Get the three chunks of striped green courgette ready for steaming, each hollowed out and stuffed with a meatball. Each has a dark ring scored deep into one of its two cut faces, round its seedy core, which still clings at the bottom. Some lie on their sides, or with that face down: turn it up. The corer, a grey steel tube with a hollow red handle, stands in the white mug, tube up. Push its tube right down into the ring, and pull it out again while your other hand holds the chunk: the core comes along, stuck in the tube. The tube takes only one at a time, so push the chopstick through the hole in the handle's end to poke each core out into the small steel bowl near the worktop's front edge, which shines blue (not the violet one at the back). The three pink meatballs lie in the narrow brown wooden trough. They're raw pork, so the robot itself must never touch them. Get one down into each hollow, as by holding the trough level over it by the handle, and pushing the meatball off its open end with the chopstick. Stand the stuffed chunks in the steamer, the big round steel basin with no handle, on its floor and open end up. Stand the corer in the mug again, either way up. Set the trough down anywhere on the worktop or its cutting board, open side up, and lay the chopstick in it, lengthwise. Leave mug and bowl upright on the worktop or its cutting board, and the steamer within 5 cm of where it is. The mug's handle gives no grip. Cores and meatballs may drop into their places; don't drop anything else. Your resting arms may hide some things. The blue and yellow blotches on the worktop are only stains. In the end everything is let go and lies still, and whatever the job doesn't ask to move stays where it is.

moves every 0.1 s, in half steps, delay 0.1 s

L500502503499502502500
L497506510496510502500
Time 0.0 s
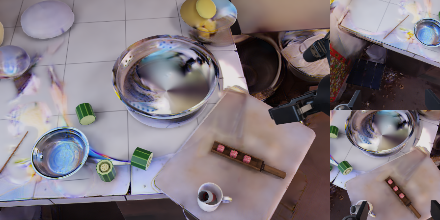C557 R562621330477587543590501544087 L396625250481589542591500542087

L494512524489520504500
L491522541481534508500
L489530563473548512500
L491544587467562517500
L496558613460576522500
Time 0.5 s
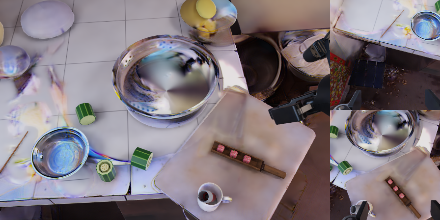C557 R562621330477587543590501544087 L395629255484591537596506527087

L505572640455590526500
L521588668451600530500
L543604695449610534500
L574620719447618540500
L567596675458592531500
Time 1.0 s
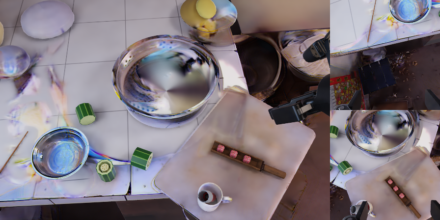C557 R562621330477587543590501544087 L397641279485597521595520475087

L594608686459596534500
L626620696458600538500
L608598654467580530500
L644616670465590536500
L680630672464596540500
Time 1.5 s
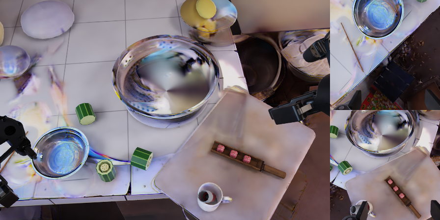C557 R562621330477587543590501544087 L412658306475596510566524429087

L652606637473578532500
L689622641469586537500
L720634635469590540500
L680608604476572532500
L708620598475576536500
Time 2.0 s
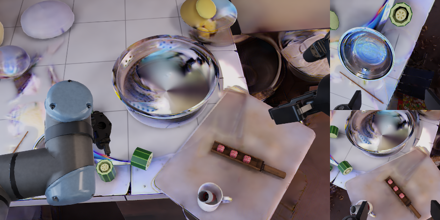C557 R562621330477587543590501544087 L439676328461592509523519404087

L724624583476578537500
L680600561482562529500
L693604551483564532500
L693602538484560531500
L690600528486558532500
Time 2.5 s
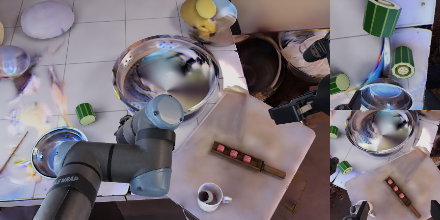C557 R562621330477587543590501544087 L466691338452586514489510401087

L672590519488552529500
L633570512490540523500
L589546506493526515500
L553526503495516509500
L526514502499508504500
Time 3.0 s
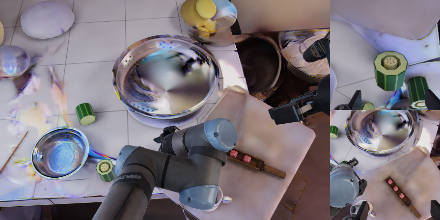C557 R562621330477587543590501544087 L489703340445581522464501407087

L513506503
L506502502
hold
hold
hold
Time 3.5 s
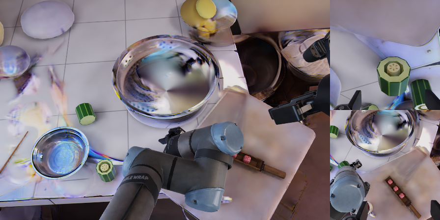C557 R562621330477587543590501544087 L491704341444580523462500408087

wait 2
L492510501
L486520502500498500500
L478528503
L472536504
L469538504498496499500
L469538504
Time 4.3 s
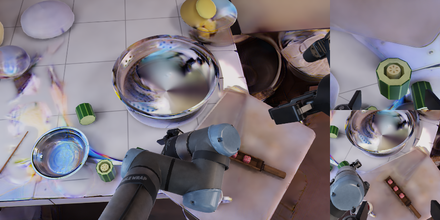C557 R562621330477587543590501544087 L489707341444580523462500407087

L472538504
L478530503
L479528504
L479526504
L481526505
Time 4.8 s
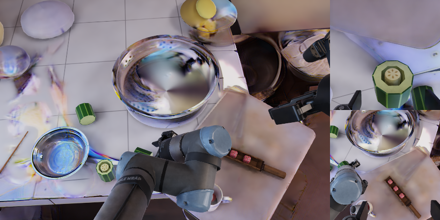C557 R562621330477587543590501544087 L485712342444580522464500407087

L482524504
L484524505
L485522503
L485520503
L488518503
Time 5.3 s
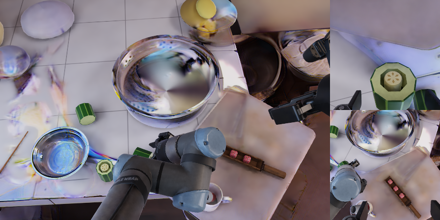C557 R562621330477587543590501544087 L483715343444580522464500407087

L488516503
L489514501
L490512503
L490512503
L492510501
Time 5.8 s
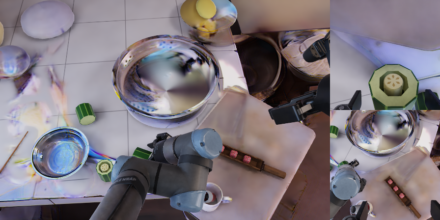C557 R562621330477587543590501544087 L482717343444580522464500407087

L492510501
L492510501
L494510501
L494508501
L494508501
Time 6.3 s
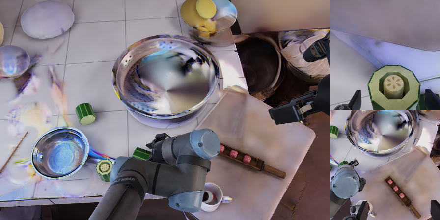C557 R562621330477587543590501544087 L481719343444580522464500407087

L494508501
L494508501
L494508501
L493508502
L492508501
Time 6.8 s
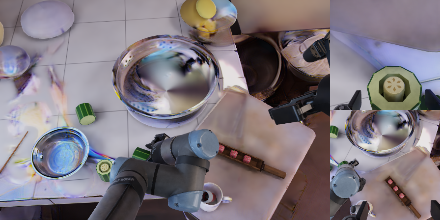C557 R562621330477587543590501544087 L480720344444580522464500407087

L494508501
L494506501
L496504499
L497504500500498500460
L498502499500498500460
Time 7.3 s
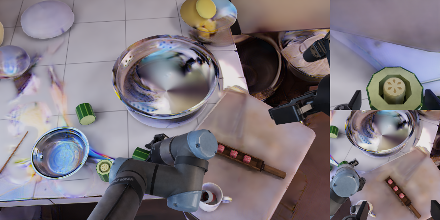C557 R562621330477587543590501544087 L479720344444580522464500407087

L498502499500498500460
hold
L498500499500500500460
L499498502500500500460
L499498502500500500460
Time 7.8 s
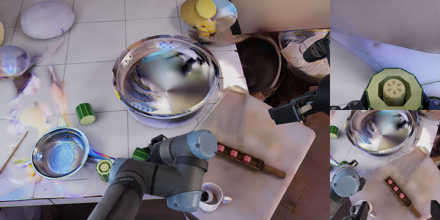C557 R562621330477587543590501544087 L479721344444580521464500407066

L500498500500500500460
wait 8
L502486501509490492490
L502472501516478482490
L503466500522468474490
L500462500527462468490
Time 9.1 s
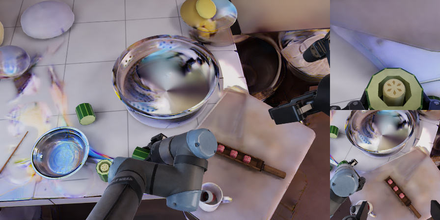C557 R562621330477587543590501544087 L480718344446581522469505405066

L501470498530458465490
L501480498531458463490
L503488500533456464490
L504494498533456464490
L504498498531456463490
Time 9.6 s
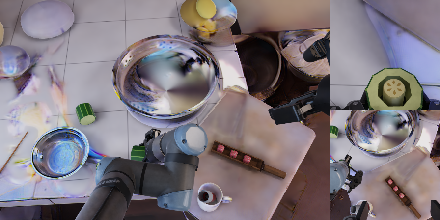C557 R562621330477587543590501544087 L480715344457587525493524403066

L502500497532456462490
L502502497532456462490
L502502497532456462490
L502502497532456462490
L504502498532456462490
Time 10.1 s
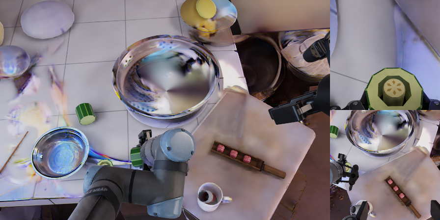C557 R562621330477587543590501544087 L481715343466589530518538409066

L504500498533456464490
L503500500533456464490
L503500500533456464490
L501500498532456462490
L502502497532456462490
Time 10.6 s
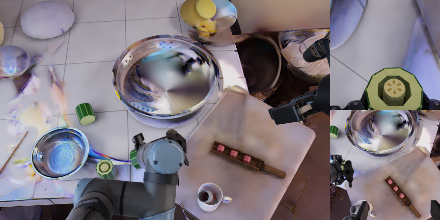C557 R562621330477587543590501544087 L481714343476588540548547426066

L502502497532456462490
L502500497532456462490
L502500497532456462490
L501500498532456462490
L501500498534456463490
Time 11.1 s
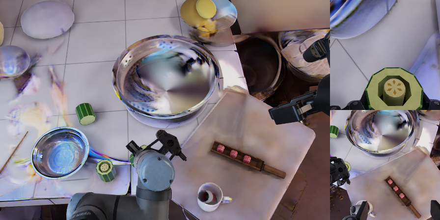C557 R562621330477587543590501544087 L482714343483585550572545448066

L501500498534456463490
L502502497531456463490
L502504497531456463490
L502506497531456463490
L502508497531456463490
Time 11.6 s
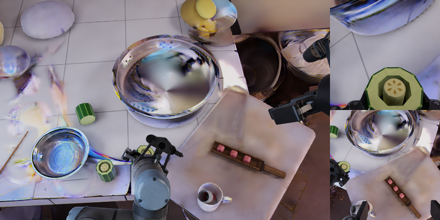C557 R562621330477587543590501544087 L483714343486578561589537474066

L502510497532456462490
L501514498532456462490
L501516498532456462490
L498522499532456462490
L498526499531458463490
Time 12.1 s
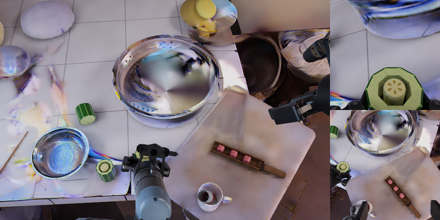C557 R562621330477587543590501544087 L483715343485569571598520501066

L498536499529460466490
L498542499527464468490
L498540499521470476490
L500532497515480484490
L500522497509488489490
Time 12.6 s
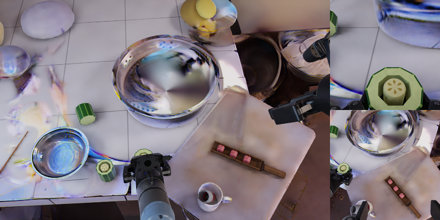C557 R562621330477587543590501544087 L483719343482562576598504520066

L500514500505494494522
L500510500502496497522
L500508500501498498522
L500506500500498500522
L498504499500500500521
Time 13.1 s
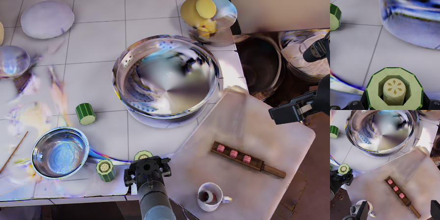C557 R562621330477587543590501544087 L483721343481560578597500524073

L498504499500500500507
hold
hold
hold
hold
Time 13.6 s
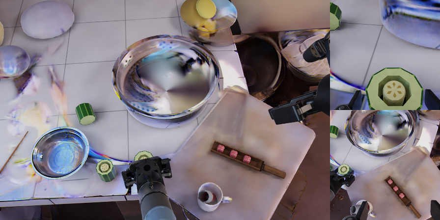C557 R562621330477587543590501544087 L483721343481560578597500524087

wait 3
L508476473
L514452445
L519422429
L521400420
L521384420
L520376422
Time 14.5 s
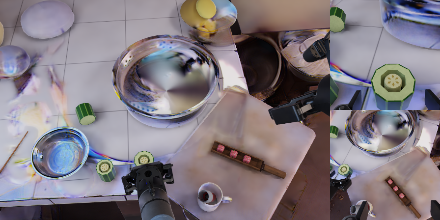C557 R562621330477587543590501544087 L485712334481560578597500524087

L515402441
L512432459
L508462476
L504480488
L502490494
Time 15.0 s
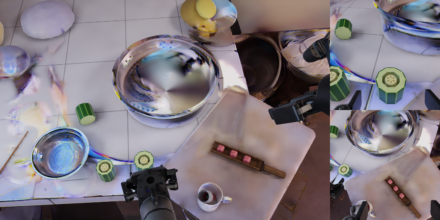C557 R562621330477587543590501544087 L487701327481560578597500524087

L501494498
L501496498
hold
hold
hold
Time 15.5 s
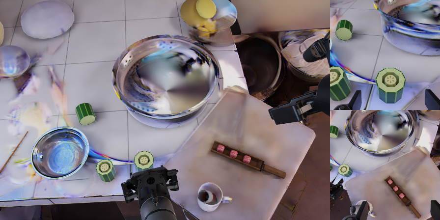C557 R562621330477587543590501544087 L487700327481560578597500524087

hold
L497504508
L492508524496500499500
L482514549490498500500
L467520578484496498500
L452526607478494498500
L435528629474492498500
L418530649468490496500
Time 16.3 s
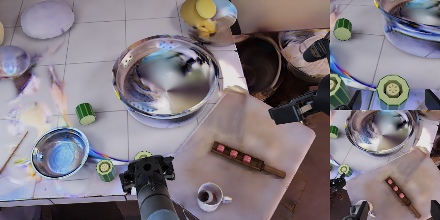C557 R562621330477587543590501544087 L483702337480565573597501526087

L400528658465490493500
L384526663462488491500
L369520659461488488500
L357514649460486487500
L348506635461486485500
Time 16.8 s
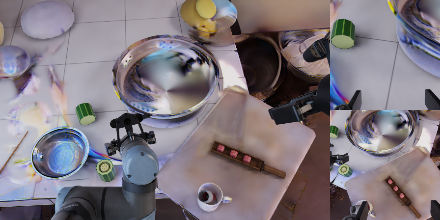C557 R562621330477587543590501544087 L467706361479579558595502531087

L344498620461486485500
L344492600464486485500
L352486580467486484500
L364484562469486484500
L380482547474488485500
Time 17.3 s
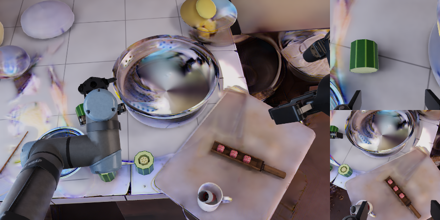C557 R562621330477587543590501544087 L444705377482590540593502538087

L403484534480490487500
L427488522485492491500
L453494514491496493500
L472498506494498495500
L485500503
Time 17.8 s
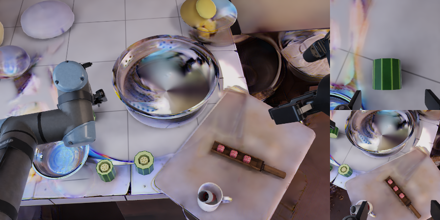C557 R562621330477587543590501544087 L433702381485594532591500542087

L492502501
L496502502
L496504502
L499504502
hold
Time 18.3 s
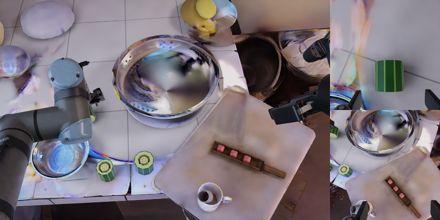C557 R562621330477587543590501544087 L432702382486594531591500542087

hold
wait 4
L498510503
L495520506
L494532511
L493540512
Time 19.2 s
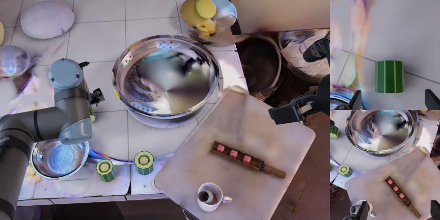C557 R562621330477587543590501544087 L432704382486594531591500542087

L491542515
L491544515
L491546515
L491546515
L491546515
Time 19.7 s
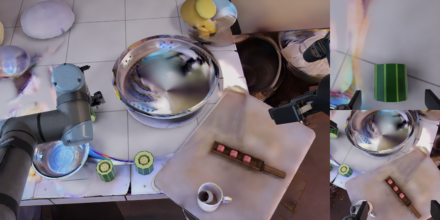C557 R562621330477587543590501544087 L430711384486594531591500542087

L491546515
L491546515
L492546517
L492546517
L492546517
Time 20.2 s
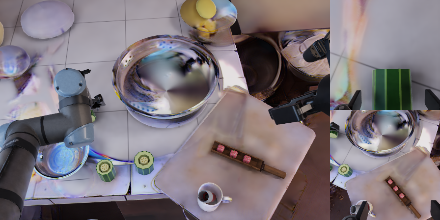C557 R562621330477587543590501544087 L429718386486594531591500542087

L493534512
L495524509
L496512505502500501460
L499506502502500501460
L499502502500500500460
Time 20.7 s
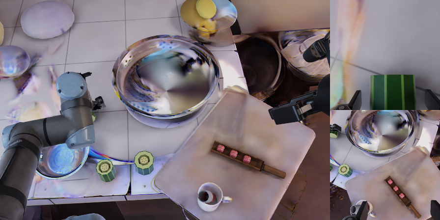C557 R562621330477587543590501544087 L428722388486594531591500542087

hold
L500504497500500500460
L500502497500500500460
L500502500500500500460
L500502500500500500460
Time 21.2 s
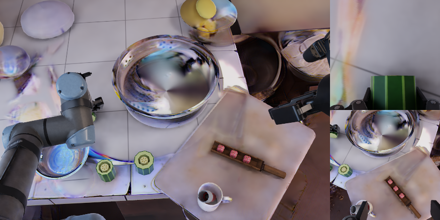C557 R562621330477587543590501544087 L428722388486594531591500542061

L500502497500500500460
hold
hold
hold
hold
L502462491
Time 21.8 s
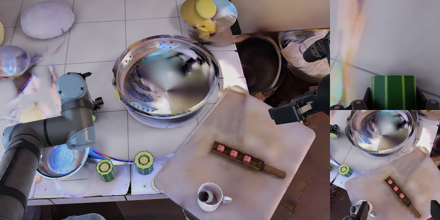C557 R562621330477587543590501544087 L428722388486594532591500542061

L502424484
L503392460
L505366441
L508358421
L511358407
L512356400
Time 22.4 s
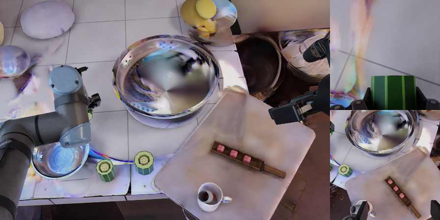C557 R562621330477587543590501544087 L429706380486594531591500542061

L511358397
L511358395
L511358395
L508392421
L507424445
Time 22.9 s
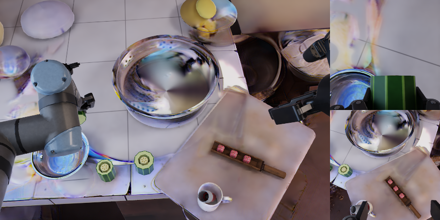C557 R562621330477587543590501544087 L431685365486594531591500542061

L504456468
L502474484
L501486493
L501490496
L501492498
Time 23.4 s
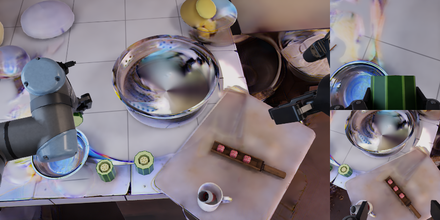C557 R562621330477587543590501544087 L431680361486594531591500542061

L500496500
hold
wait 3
L504502501498502499490
L516508502497508500490
L532514504494518501490
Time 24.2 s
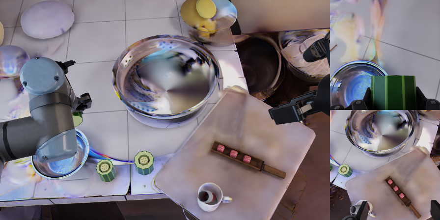C557 R562621330477587543590501544087 L431679361486594531591500541061

L554524506493532502490
L579534506492546501490
L601544507489560501490
L622552503487572500490
L641560501487584500490
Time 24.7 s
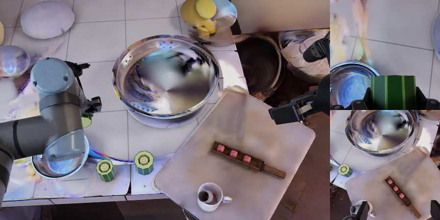C557 R562621330477587543590501544087 L441684362492595530598502521061

L656564497487592500490
L669566494488600499490
L679568487490606500490
L686570479492610497490
L690570473495614496490
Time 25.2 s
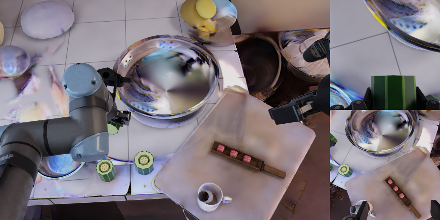C557 R562621330477587543590501544087 L463692361505597525597502476061

L691570466496614495490
L690568460498614493490
L685566454501612493490
L678562450502608491490
L668556450503602490490
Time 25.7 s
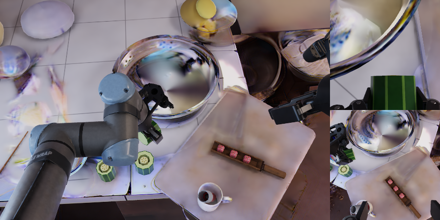C557 R562621330477587543590501544087 L494703356521597515563498422061

L656552449506594489490
L642546451506586489490
L625540453506576489490
L606536458505564491490
L584528464505552491490
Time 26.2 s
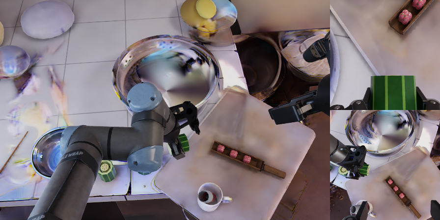C557 R562621330477587543590501544087 L515710348531595505522499402061

L561520474503536492490
L539514482502524497490
L523510490501514498490
L512508494500508500490
L508506496
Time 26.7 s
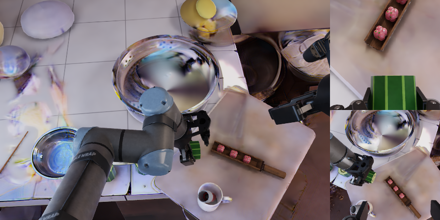C557 R562621330477587543590501544087 L522712346534594502506500400061

L504504498
L504504498
hold
hold
hold
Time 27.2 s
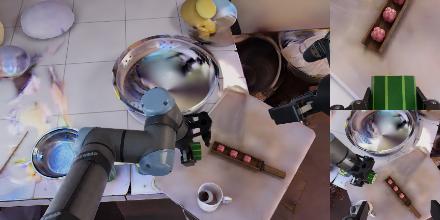C557 R562621330477587543590501544087 L522712345534594502505500400061

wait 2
L499510502
L499522502
L499532502
L498538499
L498538499
L498528499
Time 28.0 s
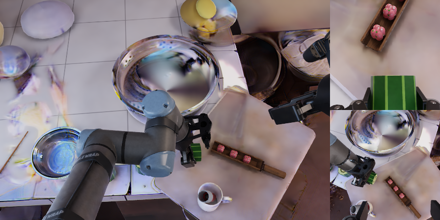C557 R562621330477587543590501544087 L523715345534594502505500400061

L498520499
L498512499500498500527
L498506499500498500527
L498504499500498500527
L498502499500500500527
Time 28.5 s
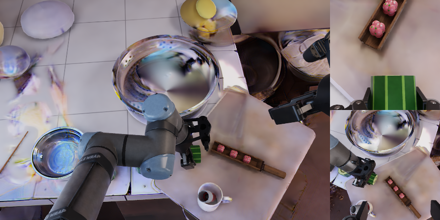C557 R562621330477587543590501544087 L523718345534594502506500400061

L498502499500500500526
L498502499500500500512
hold
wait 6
L502494501498500516500
L504488501498500532500
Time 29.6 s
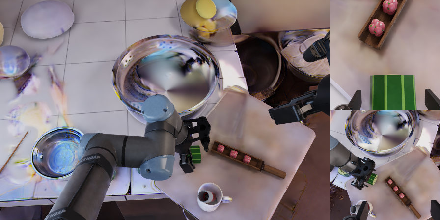C557 R562621330477587543590501544087 L522719345534594502506500400087

L506484502496500548500
L507482501496500558500
L507482501497500563500
L507480501497500566500
L507478501497500566500
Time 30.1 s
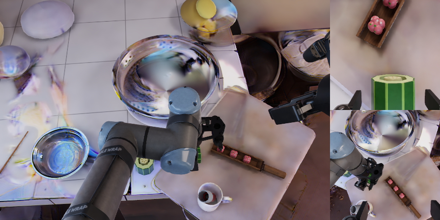C557 R562621330477587543590501544087 L523717345511599500506499400087

L507478501497500566500
L507476501497500566500
L507476501496500568500
L507476501496502568500
L507476501497502569500
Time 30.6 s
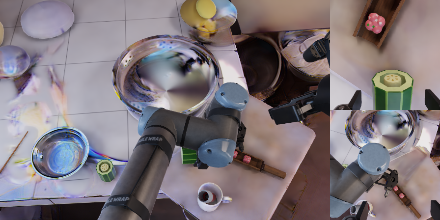C557 R562621330477587543590501544087 L524713345473596497506499400087

L508476499497502569500
L508476499497502569500
L507482501498500552500
L507486501499500534500
L504492501500500520500
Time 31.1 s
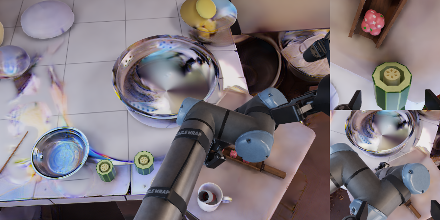C557 R562621330477587543590501544087 L525710345443582496506499400087

L504496501500500510500
hold
hold
hold
hold
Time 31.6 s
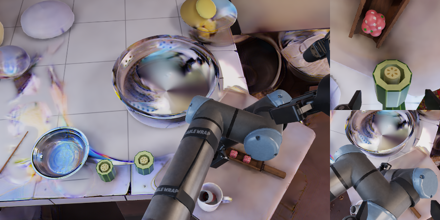C557 R562621330477587543590501544087 L525709346439579496506500400087

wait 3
L493510499
L486520499
L478530498
L473532499
L471532498
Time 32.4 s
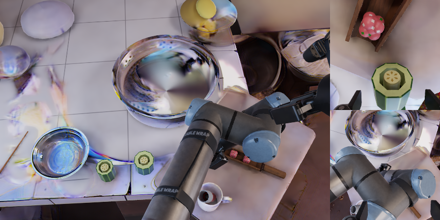C557 R562621330477587543590501544087 L524713345440580496506499400087

L470534500
L468534498
L476526499
L483516499
L489506501501500498460
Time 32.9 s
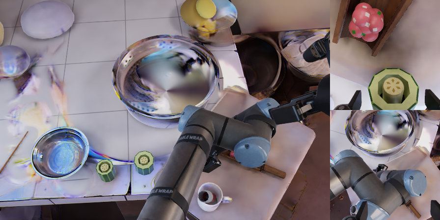C557 R562621330477587543590501544087 L520718345440580496506499400087

L493500502501500498460
L496496502500500500460
L499496502
L500496500500500500460
L501496498500500500460
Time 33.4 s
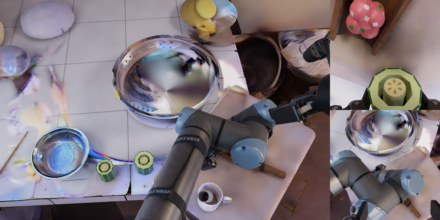C557 R562621330477587543590501544087 L519718345440580496506500400061

L502498501500500500460
L502498501500500500460
L503500500500500500460
hold
hold
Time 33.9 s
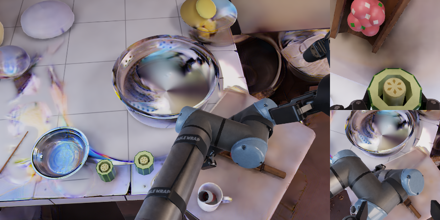C557 R562621330477587543590501544087 L519718345440580496506500400061

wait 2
L503480500501500483490
L503458500503500467490
L504454501502500451490
L504454501505500441490
L506468502505500435490
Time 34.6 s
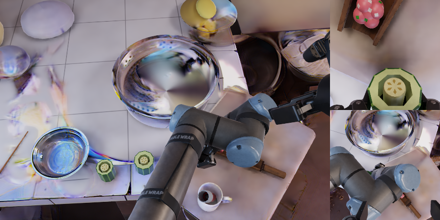C557 R562621330477587543590501544087 L520714345452588497506499400061

L507480501504500432490
L509488502504500432490
L509492502504502432490
L509494502505502431490
L509494502505500431490
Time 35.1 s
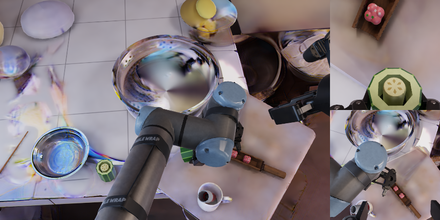C557 R562621330477587543590501544087 L521713345485599498506499400061

L508494503505500431490
L508492503505500431490
L506492502505500431490
L507492501505500431490
L507492501505500431490
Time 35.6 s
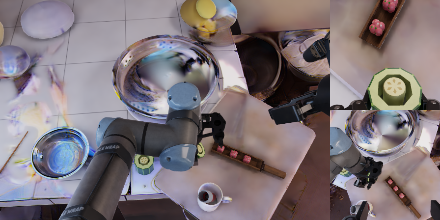C557 R562621330477587543590501544087 L523712345521598500506499400061

L507490501505500431490
L506492502504500432490
L506492502504500432490
L506500502504500432490
L504508501505500431490
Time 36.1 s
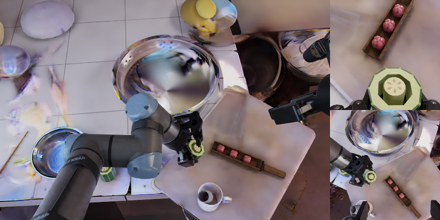C557 R562621330477587543590501544087 L524712345554584502505499400061

L504522501505498438490
L503532500504498445490
L502536501504498452490
L500530500503500467490
L498522499502500478490
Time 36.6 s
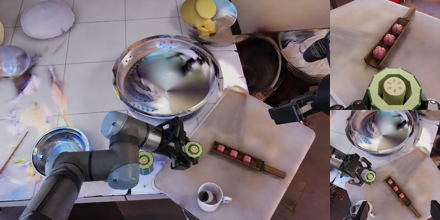C557 R562621330477587543590501544087 L525715346577564504506500400061

L497512500501500488527
L497508500499500494527
L497504500500500497527
L497504500500500500527
L498502499500500500526
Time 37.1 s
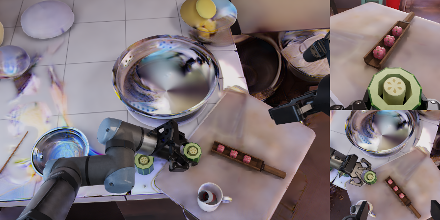C557 R562621330477587543590501544087 L525717346580560504505500400068

L498500499500500500512
hold
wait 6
L467474500
L434448497
L402426495
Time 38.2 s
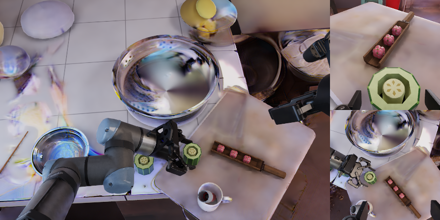C557 R562621330477587543590501544087 L523716345580560504505499400087

L381412494
L404428494
L432450496
L460470499
L480484500
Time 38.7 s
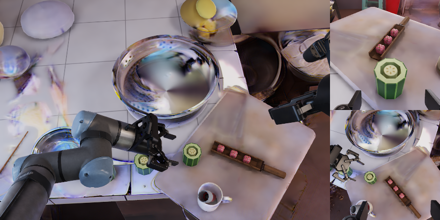C557 R562621330477587543590501544087 L510706344580560504505499400087

L489492501
L494496501
L498498503
hold
hold
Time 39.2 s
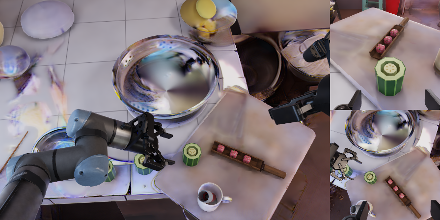C557 R562621330477587543590501544087 L508705344580560504505500400087

hold
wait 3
L503500492499498502500
L510492477499496504500
L520480452498490509500
L529462424500484513500
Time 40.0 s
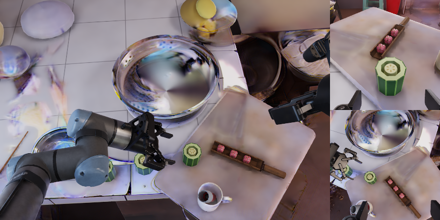C557 R562621330477587543590501544087 L509704344579561505506499400087

L538450395501476518500
L543442369503470520500
L546438349505464519500
L543438336507460518500
L540440334507458513500
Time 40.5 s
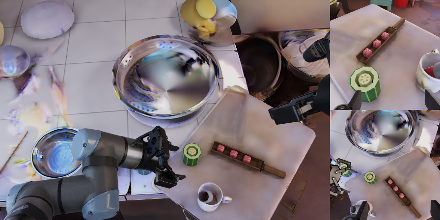C557 R562621330477587543590501544087 L514697328572567514519501402087

L534448342507460511500
L526458361508466506500
L519468393506474505500
L511480430506482502500
L505488458504490501500
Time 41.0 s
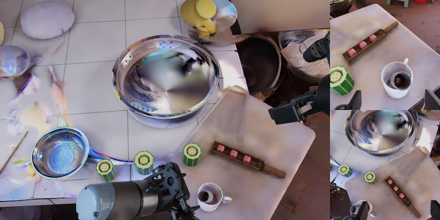C557 R562621330477587543590501544087 L519690307564570530537506407087

L503494477
L501496488
L501498493
L501498496
hold
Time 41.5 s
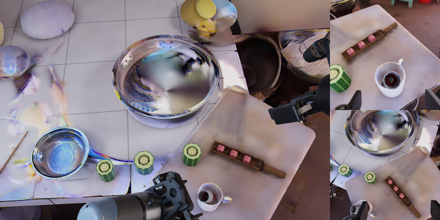C557 R562621330477587543590501544087 L520689303563570533540508409087

hold
hold
hold
hold
L506510505500500500474
L514520508501500498474
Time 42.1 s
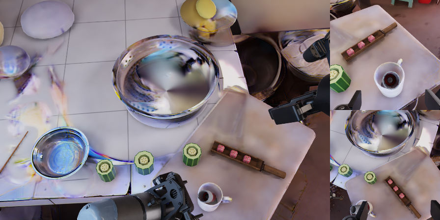C557 R562621330477587543590501544087 L520689303563570533540508409087

L521528512502498497474
L525534514
L529536515505498496484
L529538515
L531536516
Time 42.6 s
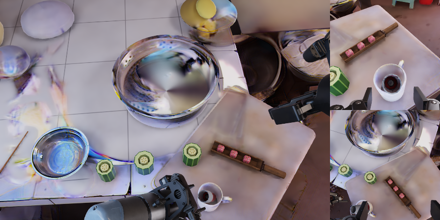C557 R562621330477587543590501544087 L523692304564569535540509409061

L531536516
L532536517
L531534519
L523526516
L516518512
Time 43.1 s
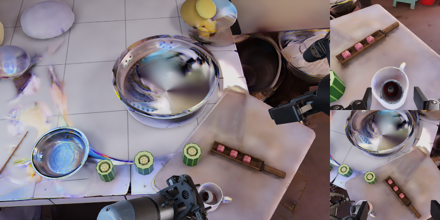C557 R562621330477587543590501544087 L528698307564568536541509409062

L509512507
L504506505501500498460
L502504504501500498460
L499500502500500500460
hold
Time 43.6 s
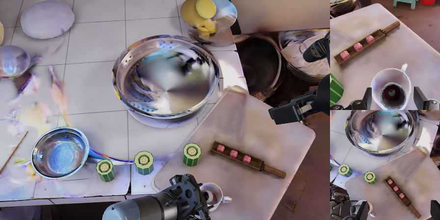C557 R562621330477587543590501544087 L529700308564568536541510409052

L498498499500500500460
L498498499500500500461
L500498497500500500466
L498498499500500500466
L500498497500500500466
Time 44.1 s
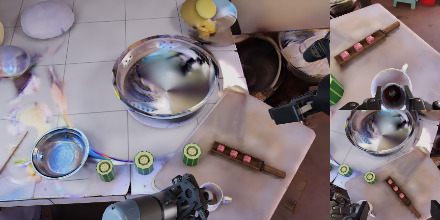C557 R562621330477587543590501544087 L529700308564568536541510409034

hold
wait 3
L491470495
L481438488
L480408487
L481388488
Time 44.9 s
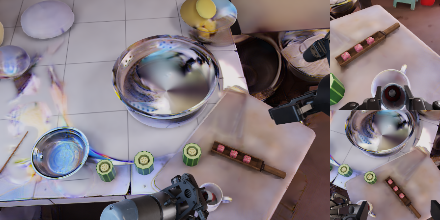C557 R562621330477587543590501544087 L528695307564568536541510409034

L487376490
L492368497
L496396499
L497428500
L499458502
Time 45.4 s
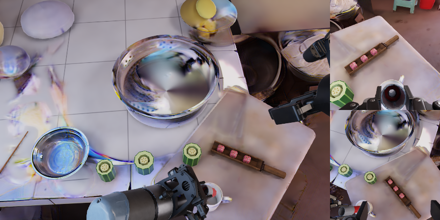C557 R562621330477587543590501544087 L526678305564568536541509409034

L499478502
L499488502
L499494502
hold
hold
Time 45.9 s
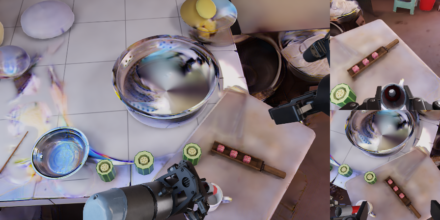C557 R562621330477587543590501544087 L526675305564568536541510409034

hold
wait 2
L501504498
L501504498
L501504498
hold
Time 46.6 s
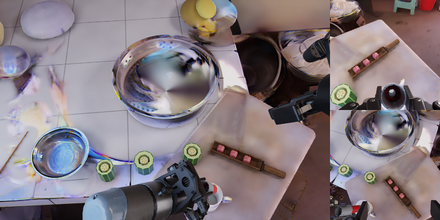C557 R562621330477587543590501544087 L526675306564568536541510409034

hold
hold
L500500503
L499504514505500506490
L497510530513500513490
L495512552523500523490
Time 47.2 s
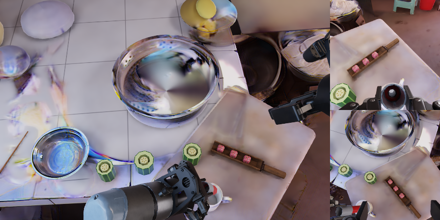C557 R562621330477587543590501544087 L526676306564568536541510409034

L494516574534500531490
L492516595542498540490
L493512614551496545490
L494504629559494551490
L496492639565490553490
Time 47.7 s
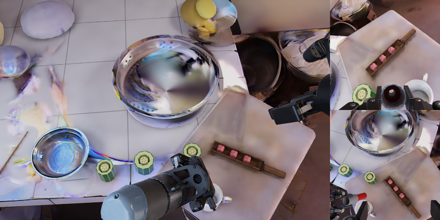C557 R562621330477587543590501544087 L525679319550570551537536414034

L500478644571486555490
L504464639575480553490
L508450630580476550490
L510438611581470545490
L511430590581466540490
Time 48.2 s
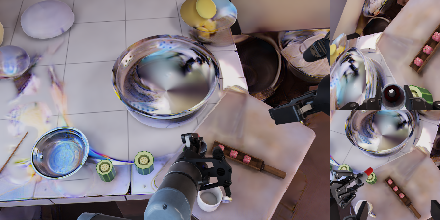C557 R562621330477587543590501544087 L525676340526556579527574439034

L511426561581462532490
L510426533577458524490
L506434505573456516490
L502444478568454510490
L496458456563456503490
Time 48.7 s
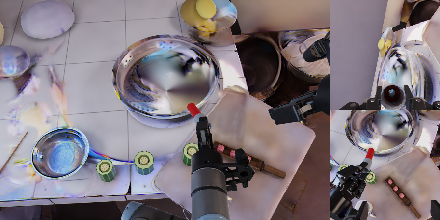C557 R562621330477587543590501544087 L527665347501521598523595479034

L489474439555456497490
L487488429548460494490
L485502425540464491490
L485510428533468490490
L485514438526476490490
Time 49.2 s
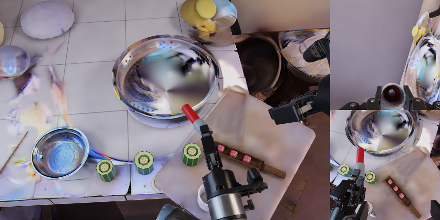C557 R562621330477587543590501544087 L526663338480495598526596510034

L488512453519482492490
L493508469512488494490
L495504484505494496490
L499502492
hold
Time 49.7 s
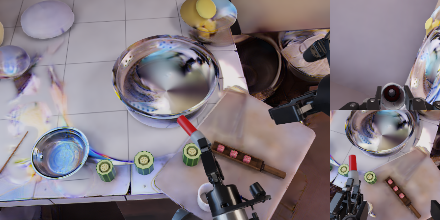C557 R562621330477587543590501544087 L524664332473489596528594519034

hold
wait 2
R496500502494504501500
R489502504489510501500
R482504507483516502500
R473506509475524503500
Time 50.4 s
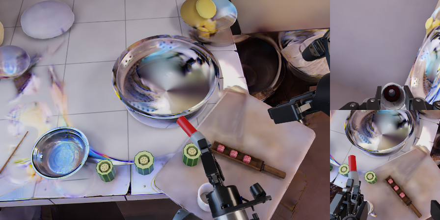C557 R561622330478588542591502542087 L524664332472489595528594519034

R466508511468532503500
R459510514460540502500
R454514517453548502500
R447516520449556501500
R443520522443564499500
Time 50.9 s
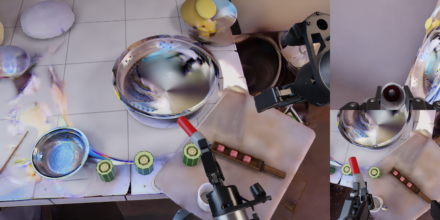C557 R556623332483594530596510525087 L525664332473489596528594519034

R439524523440572496500
R436528527436578491500
R432532529434584487500
R431538530432590480500
R429542533431594475500
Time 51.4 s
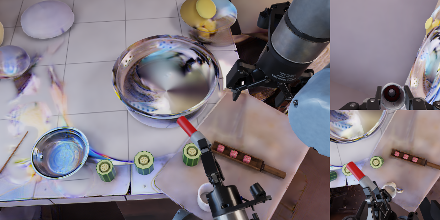C557 R547627336492600503598509484087 L524664332473489596528594519034

R429546533430598469500
R427548535433602463500
R429552536433602456500
R431556537434602451500
R432558539436602445500
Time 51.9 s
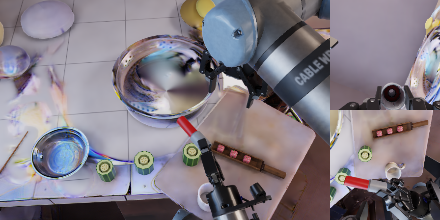C557 R535634341501594466573476436087 L524664332473489596528594519034

R434562540437600441500
R437564539439596435500
R439566539440592433500
R444566540443586430500
R448566538445580430500
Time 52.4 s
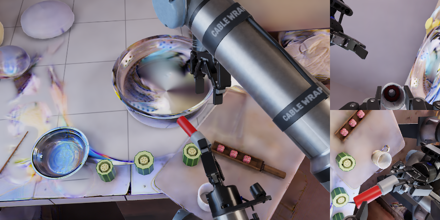C557 R526643346504579438528440425087 L524664332473489596528594519034

R451564538450574431500
R456564534453566433500
R460560532458558437500
R465556529461552442500
R470550525466544449500
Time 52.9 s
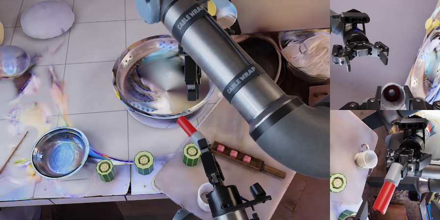C557 R518653352500557418473421445087 L524664332472489596528594519034

R476544522470536457500
R482536517477528464500
R487526513482520474500
R493516509488512483500
R496510505493508489500
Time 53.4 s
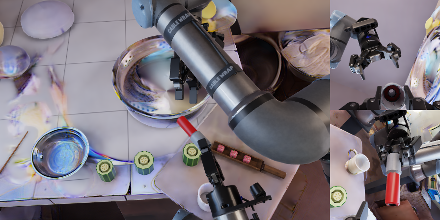C557 R515658354497547412450423461087 L524664332472489596528594519034

R498506503496504495500
hold
hold
hold
hold
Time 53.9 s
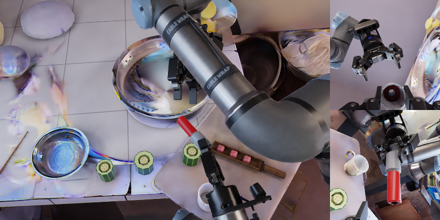C557 R515659355497545411447423463087 L524664332472489596528594519034

hold
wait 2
R500506490498498499463
R500512480497498498463
R499518472497496498463
R497518465495496496490
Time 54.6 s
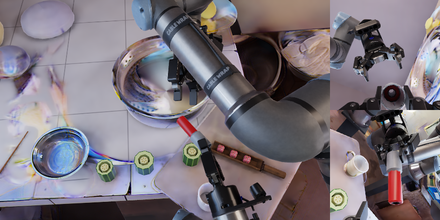C557 R515660354497544410447423464075 L524664332472489596528594519034

R497518462495496496475
R497518465495496496488
R497516468497496498500
R498514470
R498512473
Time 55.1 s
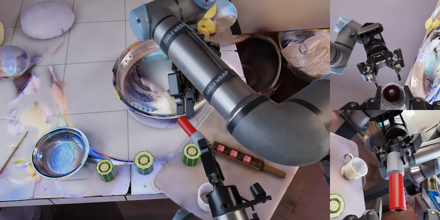C557 R515663349499542409446424465050 L524664332472489596528594519034

R498510476
R498508476498498499500
R499508479
R499506479
R499506482
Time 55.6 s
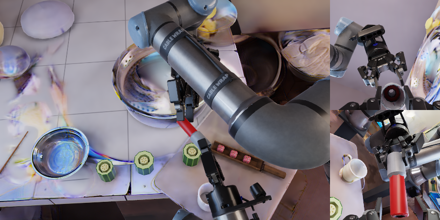C557 R515665345500541409446424465049 L524664332472489596528594519034

R498506483
R498504483
R498504486
R498502486
R499502489
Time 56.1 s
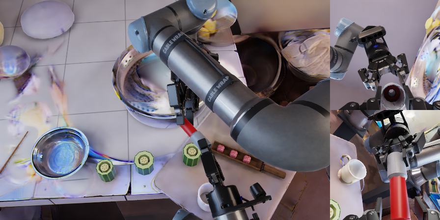C557 R515666343501541409446424465049 L524664332472489596528594519034

R499502489
R499502489
R499502489
R500502490
R500500490
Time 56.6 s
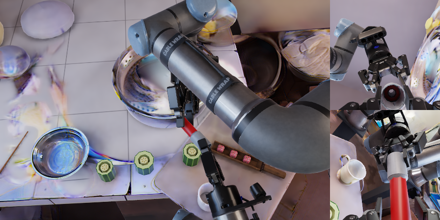C557 R515667342501541409446424465049 L524664332472489596528594519034

R499500492
R499500492
R497500490
R497502490
R497502490
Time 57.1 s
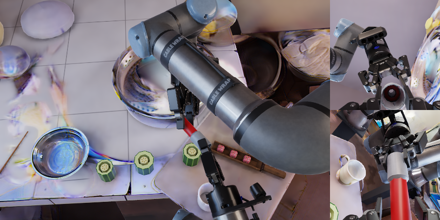C557 R515667341501541409446424465049 L524664332472489596528594519034

R499500492500498500460
R499500494500498500460
R501498496500498500460
hold
R500498497500500500462
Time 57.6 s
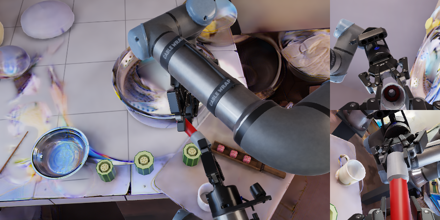C557 R514668340501541409446424465027 L525664332473489596528594519034

R500498497500500500472
R500498497500500500472
R500498497500500500472
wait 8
L497500500500498500526
L497500500500498500526
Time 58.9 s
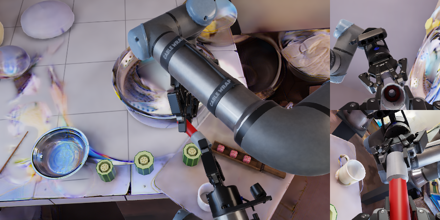C557 R514668340501541409446424465027 L525664332473489596528594519034

L497500500500498500526
L499500502500500500526
L499500502500500500525
L499502502500500500510
hold
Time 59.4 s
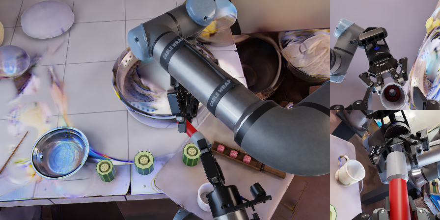C557 R514668340501541409446424465027 L524664332472489595528594519060

hold
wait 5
L506500489500500500528
L510500477500500500528
L513500470500500500528
L515500464500500500528
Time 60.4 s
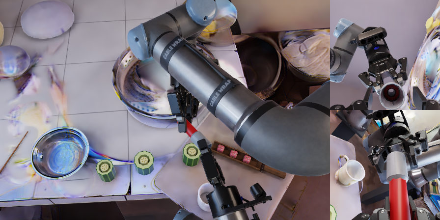C557 R514667340501541409446424465027 L525665331472489595528594519069

L514498463500500500519
L514496463
L513496467
L512478451
L513460434
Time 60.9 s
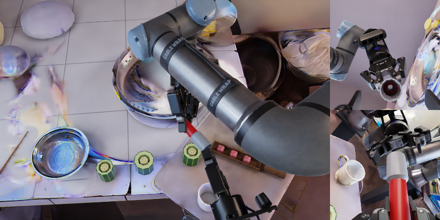C557 R514667340501541409446424465027 L527665326472489595528594519087

L511460443
L507468455
L504478472
L501488486
L501492493
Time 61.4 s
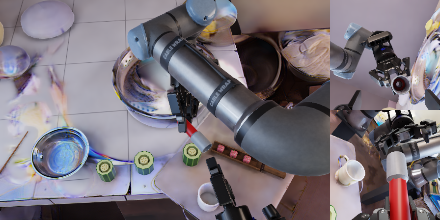C557 R514667340501541409446424465027 L528660319472489595528594519087

L501494496
L501496496
hold
hold
hold
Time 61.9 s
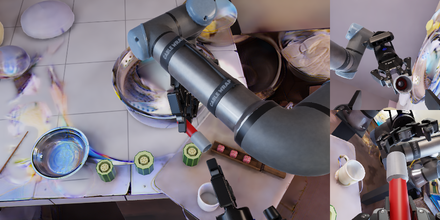C557 R514667340501541409446424465027 L528659318472489595528594519087

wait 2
L496502505
L490506513500502497500
L480514525499506492500
L467522540497510485500
L454534553494514478500
L438544563492516468500
L425560571486518459500
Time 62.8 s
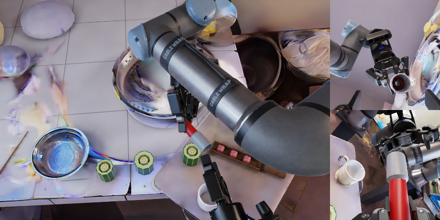C557 R514667340501541409446424465027 L524663323476492597535592516087

L412574571482520451500
L402590568477520442500
L393604559472518435500
L386614546468514427500
L386622530464510419500
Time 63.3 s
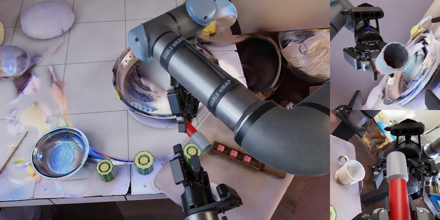C557 R514667340501541409446424465027 L510675334486508599561579502087

L385626515460504414500
L388626497459500410500
L395622482459496410500
L405616469459492410500
L417604461460488414500
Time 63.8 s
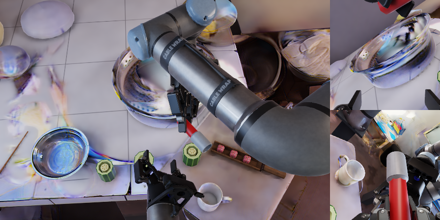C557 R514667340501541409446424465027 L494694335497533594589544488087

L429590455464486422500
L443576456467486431500
L455558460474488445500
L469542471482490458500
L480526480488494473500
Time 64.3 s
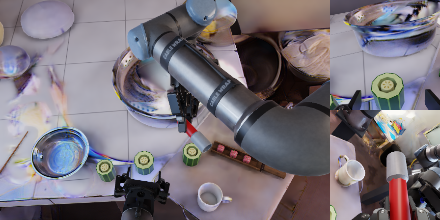C557 R514667340501541409446424465027 L484706328506548588599507490087

L489514489492496484500
L494506495496498492500
L497502498
hold
hold
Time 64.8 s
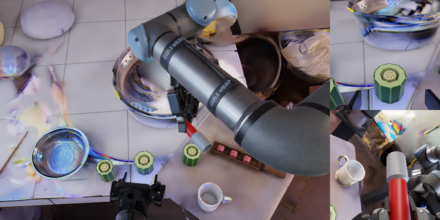C557 R514667340501541409446424465027 L483707327508550586600500491087

R499502502
R496508502503500502490
R492516504505498506490
R485528506511498511490
R478536508518498516490
R471544511523498523490
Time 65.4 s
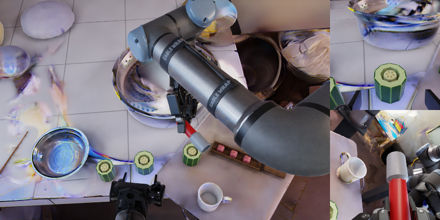C557 R514669340501543410448423463027 L483707327508550586600500491087

R465552513528498526490
R458558515531496532490
R452562516536496535490
R445564518541494539490
R441564520543494543490
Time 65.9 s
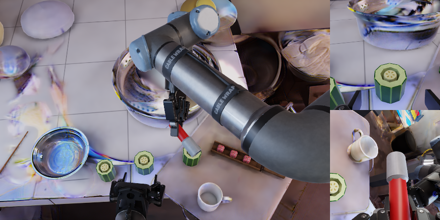C557 R508678343495555417459423451027 L483707327507550586600500491087

R438560521546494545490
R436556521546492548490
R434548520549492551490
R434540517551490552490
R433530514552490553490
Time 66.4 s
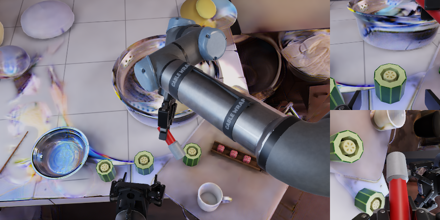C557 R498688346481572434482431430027 L483707327508550586600500491087

R434520510552490553490
R438510505552488553490
R442500500552488553490
R446490494551488552490
R453480489551488552490
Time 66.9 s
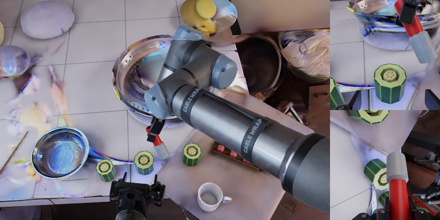C557 R488691347463580453503450413027 L483707327508550586600500491087

R459474484548488550490
R466468479546488548490
R471462475544488544490
R476460472541488542490
R482460471538488539490
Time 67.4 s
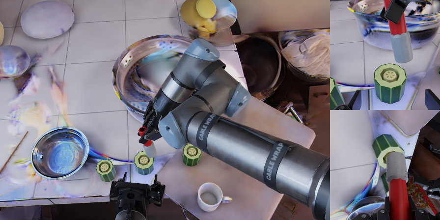C557 R483687345445578470518476405027 L483707327508550586600500491087

R488460470534490534490
R492462471530492530490
R495466474526492525490
R497472478520494520490
R498480483515496514490
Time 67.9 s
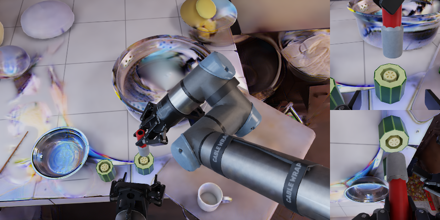C557 R481682341434572479525495403027 L483707327508550586600500491087

R499486489510498510490
R501492493505498506490
R501494496
R500496497
hold
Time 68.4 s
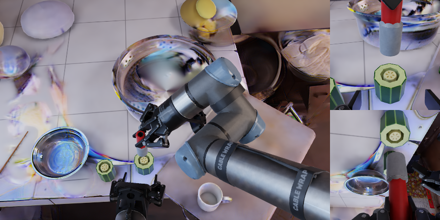C557 R481680340431570481526499404027 L483707327508550586600500491087

hold
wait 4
R500506500 L500510510500500500492
R500510500 L501518518500500500492
R500514500 L502524527500500500492
R500518500 L503528532
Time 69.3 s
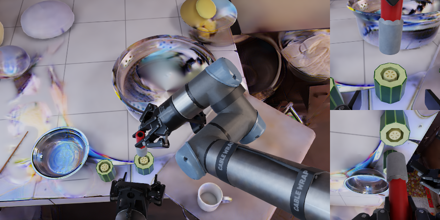C557 R481680339431570481527500404027 L483709328508550586600500491083

R500522500 L503530535
R500522500 L503530535
R500522500500500497490 L502532537
R500518500 L502524530
R500518500 L502524530
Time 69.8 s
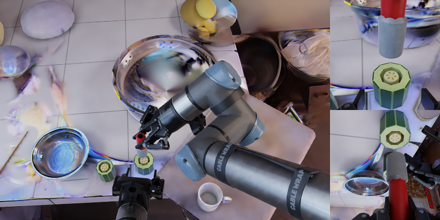C557 R481682339431570481527500404027 L483713333508550586600500491079

R500520500 L502522530
R500520500 L504522531
R500520500 L503522532
R500518500 L504520531
R500518500 L504520528
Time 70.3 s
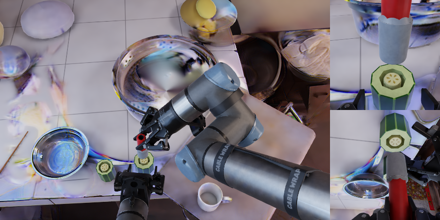C557 R481685339431570481526500404027 L484717337508550586600500491079

R498516499 L503518525
R498516499 L503516522
R498514499 L501514521
R498514499 L503512520
R498512499 L501512518
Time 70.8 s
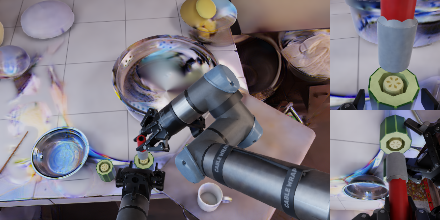C557 R481687340431570481527500404027 L484719341508550586600500491079

R500512500 L502510517
R500510500 L502508514
R501512498 L501506508500498500460
R501512498 L501504506500498500460
R501514498 L500502503500498500460
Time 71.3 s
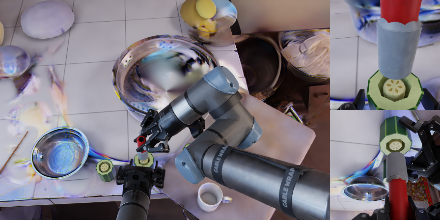C557 R481688339431570481527500404027 L484721343507550586600500492079

R498514499
R498514499501500498490 L502500501500500500460
R498514499 L502500501500500500460
R498514499 L502500501500500500460
R498514499 L500500500500500500460
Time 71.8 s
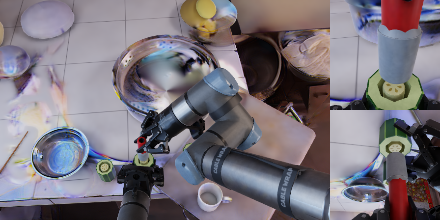C557 R481689339432571481526500404027 L484721343507550586600500492063

R498514499
R500514500
R500512500
R500512500
R500512500
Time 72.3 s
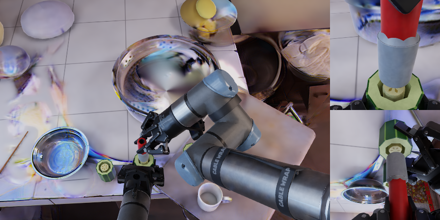C557 R481690339432571481526500404027 L484721343507550586600500492063

R500512500
R498512499
R498510499
R498508499
R500506500
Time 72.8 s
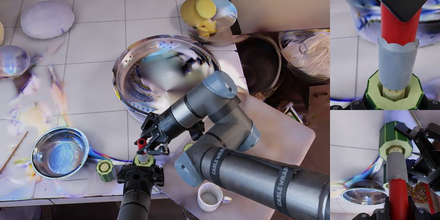C557 R481691339432571481527500404027 L484721343507550586600500492063

R500506500
R500504500
R498504499
hold
hold
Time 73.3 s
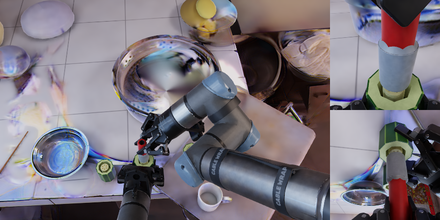C557 R481692339432571481527500404027 L484721343507550586600500492063

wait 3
R502506501
R502514501
R502522501
R502528501
R502530501
R502530501
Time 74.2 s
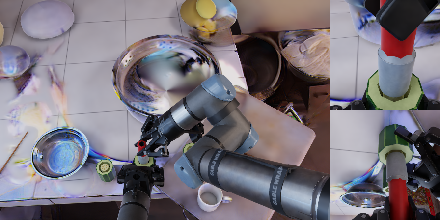C557 R481695339432571481527500404027 L484721343507550586600500492063

R502528501
R502526501
R502524501
R502522501
R502520501
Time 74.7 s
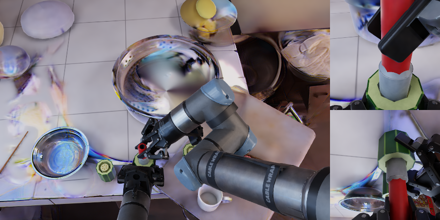C557 R481699339432571481527500404027 L484721343507550586600500492063

R502518501
R502516501
R502514501
R502514501
R502512501
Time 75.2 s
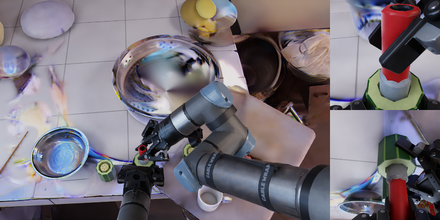C557 R481701339432571481527500404027 L484721343507550586600500492063

R502512501
R502512501
R502510501
R502510501
R502510501
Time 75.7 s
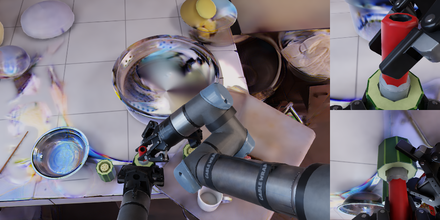C557 R481703339432571481527500404027 L484721343507550586600500492063

R502510501
R502510501
R502510501
R502508501
R502508501
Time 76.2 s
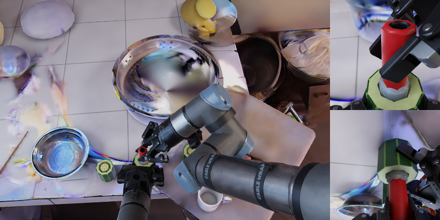C557 R481704339432571481527500404027 L484721343507550586600500492063

R502510501
R503510500
R504508501
R500500500
R500500500500500500490
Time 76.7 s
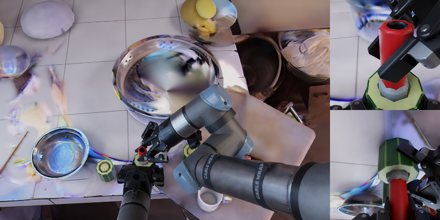C557 R480704339431570481527501404027 L484721343507550586600500492063

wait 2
R500492500
R500482500
R500454500
R500426500
R499394502
R499372502
R499356502
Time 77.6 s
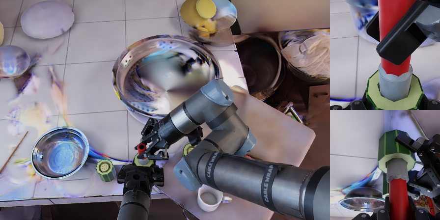C557 R481697339432571481527500404027 L484721343507550586600500492063

R499348502
R500380500
R500416500
R500450500
R500472500
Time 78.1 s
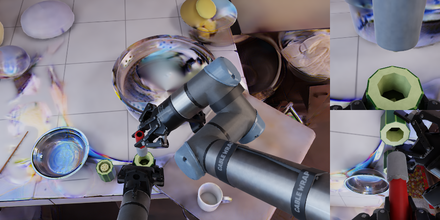C557 R480679339432571481527500404027 L484721343507550586600500492063

R500484500
R500492500
hold
hold
hold
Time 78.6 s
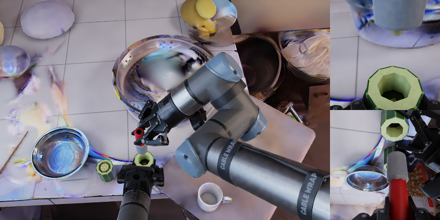C557 R480676339431570481527501404027 L484721343507550586600500492063

hold
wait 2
R500504500
R500504500
hold
hold
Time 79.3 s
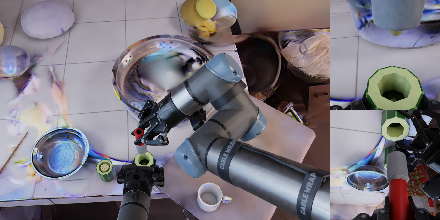C557 R480676339431570482527501404027 L484721343507550586600500492063

hold
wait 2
L500500500500500500515
L500500500500500500515
L500500500500500500515
L500500500500500500515
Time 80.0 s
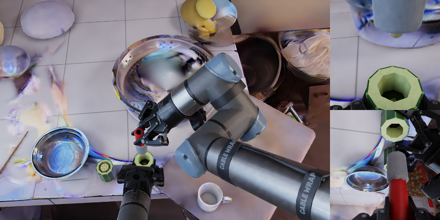C557 R480676339432570481527500404027 L484721343507550586600500492063

L500500500500500500515
hold
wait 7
L500458474
L498418450
L495380428
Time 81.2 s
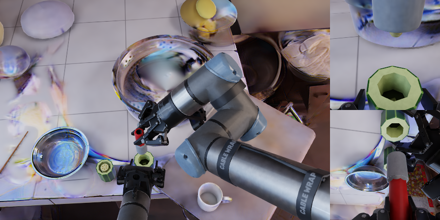C557 R480676339431570481527501404027 L484720343507550586600500492078

L493356411
L472346422500500500460
L449344435500500500460
L453382456500500500460
L465420473
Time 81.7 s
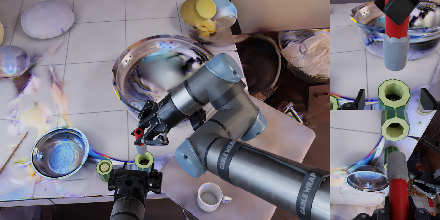C557 R480676339431570481527501404027 L480697331507550586600500492068

L479456484500500500461
L491480493500500500475
L495492496500500500489
L498496499500500500492
hold
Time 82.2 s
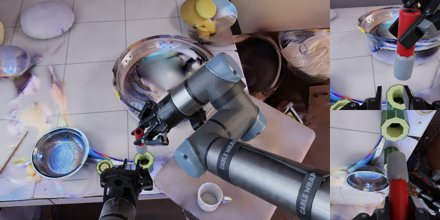C557 R480676339431570481527501404027 L477691329507550586600500492029

hold
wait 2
L495504504
L476512514495502504500
L448522531489502507500
L412534551483504512500
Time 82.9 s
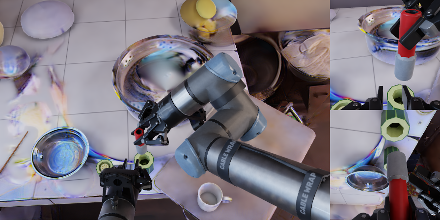C557 R480676339431570481527501404027 L476692330507551586600501492030

L373544566477506517500
L334552577471508518500
L298558579467512520500
L266558574464514517500
L312546554473512512500
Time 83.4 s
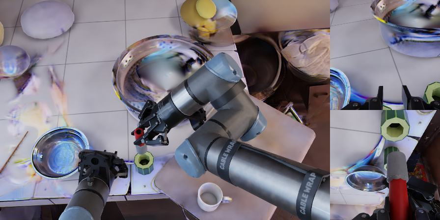C557 R480676339431570481527501404027 L453699341505563578599508487030

L293542542473512509500
L277536527474514505500
L247532514473516502500
L295524506477512500500
L285516493480514497500
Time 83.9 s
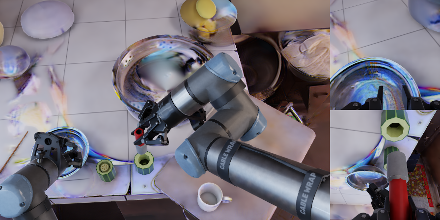C557 R480676339431570481527501404027 L420705346507574567597510479030

L281510479482514494500
L269502465485514493500
L266496453487514490500
L279490445493512489500
L304486442496510489500
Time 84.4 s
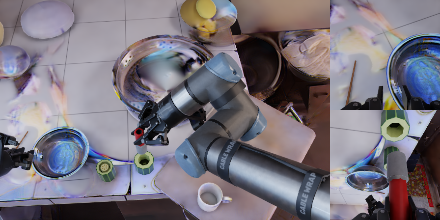C557 R480676339431570481527501404027 L390705343513579560596505472030

L341484448497508490500
L383486458498506493500
L425492472
L457496484
L478500493
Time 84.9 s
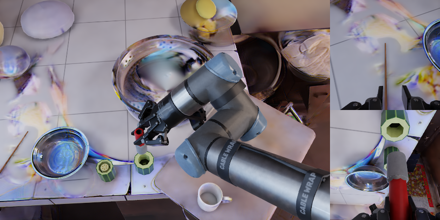C557 R480676339431570481527501404027 L368703336519579558595501468030

L490500497
L494502498
hold
hold
hold
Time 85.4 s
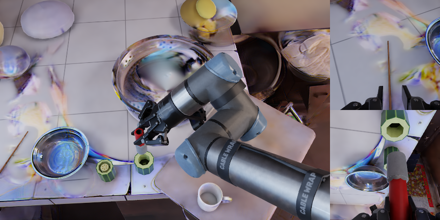C557 R480676339431570481527501404027 L365703335520579558595500467030

hold
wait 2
L502510501502500501486
L502524501500500500486
L503536500501500498486
L503544500
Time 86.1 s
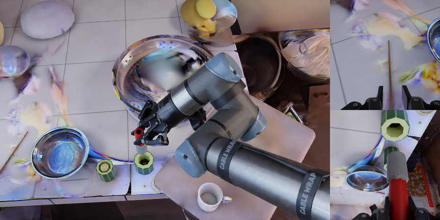C557 R480676339431570481527501404027 L365704335520579558595501468026

L501546498501500498494
L501546498
L500544497
L500542497
L500538497
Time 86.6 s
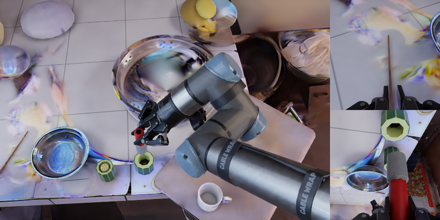C557 R480676339431570481527501404027 L365711335520579559595500467016

L500534497
L500532497
L500528497
L500526497
L498524499
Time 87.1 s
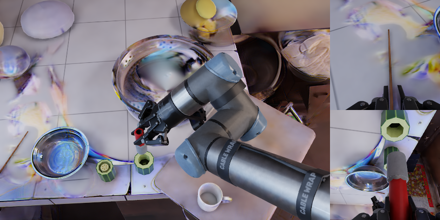C557 R480676339431570481527501404027 L365716335520579559595500468016

L500522500
L500520500
L501518498
L501516498
L501514498
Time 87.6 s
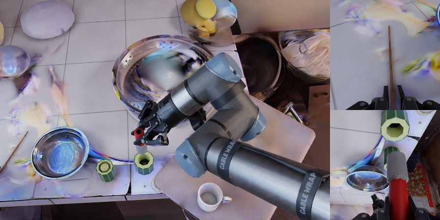C557 R480676339431570481527501404027 L365719335520579559595500468016

L501514498
L501512498
L501512498
L501510498
L501510498
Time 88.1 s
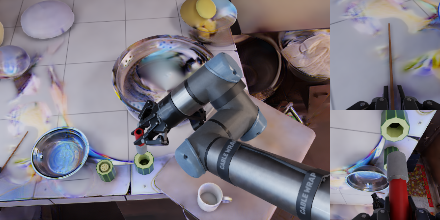C557 R480676339431570481527501404027 L365721335520579559595500468016

L501510498
L501510498
L501510498
L501510498
L501510498
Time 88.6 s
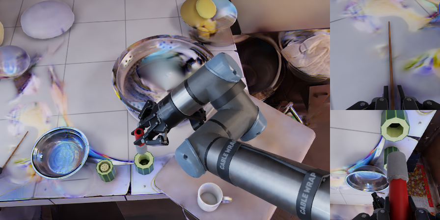C557 R480676339431570481527501404027 L365722335520579559595500468016

L501510498
L501510498
L501508498
L501506498
L500504500
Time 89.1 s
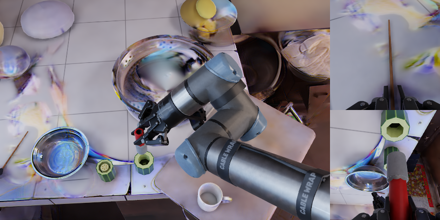C557 R480676339431570481527501404027 L365723335520579559595500468016

L500502500
L500502500
L500502500
L500502500
hold
hold
hold
hold
L498502499
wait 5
L500502500
L502504501
L502504501
hold
hold
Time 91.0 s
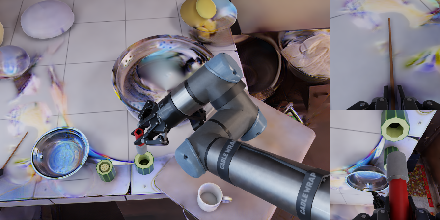C557 R480676339431570481527501404027 L365724335520578559595500467016

hold
L501502498499500502484
L501502498499500502484
L501502498499500502484
hold
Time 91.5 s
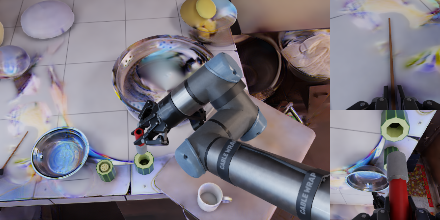C557 R480676339431570481527501404027 L365724335520578559595501467008

L501502498498500499492
L503498500
hold
hold
hold
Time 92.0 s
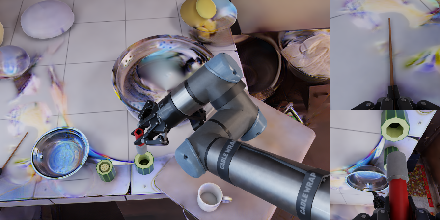C557 R480676339431570481527501404027 L365724335520579559595500467004

hold
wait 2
L509458495496496499496
L516418489494494498496
L546392473486484492496
L574378456478476486496
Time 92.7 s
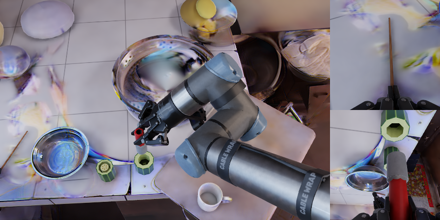C557 R480676339431570481527501404027 L366719334520580557595499469004

L598378442470468480496
L614382431466462476496
L620384426461460475496
L595412442469468481496
L597412441469468481496
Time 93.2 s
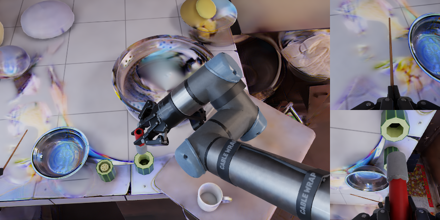C557 R480676339431570481527501404027 L381701325520586547598484488004

L601412439469468481496
L611402432467464477496
L619394428464460475496
L624390424461458475496
L597414441469468481496
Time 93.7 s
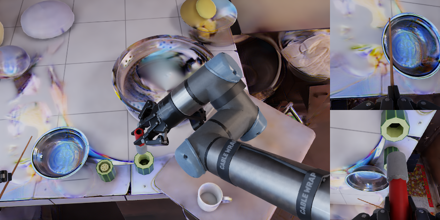C557 R480676339431570481527501404027 L397688315523591536596472510004

L597412441469468481496
L599408440469468481496
L610400433466464479496
L619392428463460476496
L624388424461458475496
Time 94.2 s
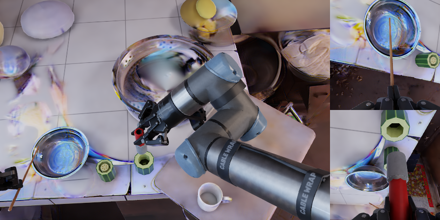C557 R480676339431570481527501404027 L413674306528593524588465532004

L597412441470468480496
L597410441470468480496
L601408439470468480496
L610398433467464477496
L589418447473472482496
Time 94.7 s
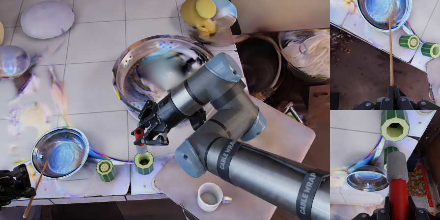C557 R480676339431570481527501404027 L428660296535593514576463553004

L564440463481480488496
L537464478489488494496
L519480489494494498496
L509488495
L505492496
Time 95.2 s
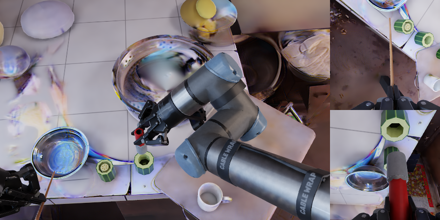C557 R480676339431570481527501404027 L436654292539592509569464563004

L504494498
hold
hold
hold
hold
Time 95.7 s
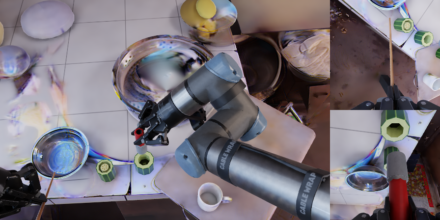C557 R480676339431570481527501404027 L437653292539592509569464563004

hold
R484506501506496499490
R443522499524482498490
R382544495548464500490
R314566485574446499490
R255580467596430501490
R294566469580442501490
R274568449586438503490
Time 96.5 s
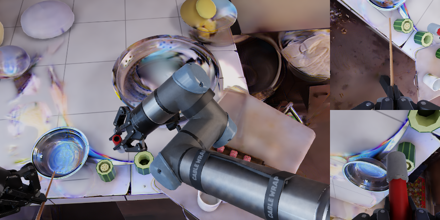C557 R457685338435576489549530418027 L436653292539592509569464563004

R272564432585438505490
R278560421582440505490
R312548426569450505490
R369532444548466504490
R421518464529480502490
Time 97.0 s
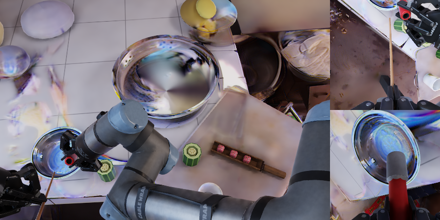C557 R426693328435576501567558453027 L436653292539592509569464563004

R457510480514490501490
R480504490507496501490
R491502495
R494500498
hold
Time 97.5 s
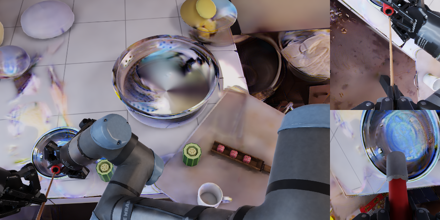C557 R421694326435576503568561459027 L436653292539592509569464563004

hold
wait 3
L492508507
L487518513
L484526518
L482530524
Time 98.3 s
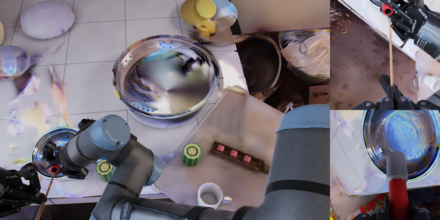C557 R421694326435576503568561460027 L436654292539592509569464563004

L484534528
L485536529
L486536532
L487536533
L489536534
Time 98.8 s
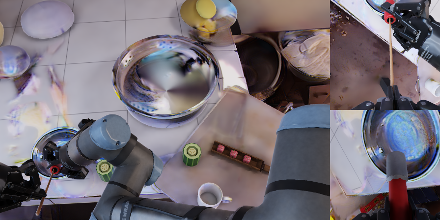C557 R421694326435576503568561460027 L433659297539592509569464563004

L490528525
L492526527
L491526528
L490528530
L488532531
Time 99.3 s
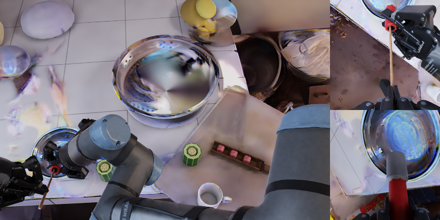C557 R421694326435576503568561459027 L432664301539592509569464563004

L487532533
L489534534
L487534536
L487534536
L487534536
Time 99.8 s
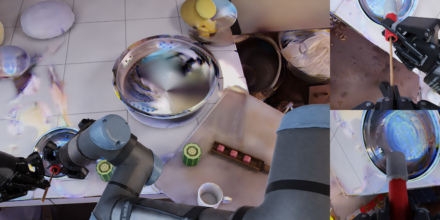C557 R421694326435576503568561459027 L430669306539592509569464563004

L487534536
L489534534
L487534536
L491526528
L505488491
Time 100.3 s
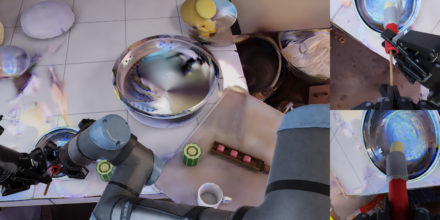C557 R421694326435576503568561460027 L428673310539592509569464563004

L517452455
L528418425
L535398403
L538388393
L540382387
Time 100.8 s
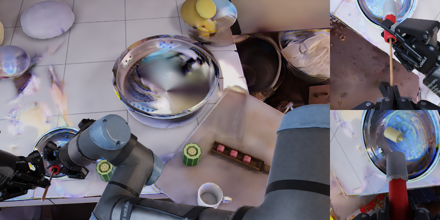C557 R421694326435576503568561460027 L431664302539592509569464563004

L532410413
L522438439
L513466464
L506484482
L503492490
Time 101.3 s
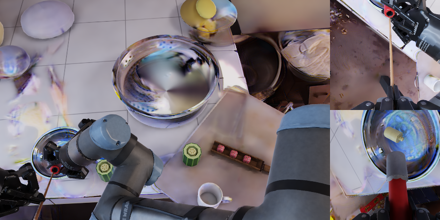C557 R421694326435576503568561460027 L435654292539592509569464563004

L501496496
hold
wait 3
R506500502496500499490
R524498508484504495490
R549492515465508490490
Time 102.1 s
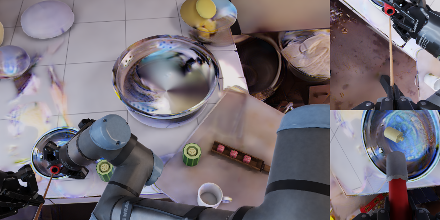C557 R421695326435576502569560459027 L435653291539592509569464563004

R580480524444516484490
R606462526425522480490
R626444527409528477490
R636424524402534477490
R634410520403536478490
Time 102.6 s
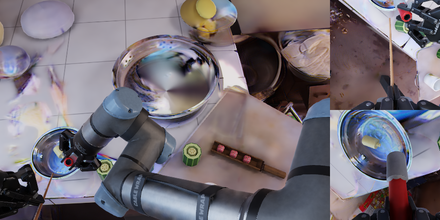C557 R433691329441579484568539438027 L435653291539592509569464563004

R619406516412534483490
R593420511431526487490
R562442508453518492490
R536464505472512496490
R519480505487506497490
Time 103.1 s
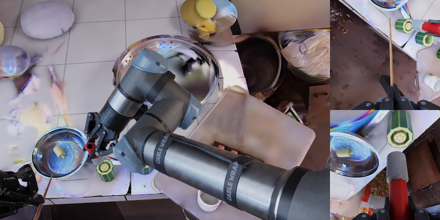C557 R450679331443572461559502419027 L435653291539592509569464563004

R509488502493504499490
R504494501
R502496501
hold
hold
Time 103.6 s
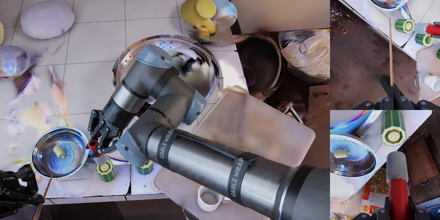C557 R451678331443571459557500418027 L435653291539592509569464563004

hold
L498504503
L487512513504502501496
L474524530508506503496
L455540549514510505496
L437560568520512510496
L420576584525516514496
L403592599529518518496
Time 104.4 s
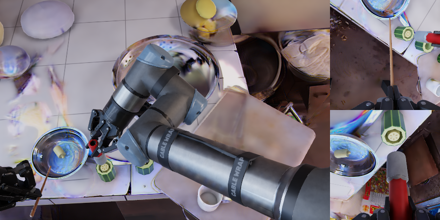C557 R451678331443571459557500418027 L430658298537592514573463557004

L390606610533520520496
L382616616537522524496
L375626619539524528496
L372632616541526529496
L370638612541528532496
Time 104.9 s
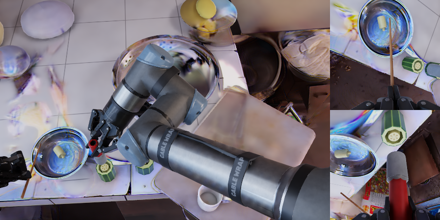C557 R451678331443571459557500418027 L414672313529592526582462543004

L372640603541530535496
L377640594539530538496
L384636585538530539496
L391632572537528541496
L401624563535526540496
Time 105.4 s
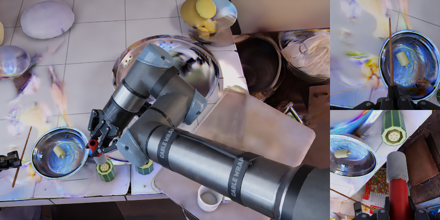C557 R451678331443571459557500418027 L394695330516589543594473521004

L411616550533524539496
L421606540529524538496
L432596529526522535496
L444584520523518533496
L455572513519516527496
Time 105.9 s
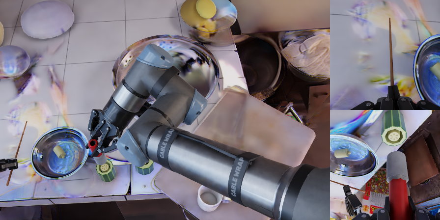C557 R451678331443571459557500418027 L381711337505583556599490505004

L465558509516512522496
L476542504511508516496
L486528502507506511496
L493518499504502505496
L496510499
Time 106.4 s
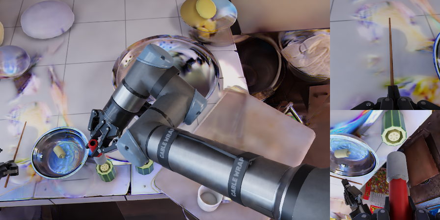C557 R451678331443571459557500418027 L377717339500579561600500500004

L497508498
L498506499
L500504497
hold
hold
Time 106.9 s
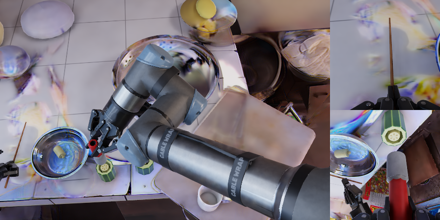C557 R451678331443571459557500418027 L377718339500579562600500500004

hold
L500512500
L500524500
L500534500
L500534500
L500530500
L499524502
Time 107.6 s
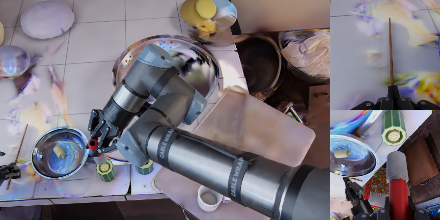C557 R451678331443571459557500418027 L377722338500579562600500500004

L499516502
L499510502
L499504502500500500516
L499502502500500500516
L499500502500500500516
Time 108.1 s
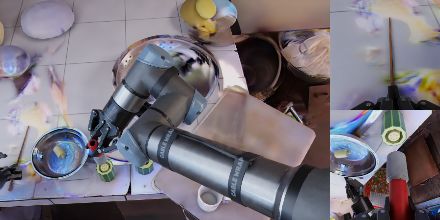C557 R451678331443571459557500418027 L377724338500579562600500500004

L500500500500500500516
L500500500500500500510
hold
hold
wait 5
L501464498500500500540
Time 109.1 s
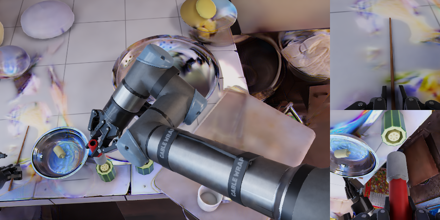C557 R451678331443571459557500418027 L377724339500579562600500500020

L501428498500500500540
L500392500500500500540
L500364500500500500540
L499352502502500501540
L500346500502500501540
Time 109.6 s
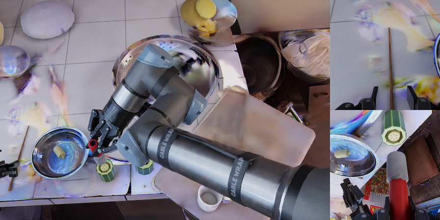C557 R451678331443571459557500418027 L377714338500579561600500500050

L500380500502500501530
L500414500502500501527
L500448500500500500522
L500470500500500500510
L499482502
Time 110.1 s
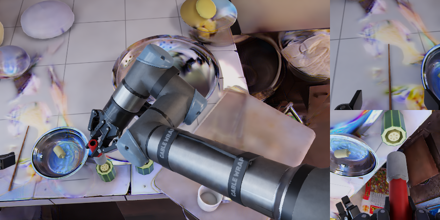C557 R451678331443571459557500418027 L377699338500579561600500500086

L499490502
L499496502
hold
hold
hold
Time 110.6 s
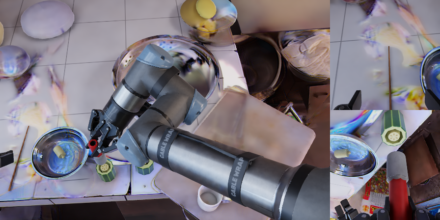C557 R451678331443571459557500418027 L377696339500579562600500500087

hold
hold
L501504498
L501504498
L501504498
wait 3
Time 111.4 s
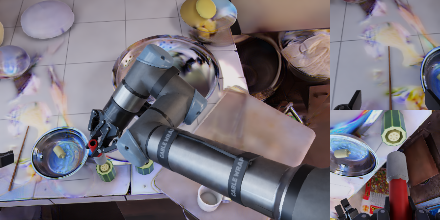C557 R451678331443571459557500418027 L377697339500579562600500500087

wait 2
L507502501
L528508504504502501500
L560516504507504501500
L599526506512508501500
L640534502516510502500
L673538495520512500500
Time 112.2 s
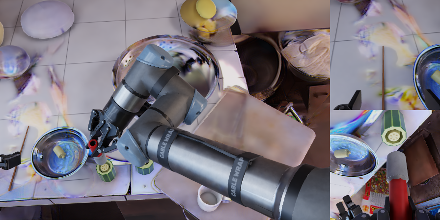C557 R451678331443571459557500418027 L385699339501577564600500498087

L705538484523514500500
L726536470526516500500
L739530452527518498500
L741520436528518496500
L736512424526518495500
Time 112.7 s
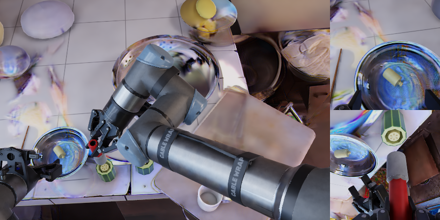C557 R451678331443571459557500418027 L417705335507568573600501490087

L719504416525518494500
L693496417522516494500
L659492426518514496500
L618492442512512497500
L576494460508508499500
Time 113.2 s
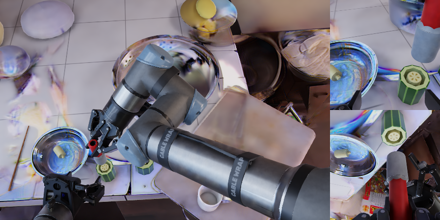C557 R451678331443571459557500418027 L446706323514559579598500482087

L544496476506504499500
L524496488
L512496494
L507498498
hold
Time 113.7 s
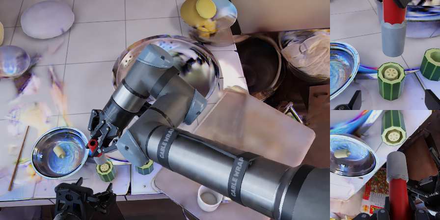C557 R451678331443571459557500418027 L451705320516557580598500480087

hold
hold
hold
hold
R500504500 L500508510500500500485
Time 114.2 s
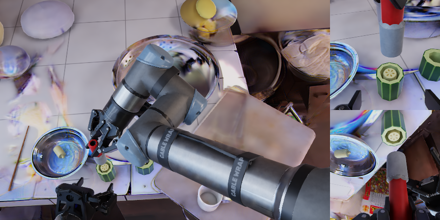C557 R451678331443571459557500418027 L452705320516557580598500480087

R500508500 L501518518500500500485
R500512500 L503524525500500500485
R500516500 L504530531
R500518500 L504532534500500500493
R500520500 L504534534
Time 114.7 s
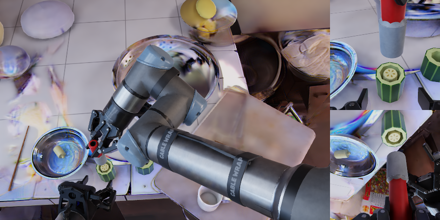C557 R451679331443571459557500418027 L452708323516557580598500480072

R500520500 L506534535
R500518500 L504528528
R500518500 L505528529
R500516500 L505526529
R500516500 L504526531
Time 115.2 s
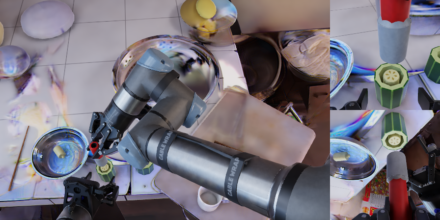C557 R451681331443571459557500418027 L453713327516557580598500480072

R500516500 L504524531
R500516500 L504524531
R500514500 L504522528
R500514500 L503520525
R500512500 L503518522
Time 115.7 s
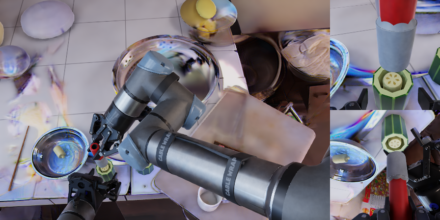C557 R451684331443571459557500418027 L454717332516557580598500480072

R500512500 L503516520
R500510500 L503514520
R500510500 L502512517
R500510500 L502510517
R500508500 L502508514
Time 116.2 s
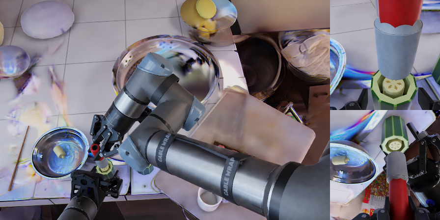C557 R451685331443571459557500418027 L454719335516557580598500480072

R498510499 L501506508500498500460
R498510499 L501504506500498500460
R498512499 L500502503500498500460
R500512500
R500512500 L499500502500500500460
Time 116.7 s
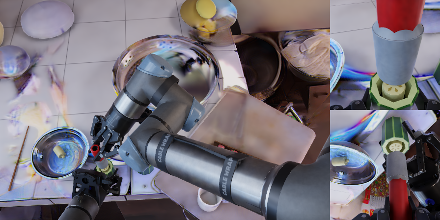C557 R451686331442571460557500418027 L455720336516558580598500481058

R500510500 L499500502500500500460
R501510498 L499500502500500500460
R500510497 L499500502500500500460
R498510499501500498490
R498510499
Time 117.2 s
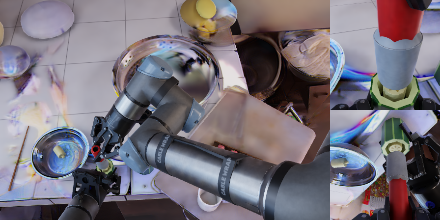C557 R451687331442571460557500418027 L454720336515557580598500481053

R498510499
R498510499
R500510500
R500512500
R501510498
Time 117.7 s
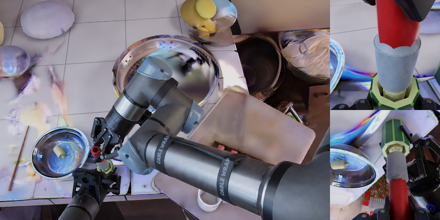C557 R451689331443572460557500418027 L454720336515557580598500481053

R501508498
R501506498
R498504499
hold
hold
hold
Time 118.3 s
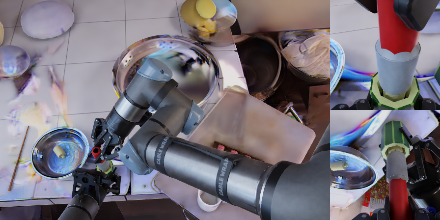C557 R451690331443572460557500418027 L454720336515557580598500481053

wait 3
R500504503
R502512504
R502520504
R502526504
R503530502
R503530502
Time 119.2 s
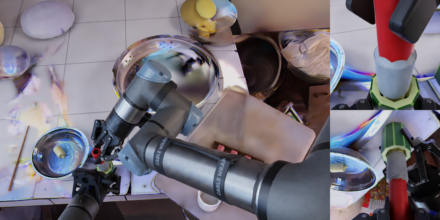C557 R450692331443572460558500418027 L454720336515557580598500481053

R503528502
R503528502
R502526501
R502524501
R502520501
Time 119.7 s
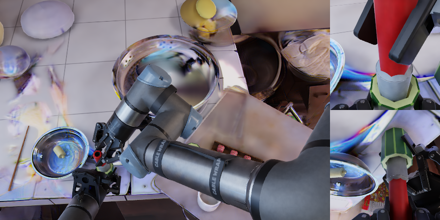C557 R451696331443572460558500418027 L454720336515557580598500481053

R502518501
R503516500
R503516500
R503514500
R502514501
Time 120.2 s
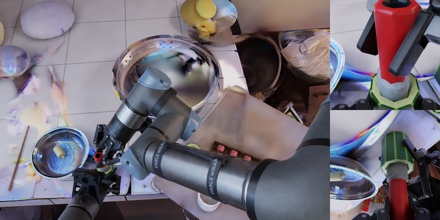C557 R451699331443572460557500418027 L454720336515557580598500481053

R502512501
R502512501
R503512500
R504512501
R504512501
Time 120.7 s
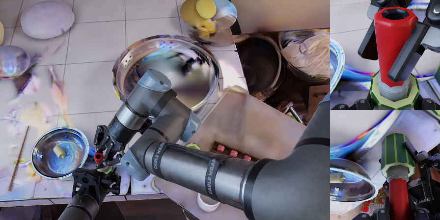C557 R450700331443572460557500418027 L454720336515557580598500481053

R504512501
R502510501
R502510501
R502510501
R502510501
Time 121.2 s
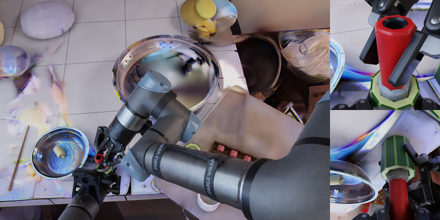C557 R450701331443572460558500418027 L454720336515557580598500481053

R504510501
R500500500
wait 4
R500490500
R500482500
R500450500
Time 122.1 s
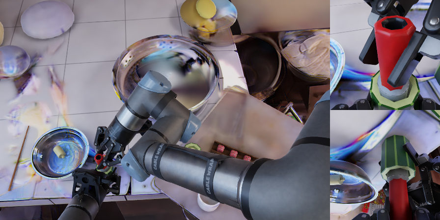C557 R450701331443572460557500418027 L454720336515557580598500481053

R500418500
R500384500
R500362500
R500388500
R500418500
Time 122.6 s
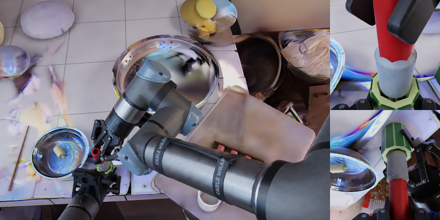C557 R450687331443572460557500418027 L454720336515557580598500481053

R500450500
R500472500
R500484500
R500492500
hold
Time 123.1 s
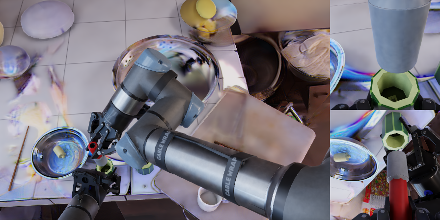C557 R450681331443572460557500418027 L454720336515557580598500481053

hold
hold
hold
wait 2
R502504501
R503504500
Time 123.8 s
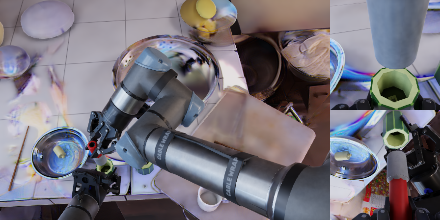C557 R450681331443572460557500418027 L454720336515557580598500481053

R503504500
hold
hold
hold
hold
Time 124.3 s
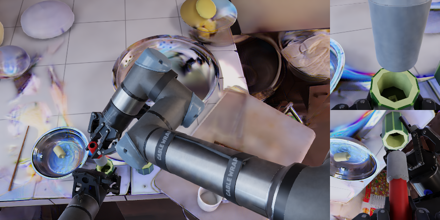C557 R450681331443572460557500418027 L454720336515557580598500481053

hold
L500500500500500500515
L500500500500500500515
L500500500500500500515
L500500500500500500515
L500500500500500500515
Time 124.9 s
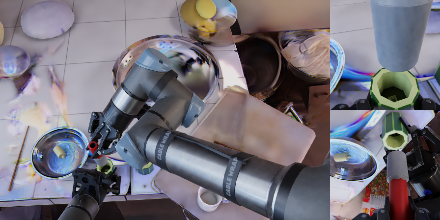C557 R451681331443572460557500418027 L454720336515558580598500481066

hold
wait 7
L497464480
L492428461
L488394443
L487374432
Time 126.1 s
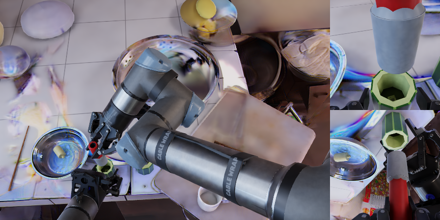C557 R451681331443572460557500418027 L454716334516557580598500481068

L485362431500500500462
L487356432500500500462
L491348450500500500462
L494344465
L497380478500500500471
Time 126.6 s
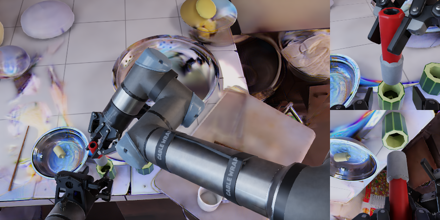C557 R450681331443572460557500418027 L452695325516557580598500481052

L500418487500500500485
L498452493
L498474499
L498488499
L497494500
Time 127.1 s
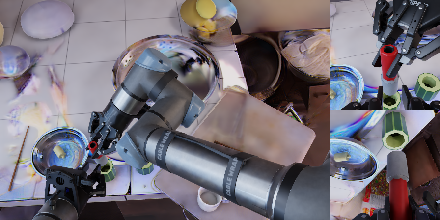C557 R450681331443572460557500418027 L452683323516557580598500481030

hold
hold
hold
hold
L469514517496498502500
L387546552486490505500
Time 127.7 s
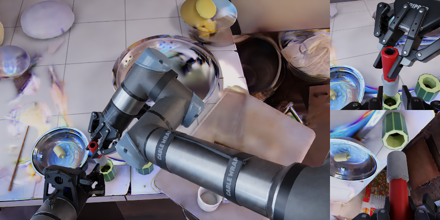C557 R450681331443572460557500418027 L452683323515557581598500481030

L272594589472482506500
L286588580475482506500
L200628587465476506500
L267602560473482502500
L207634549466480501500
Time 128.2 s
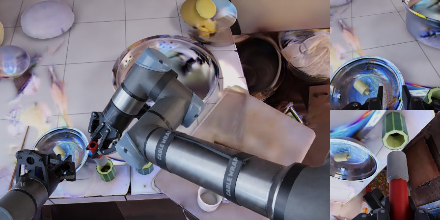C557 R450681331443572460557500418027 L424693334508566575599501489030

L277604530474484500500
L250620516472484501500
L315592506480488500500
L336584500481490498500
L390558496488494499500
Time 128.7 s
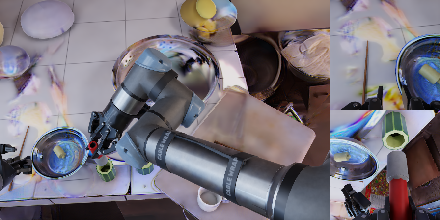C557 R450681331443572460557500418027 L386711339501577564600501498030

L430538496491496498500
L462524496
L481514498
L491508498
L497506498
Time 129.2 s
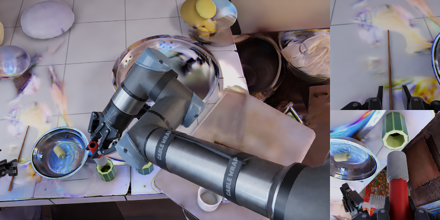C557 R450681331443572460557500418027 L377715339500579562600500499030

L498504499
hold
hold
hold
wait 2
L503512502500500500486
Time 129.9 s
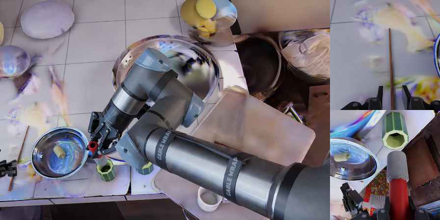C557 R450681331443572460557500418027 L377716338500579561600500500030

L504524505500500500486
L502534507500500500486
L504540508
L502540507502500501494
L501540506
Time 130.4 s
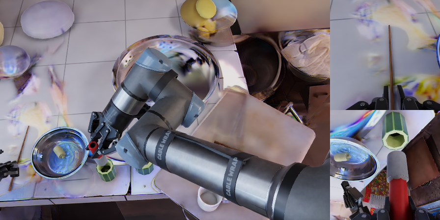C557 R450681331443572460557500418027 L377719339500579561600500500016

L500532503
L500526503
L502518501
L503512500
L503508500
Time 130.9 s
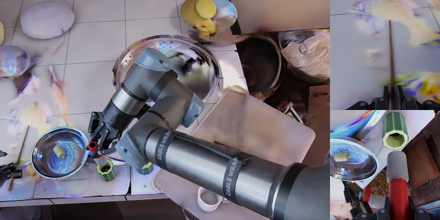C557 R450681331443572460557500418027 L377724340500579562600501500016

L503504500
hold
hold
L501502498498500499484
L501502498498500499484
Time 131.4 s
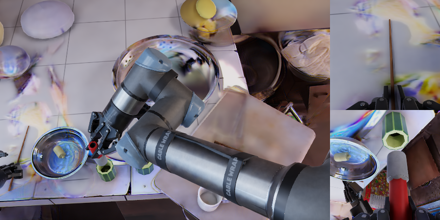C557 R450681331443572460557500418027 L377724340500579562600501500016

L501502498498500499484
hold
L500498497500500500492
L500494497
L500494497
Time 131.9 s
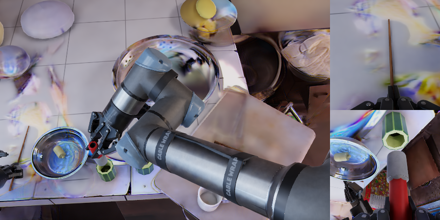C557 R450681331443572460557500418027 L378724339500579562600500499004

L498494499
L498494499
L497494500
L497494500
L497494500
L505456494497498498496
L514418488495496494496
L540396468488488483496
L563386448481480473496
L585386432474474465496
L596388422471472460496
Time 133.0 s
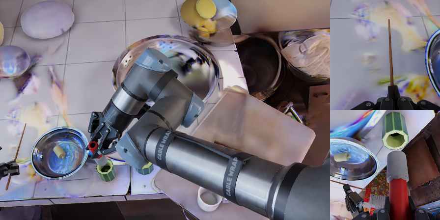C557 R450681331443572460557500418027 L382711335503582557600492505004

L602390417470470457496
L605390414470468457496
L607390414469468456496
L609390412469468456496
L609390412469468456496
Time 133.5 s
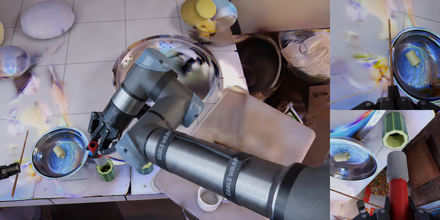C557 R450681331443572460557500418027 L397694323514588545593472524004

L607388414469468456496
L607386414469468456496
L608386416469468456496
L608386416469468456496
L608386416469468456496
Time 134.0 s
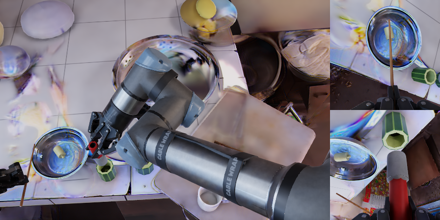C557 R450681331443572460557500418027 L412679311527590535581459542004

L606386415469468456496
L606386415469468456496
L606386415469468456496
L606386415469468456496
L580412436477476467496
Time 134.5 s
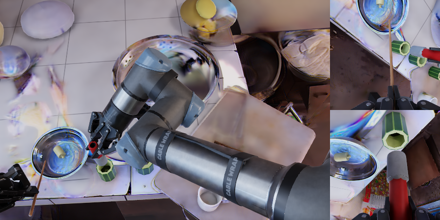C557 R450681331443572460557500418027 L430660297545586526559450564004

L553440458484484478496
L530466478491490488496
L513482490496496495496
L505492496
L503496500
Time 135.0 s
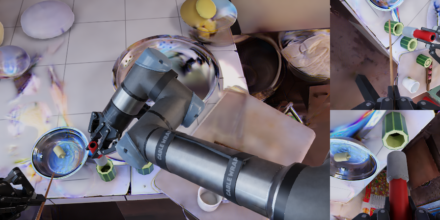C557 R450681331443572460557500418027 L436653292551583523550450571004

hold
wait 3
R491506498506496502490
R472522494523486503490
R441544488549470505490
R409566483574454506490
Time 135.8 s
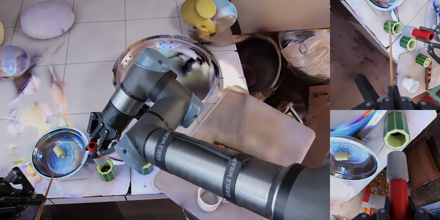C557 R449682331444573462560505420027 L436652292551583524549449571004

R382576477595440508490
R364574473607432509490
R358562471609432509490
R368546471599438509490
R394530476578452507490
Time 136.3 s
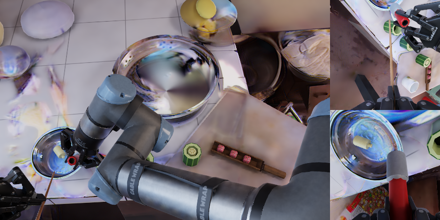C557 R430693327449585485580540455027 L436653292551583524550449571004

R429516483552468505490
R457508490532480502490
R478504496517490501490
R488502499507496501490
R494502501
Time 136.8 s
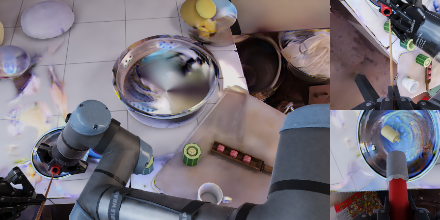C557 R422695325449586497584549476027 L436653292551583523550449571004

R497502500
hold
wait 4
L494508505
L487516510498498499496
L483526515
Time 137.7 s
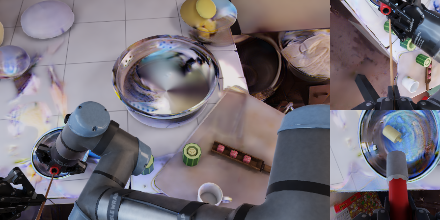C557 R422695325448586498584550477027 L436653292551583523550450571004

L482528517
L483532522
L483532525
L485534529
L487534530
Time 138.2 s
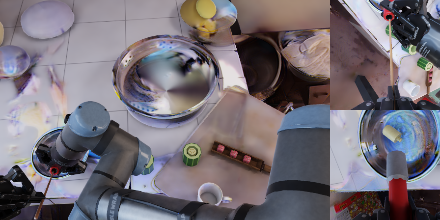C557 R422695325448586498584550477027 L433658295551583523549450572004

L490536533
L489536534
L492528527
L492526527
L492526527
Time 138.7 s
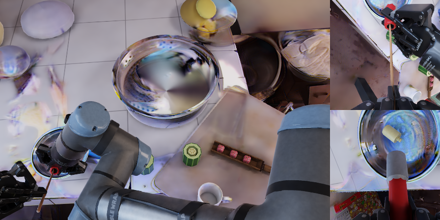C557 R422695325448586498584550477027 L432663299551583523549450572004

L490528530
L490530533
L489532534
L487534536
L491526528
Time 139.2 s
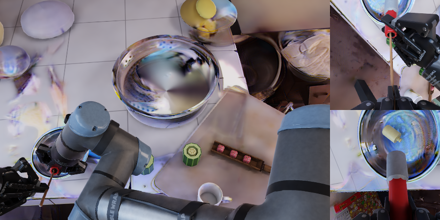C557 R422695325448586498584550477027 L430667303551583523549450572004

L491526528
L491526528
L490528530
L489530534
L489532534
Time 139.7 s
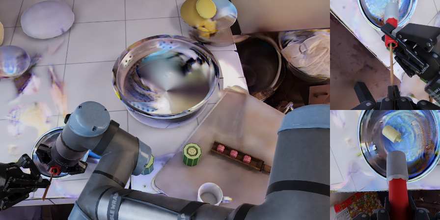C557 R422695325448586498584550477027 L429672307551583523549450572004

L487532536
L500496500
L513458464
L525422431
L534398407
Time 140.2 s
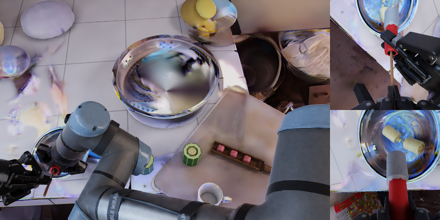C557 R422695325448586498584550477027 L429672308551583523549450572004

L538386395
L540380389
L530408415
L522438442
L513466467
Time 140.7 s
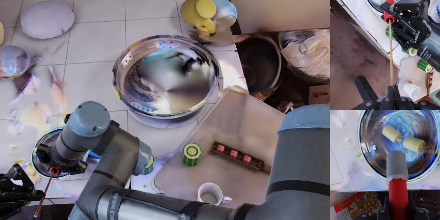C557 R422695325448586498584550477027 L434656293551583523549450572004

L506482482
L502492491
L501496496
hold
hold
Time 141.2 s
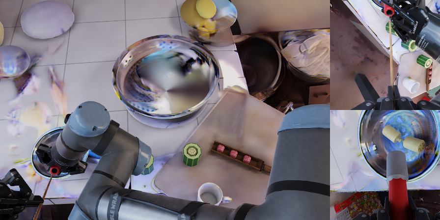C557 R422695325448586498584550477027 L435654291551583523549450571004

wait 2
R505500504
R522500517496500495490
R550500534493500489490
R587498555488500483490
R623492573482502478490
R659486582474502475490
R692478588466504471490
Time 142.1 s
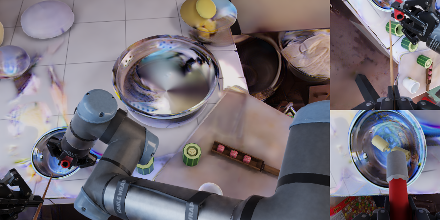C557 R433695332455589493587542474027 L435654291551583523549450571004

R720466585461506472490
R741454578454508475490
R691460554462508481490
R699448543459510484490
R706438531455512486490
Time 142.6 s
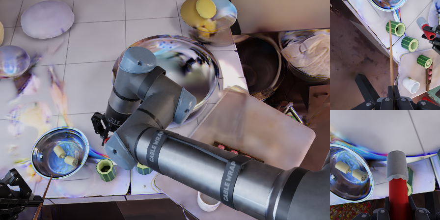C557 R465690344467591475590523464027 L435654291551583523549450571004

R722422520450514489490
R731410509445518493490
R724400499445520496490
R708396489447522500490
R686398482452522503490
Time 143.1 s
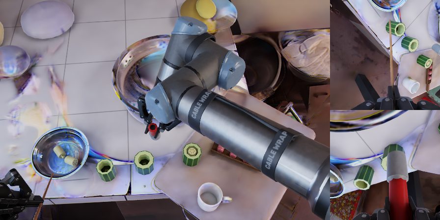C557 R494680346469585457588509454027 L435654291551583523549450571004

R657406480458520505490
R624420480467518507490
R589440483476514504490
R557460488485510503490
R531476493492506501490
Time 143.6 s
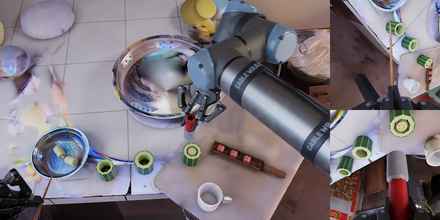C557 R517667343462574444583501445027 L435654291551583523549450571004

R515488497
R508492499
R503496500
hold
hold
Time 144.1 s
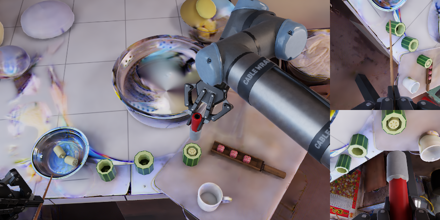C557 R520665342461572443582499443027 L435654291551583523549450571004

hold
L498502503
L486510512505504504496
L472522526508506509496
L451538543513510513496
L433556560518514519496
L414572575523518523496
L399586588528522529496
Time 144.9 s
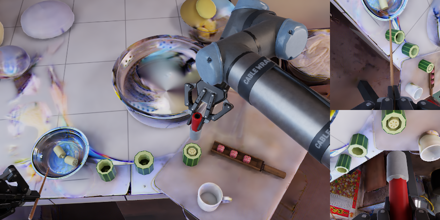C557 R520665342461572443582499443027 L429658297547584526555448566004

L386600599531526534496
L375612606535530537496
L370622609537532541496
L366628611537534544496
L367634610536534548496
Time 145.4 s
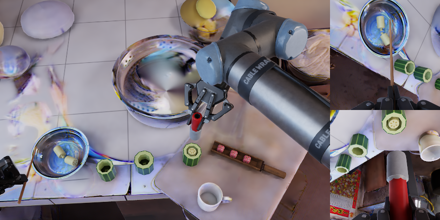C557 R520665343461572443582499443027 L411674312536586535573450547004

L370636606536534551496
L374638600535534553496
L381636592535534553496
L388632583532534553496
L398626573531532552496
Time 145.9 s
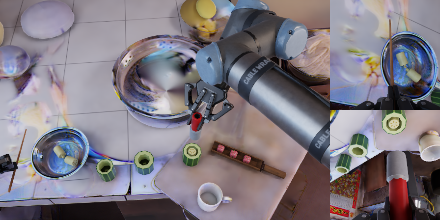C557 R520665343461572443582499443027 L392694328520586547591466524004

L408620563529530550496
L418610553526528548496
L431600543523524546496
L443588534519522540496
L454574527516518535496
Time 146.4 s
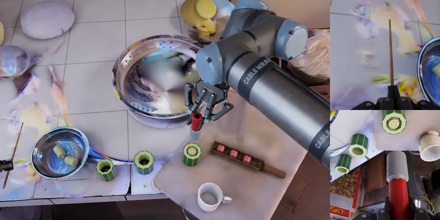C557 R520665343461572443582499443027 L380709336508582556599486507004

L464558520512514527496
L475544513508510519496
L482528507506506512496
L490518503502502507496
L494512501
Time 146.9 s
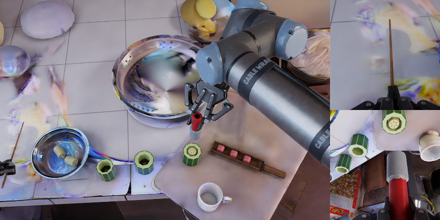C557 R520665343461572443582499443027 L375717340501579562600499500004

L497508498
L498506499
L498504499
L500504500
hold
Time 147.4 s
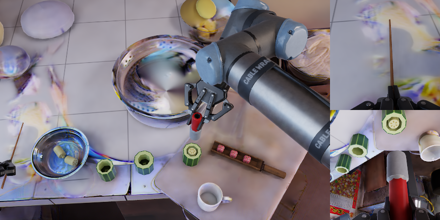C557 R520665343461572443582499443027 L374718339500579562600500500004

hold
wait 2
L500510500
L500522500
L500534500
L500534500
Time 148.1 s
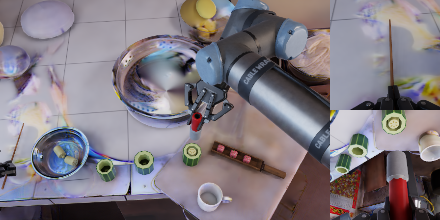C557 R520665342461572443582499443027 L374719339500579561600500500004

L501530498
L501524498
L501516498
L500510500
L500506500500500500516
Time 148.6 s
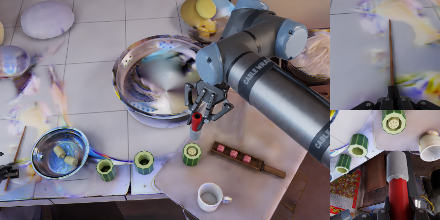C557 R520665342461572443582499443027 L374724339500579561600500500004

L500504500500500500516
L500502500500500500516
L500502500500500500516
L500500500500500500510
hold
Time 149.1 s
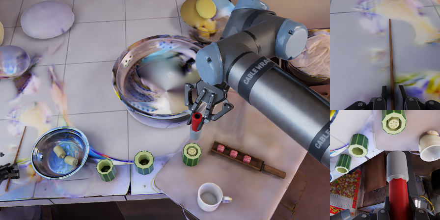C557 R520665342461572443582499443027 L374724339500579561600500500020

hold
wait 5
L500458500500500500540
L500416500500500500540
L500374500500500500540
L499344502502500501540
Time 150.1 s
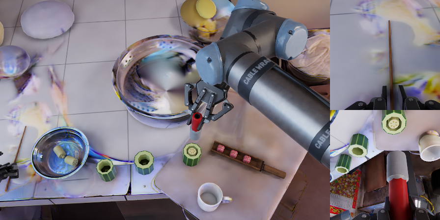C557 R520665342461572443582499443027 L375719339500579561600500500029

L499372502502500501540
L499408502502500501540
L499444502502500501530
L499470502502500501528
L499484502502500501522
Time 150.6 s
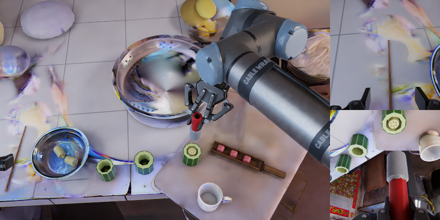C557 R520665342461572443582499443027 L375704339500579561600500500071

L499496502500502500510
L500504500
L500510500
L500510500
L498510499
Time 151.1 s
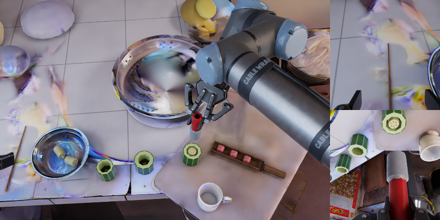C557 R520665342461572443582499443027 L375702339500579562600500499087

L498510499
L498506499
hold
hold
hold
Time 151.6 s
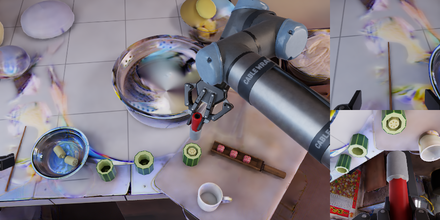C557 R520665342461572443582499443027 L374703339501579561600500499087

hold
L531500512502508501500
L615506541504530498500
L739510574508562493500
L725512568508558493500
L833514576510586490500
L765512553509568492500
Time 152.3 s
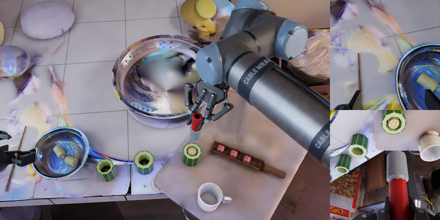C557 R520665342461572443582499443027 L398704347516577562597498477087

L703508535506552495500
L790506527513572490500
L730504516509558492500
L851500501517586485500
L782500495514570488500
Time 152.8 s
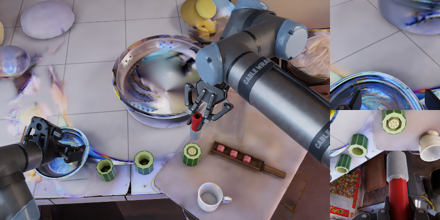C557 R520665342461572443582499443027 L437705353540572556584497445087

L714500491510552490500
L778496467515568487500
L716496470511552489500
L788490445515570484500
L723492450513554487500
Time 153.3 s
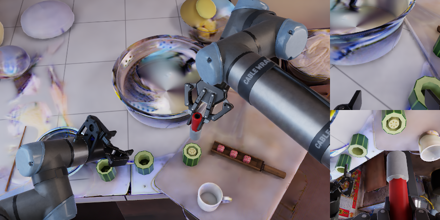C557 R520665342461572443582499443027 L473704351559566546563497422087

L743488435515558484500
L705488438514550485500
L649492451509536489500
L597496466506524492500
L553498480502512497500
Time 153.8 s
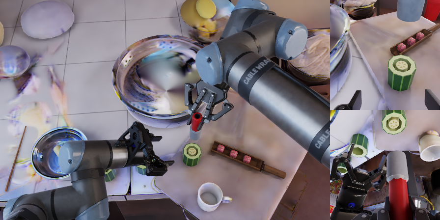C557 R520665342461572443582499443027 L507702342575558531538500408087

L527500488501506498500
L513500493
L508502496
L504500498
hold
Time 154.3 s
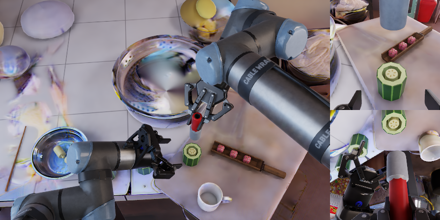C557 R520665342461572443582499443027 L510702341577557529536500407087

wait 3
R500504500 L506508502
R500508500 L514518505
R500512500 L521526509
R501516498 L527532511
R501518498 L530532513
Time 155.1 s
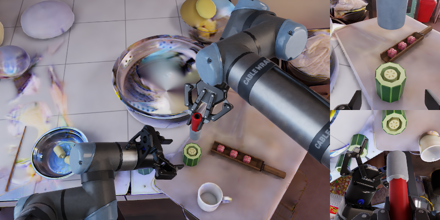C557 R520666343461572443582500443027 L512705341577557529536500407087

R503518500 L532534514
R502520501499500502490 L532534514
R502516501 L527528511
R502516501 L527528511
R502516501 L529528512
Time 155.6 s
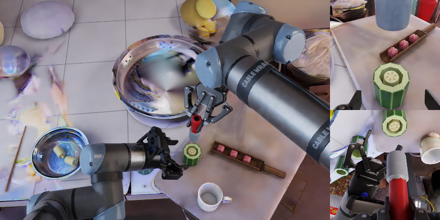C557 R520668343460572443582500443027 L517710343577557529536500407087

R502518501 L530528513
R500518500 L532530514
R503518500 L533532516
R503518500 L533532516
R503520500 L535532517
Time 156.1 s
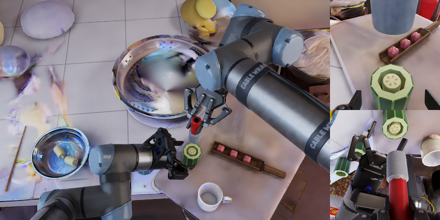C557 R520670343460571442582500443027 L522714345577557529536500407087

R503516500 L527526514
R502524501497500500490 L520518510500498500460
R502530501 L512510507500498500460
R502534501 L506506505500498500460
R502538501 L503502502
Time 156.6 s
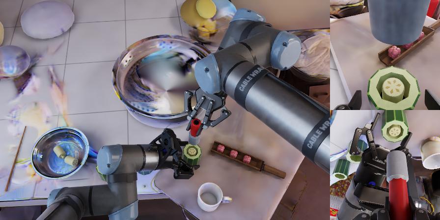C557 R520674343460571442582500443027 L525717346576557529536500407077

R502538501 L500502503500500500460
R502536501 L499500502500500500460
R503534500 L499500502500500500460
R503530500499500502490 L500500500500500500460
R503528500 L500500500500500500460
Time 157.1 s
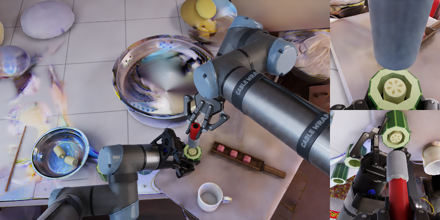C557 R520679343460571442582500443027 L525717347576557530536500407058

R503526500
R502524501
R500522500
R500520500
R500516500
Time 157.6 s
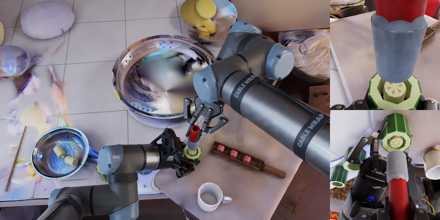C557 R520682343460570441582500443027 L525717347576557530536500407058

R503516500
R503514500
R503514500
R503512500497500500490
R502512501
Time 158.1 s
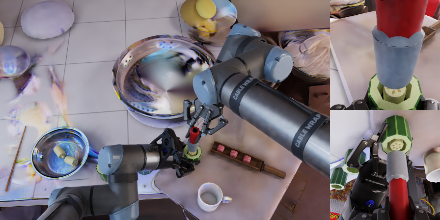C557 R520684343460570441582500443027 L525717347576557530536500407058

R502510501
R502510501
R502510501
R500508500
R500510500
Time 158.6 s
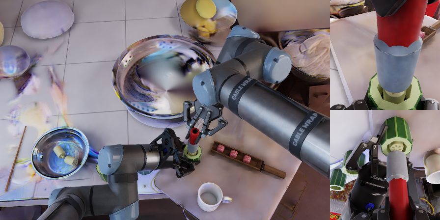C557 R520685343460570441582500443027 L525717347576557530536500407058

R501510498
R503510500
R503510500
R503510500
R502508501
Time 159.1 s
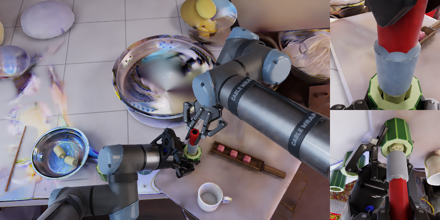C557 R520687343460569441582500443027 L525717347576557530536500407058

R502506501
R502504501
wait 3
R503508500
R504514498
R501522498
R501526498
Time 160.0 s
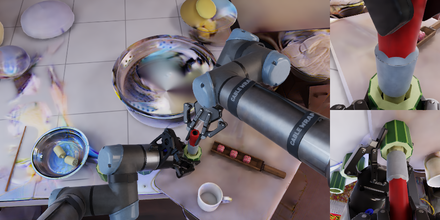C557 R520688343459569441582499443027 L525717347576557530536500407058

R501530498
R500530500
R500528500
R500526500
R500524500
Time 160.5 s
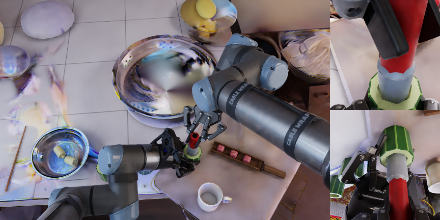C557 R520693343459569440582499443027 L525717347576557530536500407058

R500522500
R500520500
R500518500
R500516500
R500514500
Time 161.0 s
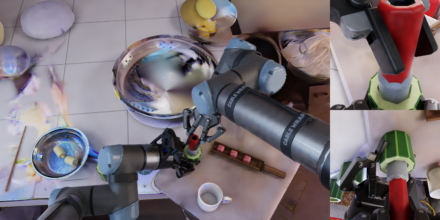C557 R520696343459569440582499443027 L525717347576557530536500407058

R500512500
R500512500
R500510500
R500510500
R500510500
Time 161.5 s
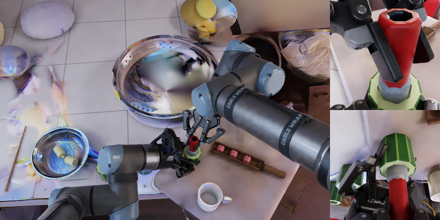C557 R520698343459569440582499443027 L525717347576557530536500407058

R500510500
R500510500
R500508500
R500508500
R500508500
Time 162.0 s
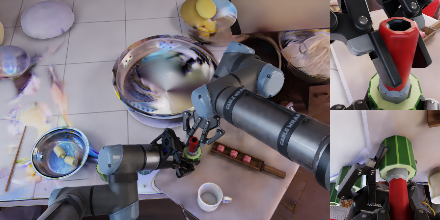C557 R520699343459569440582499443027 L525717347576557530536500407058

R500508500
R500508500
R500508500
R500508500
R500500500
hold
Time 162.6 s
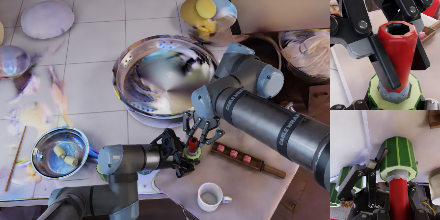C557 R520699343459569441582500443027 L525717347576557530536500407058

R501498498
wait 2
R500490500
R500480500
R500452500
R499424502
R499394502
R499372502
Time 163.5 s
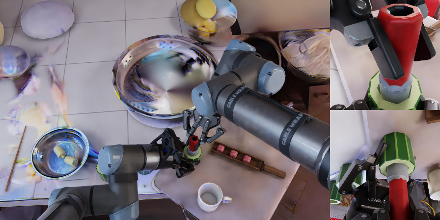C557 R520694343459569440582499443027 L525717347576557530536500407058

R500356500
R500348500
R500380500
R500416500
R498450499
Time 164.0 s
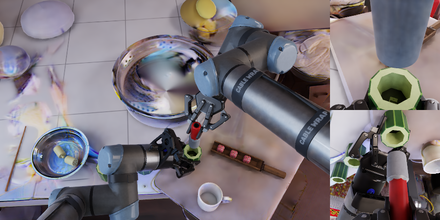C557 R520675343460569440582499443027 L525717347576557530536500407058

R498472499
R498484499
R500490500
hold
hold
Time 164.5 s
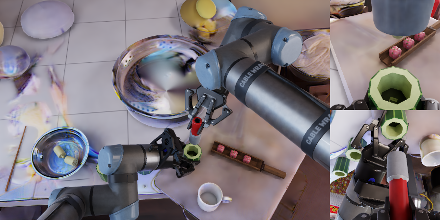C557 R520671343459569440582499443027 L525717347576557530536500407058

hold
R498504499
R498504499
R500504500
R500504500
R501504498
hold
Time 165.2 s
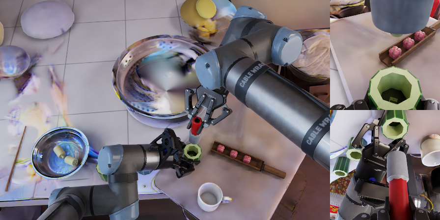C557 R520671343459570441582500443027 L525717347576557530536500407058

hold
hold
hold
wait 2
L500500500500500500515
L500500500500500500515
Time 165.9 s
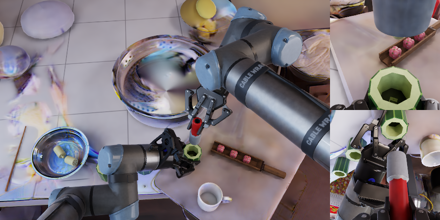C557 R520671343460569441582499443027 L525717347576557530536500407058

L500500500500500500515
L500500500500500500515
L500500500500500500515
hold
hold
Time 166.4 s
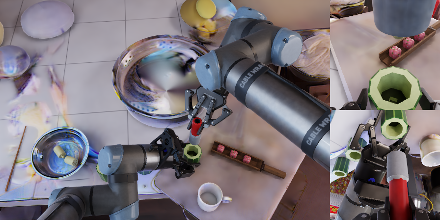C557 R520671343460569440582499443027 L525717346576557530536500407073

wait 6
L482468494
L465434486
L449402481
L440380476
L434370474500500500460
L432366473500500500460
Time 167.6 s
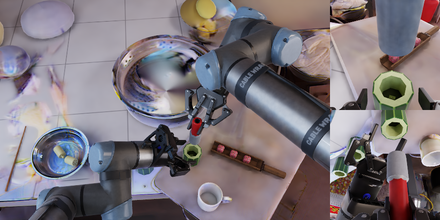C557 R520671343459569440582499443027 L519706344576557530536500407073

L449396478500500500460
L464428485
L480458490500500500466
L489478494500500500480
L495488496500500500494
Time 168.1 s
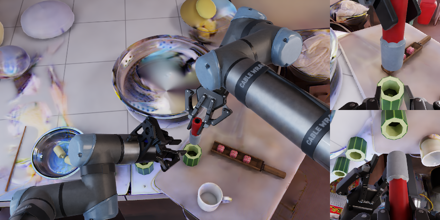C557 R520671343459569440582499443027 L513694342576558529536500407033

L497494498
L498496499
hold
hold
hold
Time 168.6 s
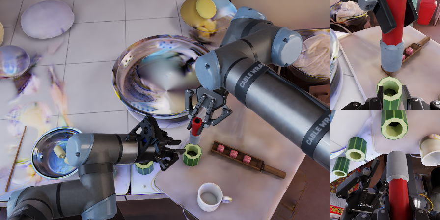C557 R520671343459569440582499443027 L512692341576558529536500407029

L473506512499492502500
L393520536494474508500
L276540567486446515500
L288538561487450513500
L180554571481424518500
L246544551485440513500
L139554542479414517500
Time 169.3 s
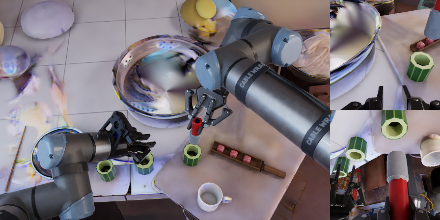C557 R520671343459569441582499443027 L480697351562565544560497420029

L214542526485432513500
L284532515487448510500
L198538494484426511500
L263530489488442509500
L156536461484414511500
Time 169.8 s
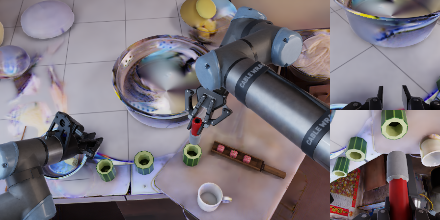C557 R520671343459569441582499443027 L438703354540572557584497446029

L227528463488432509500
L295522468491450505500
L250524443489438507500
L226522422489430507500
L269520430492440507500
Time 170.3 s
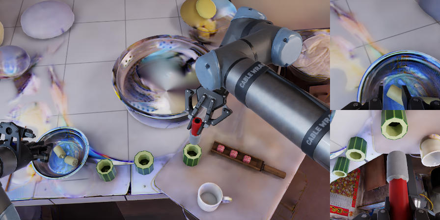C557 R520671343459569441582499443027 L399706348516577562597498477029

L302516433494448505500
L373512452495466504500
L424508471496478502500
L459506484497488500500
L481506493500494500500
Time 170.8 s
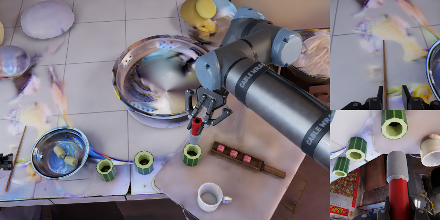C557 R520671343459569441582499443027 L376707340501579562600500498029

L490504497
L494504498
L498504499
hold
hold
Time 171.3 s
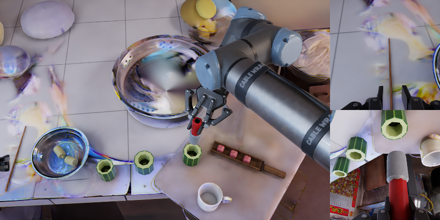C557 R520671343459569441582499443027 L374708339500579562600500500029

hold
hold
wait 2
L500512500499500502486
L500524500499500502486
L500536500499500502486
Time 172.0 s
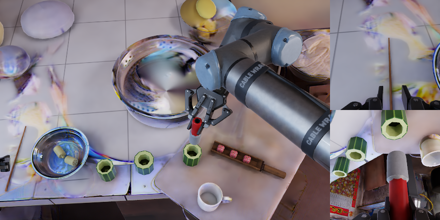C557 R520671343459569441582499443027 L375709339500579562600500500029

L500544500
L500540500500500500495
L500542500
L501542498
L500544497
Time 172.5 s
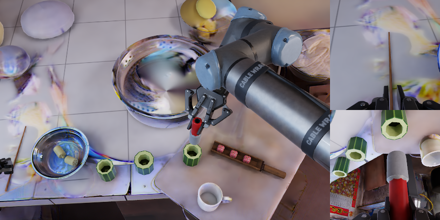C557 R520671343459569441582499443027 L375715339500579562600500500016

L500548497
L498542499
L498540499
L498538499
L498530499
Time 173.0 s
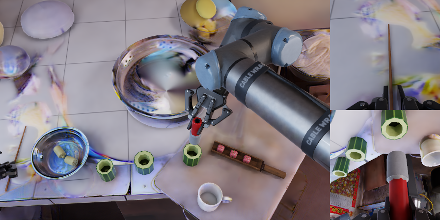C557 R520671343459569441582499443027 L375721339500579562600500500016

L498524499
L498516499
L498510499
L497506500
hold
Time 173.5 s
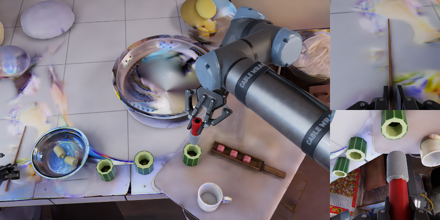C557 R520671343459569441582499443027 L375724339500579562600500500016

hold
hold
L498502499498500499483
L498502499498500499483
L498502499498500499483
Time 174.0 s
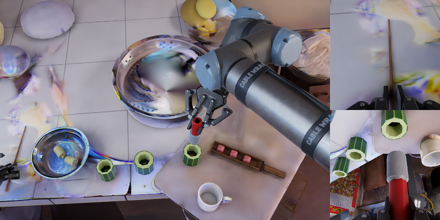C557 R520671343459569441582499443027 L375724339500578562600500499016

hold
L500496497499500502492
L501494498
L500494497
L501494498
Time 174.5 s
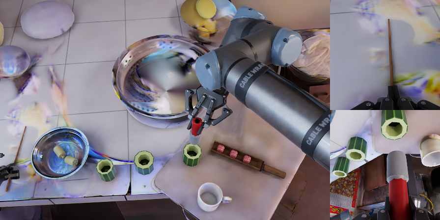C557 R520671343459569441582499443027 L375724339500579562600500499004

L501494498
L502494501
L502494501
L502494501
L509458495498496496496
L517420488496494489496
L540402468490486477496
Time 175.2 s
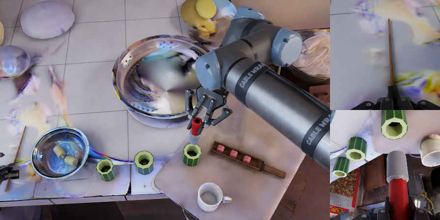C557 R520671343459569441582499443027 L375721339500579561600500500004

L560394452484480468496
L578394439482474458496
L589398430478470453496
L595400427478468450496
L597402423476468449496
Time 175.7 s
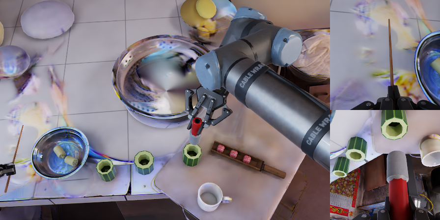C557 R520671343459569441582499443027 L384706332508583555598484511004

L598402422476468449496
L598402422476468449496
L598402422475466448496
L598402422475466448496
L598400422475466448496
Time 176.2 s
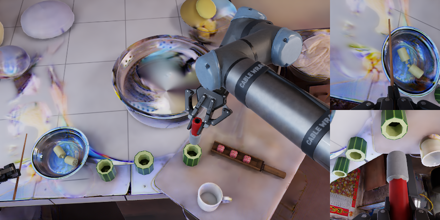C557 R520671343459569441582499443027 L400690319523585546586459532004

L598400422475466448496
L597400423476466449496
L596398425476466449496
L596398425476466449496
L596398425476468449496
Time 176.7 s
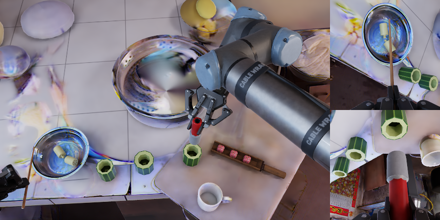C557 R520671343459569440582499443027 L415675307538583541565444552004

L596398425476468449496
L595396427476468449496
L595396427475466448496
L595396427475466448496
L573422445481474460496
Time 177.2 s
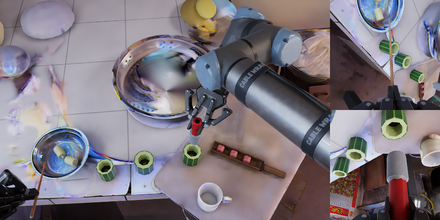C557 R520671343459569440582499443027 L429661297552576538542438567004

L548446464488482473496
L526468480494490485496
L512484491498494493496
L504492498
L500496500
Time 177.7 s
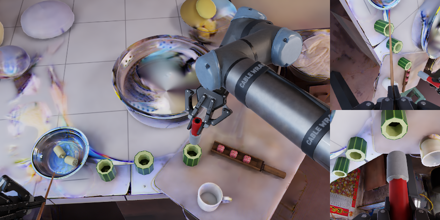C557 R520671343459569440582499443027 L436653291559571539526438574004

hold
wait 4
R492504501503498500490
R469516504508492499490
R434534510518484496490
R389556513529476495490
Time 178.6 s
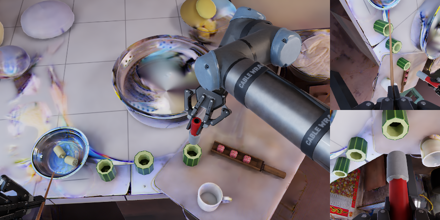C557 R519672343460570441583500444027 L436652291559571539526438574004

R342574514542468495490
R295586511552462495490
R251592502562458498490
R296570499551466499490
R270566484553466503490
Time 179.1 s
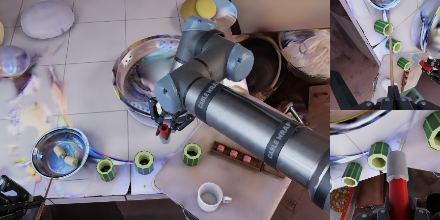C557 R491684344473584454592509462027 L436653291559571539526438574004

R249562468557468508490
R296546469545474507490
R271542452549474512490
R261536434549476518490
R307526442539482515490
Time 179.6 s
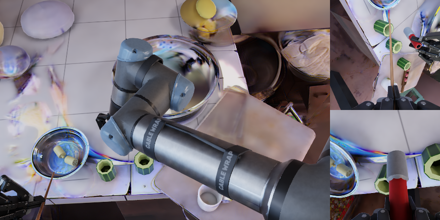C557 R458692340475593473596520480027 L436653291559571539526438574004

R299520426539482518490
R310514419535484520490
R324510417533486520490
R357506430525488517490
R402502450516492512490
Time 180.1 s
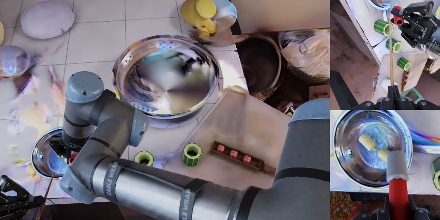C557 R432695330469594487595531492027 L436653291559571539526438574004

R440500469509496507490
R468498483505498504490
R483498492
R491498495
R494498498
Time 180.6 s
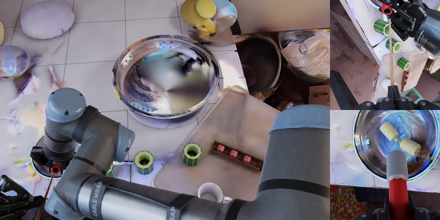C557 R423696325465593492594534496027 L436653291559571539526438574004

hold
hold
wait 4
L494508505
L487518510498500499496
L482526517
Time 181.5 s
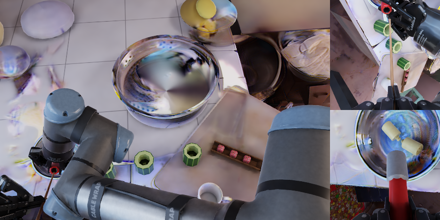C557 R422695325465593492594535497027 L436653292559571539526438574004

L478530518497502498496
L480532523
L482534527
L485534529
L486536532
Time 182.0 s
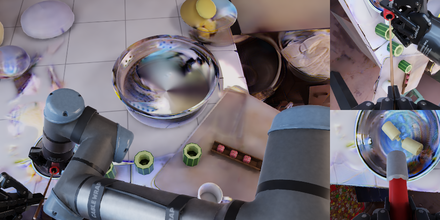C557 R422695325465593492594535497027 L433657295560571538526439575004

L487536533
L487536533
L489536534
L489536534
L489536534
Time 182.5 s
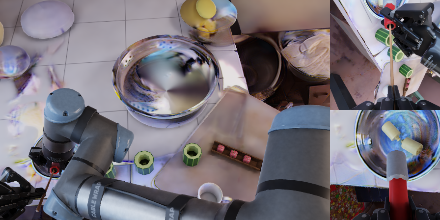C557 R422695325465593492594535497027 L431663300560571538526439575004

L487536533
L487536533
L487536533
L489536534
L489536534
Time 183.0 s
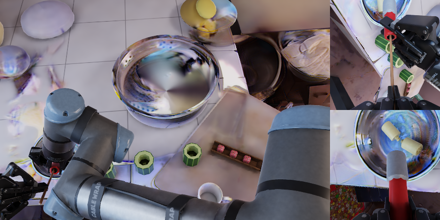C557 R422695325465593492594535497027 L430668304560571538526439575004

L489536534
L489538534
L487538533
L487538533
L489528527
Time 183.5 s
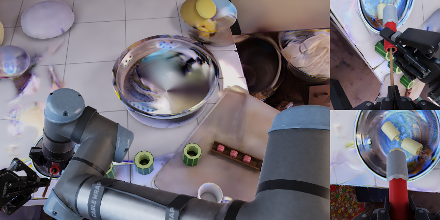C557 R422695325465593492594535497027 L428674309560571538526439575004

L502490491
L516452457
L528418425
L535398403
L538388393
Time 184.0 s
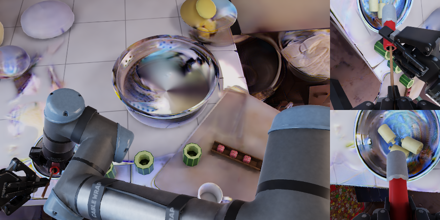C557 R422695325465593492594535497027 L429668305560571538526439575004

L540384387
L530412412
L522440439
L513468464
L506486482
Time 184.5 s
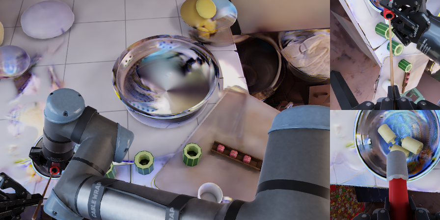C557 R422695325465593492594535497027 L434654292560571538526439575004

L502496494
hold
L498506506
L498506506
L498506506
L498506506
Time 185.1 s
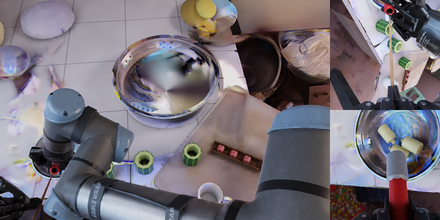C557 R422695325465593492594535497027 L435653291560571538526439575004

L499504504
hold
hold
hold
hold
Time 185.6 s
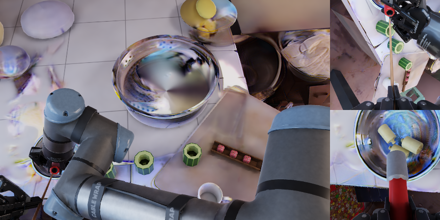C557 R422695325465593492594535497027 L434654291560571537526439575004

hold
R509496505499504502490
R539486515493514502490
R583472526485530506490
R639454539475548509490
R694440547466564511490
R745430543456580514490
R702444530463566512490
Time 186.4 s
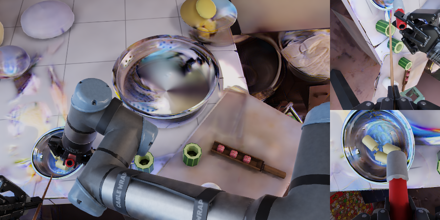C557 R441689330459591490589537473027 L434654291560571537526439575004

R730444516456574514490
R755448497451582518490
R706460492459566514490
R733462473454574517490
R746470453448580518490
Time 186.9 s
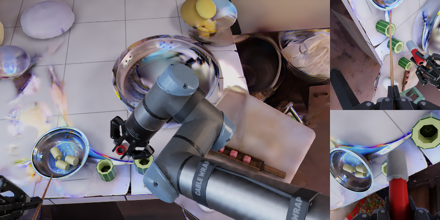C557 R475681331448585488568532434027 L434654291560571538526439575004

R698478456459564514490
R710484438455568516490
R708494421453570519490
R707500405450570519490
R692508398451568520490
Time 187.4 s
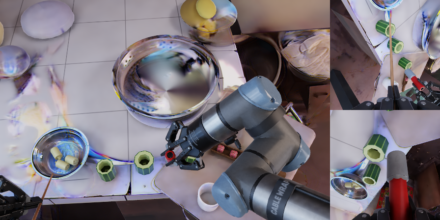C557 R508678323437577490535517408027 L434654291560571538526439575004

R662512405457558517490
R619512425467544513490
R576510448478528508490
R544506469488516506490
R522504484493508502490
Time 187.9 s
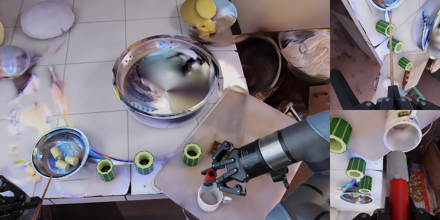C557 R527679311429570493511501401027 L434654291560571538526439575004

R512502491
R505502496
hold
hold
hold
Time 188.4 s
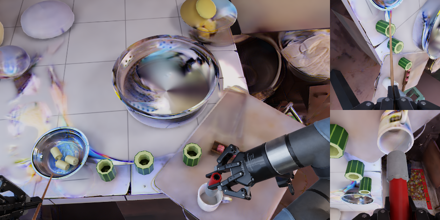C557 R529680310429570493509499400027 L434654291560571538526439575004

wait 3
R502512501
R503524502
R503534502
R506542502
R506546502
R506548502
R508548503
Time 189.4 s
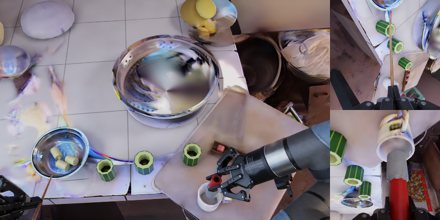C557 R530685310429570493509499400027 L434654291560571538526439575004

R506542502
R504542501
R502544501
R502546501
R502548501
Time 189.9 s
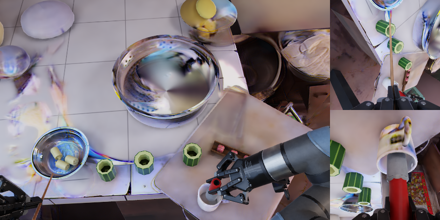C557 R530691310429570493509499400027 L434654291560571538526439575004

R500548500
R500550500
R500550500
R500546500
R500534500
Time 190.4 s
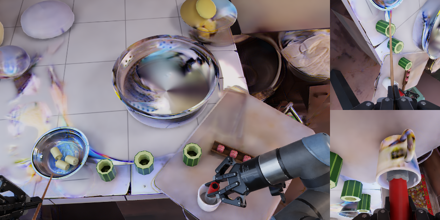C557 R530699310429570493509499400027 L434654291560571538526439575004

R500522500
R500512500502500501518
R500506500502500501518
R500502500502500501518
R500500500500500500518
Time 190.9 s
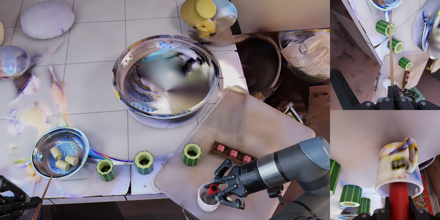C557 R530702310428569493509500400029 L434654291560571538526439575004

R500498500500500500516
hold
hold
hold
hold
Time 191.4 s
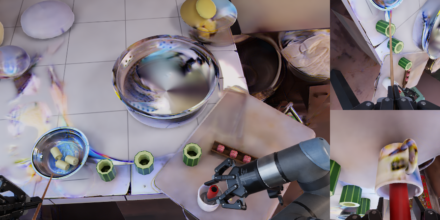C557 R531703310428569493509500400045 L434654291560571538526439575004

hold
hold
hold
hold
R507454501
R516406502
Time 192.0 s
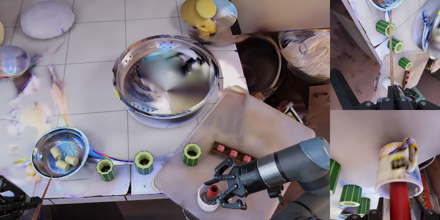C557 R531702310428569493509500400045 L434654291560571538526439575004

R522362502
R526334502
R521364499
R517404498
R510444497
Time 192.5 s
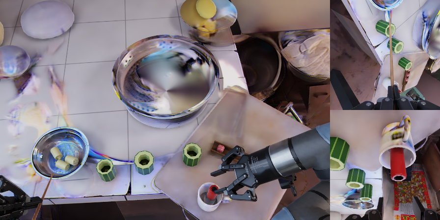C557 R533682311428569493509500400045 L434654291560571538526439575004

R504472498
R501488498
R501496498
hold
hold
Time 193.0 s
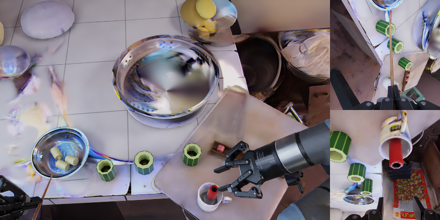C557 R534679311428569493509500400045 L434654291560571538526439575004

hold
R505510506498502496500
R520528523495510486500
R544556547492520471500
R576586572487532455500
R610610590484544439500
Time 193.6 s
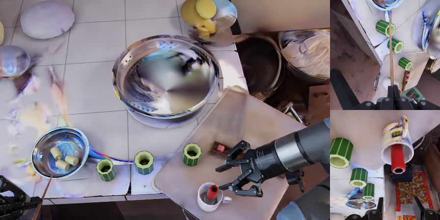C557 R536681313432573495505498400045 L434654291560571538526439575004

R644624599482550425500
R673628601482556415500
R693620594483556411500
R702606583485552412500
R695584568487546419500
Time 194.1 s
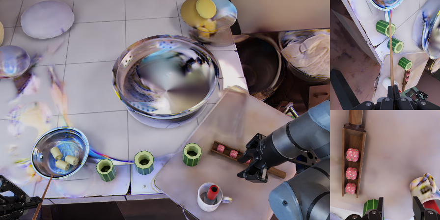C557 R561701329468595501474493404045 L434654291560571538526439575004

R672562552491538430500
R633542537493528447500
R588524523497518465500
R550514514499510479500
R527508508499504489500
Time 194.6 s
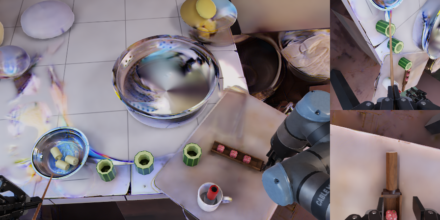C557 R582708335498600500458499409045 L434654291560571538526439575004

R512504504
R506502502
R504502501
hold
hold
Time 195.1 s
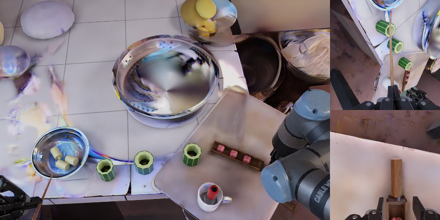C557 R583709336500600500457500410045 L434654291560571538526439575004

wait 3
R505510496
R511518493
R517528488
R522536484500502500500
R522536484
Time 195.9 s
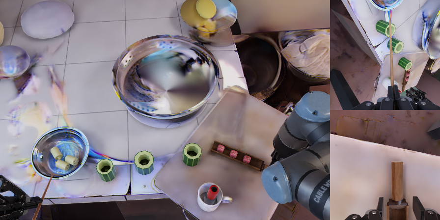C557 R585711335500600500457500410045 L434654291560571538526439575004

R517540488
R513542490
R509546492
R508548493
R506544495
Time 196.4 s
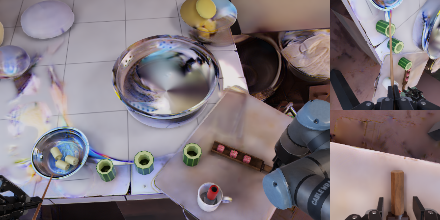C557 R587717333500600500457500410045 L434654291560571538526439575004

R505534496
R502522497
R501512498
R501506498
R501504498500502500460
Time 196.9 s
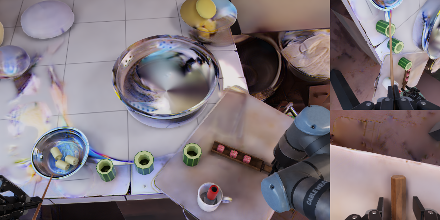C557 R587721333500600500456500410045 L434654291560571538526439575004

R501502498500500500460
R501502498500500500460
hold
R500500500500500500467
R500500500500500500480
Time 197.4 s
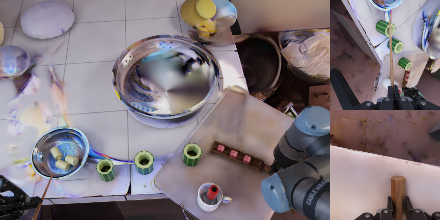C557 R588721333500600500456500410020 L434654291560571538526439575004

R500500500500500500480
R500500500500500500480
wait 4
R500486500
R500472500
R500446500
R498422503
R498406503
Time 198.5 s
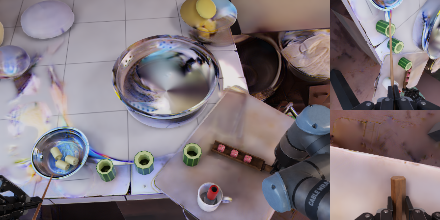C557 R588718333500600499456500410020 L434654291560571538526439575004

R499394502
R499388502
R499384502
R499410502
R499436502
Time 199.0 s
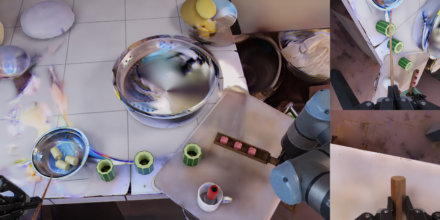C557 R588702333500600500456500410020 L434654291560571538526439575004

R499462502
R499480502
R499490502
hold
hold
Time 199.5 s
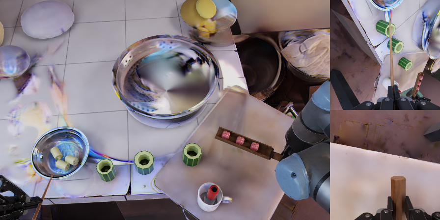C557 R588697333500600500456500410020 L434654291560571538526439575004

R500506500
R500506500
R500506500
R500508497
R500506497
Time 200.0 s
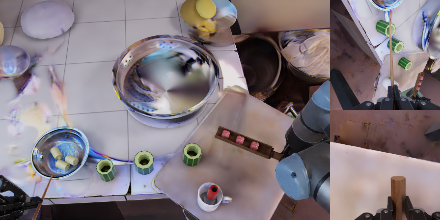C557 R588697333500600500456500410020 L434654291560571538526439575004

hold
hold
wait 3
R481502488
R439512461
R403522430
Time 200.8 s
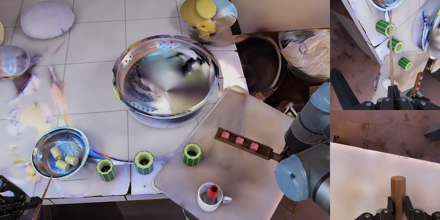C557 R586698332500600500456500410020 L434654291560571538526439575004

R396524422500498500490
R418520436
R447512457
R471506475
R486502489
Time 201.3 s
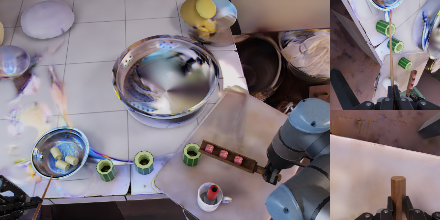C557 R574701323500600499457500410020 L434654291560571538526439575004

R494500495
hold
hold
hold
L505500504499502502496
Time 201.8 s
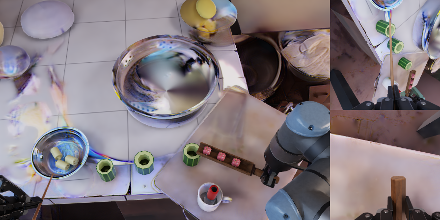C557 R573701322500600500457500410020 L434654291560571537526439575004

L520498513498512503496
L544496531495524509496
L572496551495540514496
L609496569493558519496
L644498586492572524496
L681502597491586528496
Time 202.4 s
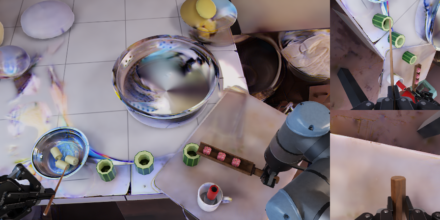C557 R573701322500600500457500410020 L444653298561576524543443570004

L714508602493594532496
L747516600494600534496
L699516576498578526496
L717520566499580527496
L734526554500580526496
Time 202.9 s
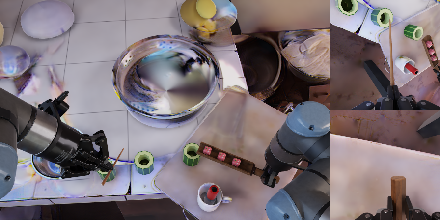C557 R573701322500600500457500410020 L473654311553584497576454546004

L757530544502584527496
L705526529501566521496
L706528518504562521496
L692528507505556519496
L678528501505552516496
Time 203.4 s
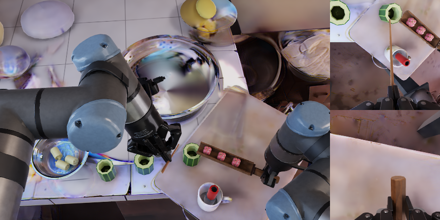C557 R573701322500600500457500410020 L506658317538590480592464513004

L646524497505542514496
L599518496503528510496
L560512498501516506496
L531506499500508503496
L516504499
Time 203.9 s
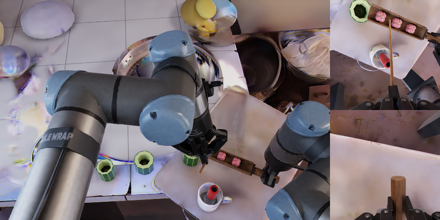C557 R573701322500600500457500410020 L526661317527593475595470493004

L506502499
hold
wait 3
R498510499 L499512502
R497518500 L499524502
R496526499 L499536502
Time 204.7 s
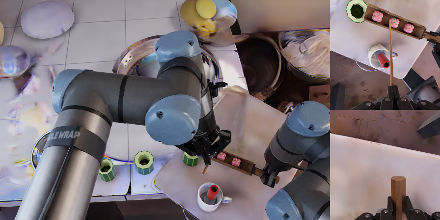C557 R573701322500600500457500410020 L527661317527593475595471492004

R497532498 L497544500
R497528498 L497540500
R498522499 L497542500
R498514499 L497544500
R500508500 L497546500
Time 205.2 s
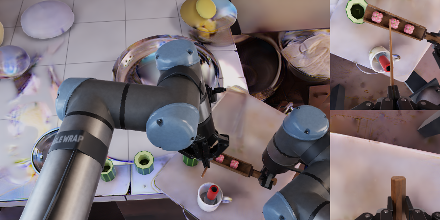C557 R573705322500600500457500410020 L527667317527593475595471492004

R500504500 L497550500
L497542500
L488532506
L477520510
L466512514
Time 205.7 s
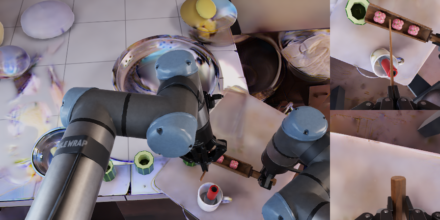C557 R572706322500600500457500410020 L526673317527593475595471492004

L460506519
L457504520
L465502516
L469500514
L473500512
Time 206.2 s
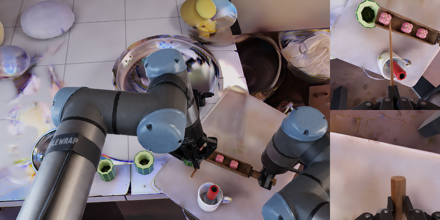C557 R573706322500600500457500410020 L520674320527593475595471492004

L473500512
L473500512
L473500512
L474500510
L480500510
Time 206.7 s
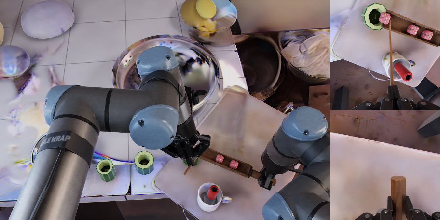C557 R573706322500600500457500410020 L517674321527593475595471492004

L485500506
L492500504
L496498502
R500496500 L497490500
R500494500 L497480500
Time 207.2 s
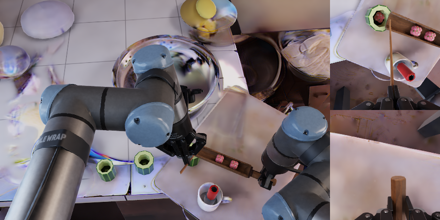C557 R573706322500600500457500410020 L515674322527593475595471492004

R500490500 L497474500
R500488500 L499470502
R500488500 L499468502
R500490500 L499468502
R499490502 L500470500
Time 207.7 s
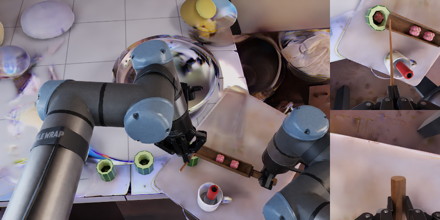C557 R573704322500600500457500410020 L515671322527593475595471492004

R499490502 L498472499
R499492502 L498474499
R499492502 L498476499
R499492502 L500478500
R500494500 L500480500
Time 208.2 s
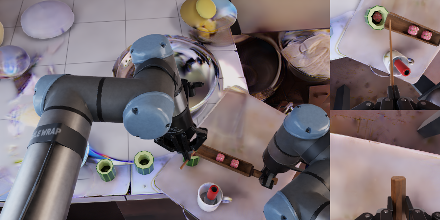C557 R573703322500600500457500410020 L515668322527593475595471492004

R500494500 L500482500
R500494500 L500482500
R499494502 L500484500
R499496502 L500484500
R499496502 L498486499
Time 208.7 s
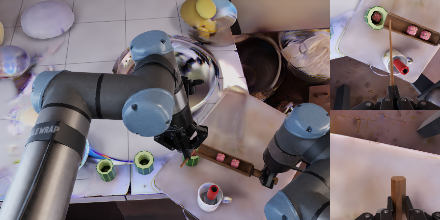C557 R573702322500600500457500410020 L515666322527593475595471492004

R499496502 L498486499
R500496500 L498486499
R500496500 L500486500
L500486500
R500496500 L500488500
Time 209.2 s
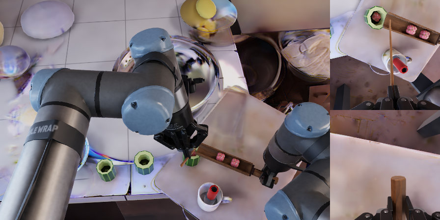C557 R573702322500600500457500410020 L515664322527593475595471492004

L500488500
L500488500
R500498500 L500488500
L498490499
L498492499
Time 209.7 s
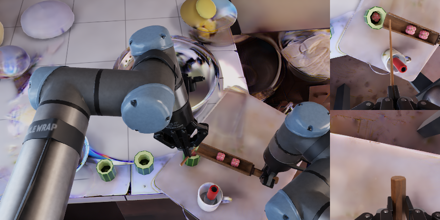C557 R573701322500600500457500410020 L515663322527593475595471492004

L498494499
L500494500
L500494500
L500494500
hold
hold
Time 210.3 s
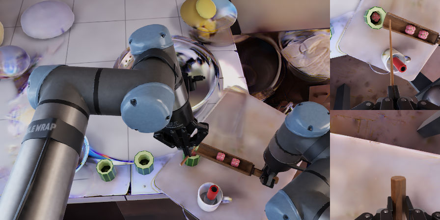C557 R573701322500600500457500410020 L515662322527593475595471492004

hold
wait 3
R492486497502502501490 L497488498500502500496
R486470495 L491474495500504500496
R467448484502508501490 L480450490502512501496
R448430475500512500490 L468432483502516501496
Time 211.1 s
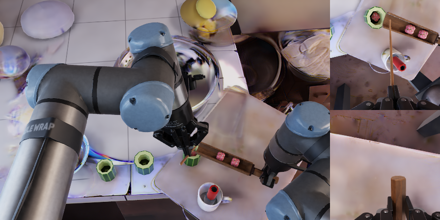C557 R572699322500600500456500410020 L514660322526593475595471491004

R421418462500520500490 L451416475503526502496
R398410452500526500490 L437408467502532504496
R404426454500526500490 L440424469502530504496
R418444459500522500490 L448442472502526504496
R433462466500518500490 L459462478503522502496
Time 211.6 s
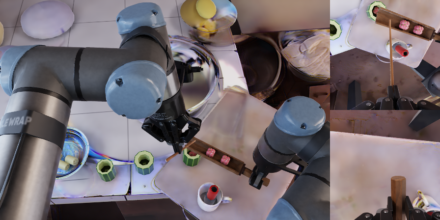C557 R559688316500600500446500416020 L507648318521594473594472478004

R445474473500514500490 L466474481502518501496
R451480475500512500490 L469480484502516501496
R454482477500512500490 L471484485502516501496
R456484479500512500490 L473484486502514501496
R463488482500510500490 L479488488502512501496
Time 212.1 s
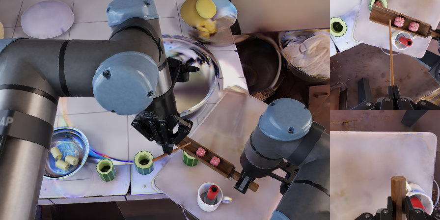C557 R552684312500600500441500419020 L502645316518594472592473470004

R463492482500510500490 L479492488502512501496
R462496481500510500490 L477496487502512501496
R459500481500510500490 L474500488502514501496
R457502480500510500490 L473504486500514503496
R456504479500510500490 L471506485500514503496
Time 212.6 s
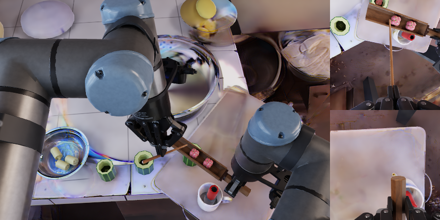C557 R546683309500600500436500423020 L499643314516595472590474464004

R453504479500512500490 L471506485500514503496
R453504479500512500490 L471506485502514501496
R461504482500510500490 L477506487502512501496
R462508483500510500490 L479510488502512501496
R463512482500510500490 L479514488502512501496
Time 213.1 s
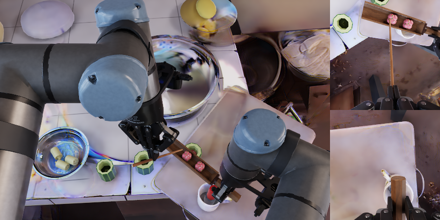C557 R540684306500600500432500427020 L494644312513595471587476458004

R461516482500510500490 L477518487502512501496
R460520479500510500490 L477520487502512501496
R460522479500510500490 L475520486502512501496
R460524479500510500490 L474522488502514501496
R460524479500510500490 L474522488500514503496
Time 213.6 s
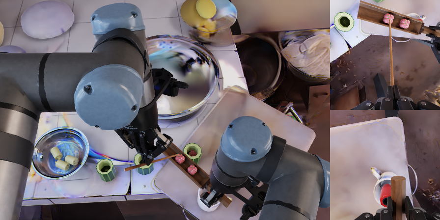C557 R534686304499600500428500430020 L491646310510595471585476452004

R466520481500508500490 L479518488499512502496
R468522483500508500490 L480522490499510502496
R469524484500508500490 L480524490500510500496
R468528483500508500490 L480528490502510501496
R468532483500508500490 L479530488502510501496
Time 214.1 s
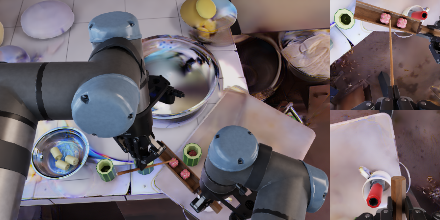C557 R528689301499600500425500434020 L487649308508595471582477447004

R466532481500508500490 L479532488502512501496
R466534481500508500490 L479532488502512501496
R468532483500508500490 L479532488502512501496
R471530485500508497490 L482528491500510500496
R474528488500508497490 L483528492500508500496
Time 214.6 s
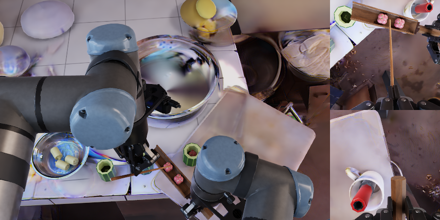C557 R523693299499600500422499437020 L485653307506596471579478442004

R479528488500506497490 L486528492500506500496
R482528491 L488528493500506500496
R485528491500504500490 L489526494
R486526492 L491524495500506500496
R488524493 L491522495
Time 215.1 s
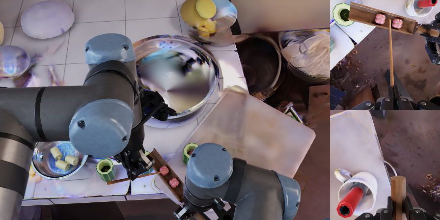C557 R520697297500600500420500440020 L482657306505596471577478440004

R488522493500504500490 L492522497
R489520494 L494520495500504503496
R491518493 L494518495
R492518494 L495516496
R494516495 L495514496500504500496
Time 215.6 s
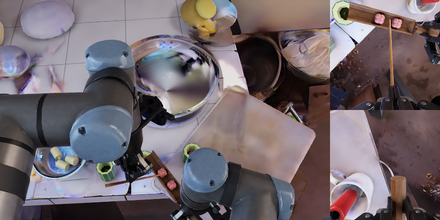C557 R518700296499600500419500441020 L481660305503596472576479438004

R494514495 L497514498
R495514496500502500490 L497512498
R495512496 L497512498
R495512496 L497510498
R495510496 L497510498
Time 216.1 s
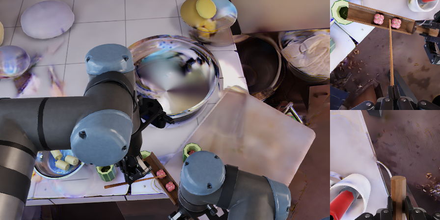C557 R517702296499600500419500442020 L481662305503596471575479437004

R495510496 L497510498
R496510495 L497510498500502500496
R498510496 L497510498
R498510496500502500490 L497510498
R497510498 L498510499
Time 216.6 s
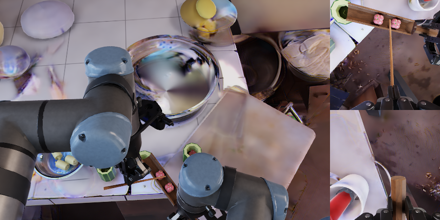C557 R516703295499600500418500442020 L480663304503596472575479437004

R497510498 L498508499
R497510498 L498508499500502500496
R495510496 L497508498
R498508496 L497508498
R498506496 L498506499
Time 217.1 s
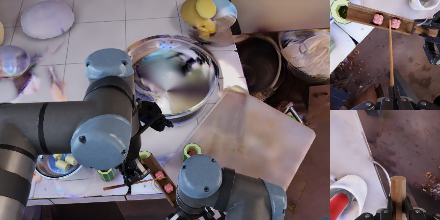C557 R516704295499600501418499443020 L480664304503596472574479436004

R500504497 L498504499
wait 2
R501514498 L500514500497496498496
R500524500 L500526500492492497496
R500534500 L500536500489488494496
R499540502502500501490 L500546500488484493496
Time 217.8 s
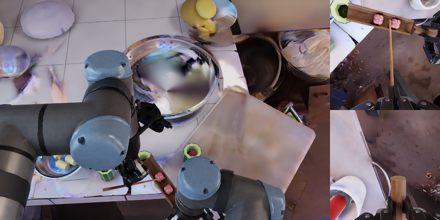C557 R516706295499600500418500443020 L480666304504595470575478438004

R499534502 L500540500489486494496
R500524500 L500540500492490494496
R500514500 L500542500494492495496
R500506500 L500546500495494496496
L500550500495494496496
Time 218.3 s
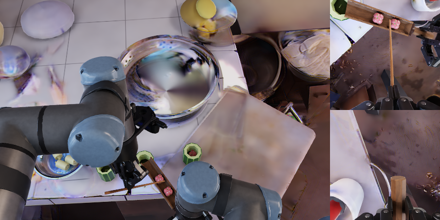C557 R516710295499600501418499443020 L479672304509594467578473443004

L500552500497496498496
L500546500
L494534511
L487522520
L482514529
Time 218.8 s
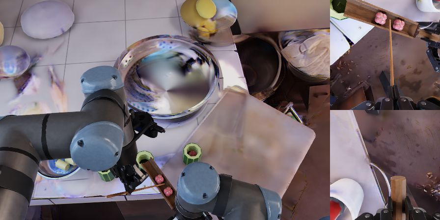C557 R516710295499600501418499443020 L479678305510593466578471445004

L477508536
L474504540
L472502539
L473502538
L472500539
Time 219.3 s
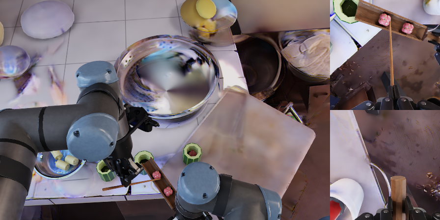C557 R516710295499600501418499443020 L475679310510593466578471445004

L472500539
L474500540
L473502542
L473502542
L475502539
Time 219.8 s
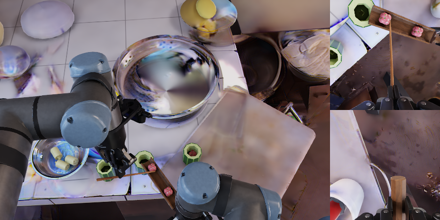C557 R516710295499600501418500443020 L472678315510593466578471445004

L476502534
L480502530
L482502527
L483502525
L483502525
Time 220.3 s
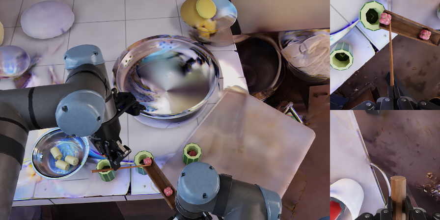C557 R516710295499600501418500443020 L468679321510593466578471445004

L483502525
L488502519
L492502514
L495502506
L498502503
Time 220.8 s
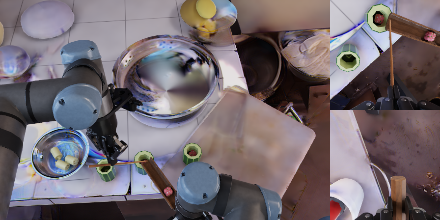C557 R516710295499600501418500443020 L466679323510593466578471445004

L499490502
L499480502
L500472503
L502470501
L500468500
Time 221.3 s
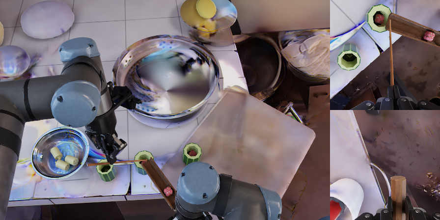C557 R516710295499600501418500443020 L466676323510593466578471445004

L500470500
L500474500
R500478500 L500454500
R500454500 L500432500
R500456500 L500440500
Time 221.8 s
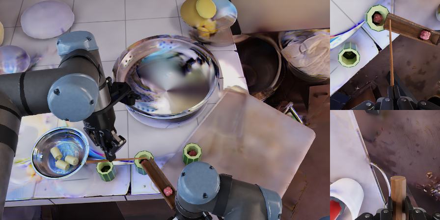C557 R515709295498600501418499443020 L466672323510593465578471445004

R500464500 L500452500
R503478500 L500470500
R503490500 L500484500
R503496500 L500490500
R500498500 L500494500
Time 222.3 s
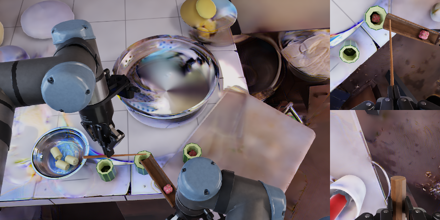C557 R516705295498600501418499443020 L466666324510593465578471445004

L502496501
hold
hold
hold
hold
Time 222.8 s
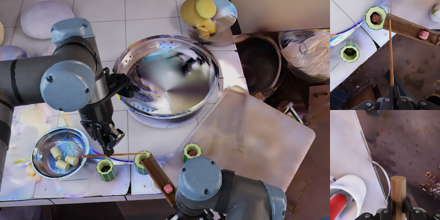C557 R515705295498600501418499443020 L466665324510593466578471445004

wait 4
R499500502500496500490
R491500511500488500490
R482498524500474500490
R468496538500460500490
R458496551500446500490
R451496560502438501490
R449498566502434501490
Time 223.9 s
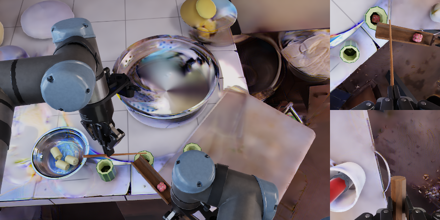C557 R512704300498600501430500429020 L466665324510593466578471445004

R450500568502436501490
R457502563502442501490
R466502550500454500490
R479502534500470500490
R487500520500482500490
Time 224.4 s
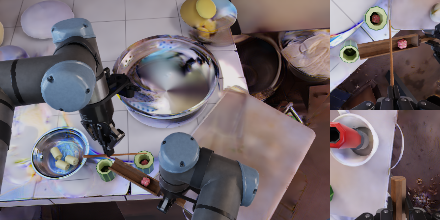C557 R506705308498600501452500412020 L466666324510593466578471445004

R493500509500492500490
R496500505
hold
L503496490500494500496
L512490461502480504496
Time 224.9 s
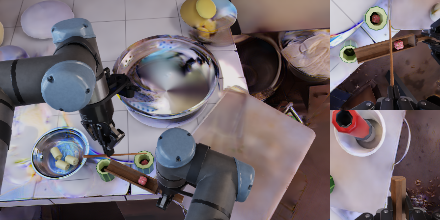C557 R505705310498600501457500410020 L466666324510593465578471445004

L524486423505462506496
L537482384509444512496
L546486356510432513496
L546494349511430511496
L540500369508442509496
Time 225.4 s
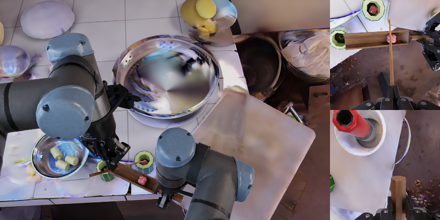C557 R504705310498600501457500410020 L471664309514595471591476465004

L528504408506460505496
L517502442503476502496
L509502469502486501496
L504500485502494501496
L501498493
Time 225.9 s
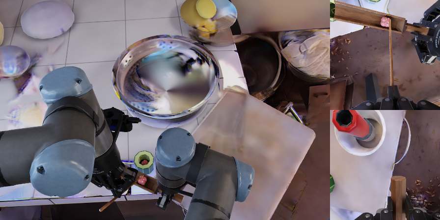C557 R504705310498600501457500410020 L474665298516596476596479481004

hold
hold
hold
hold
hold
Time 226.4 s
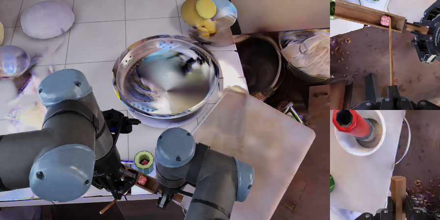C557 R504705310498600501457500410020 L474664297516596476596480481004

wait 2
R500506500 L507510498498494496496
R497512500 L515518494496488492496
R497520500 L523528490494484488496
R497522500 L524530488494482485496
R498518499 L520534490494486488496
R498514499 L516540492495490491496
R500508500 L512544494498492493496
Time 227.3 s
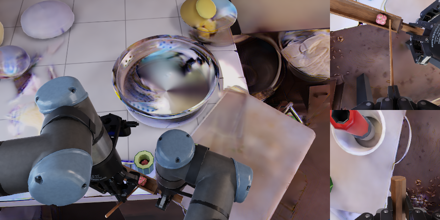C557 R504707310498600501457500410020 L477668296523594476596474489004

R500506500 L508548496496494495496
L508550496498494496496
L505542496
L493530502
L481520508
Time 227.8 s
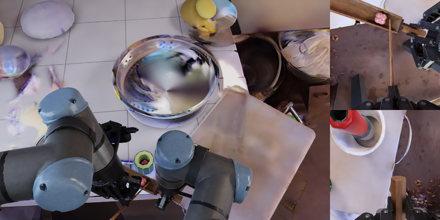C557 R504708310498600501457500410020 L478674295526593475595471492004

L469512514
L464508517
L458504521
L457502520
L457502520
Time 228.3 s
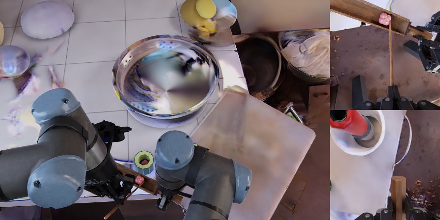C557 R504708310498600501457500410020 L474676297526593475595471492004

L457502520
L457502520
L456502521
L456500521
L456500521
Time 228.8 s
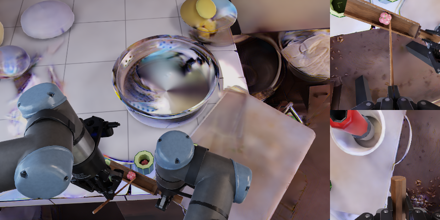C557 R504708310498600501457500410020 L467676300526593475595471492004

L456500521
L457502520
L457502520
L457502520
L456502521
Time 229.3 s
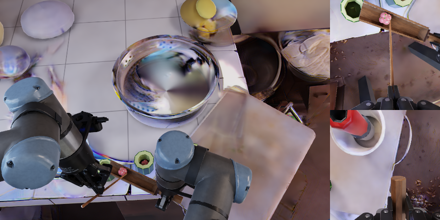C557 R504708310498600501457500410020 L460676304526593475595471492004

L456502521
L454502520
L454502520
L464502517
L469502514
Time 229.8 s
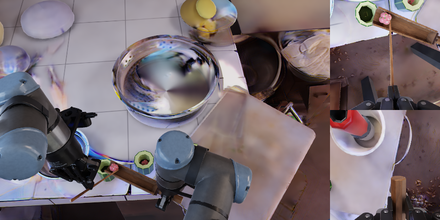C557 R504708310498600501457500410020 L454676307526593475595471492004

L473502512
L476502512
L476502512
L476502512
L475502513
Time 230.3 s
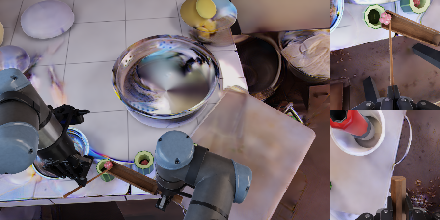C557 R504708310498600501457500410020 L449676309526593475595471492004

L480502510
L487502507
L492502504
L496502502
L500490500
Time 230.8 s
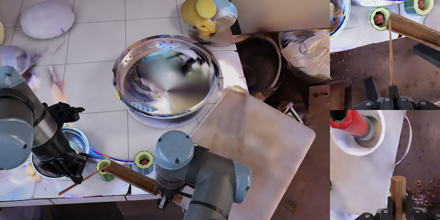C557 R504708310498600501457500410020 L447676310526593475595471492004

L500476500
L501466498
L501458498
L501452498
L501448498
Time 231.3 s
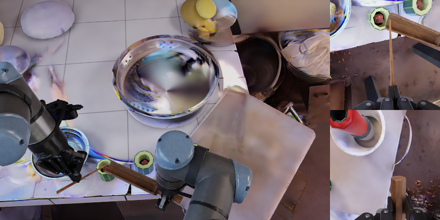C557 R504708310498600501457500410020 L446672310526593475595471492004

L503456500
R500458500 L503430500
R500418500 L503404500
R500378500 L504378498
R500354500 L502360497
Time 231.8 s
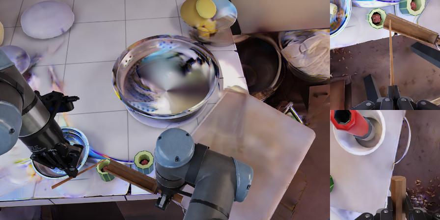C557 R504704310498600501457500410020 L446664310526593475595471492004

R500382500 L502388497
R501416498 L502420497
R501450498 L502452497
R501474498 L502474497
R500488500 L504488498
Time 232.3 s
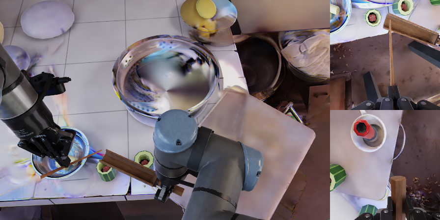C557 R504688310498600501457500410020 L446649310526593475595471492004

R500494500
L503506500
L502508501
L502510501
L500510500
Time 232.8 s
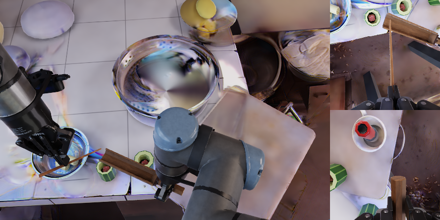C557 R504687310498600501457500410020 L446647310526593475595471492004

L500506500
hold
hold
hold
hold
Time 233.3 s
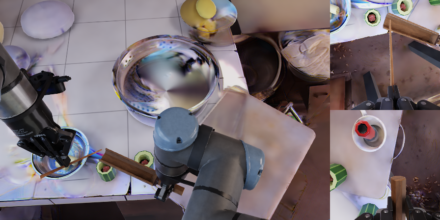C557 R504687310498600501457500410020 L447648310526593475595471492004

R503504502502498501490
R512506514
R524512531500494500490
R542516553500492500490
R561524575500488500490
R580532592500484500490
R601538608500480500490
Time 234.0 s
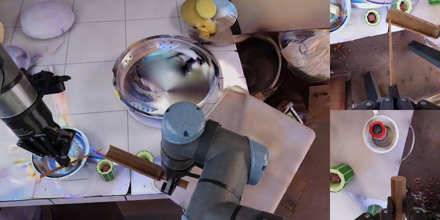C557 R509689317497600501461500408020 L447648310526593475595471492004

R622542620498478499490
R645548627500476497490
R663552629500474497490
R682556628498472499490
R699558621500470500490
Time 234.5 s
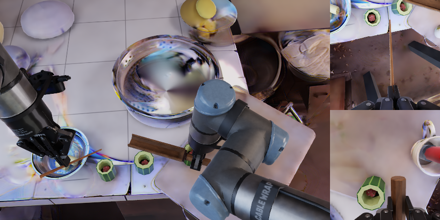C557 R529696336498600501473500404020 L447648310526593475595471492004

R712558611500470500490
R724560600500470500490
R730560585500470500490
R731558570500470500490
R728558552499472502490
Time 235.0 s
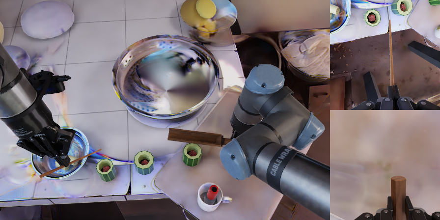C557 R562705352498600500489500401020 L446648310526593475595471492004

R721554537499472502490
R710552523499474502490
R691546511499476502490
R671542501500480500490
R645536496500484500490
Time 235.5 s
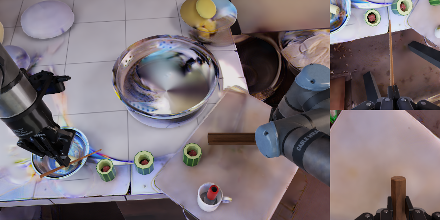C557 R593713357497600500503500400020 L447648310526593475595471492004

R617528492500486500490
R586520493500490500490
R555514494500494500490
R531508496
R517504498
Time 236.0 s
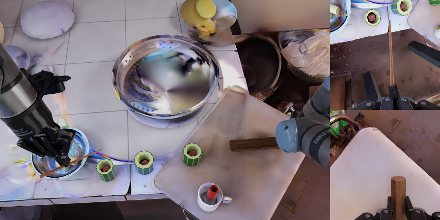C557 R607716356497600500508500400020 L447648310526593475595471492004

R510502497
R506502499
hold
hold
hold
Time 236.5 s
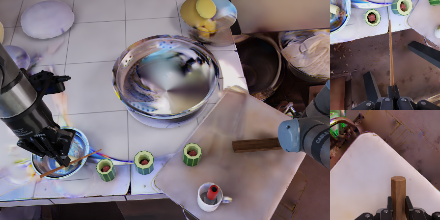C557 R609716356497600500508500400020 L447648310526593475595471492004

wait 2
R498510499
R498522499
R498534499
R498534499
R498528499
R498518499
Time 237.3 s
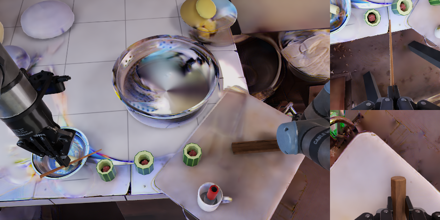C557 R609720356497600500508500400020 L447648310526593475595471492004

R498510499500500500519
R499504502500500500519
R499502502500500500519
R499502502500500500519
R499500502500500500515
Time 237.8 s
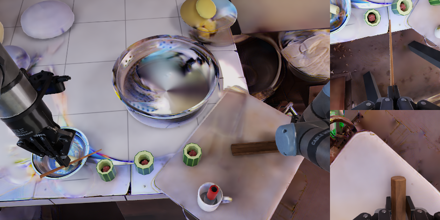C557 R609721356497600500508500400031 L447648310526593475595471492004

hold
hold
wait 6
R503462500
R506424502
R527400518
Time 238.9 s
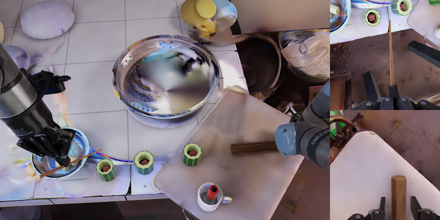C557 R608720356497600499508500400039 L447648310526593475595471492004

R548386532
R572386548
R586388559
R570416547
R551442532
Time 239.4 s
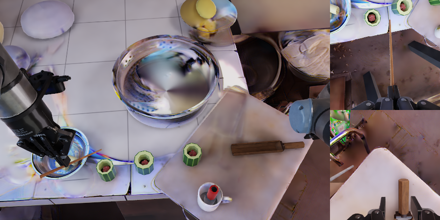C557 R616704361497600500508500400039 L447648310526593475595471492004

R529470518
R517486508
R509494505
R504498501
hold
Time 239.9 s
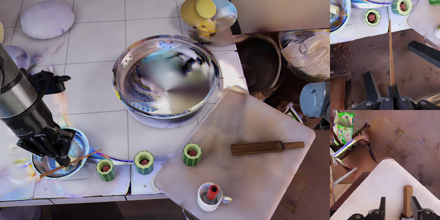C557 R621698365497600500508500400039 L447648310526593475595471492004

hold
R498504499
R498504499
R498504499
R498504499
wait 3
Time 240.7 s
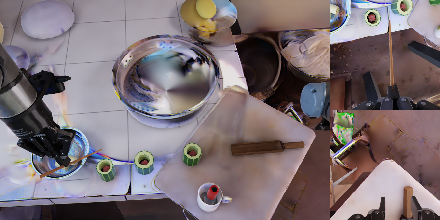C557 R621699364497600500508500400039 L447648310526593475595471492004

hold
L505506506501502498496
L521520529506508495496
L545544560513518493496
L578570596523530487496
L616598628533544483496
L655624653542556479496
L631602624535546481496
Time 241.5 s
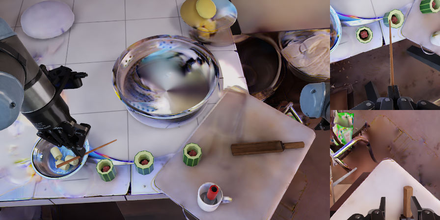C557 R621699364497600500508500400039 L455655320528594481592468479004

L662616630542554479496
L695628633546560477496
L662604605537550481496
L699620606543558477496
L732630599548566474496
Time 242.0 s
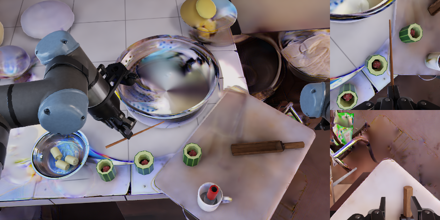C557 R621699364497600500508500400039 L481674342535593493576467444004

L691606574540554478496
L724616567544562476496
L743620552548566474496
L698596535539554479496
L717602521543558477496
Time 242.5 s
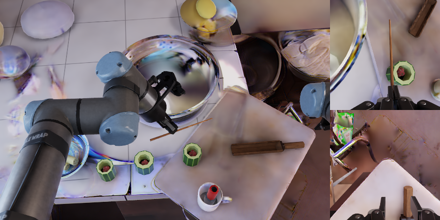C557 R621699364497600500508500400039 L514691354546589502550476417004

L722600505544560476496
L730600491545562474496
L720594478544560476496
L690580470537550478496
L642562471528538484496
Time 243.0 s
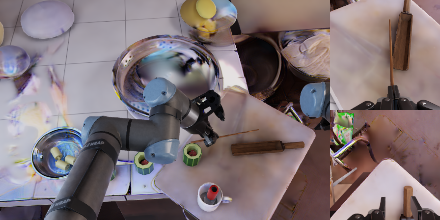C557 R621699364497600500508500400039 L544704354557582506523491403004

L593542478517524491496
L555526484509514495496
L527516491505508496496
L515510494
L506506495
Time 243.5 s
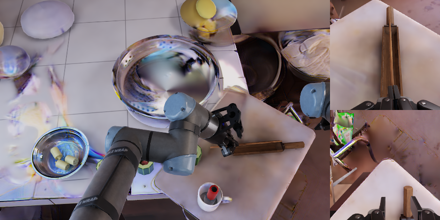C557 R621699364497600500508500400039 L558709352562578506510500400004

L504506495
L502504497
hold
hold
hold
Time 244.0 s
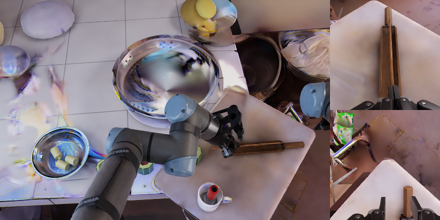C557 R621699364497600500508500400039 L558710351562578506509500400004

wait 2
L499512502
L499524502
L500534503
L499542504
L499546504
L499546504
L500536503
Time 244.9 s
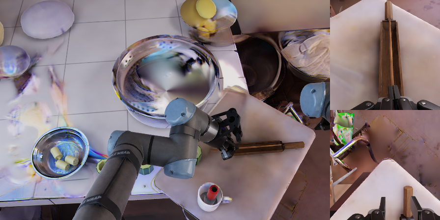C557 R621699364497600500508500400039 L558716351562578505509500400004

L499524502
L499514502500500500514
L500508500500500500510
L499504502500500500510
L499502502500500500510
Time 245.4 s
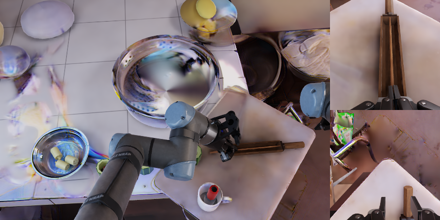C557 R621699364497600500508500400039 L559719352562578505509500400007

L499502502500500500507
L500502500500500500506
L500502500500500500506
L500502500499500502506
L500502500499500502506
L497502500499500502506
L497502500499500502506
L481460495500500500506
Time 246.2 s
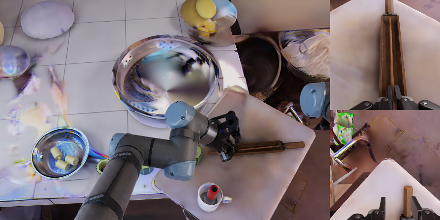C557 R621699364497600500508500400039 L559719352562578505509500400007

L463418492500500500506
L429386483500500500506
L402362477
L415390480
L401390474
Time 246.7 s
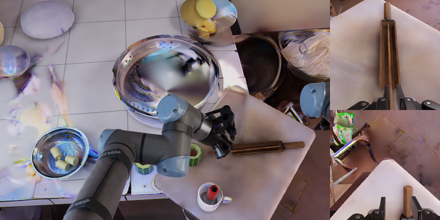C557 R621699364497600500508500400039 L550706350562578505509499400014

L394388471
L379378467
L402402473
L396396470
L390392468
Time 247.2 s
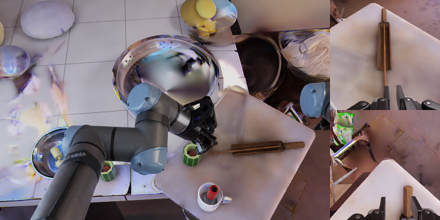C557 R621699364497600500508500400039 L536692346562578505509499400014

L377380466
L402404473
L396398470
L390394468
L379382464
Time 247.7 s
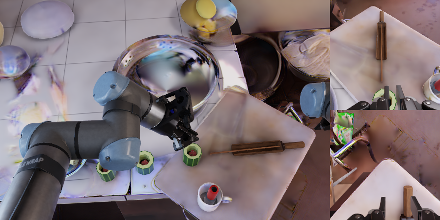C557 R621699364497600500508500400039 L519676341562578505509499400014

L402402473
L396394470
L392390470
L377378466
L402402473
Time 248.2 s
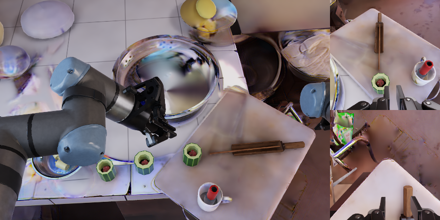C557 R621699364497600500508500400039 L504662337562578505509499400014

L395396469
L390390468
L377380466
L402402473
L395396469
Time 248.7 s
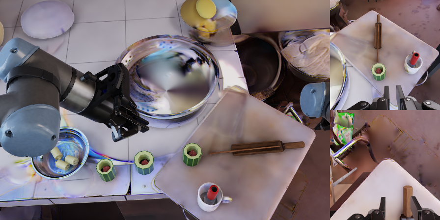C557 R621699364497600500508500400039 L485645332563578505509499400014

L390392468
L379380464
L402402470
L396396468
L392390467
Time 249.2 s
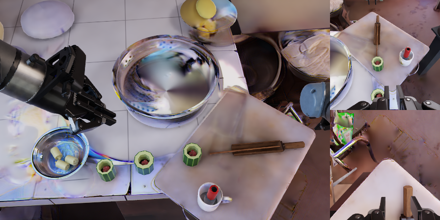C557 R621699364497600500508500400039 L469630328563578505509499400014

L379380464502500501540
L367372463502500501540
L395400469500500500540
L427430477500500500540
L458460485500500500540
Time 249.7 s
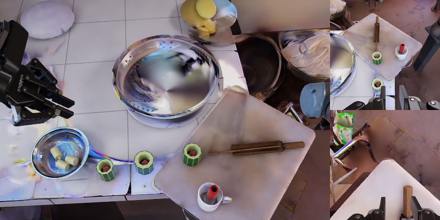C557 R621699364497600500508500400039 L452614323562578505509500400037

L479478491500500500540
L491488495500500500536
L495494496500500500534
L498496499502500501529
L500498500502500501517
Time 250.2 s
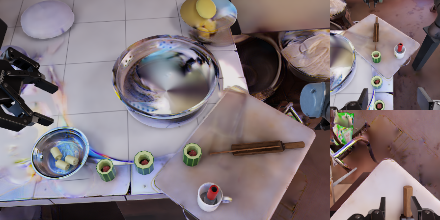C557 R621699364497600500508500400039 L450611322563578505509499400083

hold
hold
hold
hold
hold
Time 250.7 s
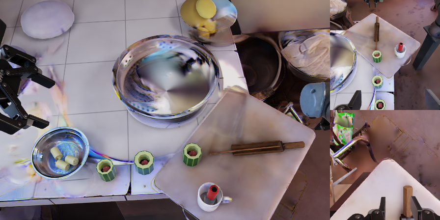C557 R621699364497600500508500400039 L450611322562578506509500400087

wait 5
R494500501500496500500
R478502503503486500500
R452504506506472499500
R423506508508454499500
R391506510512434497500
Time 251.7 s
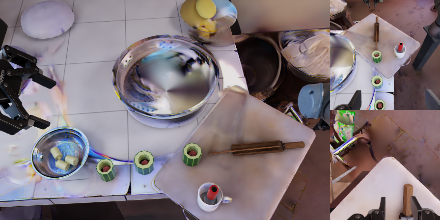C557 R618699365497600500513500401039 L450611322562578506509500400087

R363508508515416497500
R336510502516400495500
R312512494521386493500
R295514483523376493500
R285514470526368492500
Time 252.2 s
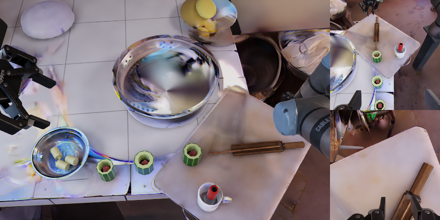C557 R594701365498600507560507420039 L450611322562578506509500400087

R279514455527362491500
R279512443527358491500
R283510431530358490500
R292508420530360490500
R305508409530366490500
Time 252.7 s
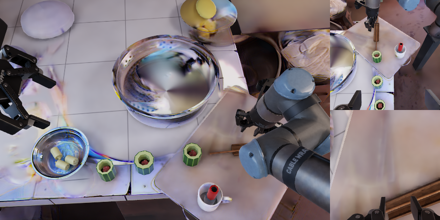C557 R565703359493598517596511475039 L450611322562578506509500400087

R323506406530372490500
R341504405529382492500
R363502409526396492500
R386502419523410493500
R410500430519428495500
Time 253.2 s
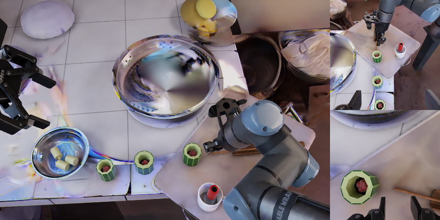C557 R537705344483595525590504544039 L450611322562578506509500400087

R436500448515448497500
R460500467508466499500
R476498482506480499500
R487498490503490500500
R492498494
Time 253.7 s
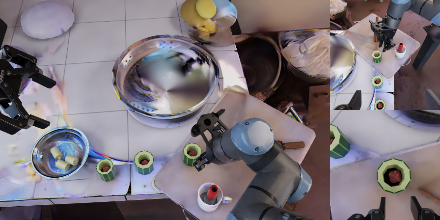C557 R529705338479594526578500563039 L450611322562578506509500400087

R495498496
hold
hold
hold
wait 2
R497504508500500500540
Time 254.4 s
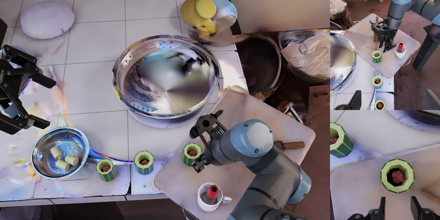C557 R529705338479594526577500563039 L450611322562578506509500400087

R492508514500500500540
R487512520500500500540
R483514525500500500540
R480514525500500500537
R480516525500500500522
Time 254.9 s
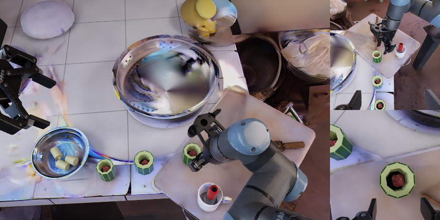C557 R527706340479594526577499564071 L450611322562578506509500400087

R480516525500500500509
R480518525500500500508
R482524524
R484532521
R485538519
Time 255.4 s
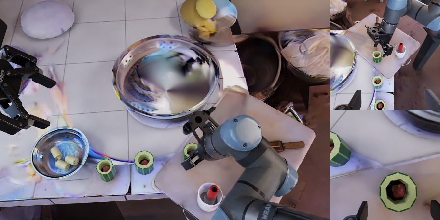C557 R524708343479594527577499564087 L450611322562578506509500400087

R487544517
R488546516
R489546517
R492538514
R494528511
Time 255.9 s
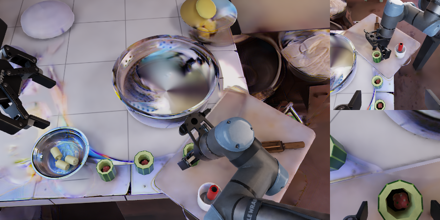C557 R522715346479594527577499564087 L450611322562578506509500400087

R495516506
R498510503499502502460
R499504502499502502460
R499502502499502502460
hold
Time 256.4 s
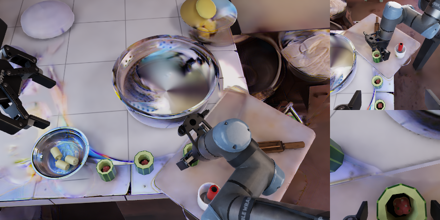C557 R522717346479594527577500563075 L450611322562578506509500400087

R502502501500500500460
R502502501500500500460
R502502501500500500460
R500502500500500500460
R500502500500500500460
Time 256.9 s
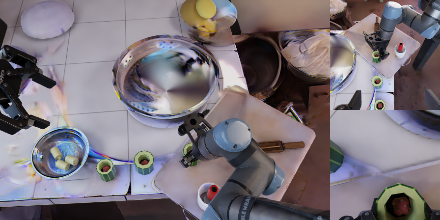C557 R522717347478594526578500563058 L450611322562578506509500400087

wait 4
R501460498
R501418498
R501376498
R500348500
R501334498
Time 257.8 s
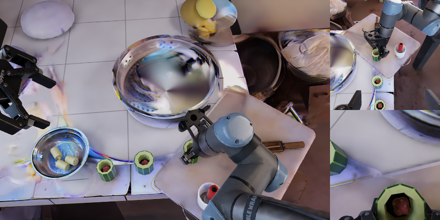C557 R522710347478594526578500563058 L450611322562578506509500400087

R501328498
R502368497
R502408497
R502446497
R501472498
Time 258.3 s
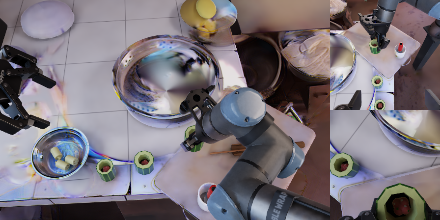C557 R522688347478594526578500563058 L450611322562578506509500400087

R501486498
R500494500
hold
hold
hold
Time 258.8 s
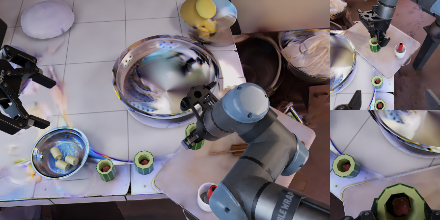C557 R522685346478594526578500563058 L450611322562578506509500400087

R500504500
hold
R500504500
R501504498
hold
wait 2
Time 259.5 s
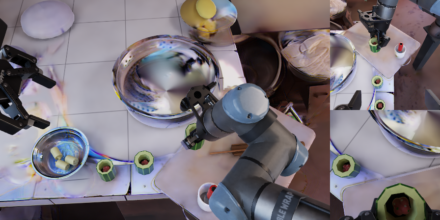C557 R522686346478594527577500563058 L450611322562578506509500400087

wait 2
R495498506
R487492523
R470482548500502500490
R452472582
R436464615500506500490
R422460647500508500490
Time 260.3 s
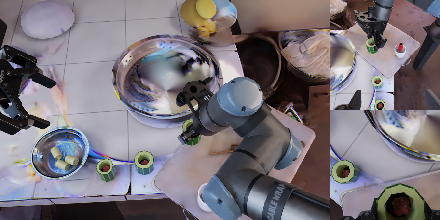C557 R519684351479594527578500563058 L450611322562578506509500400087

R414460674500508500490
R410464698500510500490
R412472715500510500490
R418482727500510500490
R427494732500510500490
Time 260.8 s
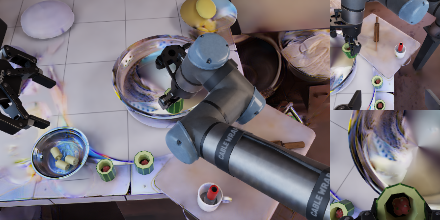C557 R504679381480594528581500559058 L450611322562578506509500400087

R438506730500510500490
R453518721500510500490
R465526708500510500490
R477532687500510500490
R488534660500508500490
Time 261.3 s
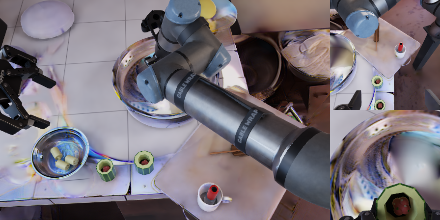C557 R496680414482594529584500555058 L450611322562578506509500400087

R495532630500506500490
R501524594
R502516560
R503510535
R501504518
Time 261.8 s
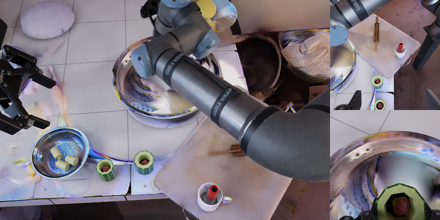C557 R495684429483594529585499553058 L450611322562578506509500400087

R501502511
R501500506
R502500504
hold
hold
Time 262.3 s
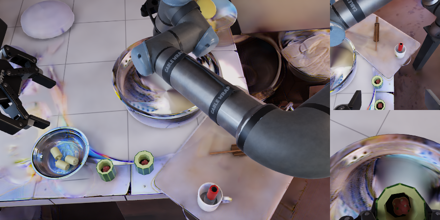C557 R495684431483594529585499552058 L450611322562578506509500400087

hold
R499540502
R495624504
R497708500
R501730496
R502684494
R503622492
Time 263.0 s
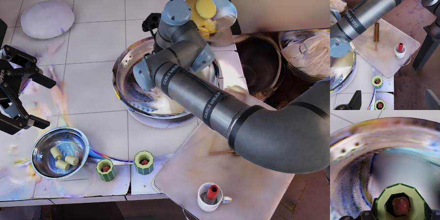C557 R495707431483594529585500552058 L450611322562578506509500400087

R502568494
R501534496
R500518497
R500510497
R500504497
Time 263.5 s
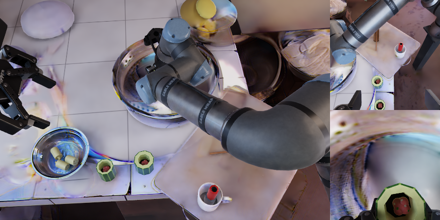C557 R495715431483594529585500552058 L450611322562578506509500400087

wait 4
R499496502
R499496502
hold
R500496503
R500496503
hold
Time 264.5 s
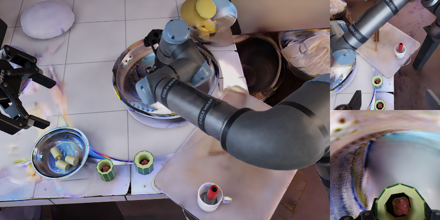C557 R495716430483594529585500552058 L450611322562578506509500400087

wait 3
R500512500
R500524500
R500532500
R501532498
R502530497
R502522497500502500517
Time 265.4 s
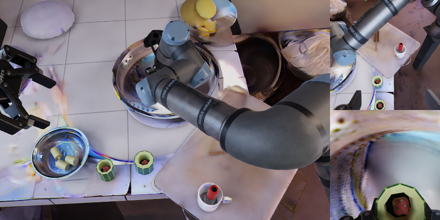C557 R495717431482594529585500553058 L450611322562578506509500400087

R502516497498502499517
R501512498498502499517
R501510498498500499517
R501510498498500499515
R501506498
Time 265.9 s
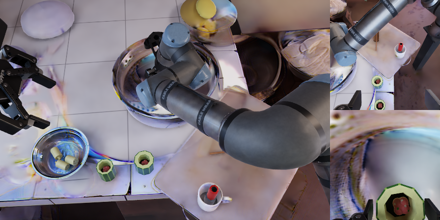C557 R495719431483594529585499552075 L450611322562578506509500400087

hold
hold
hold
hold
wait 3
R499454502502500501513
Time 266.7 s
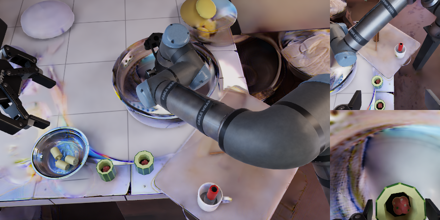C557 R496720430483594529585499552074 L450611322562578506509500400087

R499410502502500501513
R499366502502500501513
R499338502502500501513
R500328490
R499326479
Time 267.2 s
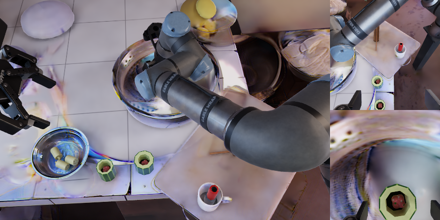C557 R495707431483594529585499552087 L450611322562578506509500400087

R500332452
R498340428
R498348408
R499356393
R498360385
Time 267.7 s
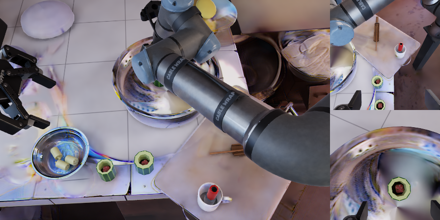C557 R495682423482594530585500552087 L450611322562578506509500400087

R499362380
R499362378
R499364378
R499364378
R499364378
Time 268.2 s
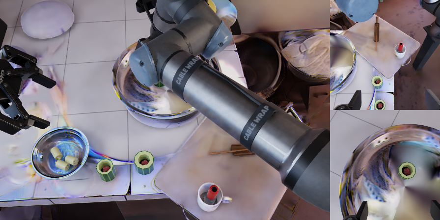C557 R495659404482594530585500552087 L450611322562578506509500400087

R499396406
R502430436
R501460463
R502482481
R500492490
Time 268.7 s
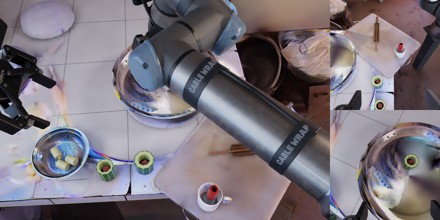C557 R494646393482594530585500552087 L450611322562578506509500400087

R502496494
hold
hold
hold
hold
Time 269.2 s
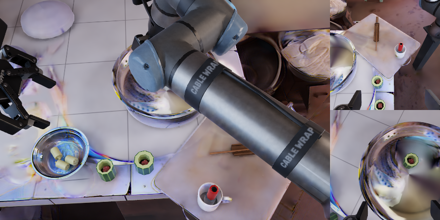C557 R495646392483594529585499552087 L450611322562578506509500400087

hold
R485516491500496500500
R448558462500488500500
R398616416500474500500
R355678357499460502500
R374658372499464502500
R363696324497456500500
R402648361498466499500
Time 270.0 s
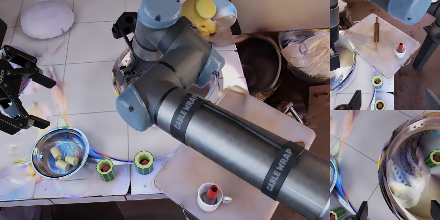C557 R480662379479594527578500563087 L450611322562578506509500400087

R400680316500458500500
R429636357500468500500
R431664315500460500500
R446672292500456500500
R461638328500464500500
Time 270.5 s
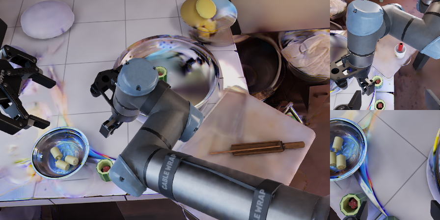C557 R465689352473594521562500578087 L450611322562578506509500400087

R477630330500466500500
R489600367500472500500
R495570405500480500500
R498544440500488500500
R499524469500494500500
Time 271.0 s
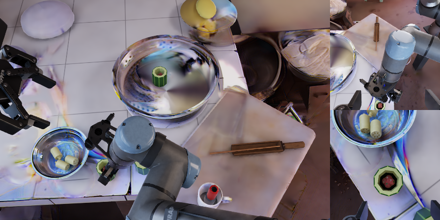C557 R463704332471594518550500586087 L450611322562578506509500400087

R499514484
R498508493
R498504496
hold
hold
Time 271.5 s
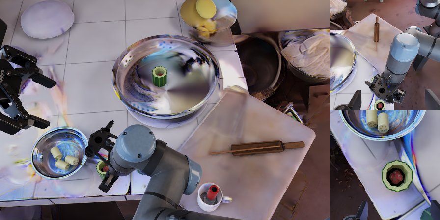C557 R462706328470594517549500587087 L450611322562578506509500400087

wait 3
R492506507
R483512512
R474518518
R468520521
R466522524
R464524523
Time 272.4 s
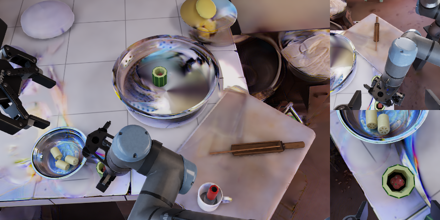C557 R459709330471594517549499587087 L450611322562578506509500400087

R473518519
R478522516
R482528514
R483534512
R484540511
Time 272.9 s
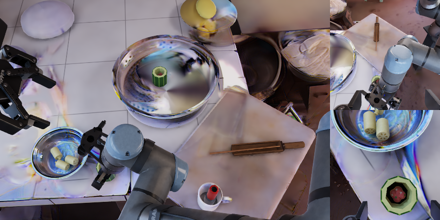C557 R456713333471594517549499587087 L450611322562578506509500400087

R484542511
R484544511
R485534509
R489524507
R494512505
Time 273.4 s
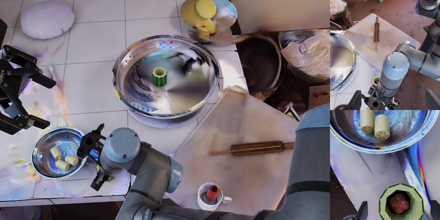C557 R453719334471594517549499587087 L450611322562578506509500400087

R498506503500500500460
R499502502500500500460
R499500502500500500460
hold
R500498503500500500460
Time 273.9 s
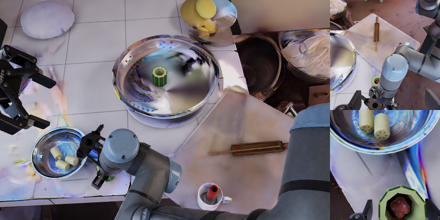C557 R453720334471594517549499587061 L450611322562578506509500400087

R500498503500500500460
R502500501500500500460
R500500500500500500460
R501500498500500500460
hold
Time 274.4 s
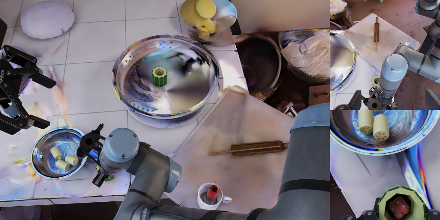C557 R453720334471594517549499587053 L450611322562578506509500400087

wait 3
R500462500
R500424500
R500388500
R497362500
R497350500
R497346500
R497342500
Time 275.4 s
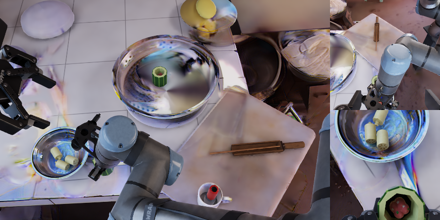C557 R453702334471594517549499587053 L450611322562578506509500400087

R498342499
R498378499
R498416499
R500450500
R499474502
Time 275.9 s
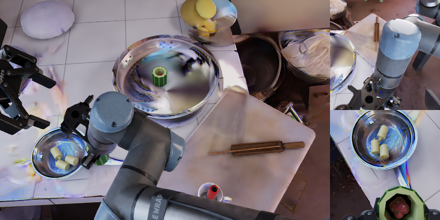C557 R453684334471594517549499587053 L450611322562578506509500400087

R499488502
hold
R499504502
R500508500
R500508500
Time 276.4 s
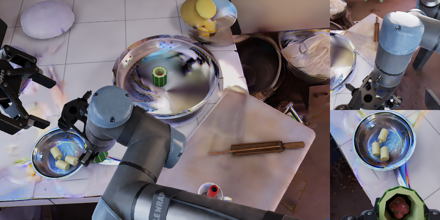C557 R453681334470594517549500587053 L450611322562578506509500400087

R500508500
R500510500
R501508498
R500506500
hold
hold
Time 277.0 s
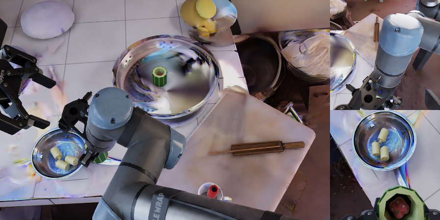C557 R453683334470594517549500587053 L450611322562578506509500400087

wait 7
R510496533500506500490
R537496619500524500490
R585498733500546500490
R582502718500544500490
R636504795500560500490
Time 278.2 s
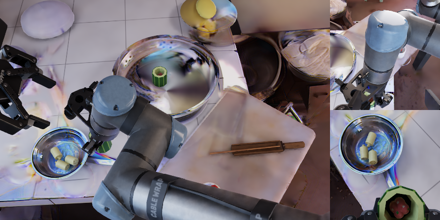C557 R458682350473594520558499581053 L450611322562578506509500400087

R612506728500546500490
R664508778500558500490
R632508711500544500490
R666510730500548500490
R628510668500536500490
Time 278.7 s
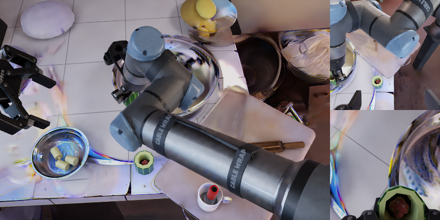C557 R477682388479594527577499563053 L450611322562578506509500400087

R621510644500532500490
R585508596498522499490
R555506560498514499490
R531506534498508499490
R517504518
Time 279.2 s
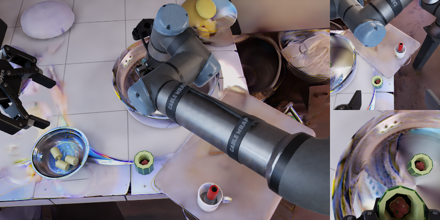C557 R491683404482594529585499553053 L450611322562578506509500400087

R508504509
R505504504
hold
hold
hold
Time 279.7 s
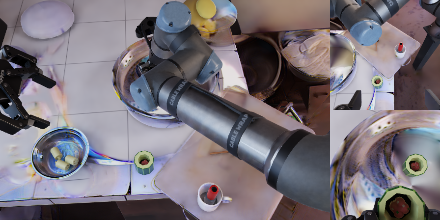C557 R493684406483594529586499552053 L450611322562578506509500400087

R498500496
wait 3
R498498499
R498496499
R499496502
hold
R498538503
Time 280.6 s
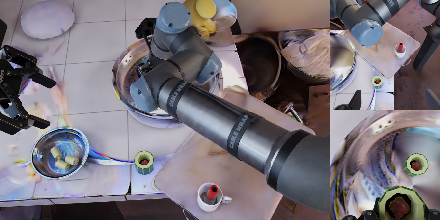C557 R493684406483594529586499552053 L450611322562578506509500400087

R495624506
R498708503
R503734500
R505688496
R506628495
R506574495
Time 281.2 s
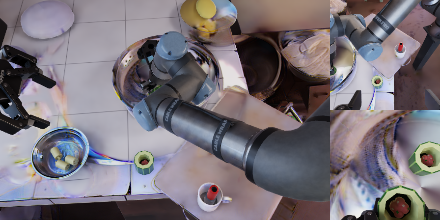C557 R492710406483594529586500552053 L450611322562578506509500400087

R505540496
R504522498
R501512498
R500504500
hold
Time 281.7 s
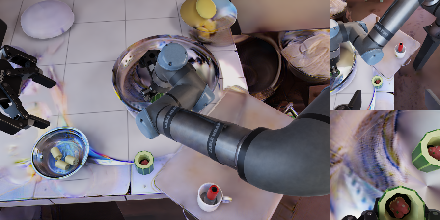C557 R493715406483594529585499552053 L450611322562578506509500400087

R500496500
R500494500
R500494500
R499494502
R499494502
R499494502
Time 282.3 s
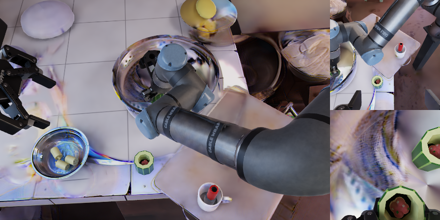C557 R493715405483594529586499552053 L450611322562578506509500400087

R499494502
hold
hold
hold
hold
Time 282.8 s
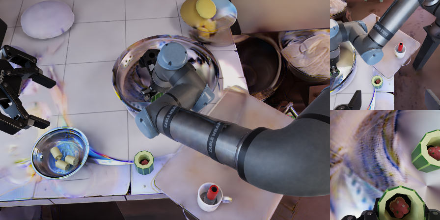C557 R493714406483594529586499552053 L450611322562578506509500400087

hold
R500514500
R500526500
R500534500
R501534498
R502528497
R502518497500500500517
R501512498500500500517
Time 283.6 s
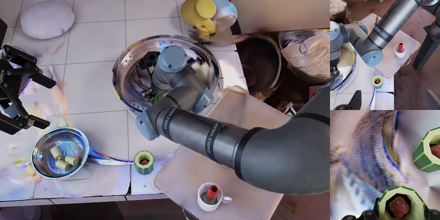C557 R492717406483594529586500552053 L450611322562578506509500400087

R501510498500500500517
R501508498500500500517
R501508498500500500515
R501506498
R501504498
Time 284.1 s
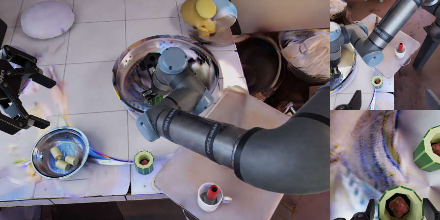C557 R493718406483594530586500552070 L450611322562578506509500400087

hold
hold
hold
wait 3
R500450500500500500518
R500402500500500500518
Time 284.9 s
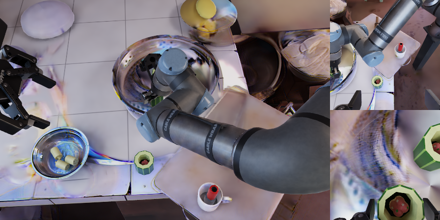C557 R493719405483594529586500552069 L450611322562578506509500400087

R499356502500500500518
R499324502500500500518
R499358502500500500506
R501356486
R500354470
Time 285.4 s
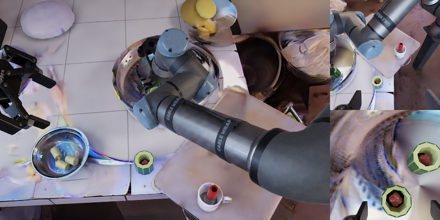C557 R493699405483594529586499552087 L450611322562578506509500400087

R500350442
R499344416
R499380426
R502382413
R502382403
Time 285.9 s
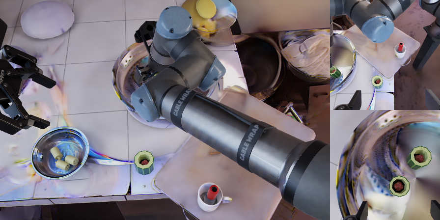C557 R493678396483594529586500552087 L450611322562578506509500400087

R502370390
R502360380
R502390406
R503424434
R502456461
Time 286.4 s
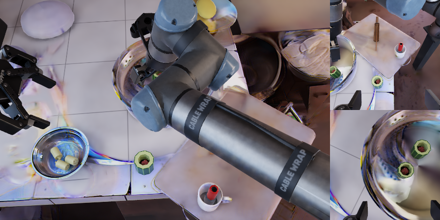C557 R493661382483594529586500552087 L450611322562578506509500400087

R500478480
R499492492
R500500500
R499506504
R499508507
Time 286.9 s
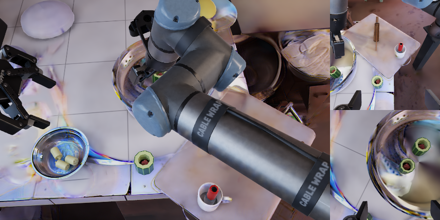C557 R493656378483594529586499552087 L450611322562578506509500400087

R499508507
R499508507
R501506506
R500504503
hold
hold
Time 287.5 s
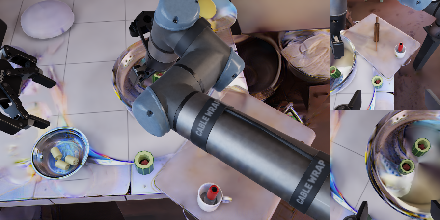C557 R493658379483594529586499552087 L450611322562578506509500400087

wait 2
R496512492500496500500
R486548472500484500500
R475600440498468499500
R467654401498450499500
R470698363498434499500
R479664383500444500500
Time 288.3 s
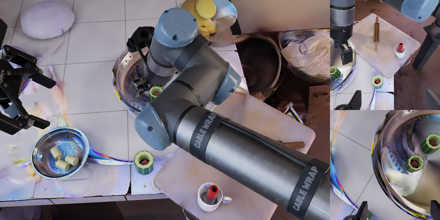C557 R490671371479594526577499564087 L450611322562578506509500400087

R492678360500438500500
R507678344500434503500
R521680329500430503500
R531664332500434503500
R532626363502448501500
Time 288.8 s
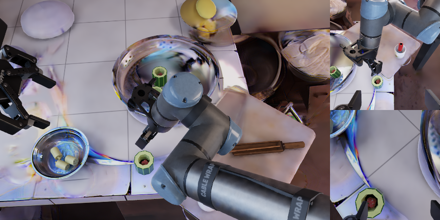C557 R490699349472594517551500586087 L450611322562578506509500400087

R525582406502464501500
R517546442502478501500
R509522469500488500500
R504510485
R501502493
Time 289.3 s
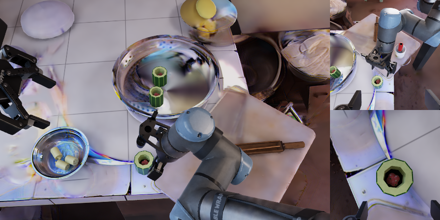C557 R493709337469594513538500592087 L450611322562578506509500400087

hold
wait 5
R491506505
R481512508
R472518514
R465524516
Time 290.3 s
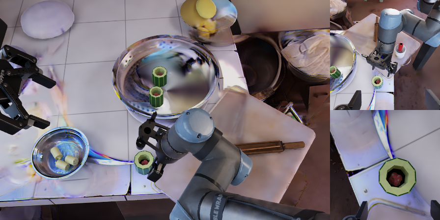C557 R492710337469594512537500593087 L450611322562578506509500400087

R461526518
R464524517
R468528516
R472534514
R476538512
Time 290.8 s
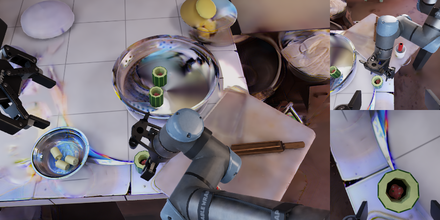C557 R487714339469594512537500593087 L450611322562578506509500400087

R477542510
R477544510
R480542510
R484532508
R491522505
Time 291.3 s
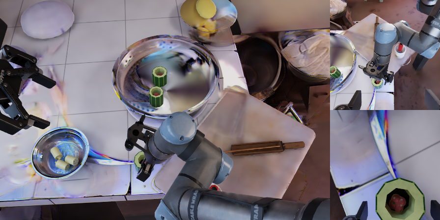C557 R484720340469594512537500593087 L450611322562578506509500400087

R495512504502502501460
R498508503502502501460
R498504503502502501460
R500504500
R500504500500500500460
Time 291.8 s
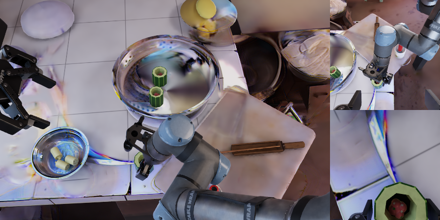C557 R483721341468594513538500593069 L450611322562578506509500400087

R500502500500500500460
R500502500498500499460
R501502498498500499460
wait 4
R501466498
R501428498
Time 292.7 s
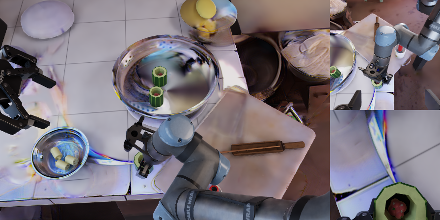C557 R483721341469594513538500593063 L450611322562578506509500400087

R501390498
R499360502
R499348502
R499342502
R500340500
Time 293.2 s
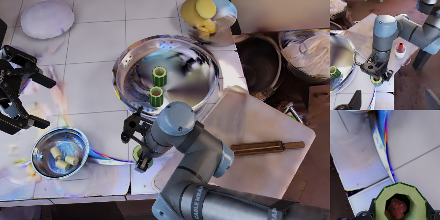C557 R483704341469594513538500593063 L450611322562578506509500400087

R500338500
R500376500
R500412500
R500448500
R500470500
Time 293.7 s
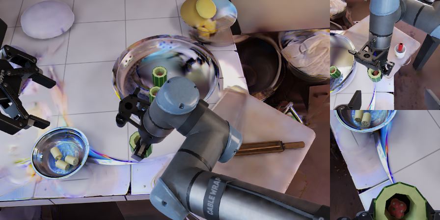C557 R483687341469594513538500593063 L450611322562578506509500400087

R500484500
R500488500
R500492500
R500496500
hold
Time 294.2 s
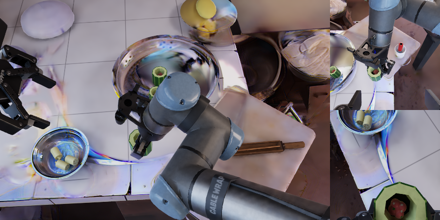C557 R483684341469594513538500593063 L450611322562578506509500400087

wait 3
R503500522500504500490
R512496580500518500490
R529494662500538500490
R559494751500558500490
R557496721500552500490
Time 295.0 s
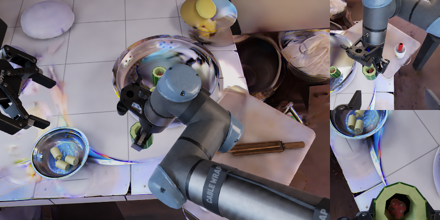C557 R484683353470594516546500589063 L450611322562578506509500400087

R593500772500564500490
R577504704500548500490
R614510745501558498490
R592510685500544497490
R626514714498552499490
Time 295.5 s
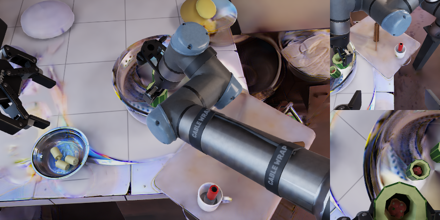C557 R497682389475594524570500571063 L450611322562578506509500400087

R640518712498552499490
R617516666500540500490
R601516634500534500490
R566512584500522500490
R540510549500514500490
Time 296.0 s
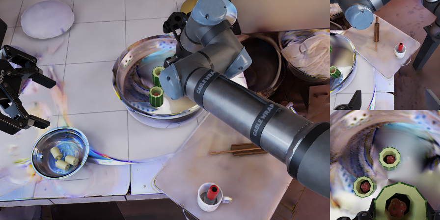C557 R514684414481594529584500555063 L450611322562578506509500400087

R523506526498508499490
R511506511
R505504506
R503504502
R502504501
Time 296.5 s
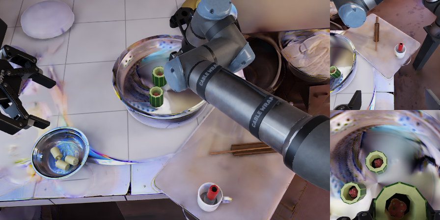C557 R517685418482594529586500552063 L450611322562578506509500400087

hold
hold
hold
R498540503
R495624506
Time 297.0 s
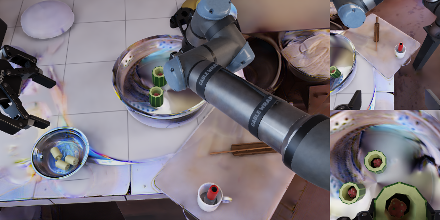C557 R517685418483594528586500552063 L450611322562578506509500400087

R498706503
R500728497
R502682494
R503622492
R502566494
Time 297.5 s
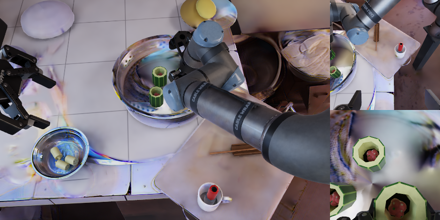C557 R517712418483594529586500552063 L450611322562578506509500400087

R501534496
R500516497
R500508497
hold
hold
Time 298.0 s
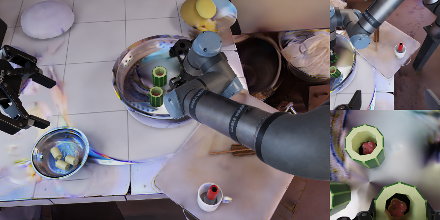C557 R517716418483594529586500552063 L450611322562578506509500400087

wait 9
R499496502
hold
R500510500
R500524500
R500532500
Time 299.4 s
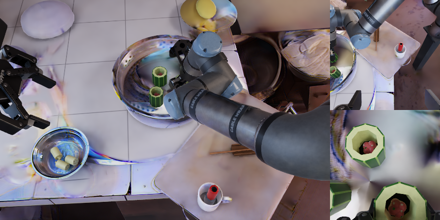C557 R517716418483594529586500552063 L450611322562578506509500400087

R501532498
R502528497
R502520497500500500517
R501514498500500500517
R501512498500500500517
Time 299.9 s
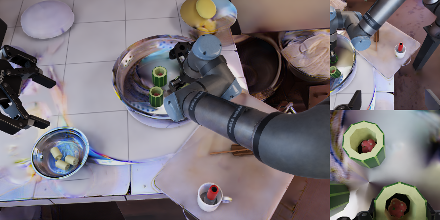C557 R517719418482594529586500552063 L450611322562578506509500400087

R501510498500500500517
R501506498500500500516
R501504498
hold
hold
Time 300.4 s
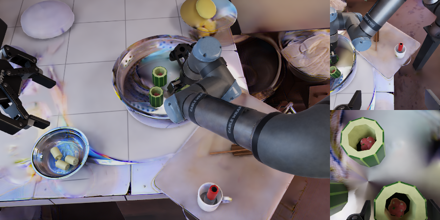C557 R517720418482594529586500552080 L450611322562578506509500400087

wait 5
R500454500500500500507
R500410500500500500507
R499368502500500500507
R499340502500500500507
R503330492
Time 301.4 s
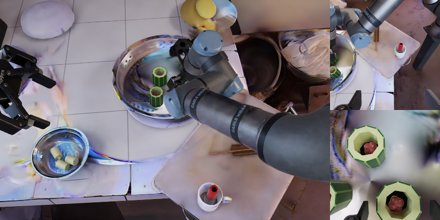C557 R517712417483594529586500552086 L450611322562578506509500400087

R508328483
R519336456
R527346432
R536356411
R542364396
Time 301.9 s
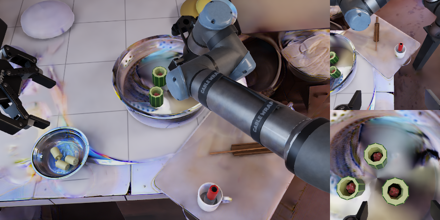C557 R519687413483594529586500552087 L450611322562578506509500400087

R546368389
R548370386
R539402411
R525434438
R515464464
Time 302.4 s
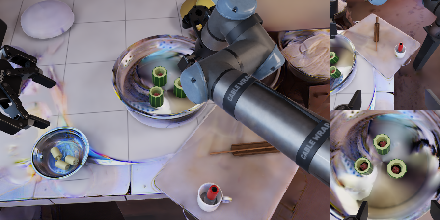C557 R525667397482594529586500552087 L450611322562578506509500400087

R507482481
R505492491
R502496497
hold
hold
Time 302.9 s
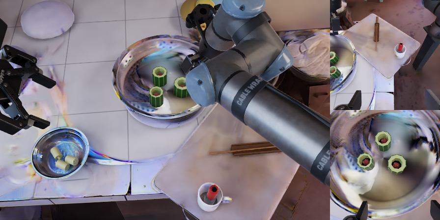C557 R526665395482594529586500552087 L450611322562578506509500400087

hold
hold
hold
hold
hold
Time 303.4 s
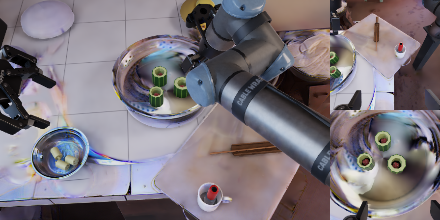C557 R526665395483594529586500552087 L450611322562578506509500400087

hold
hold
hold
hold
hold
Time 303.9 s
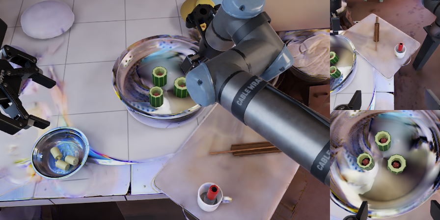C557 R526665395483594529586500552087 L450611322562578506509500400087

hold
hold
hold
hold
hold
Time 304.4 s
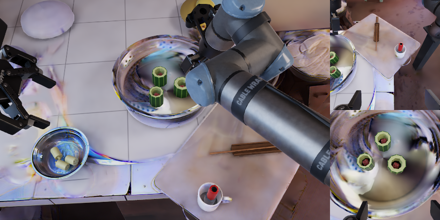C557 R526665395483594529586500552087 L450611322562578506509500400087

done
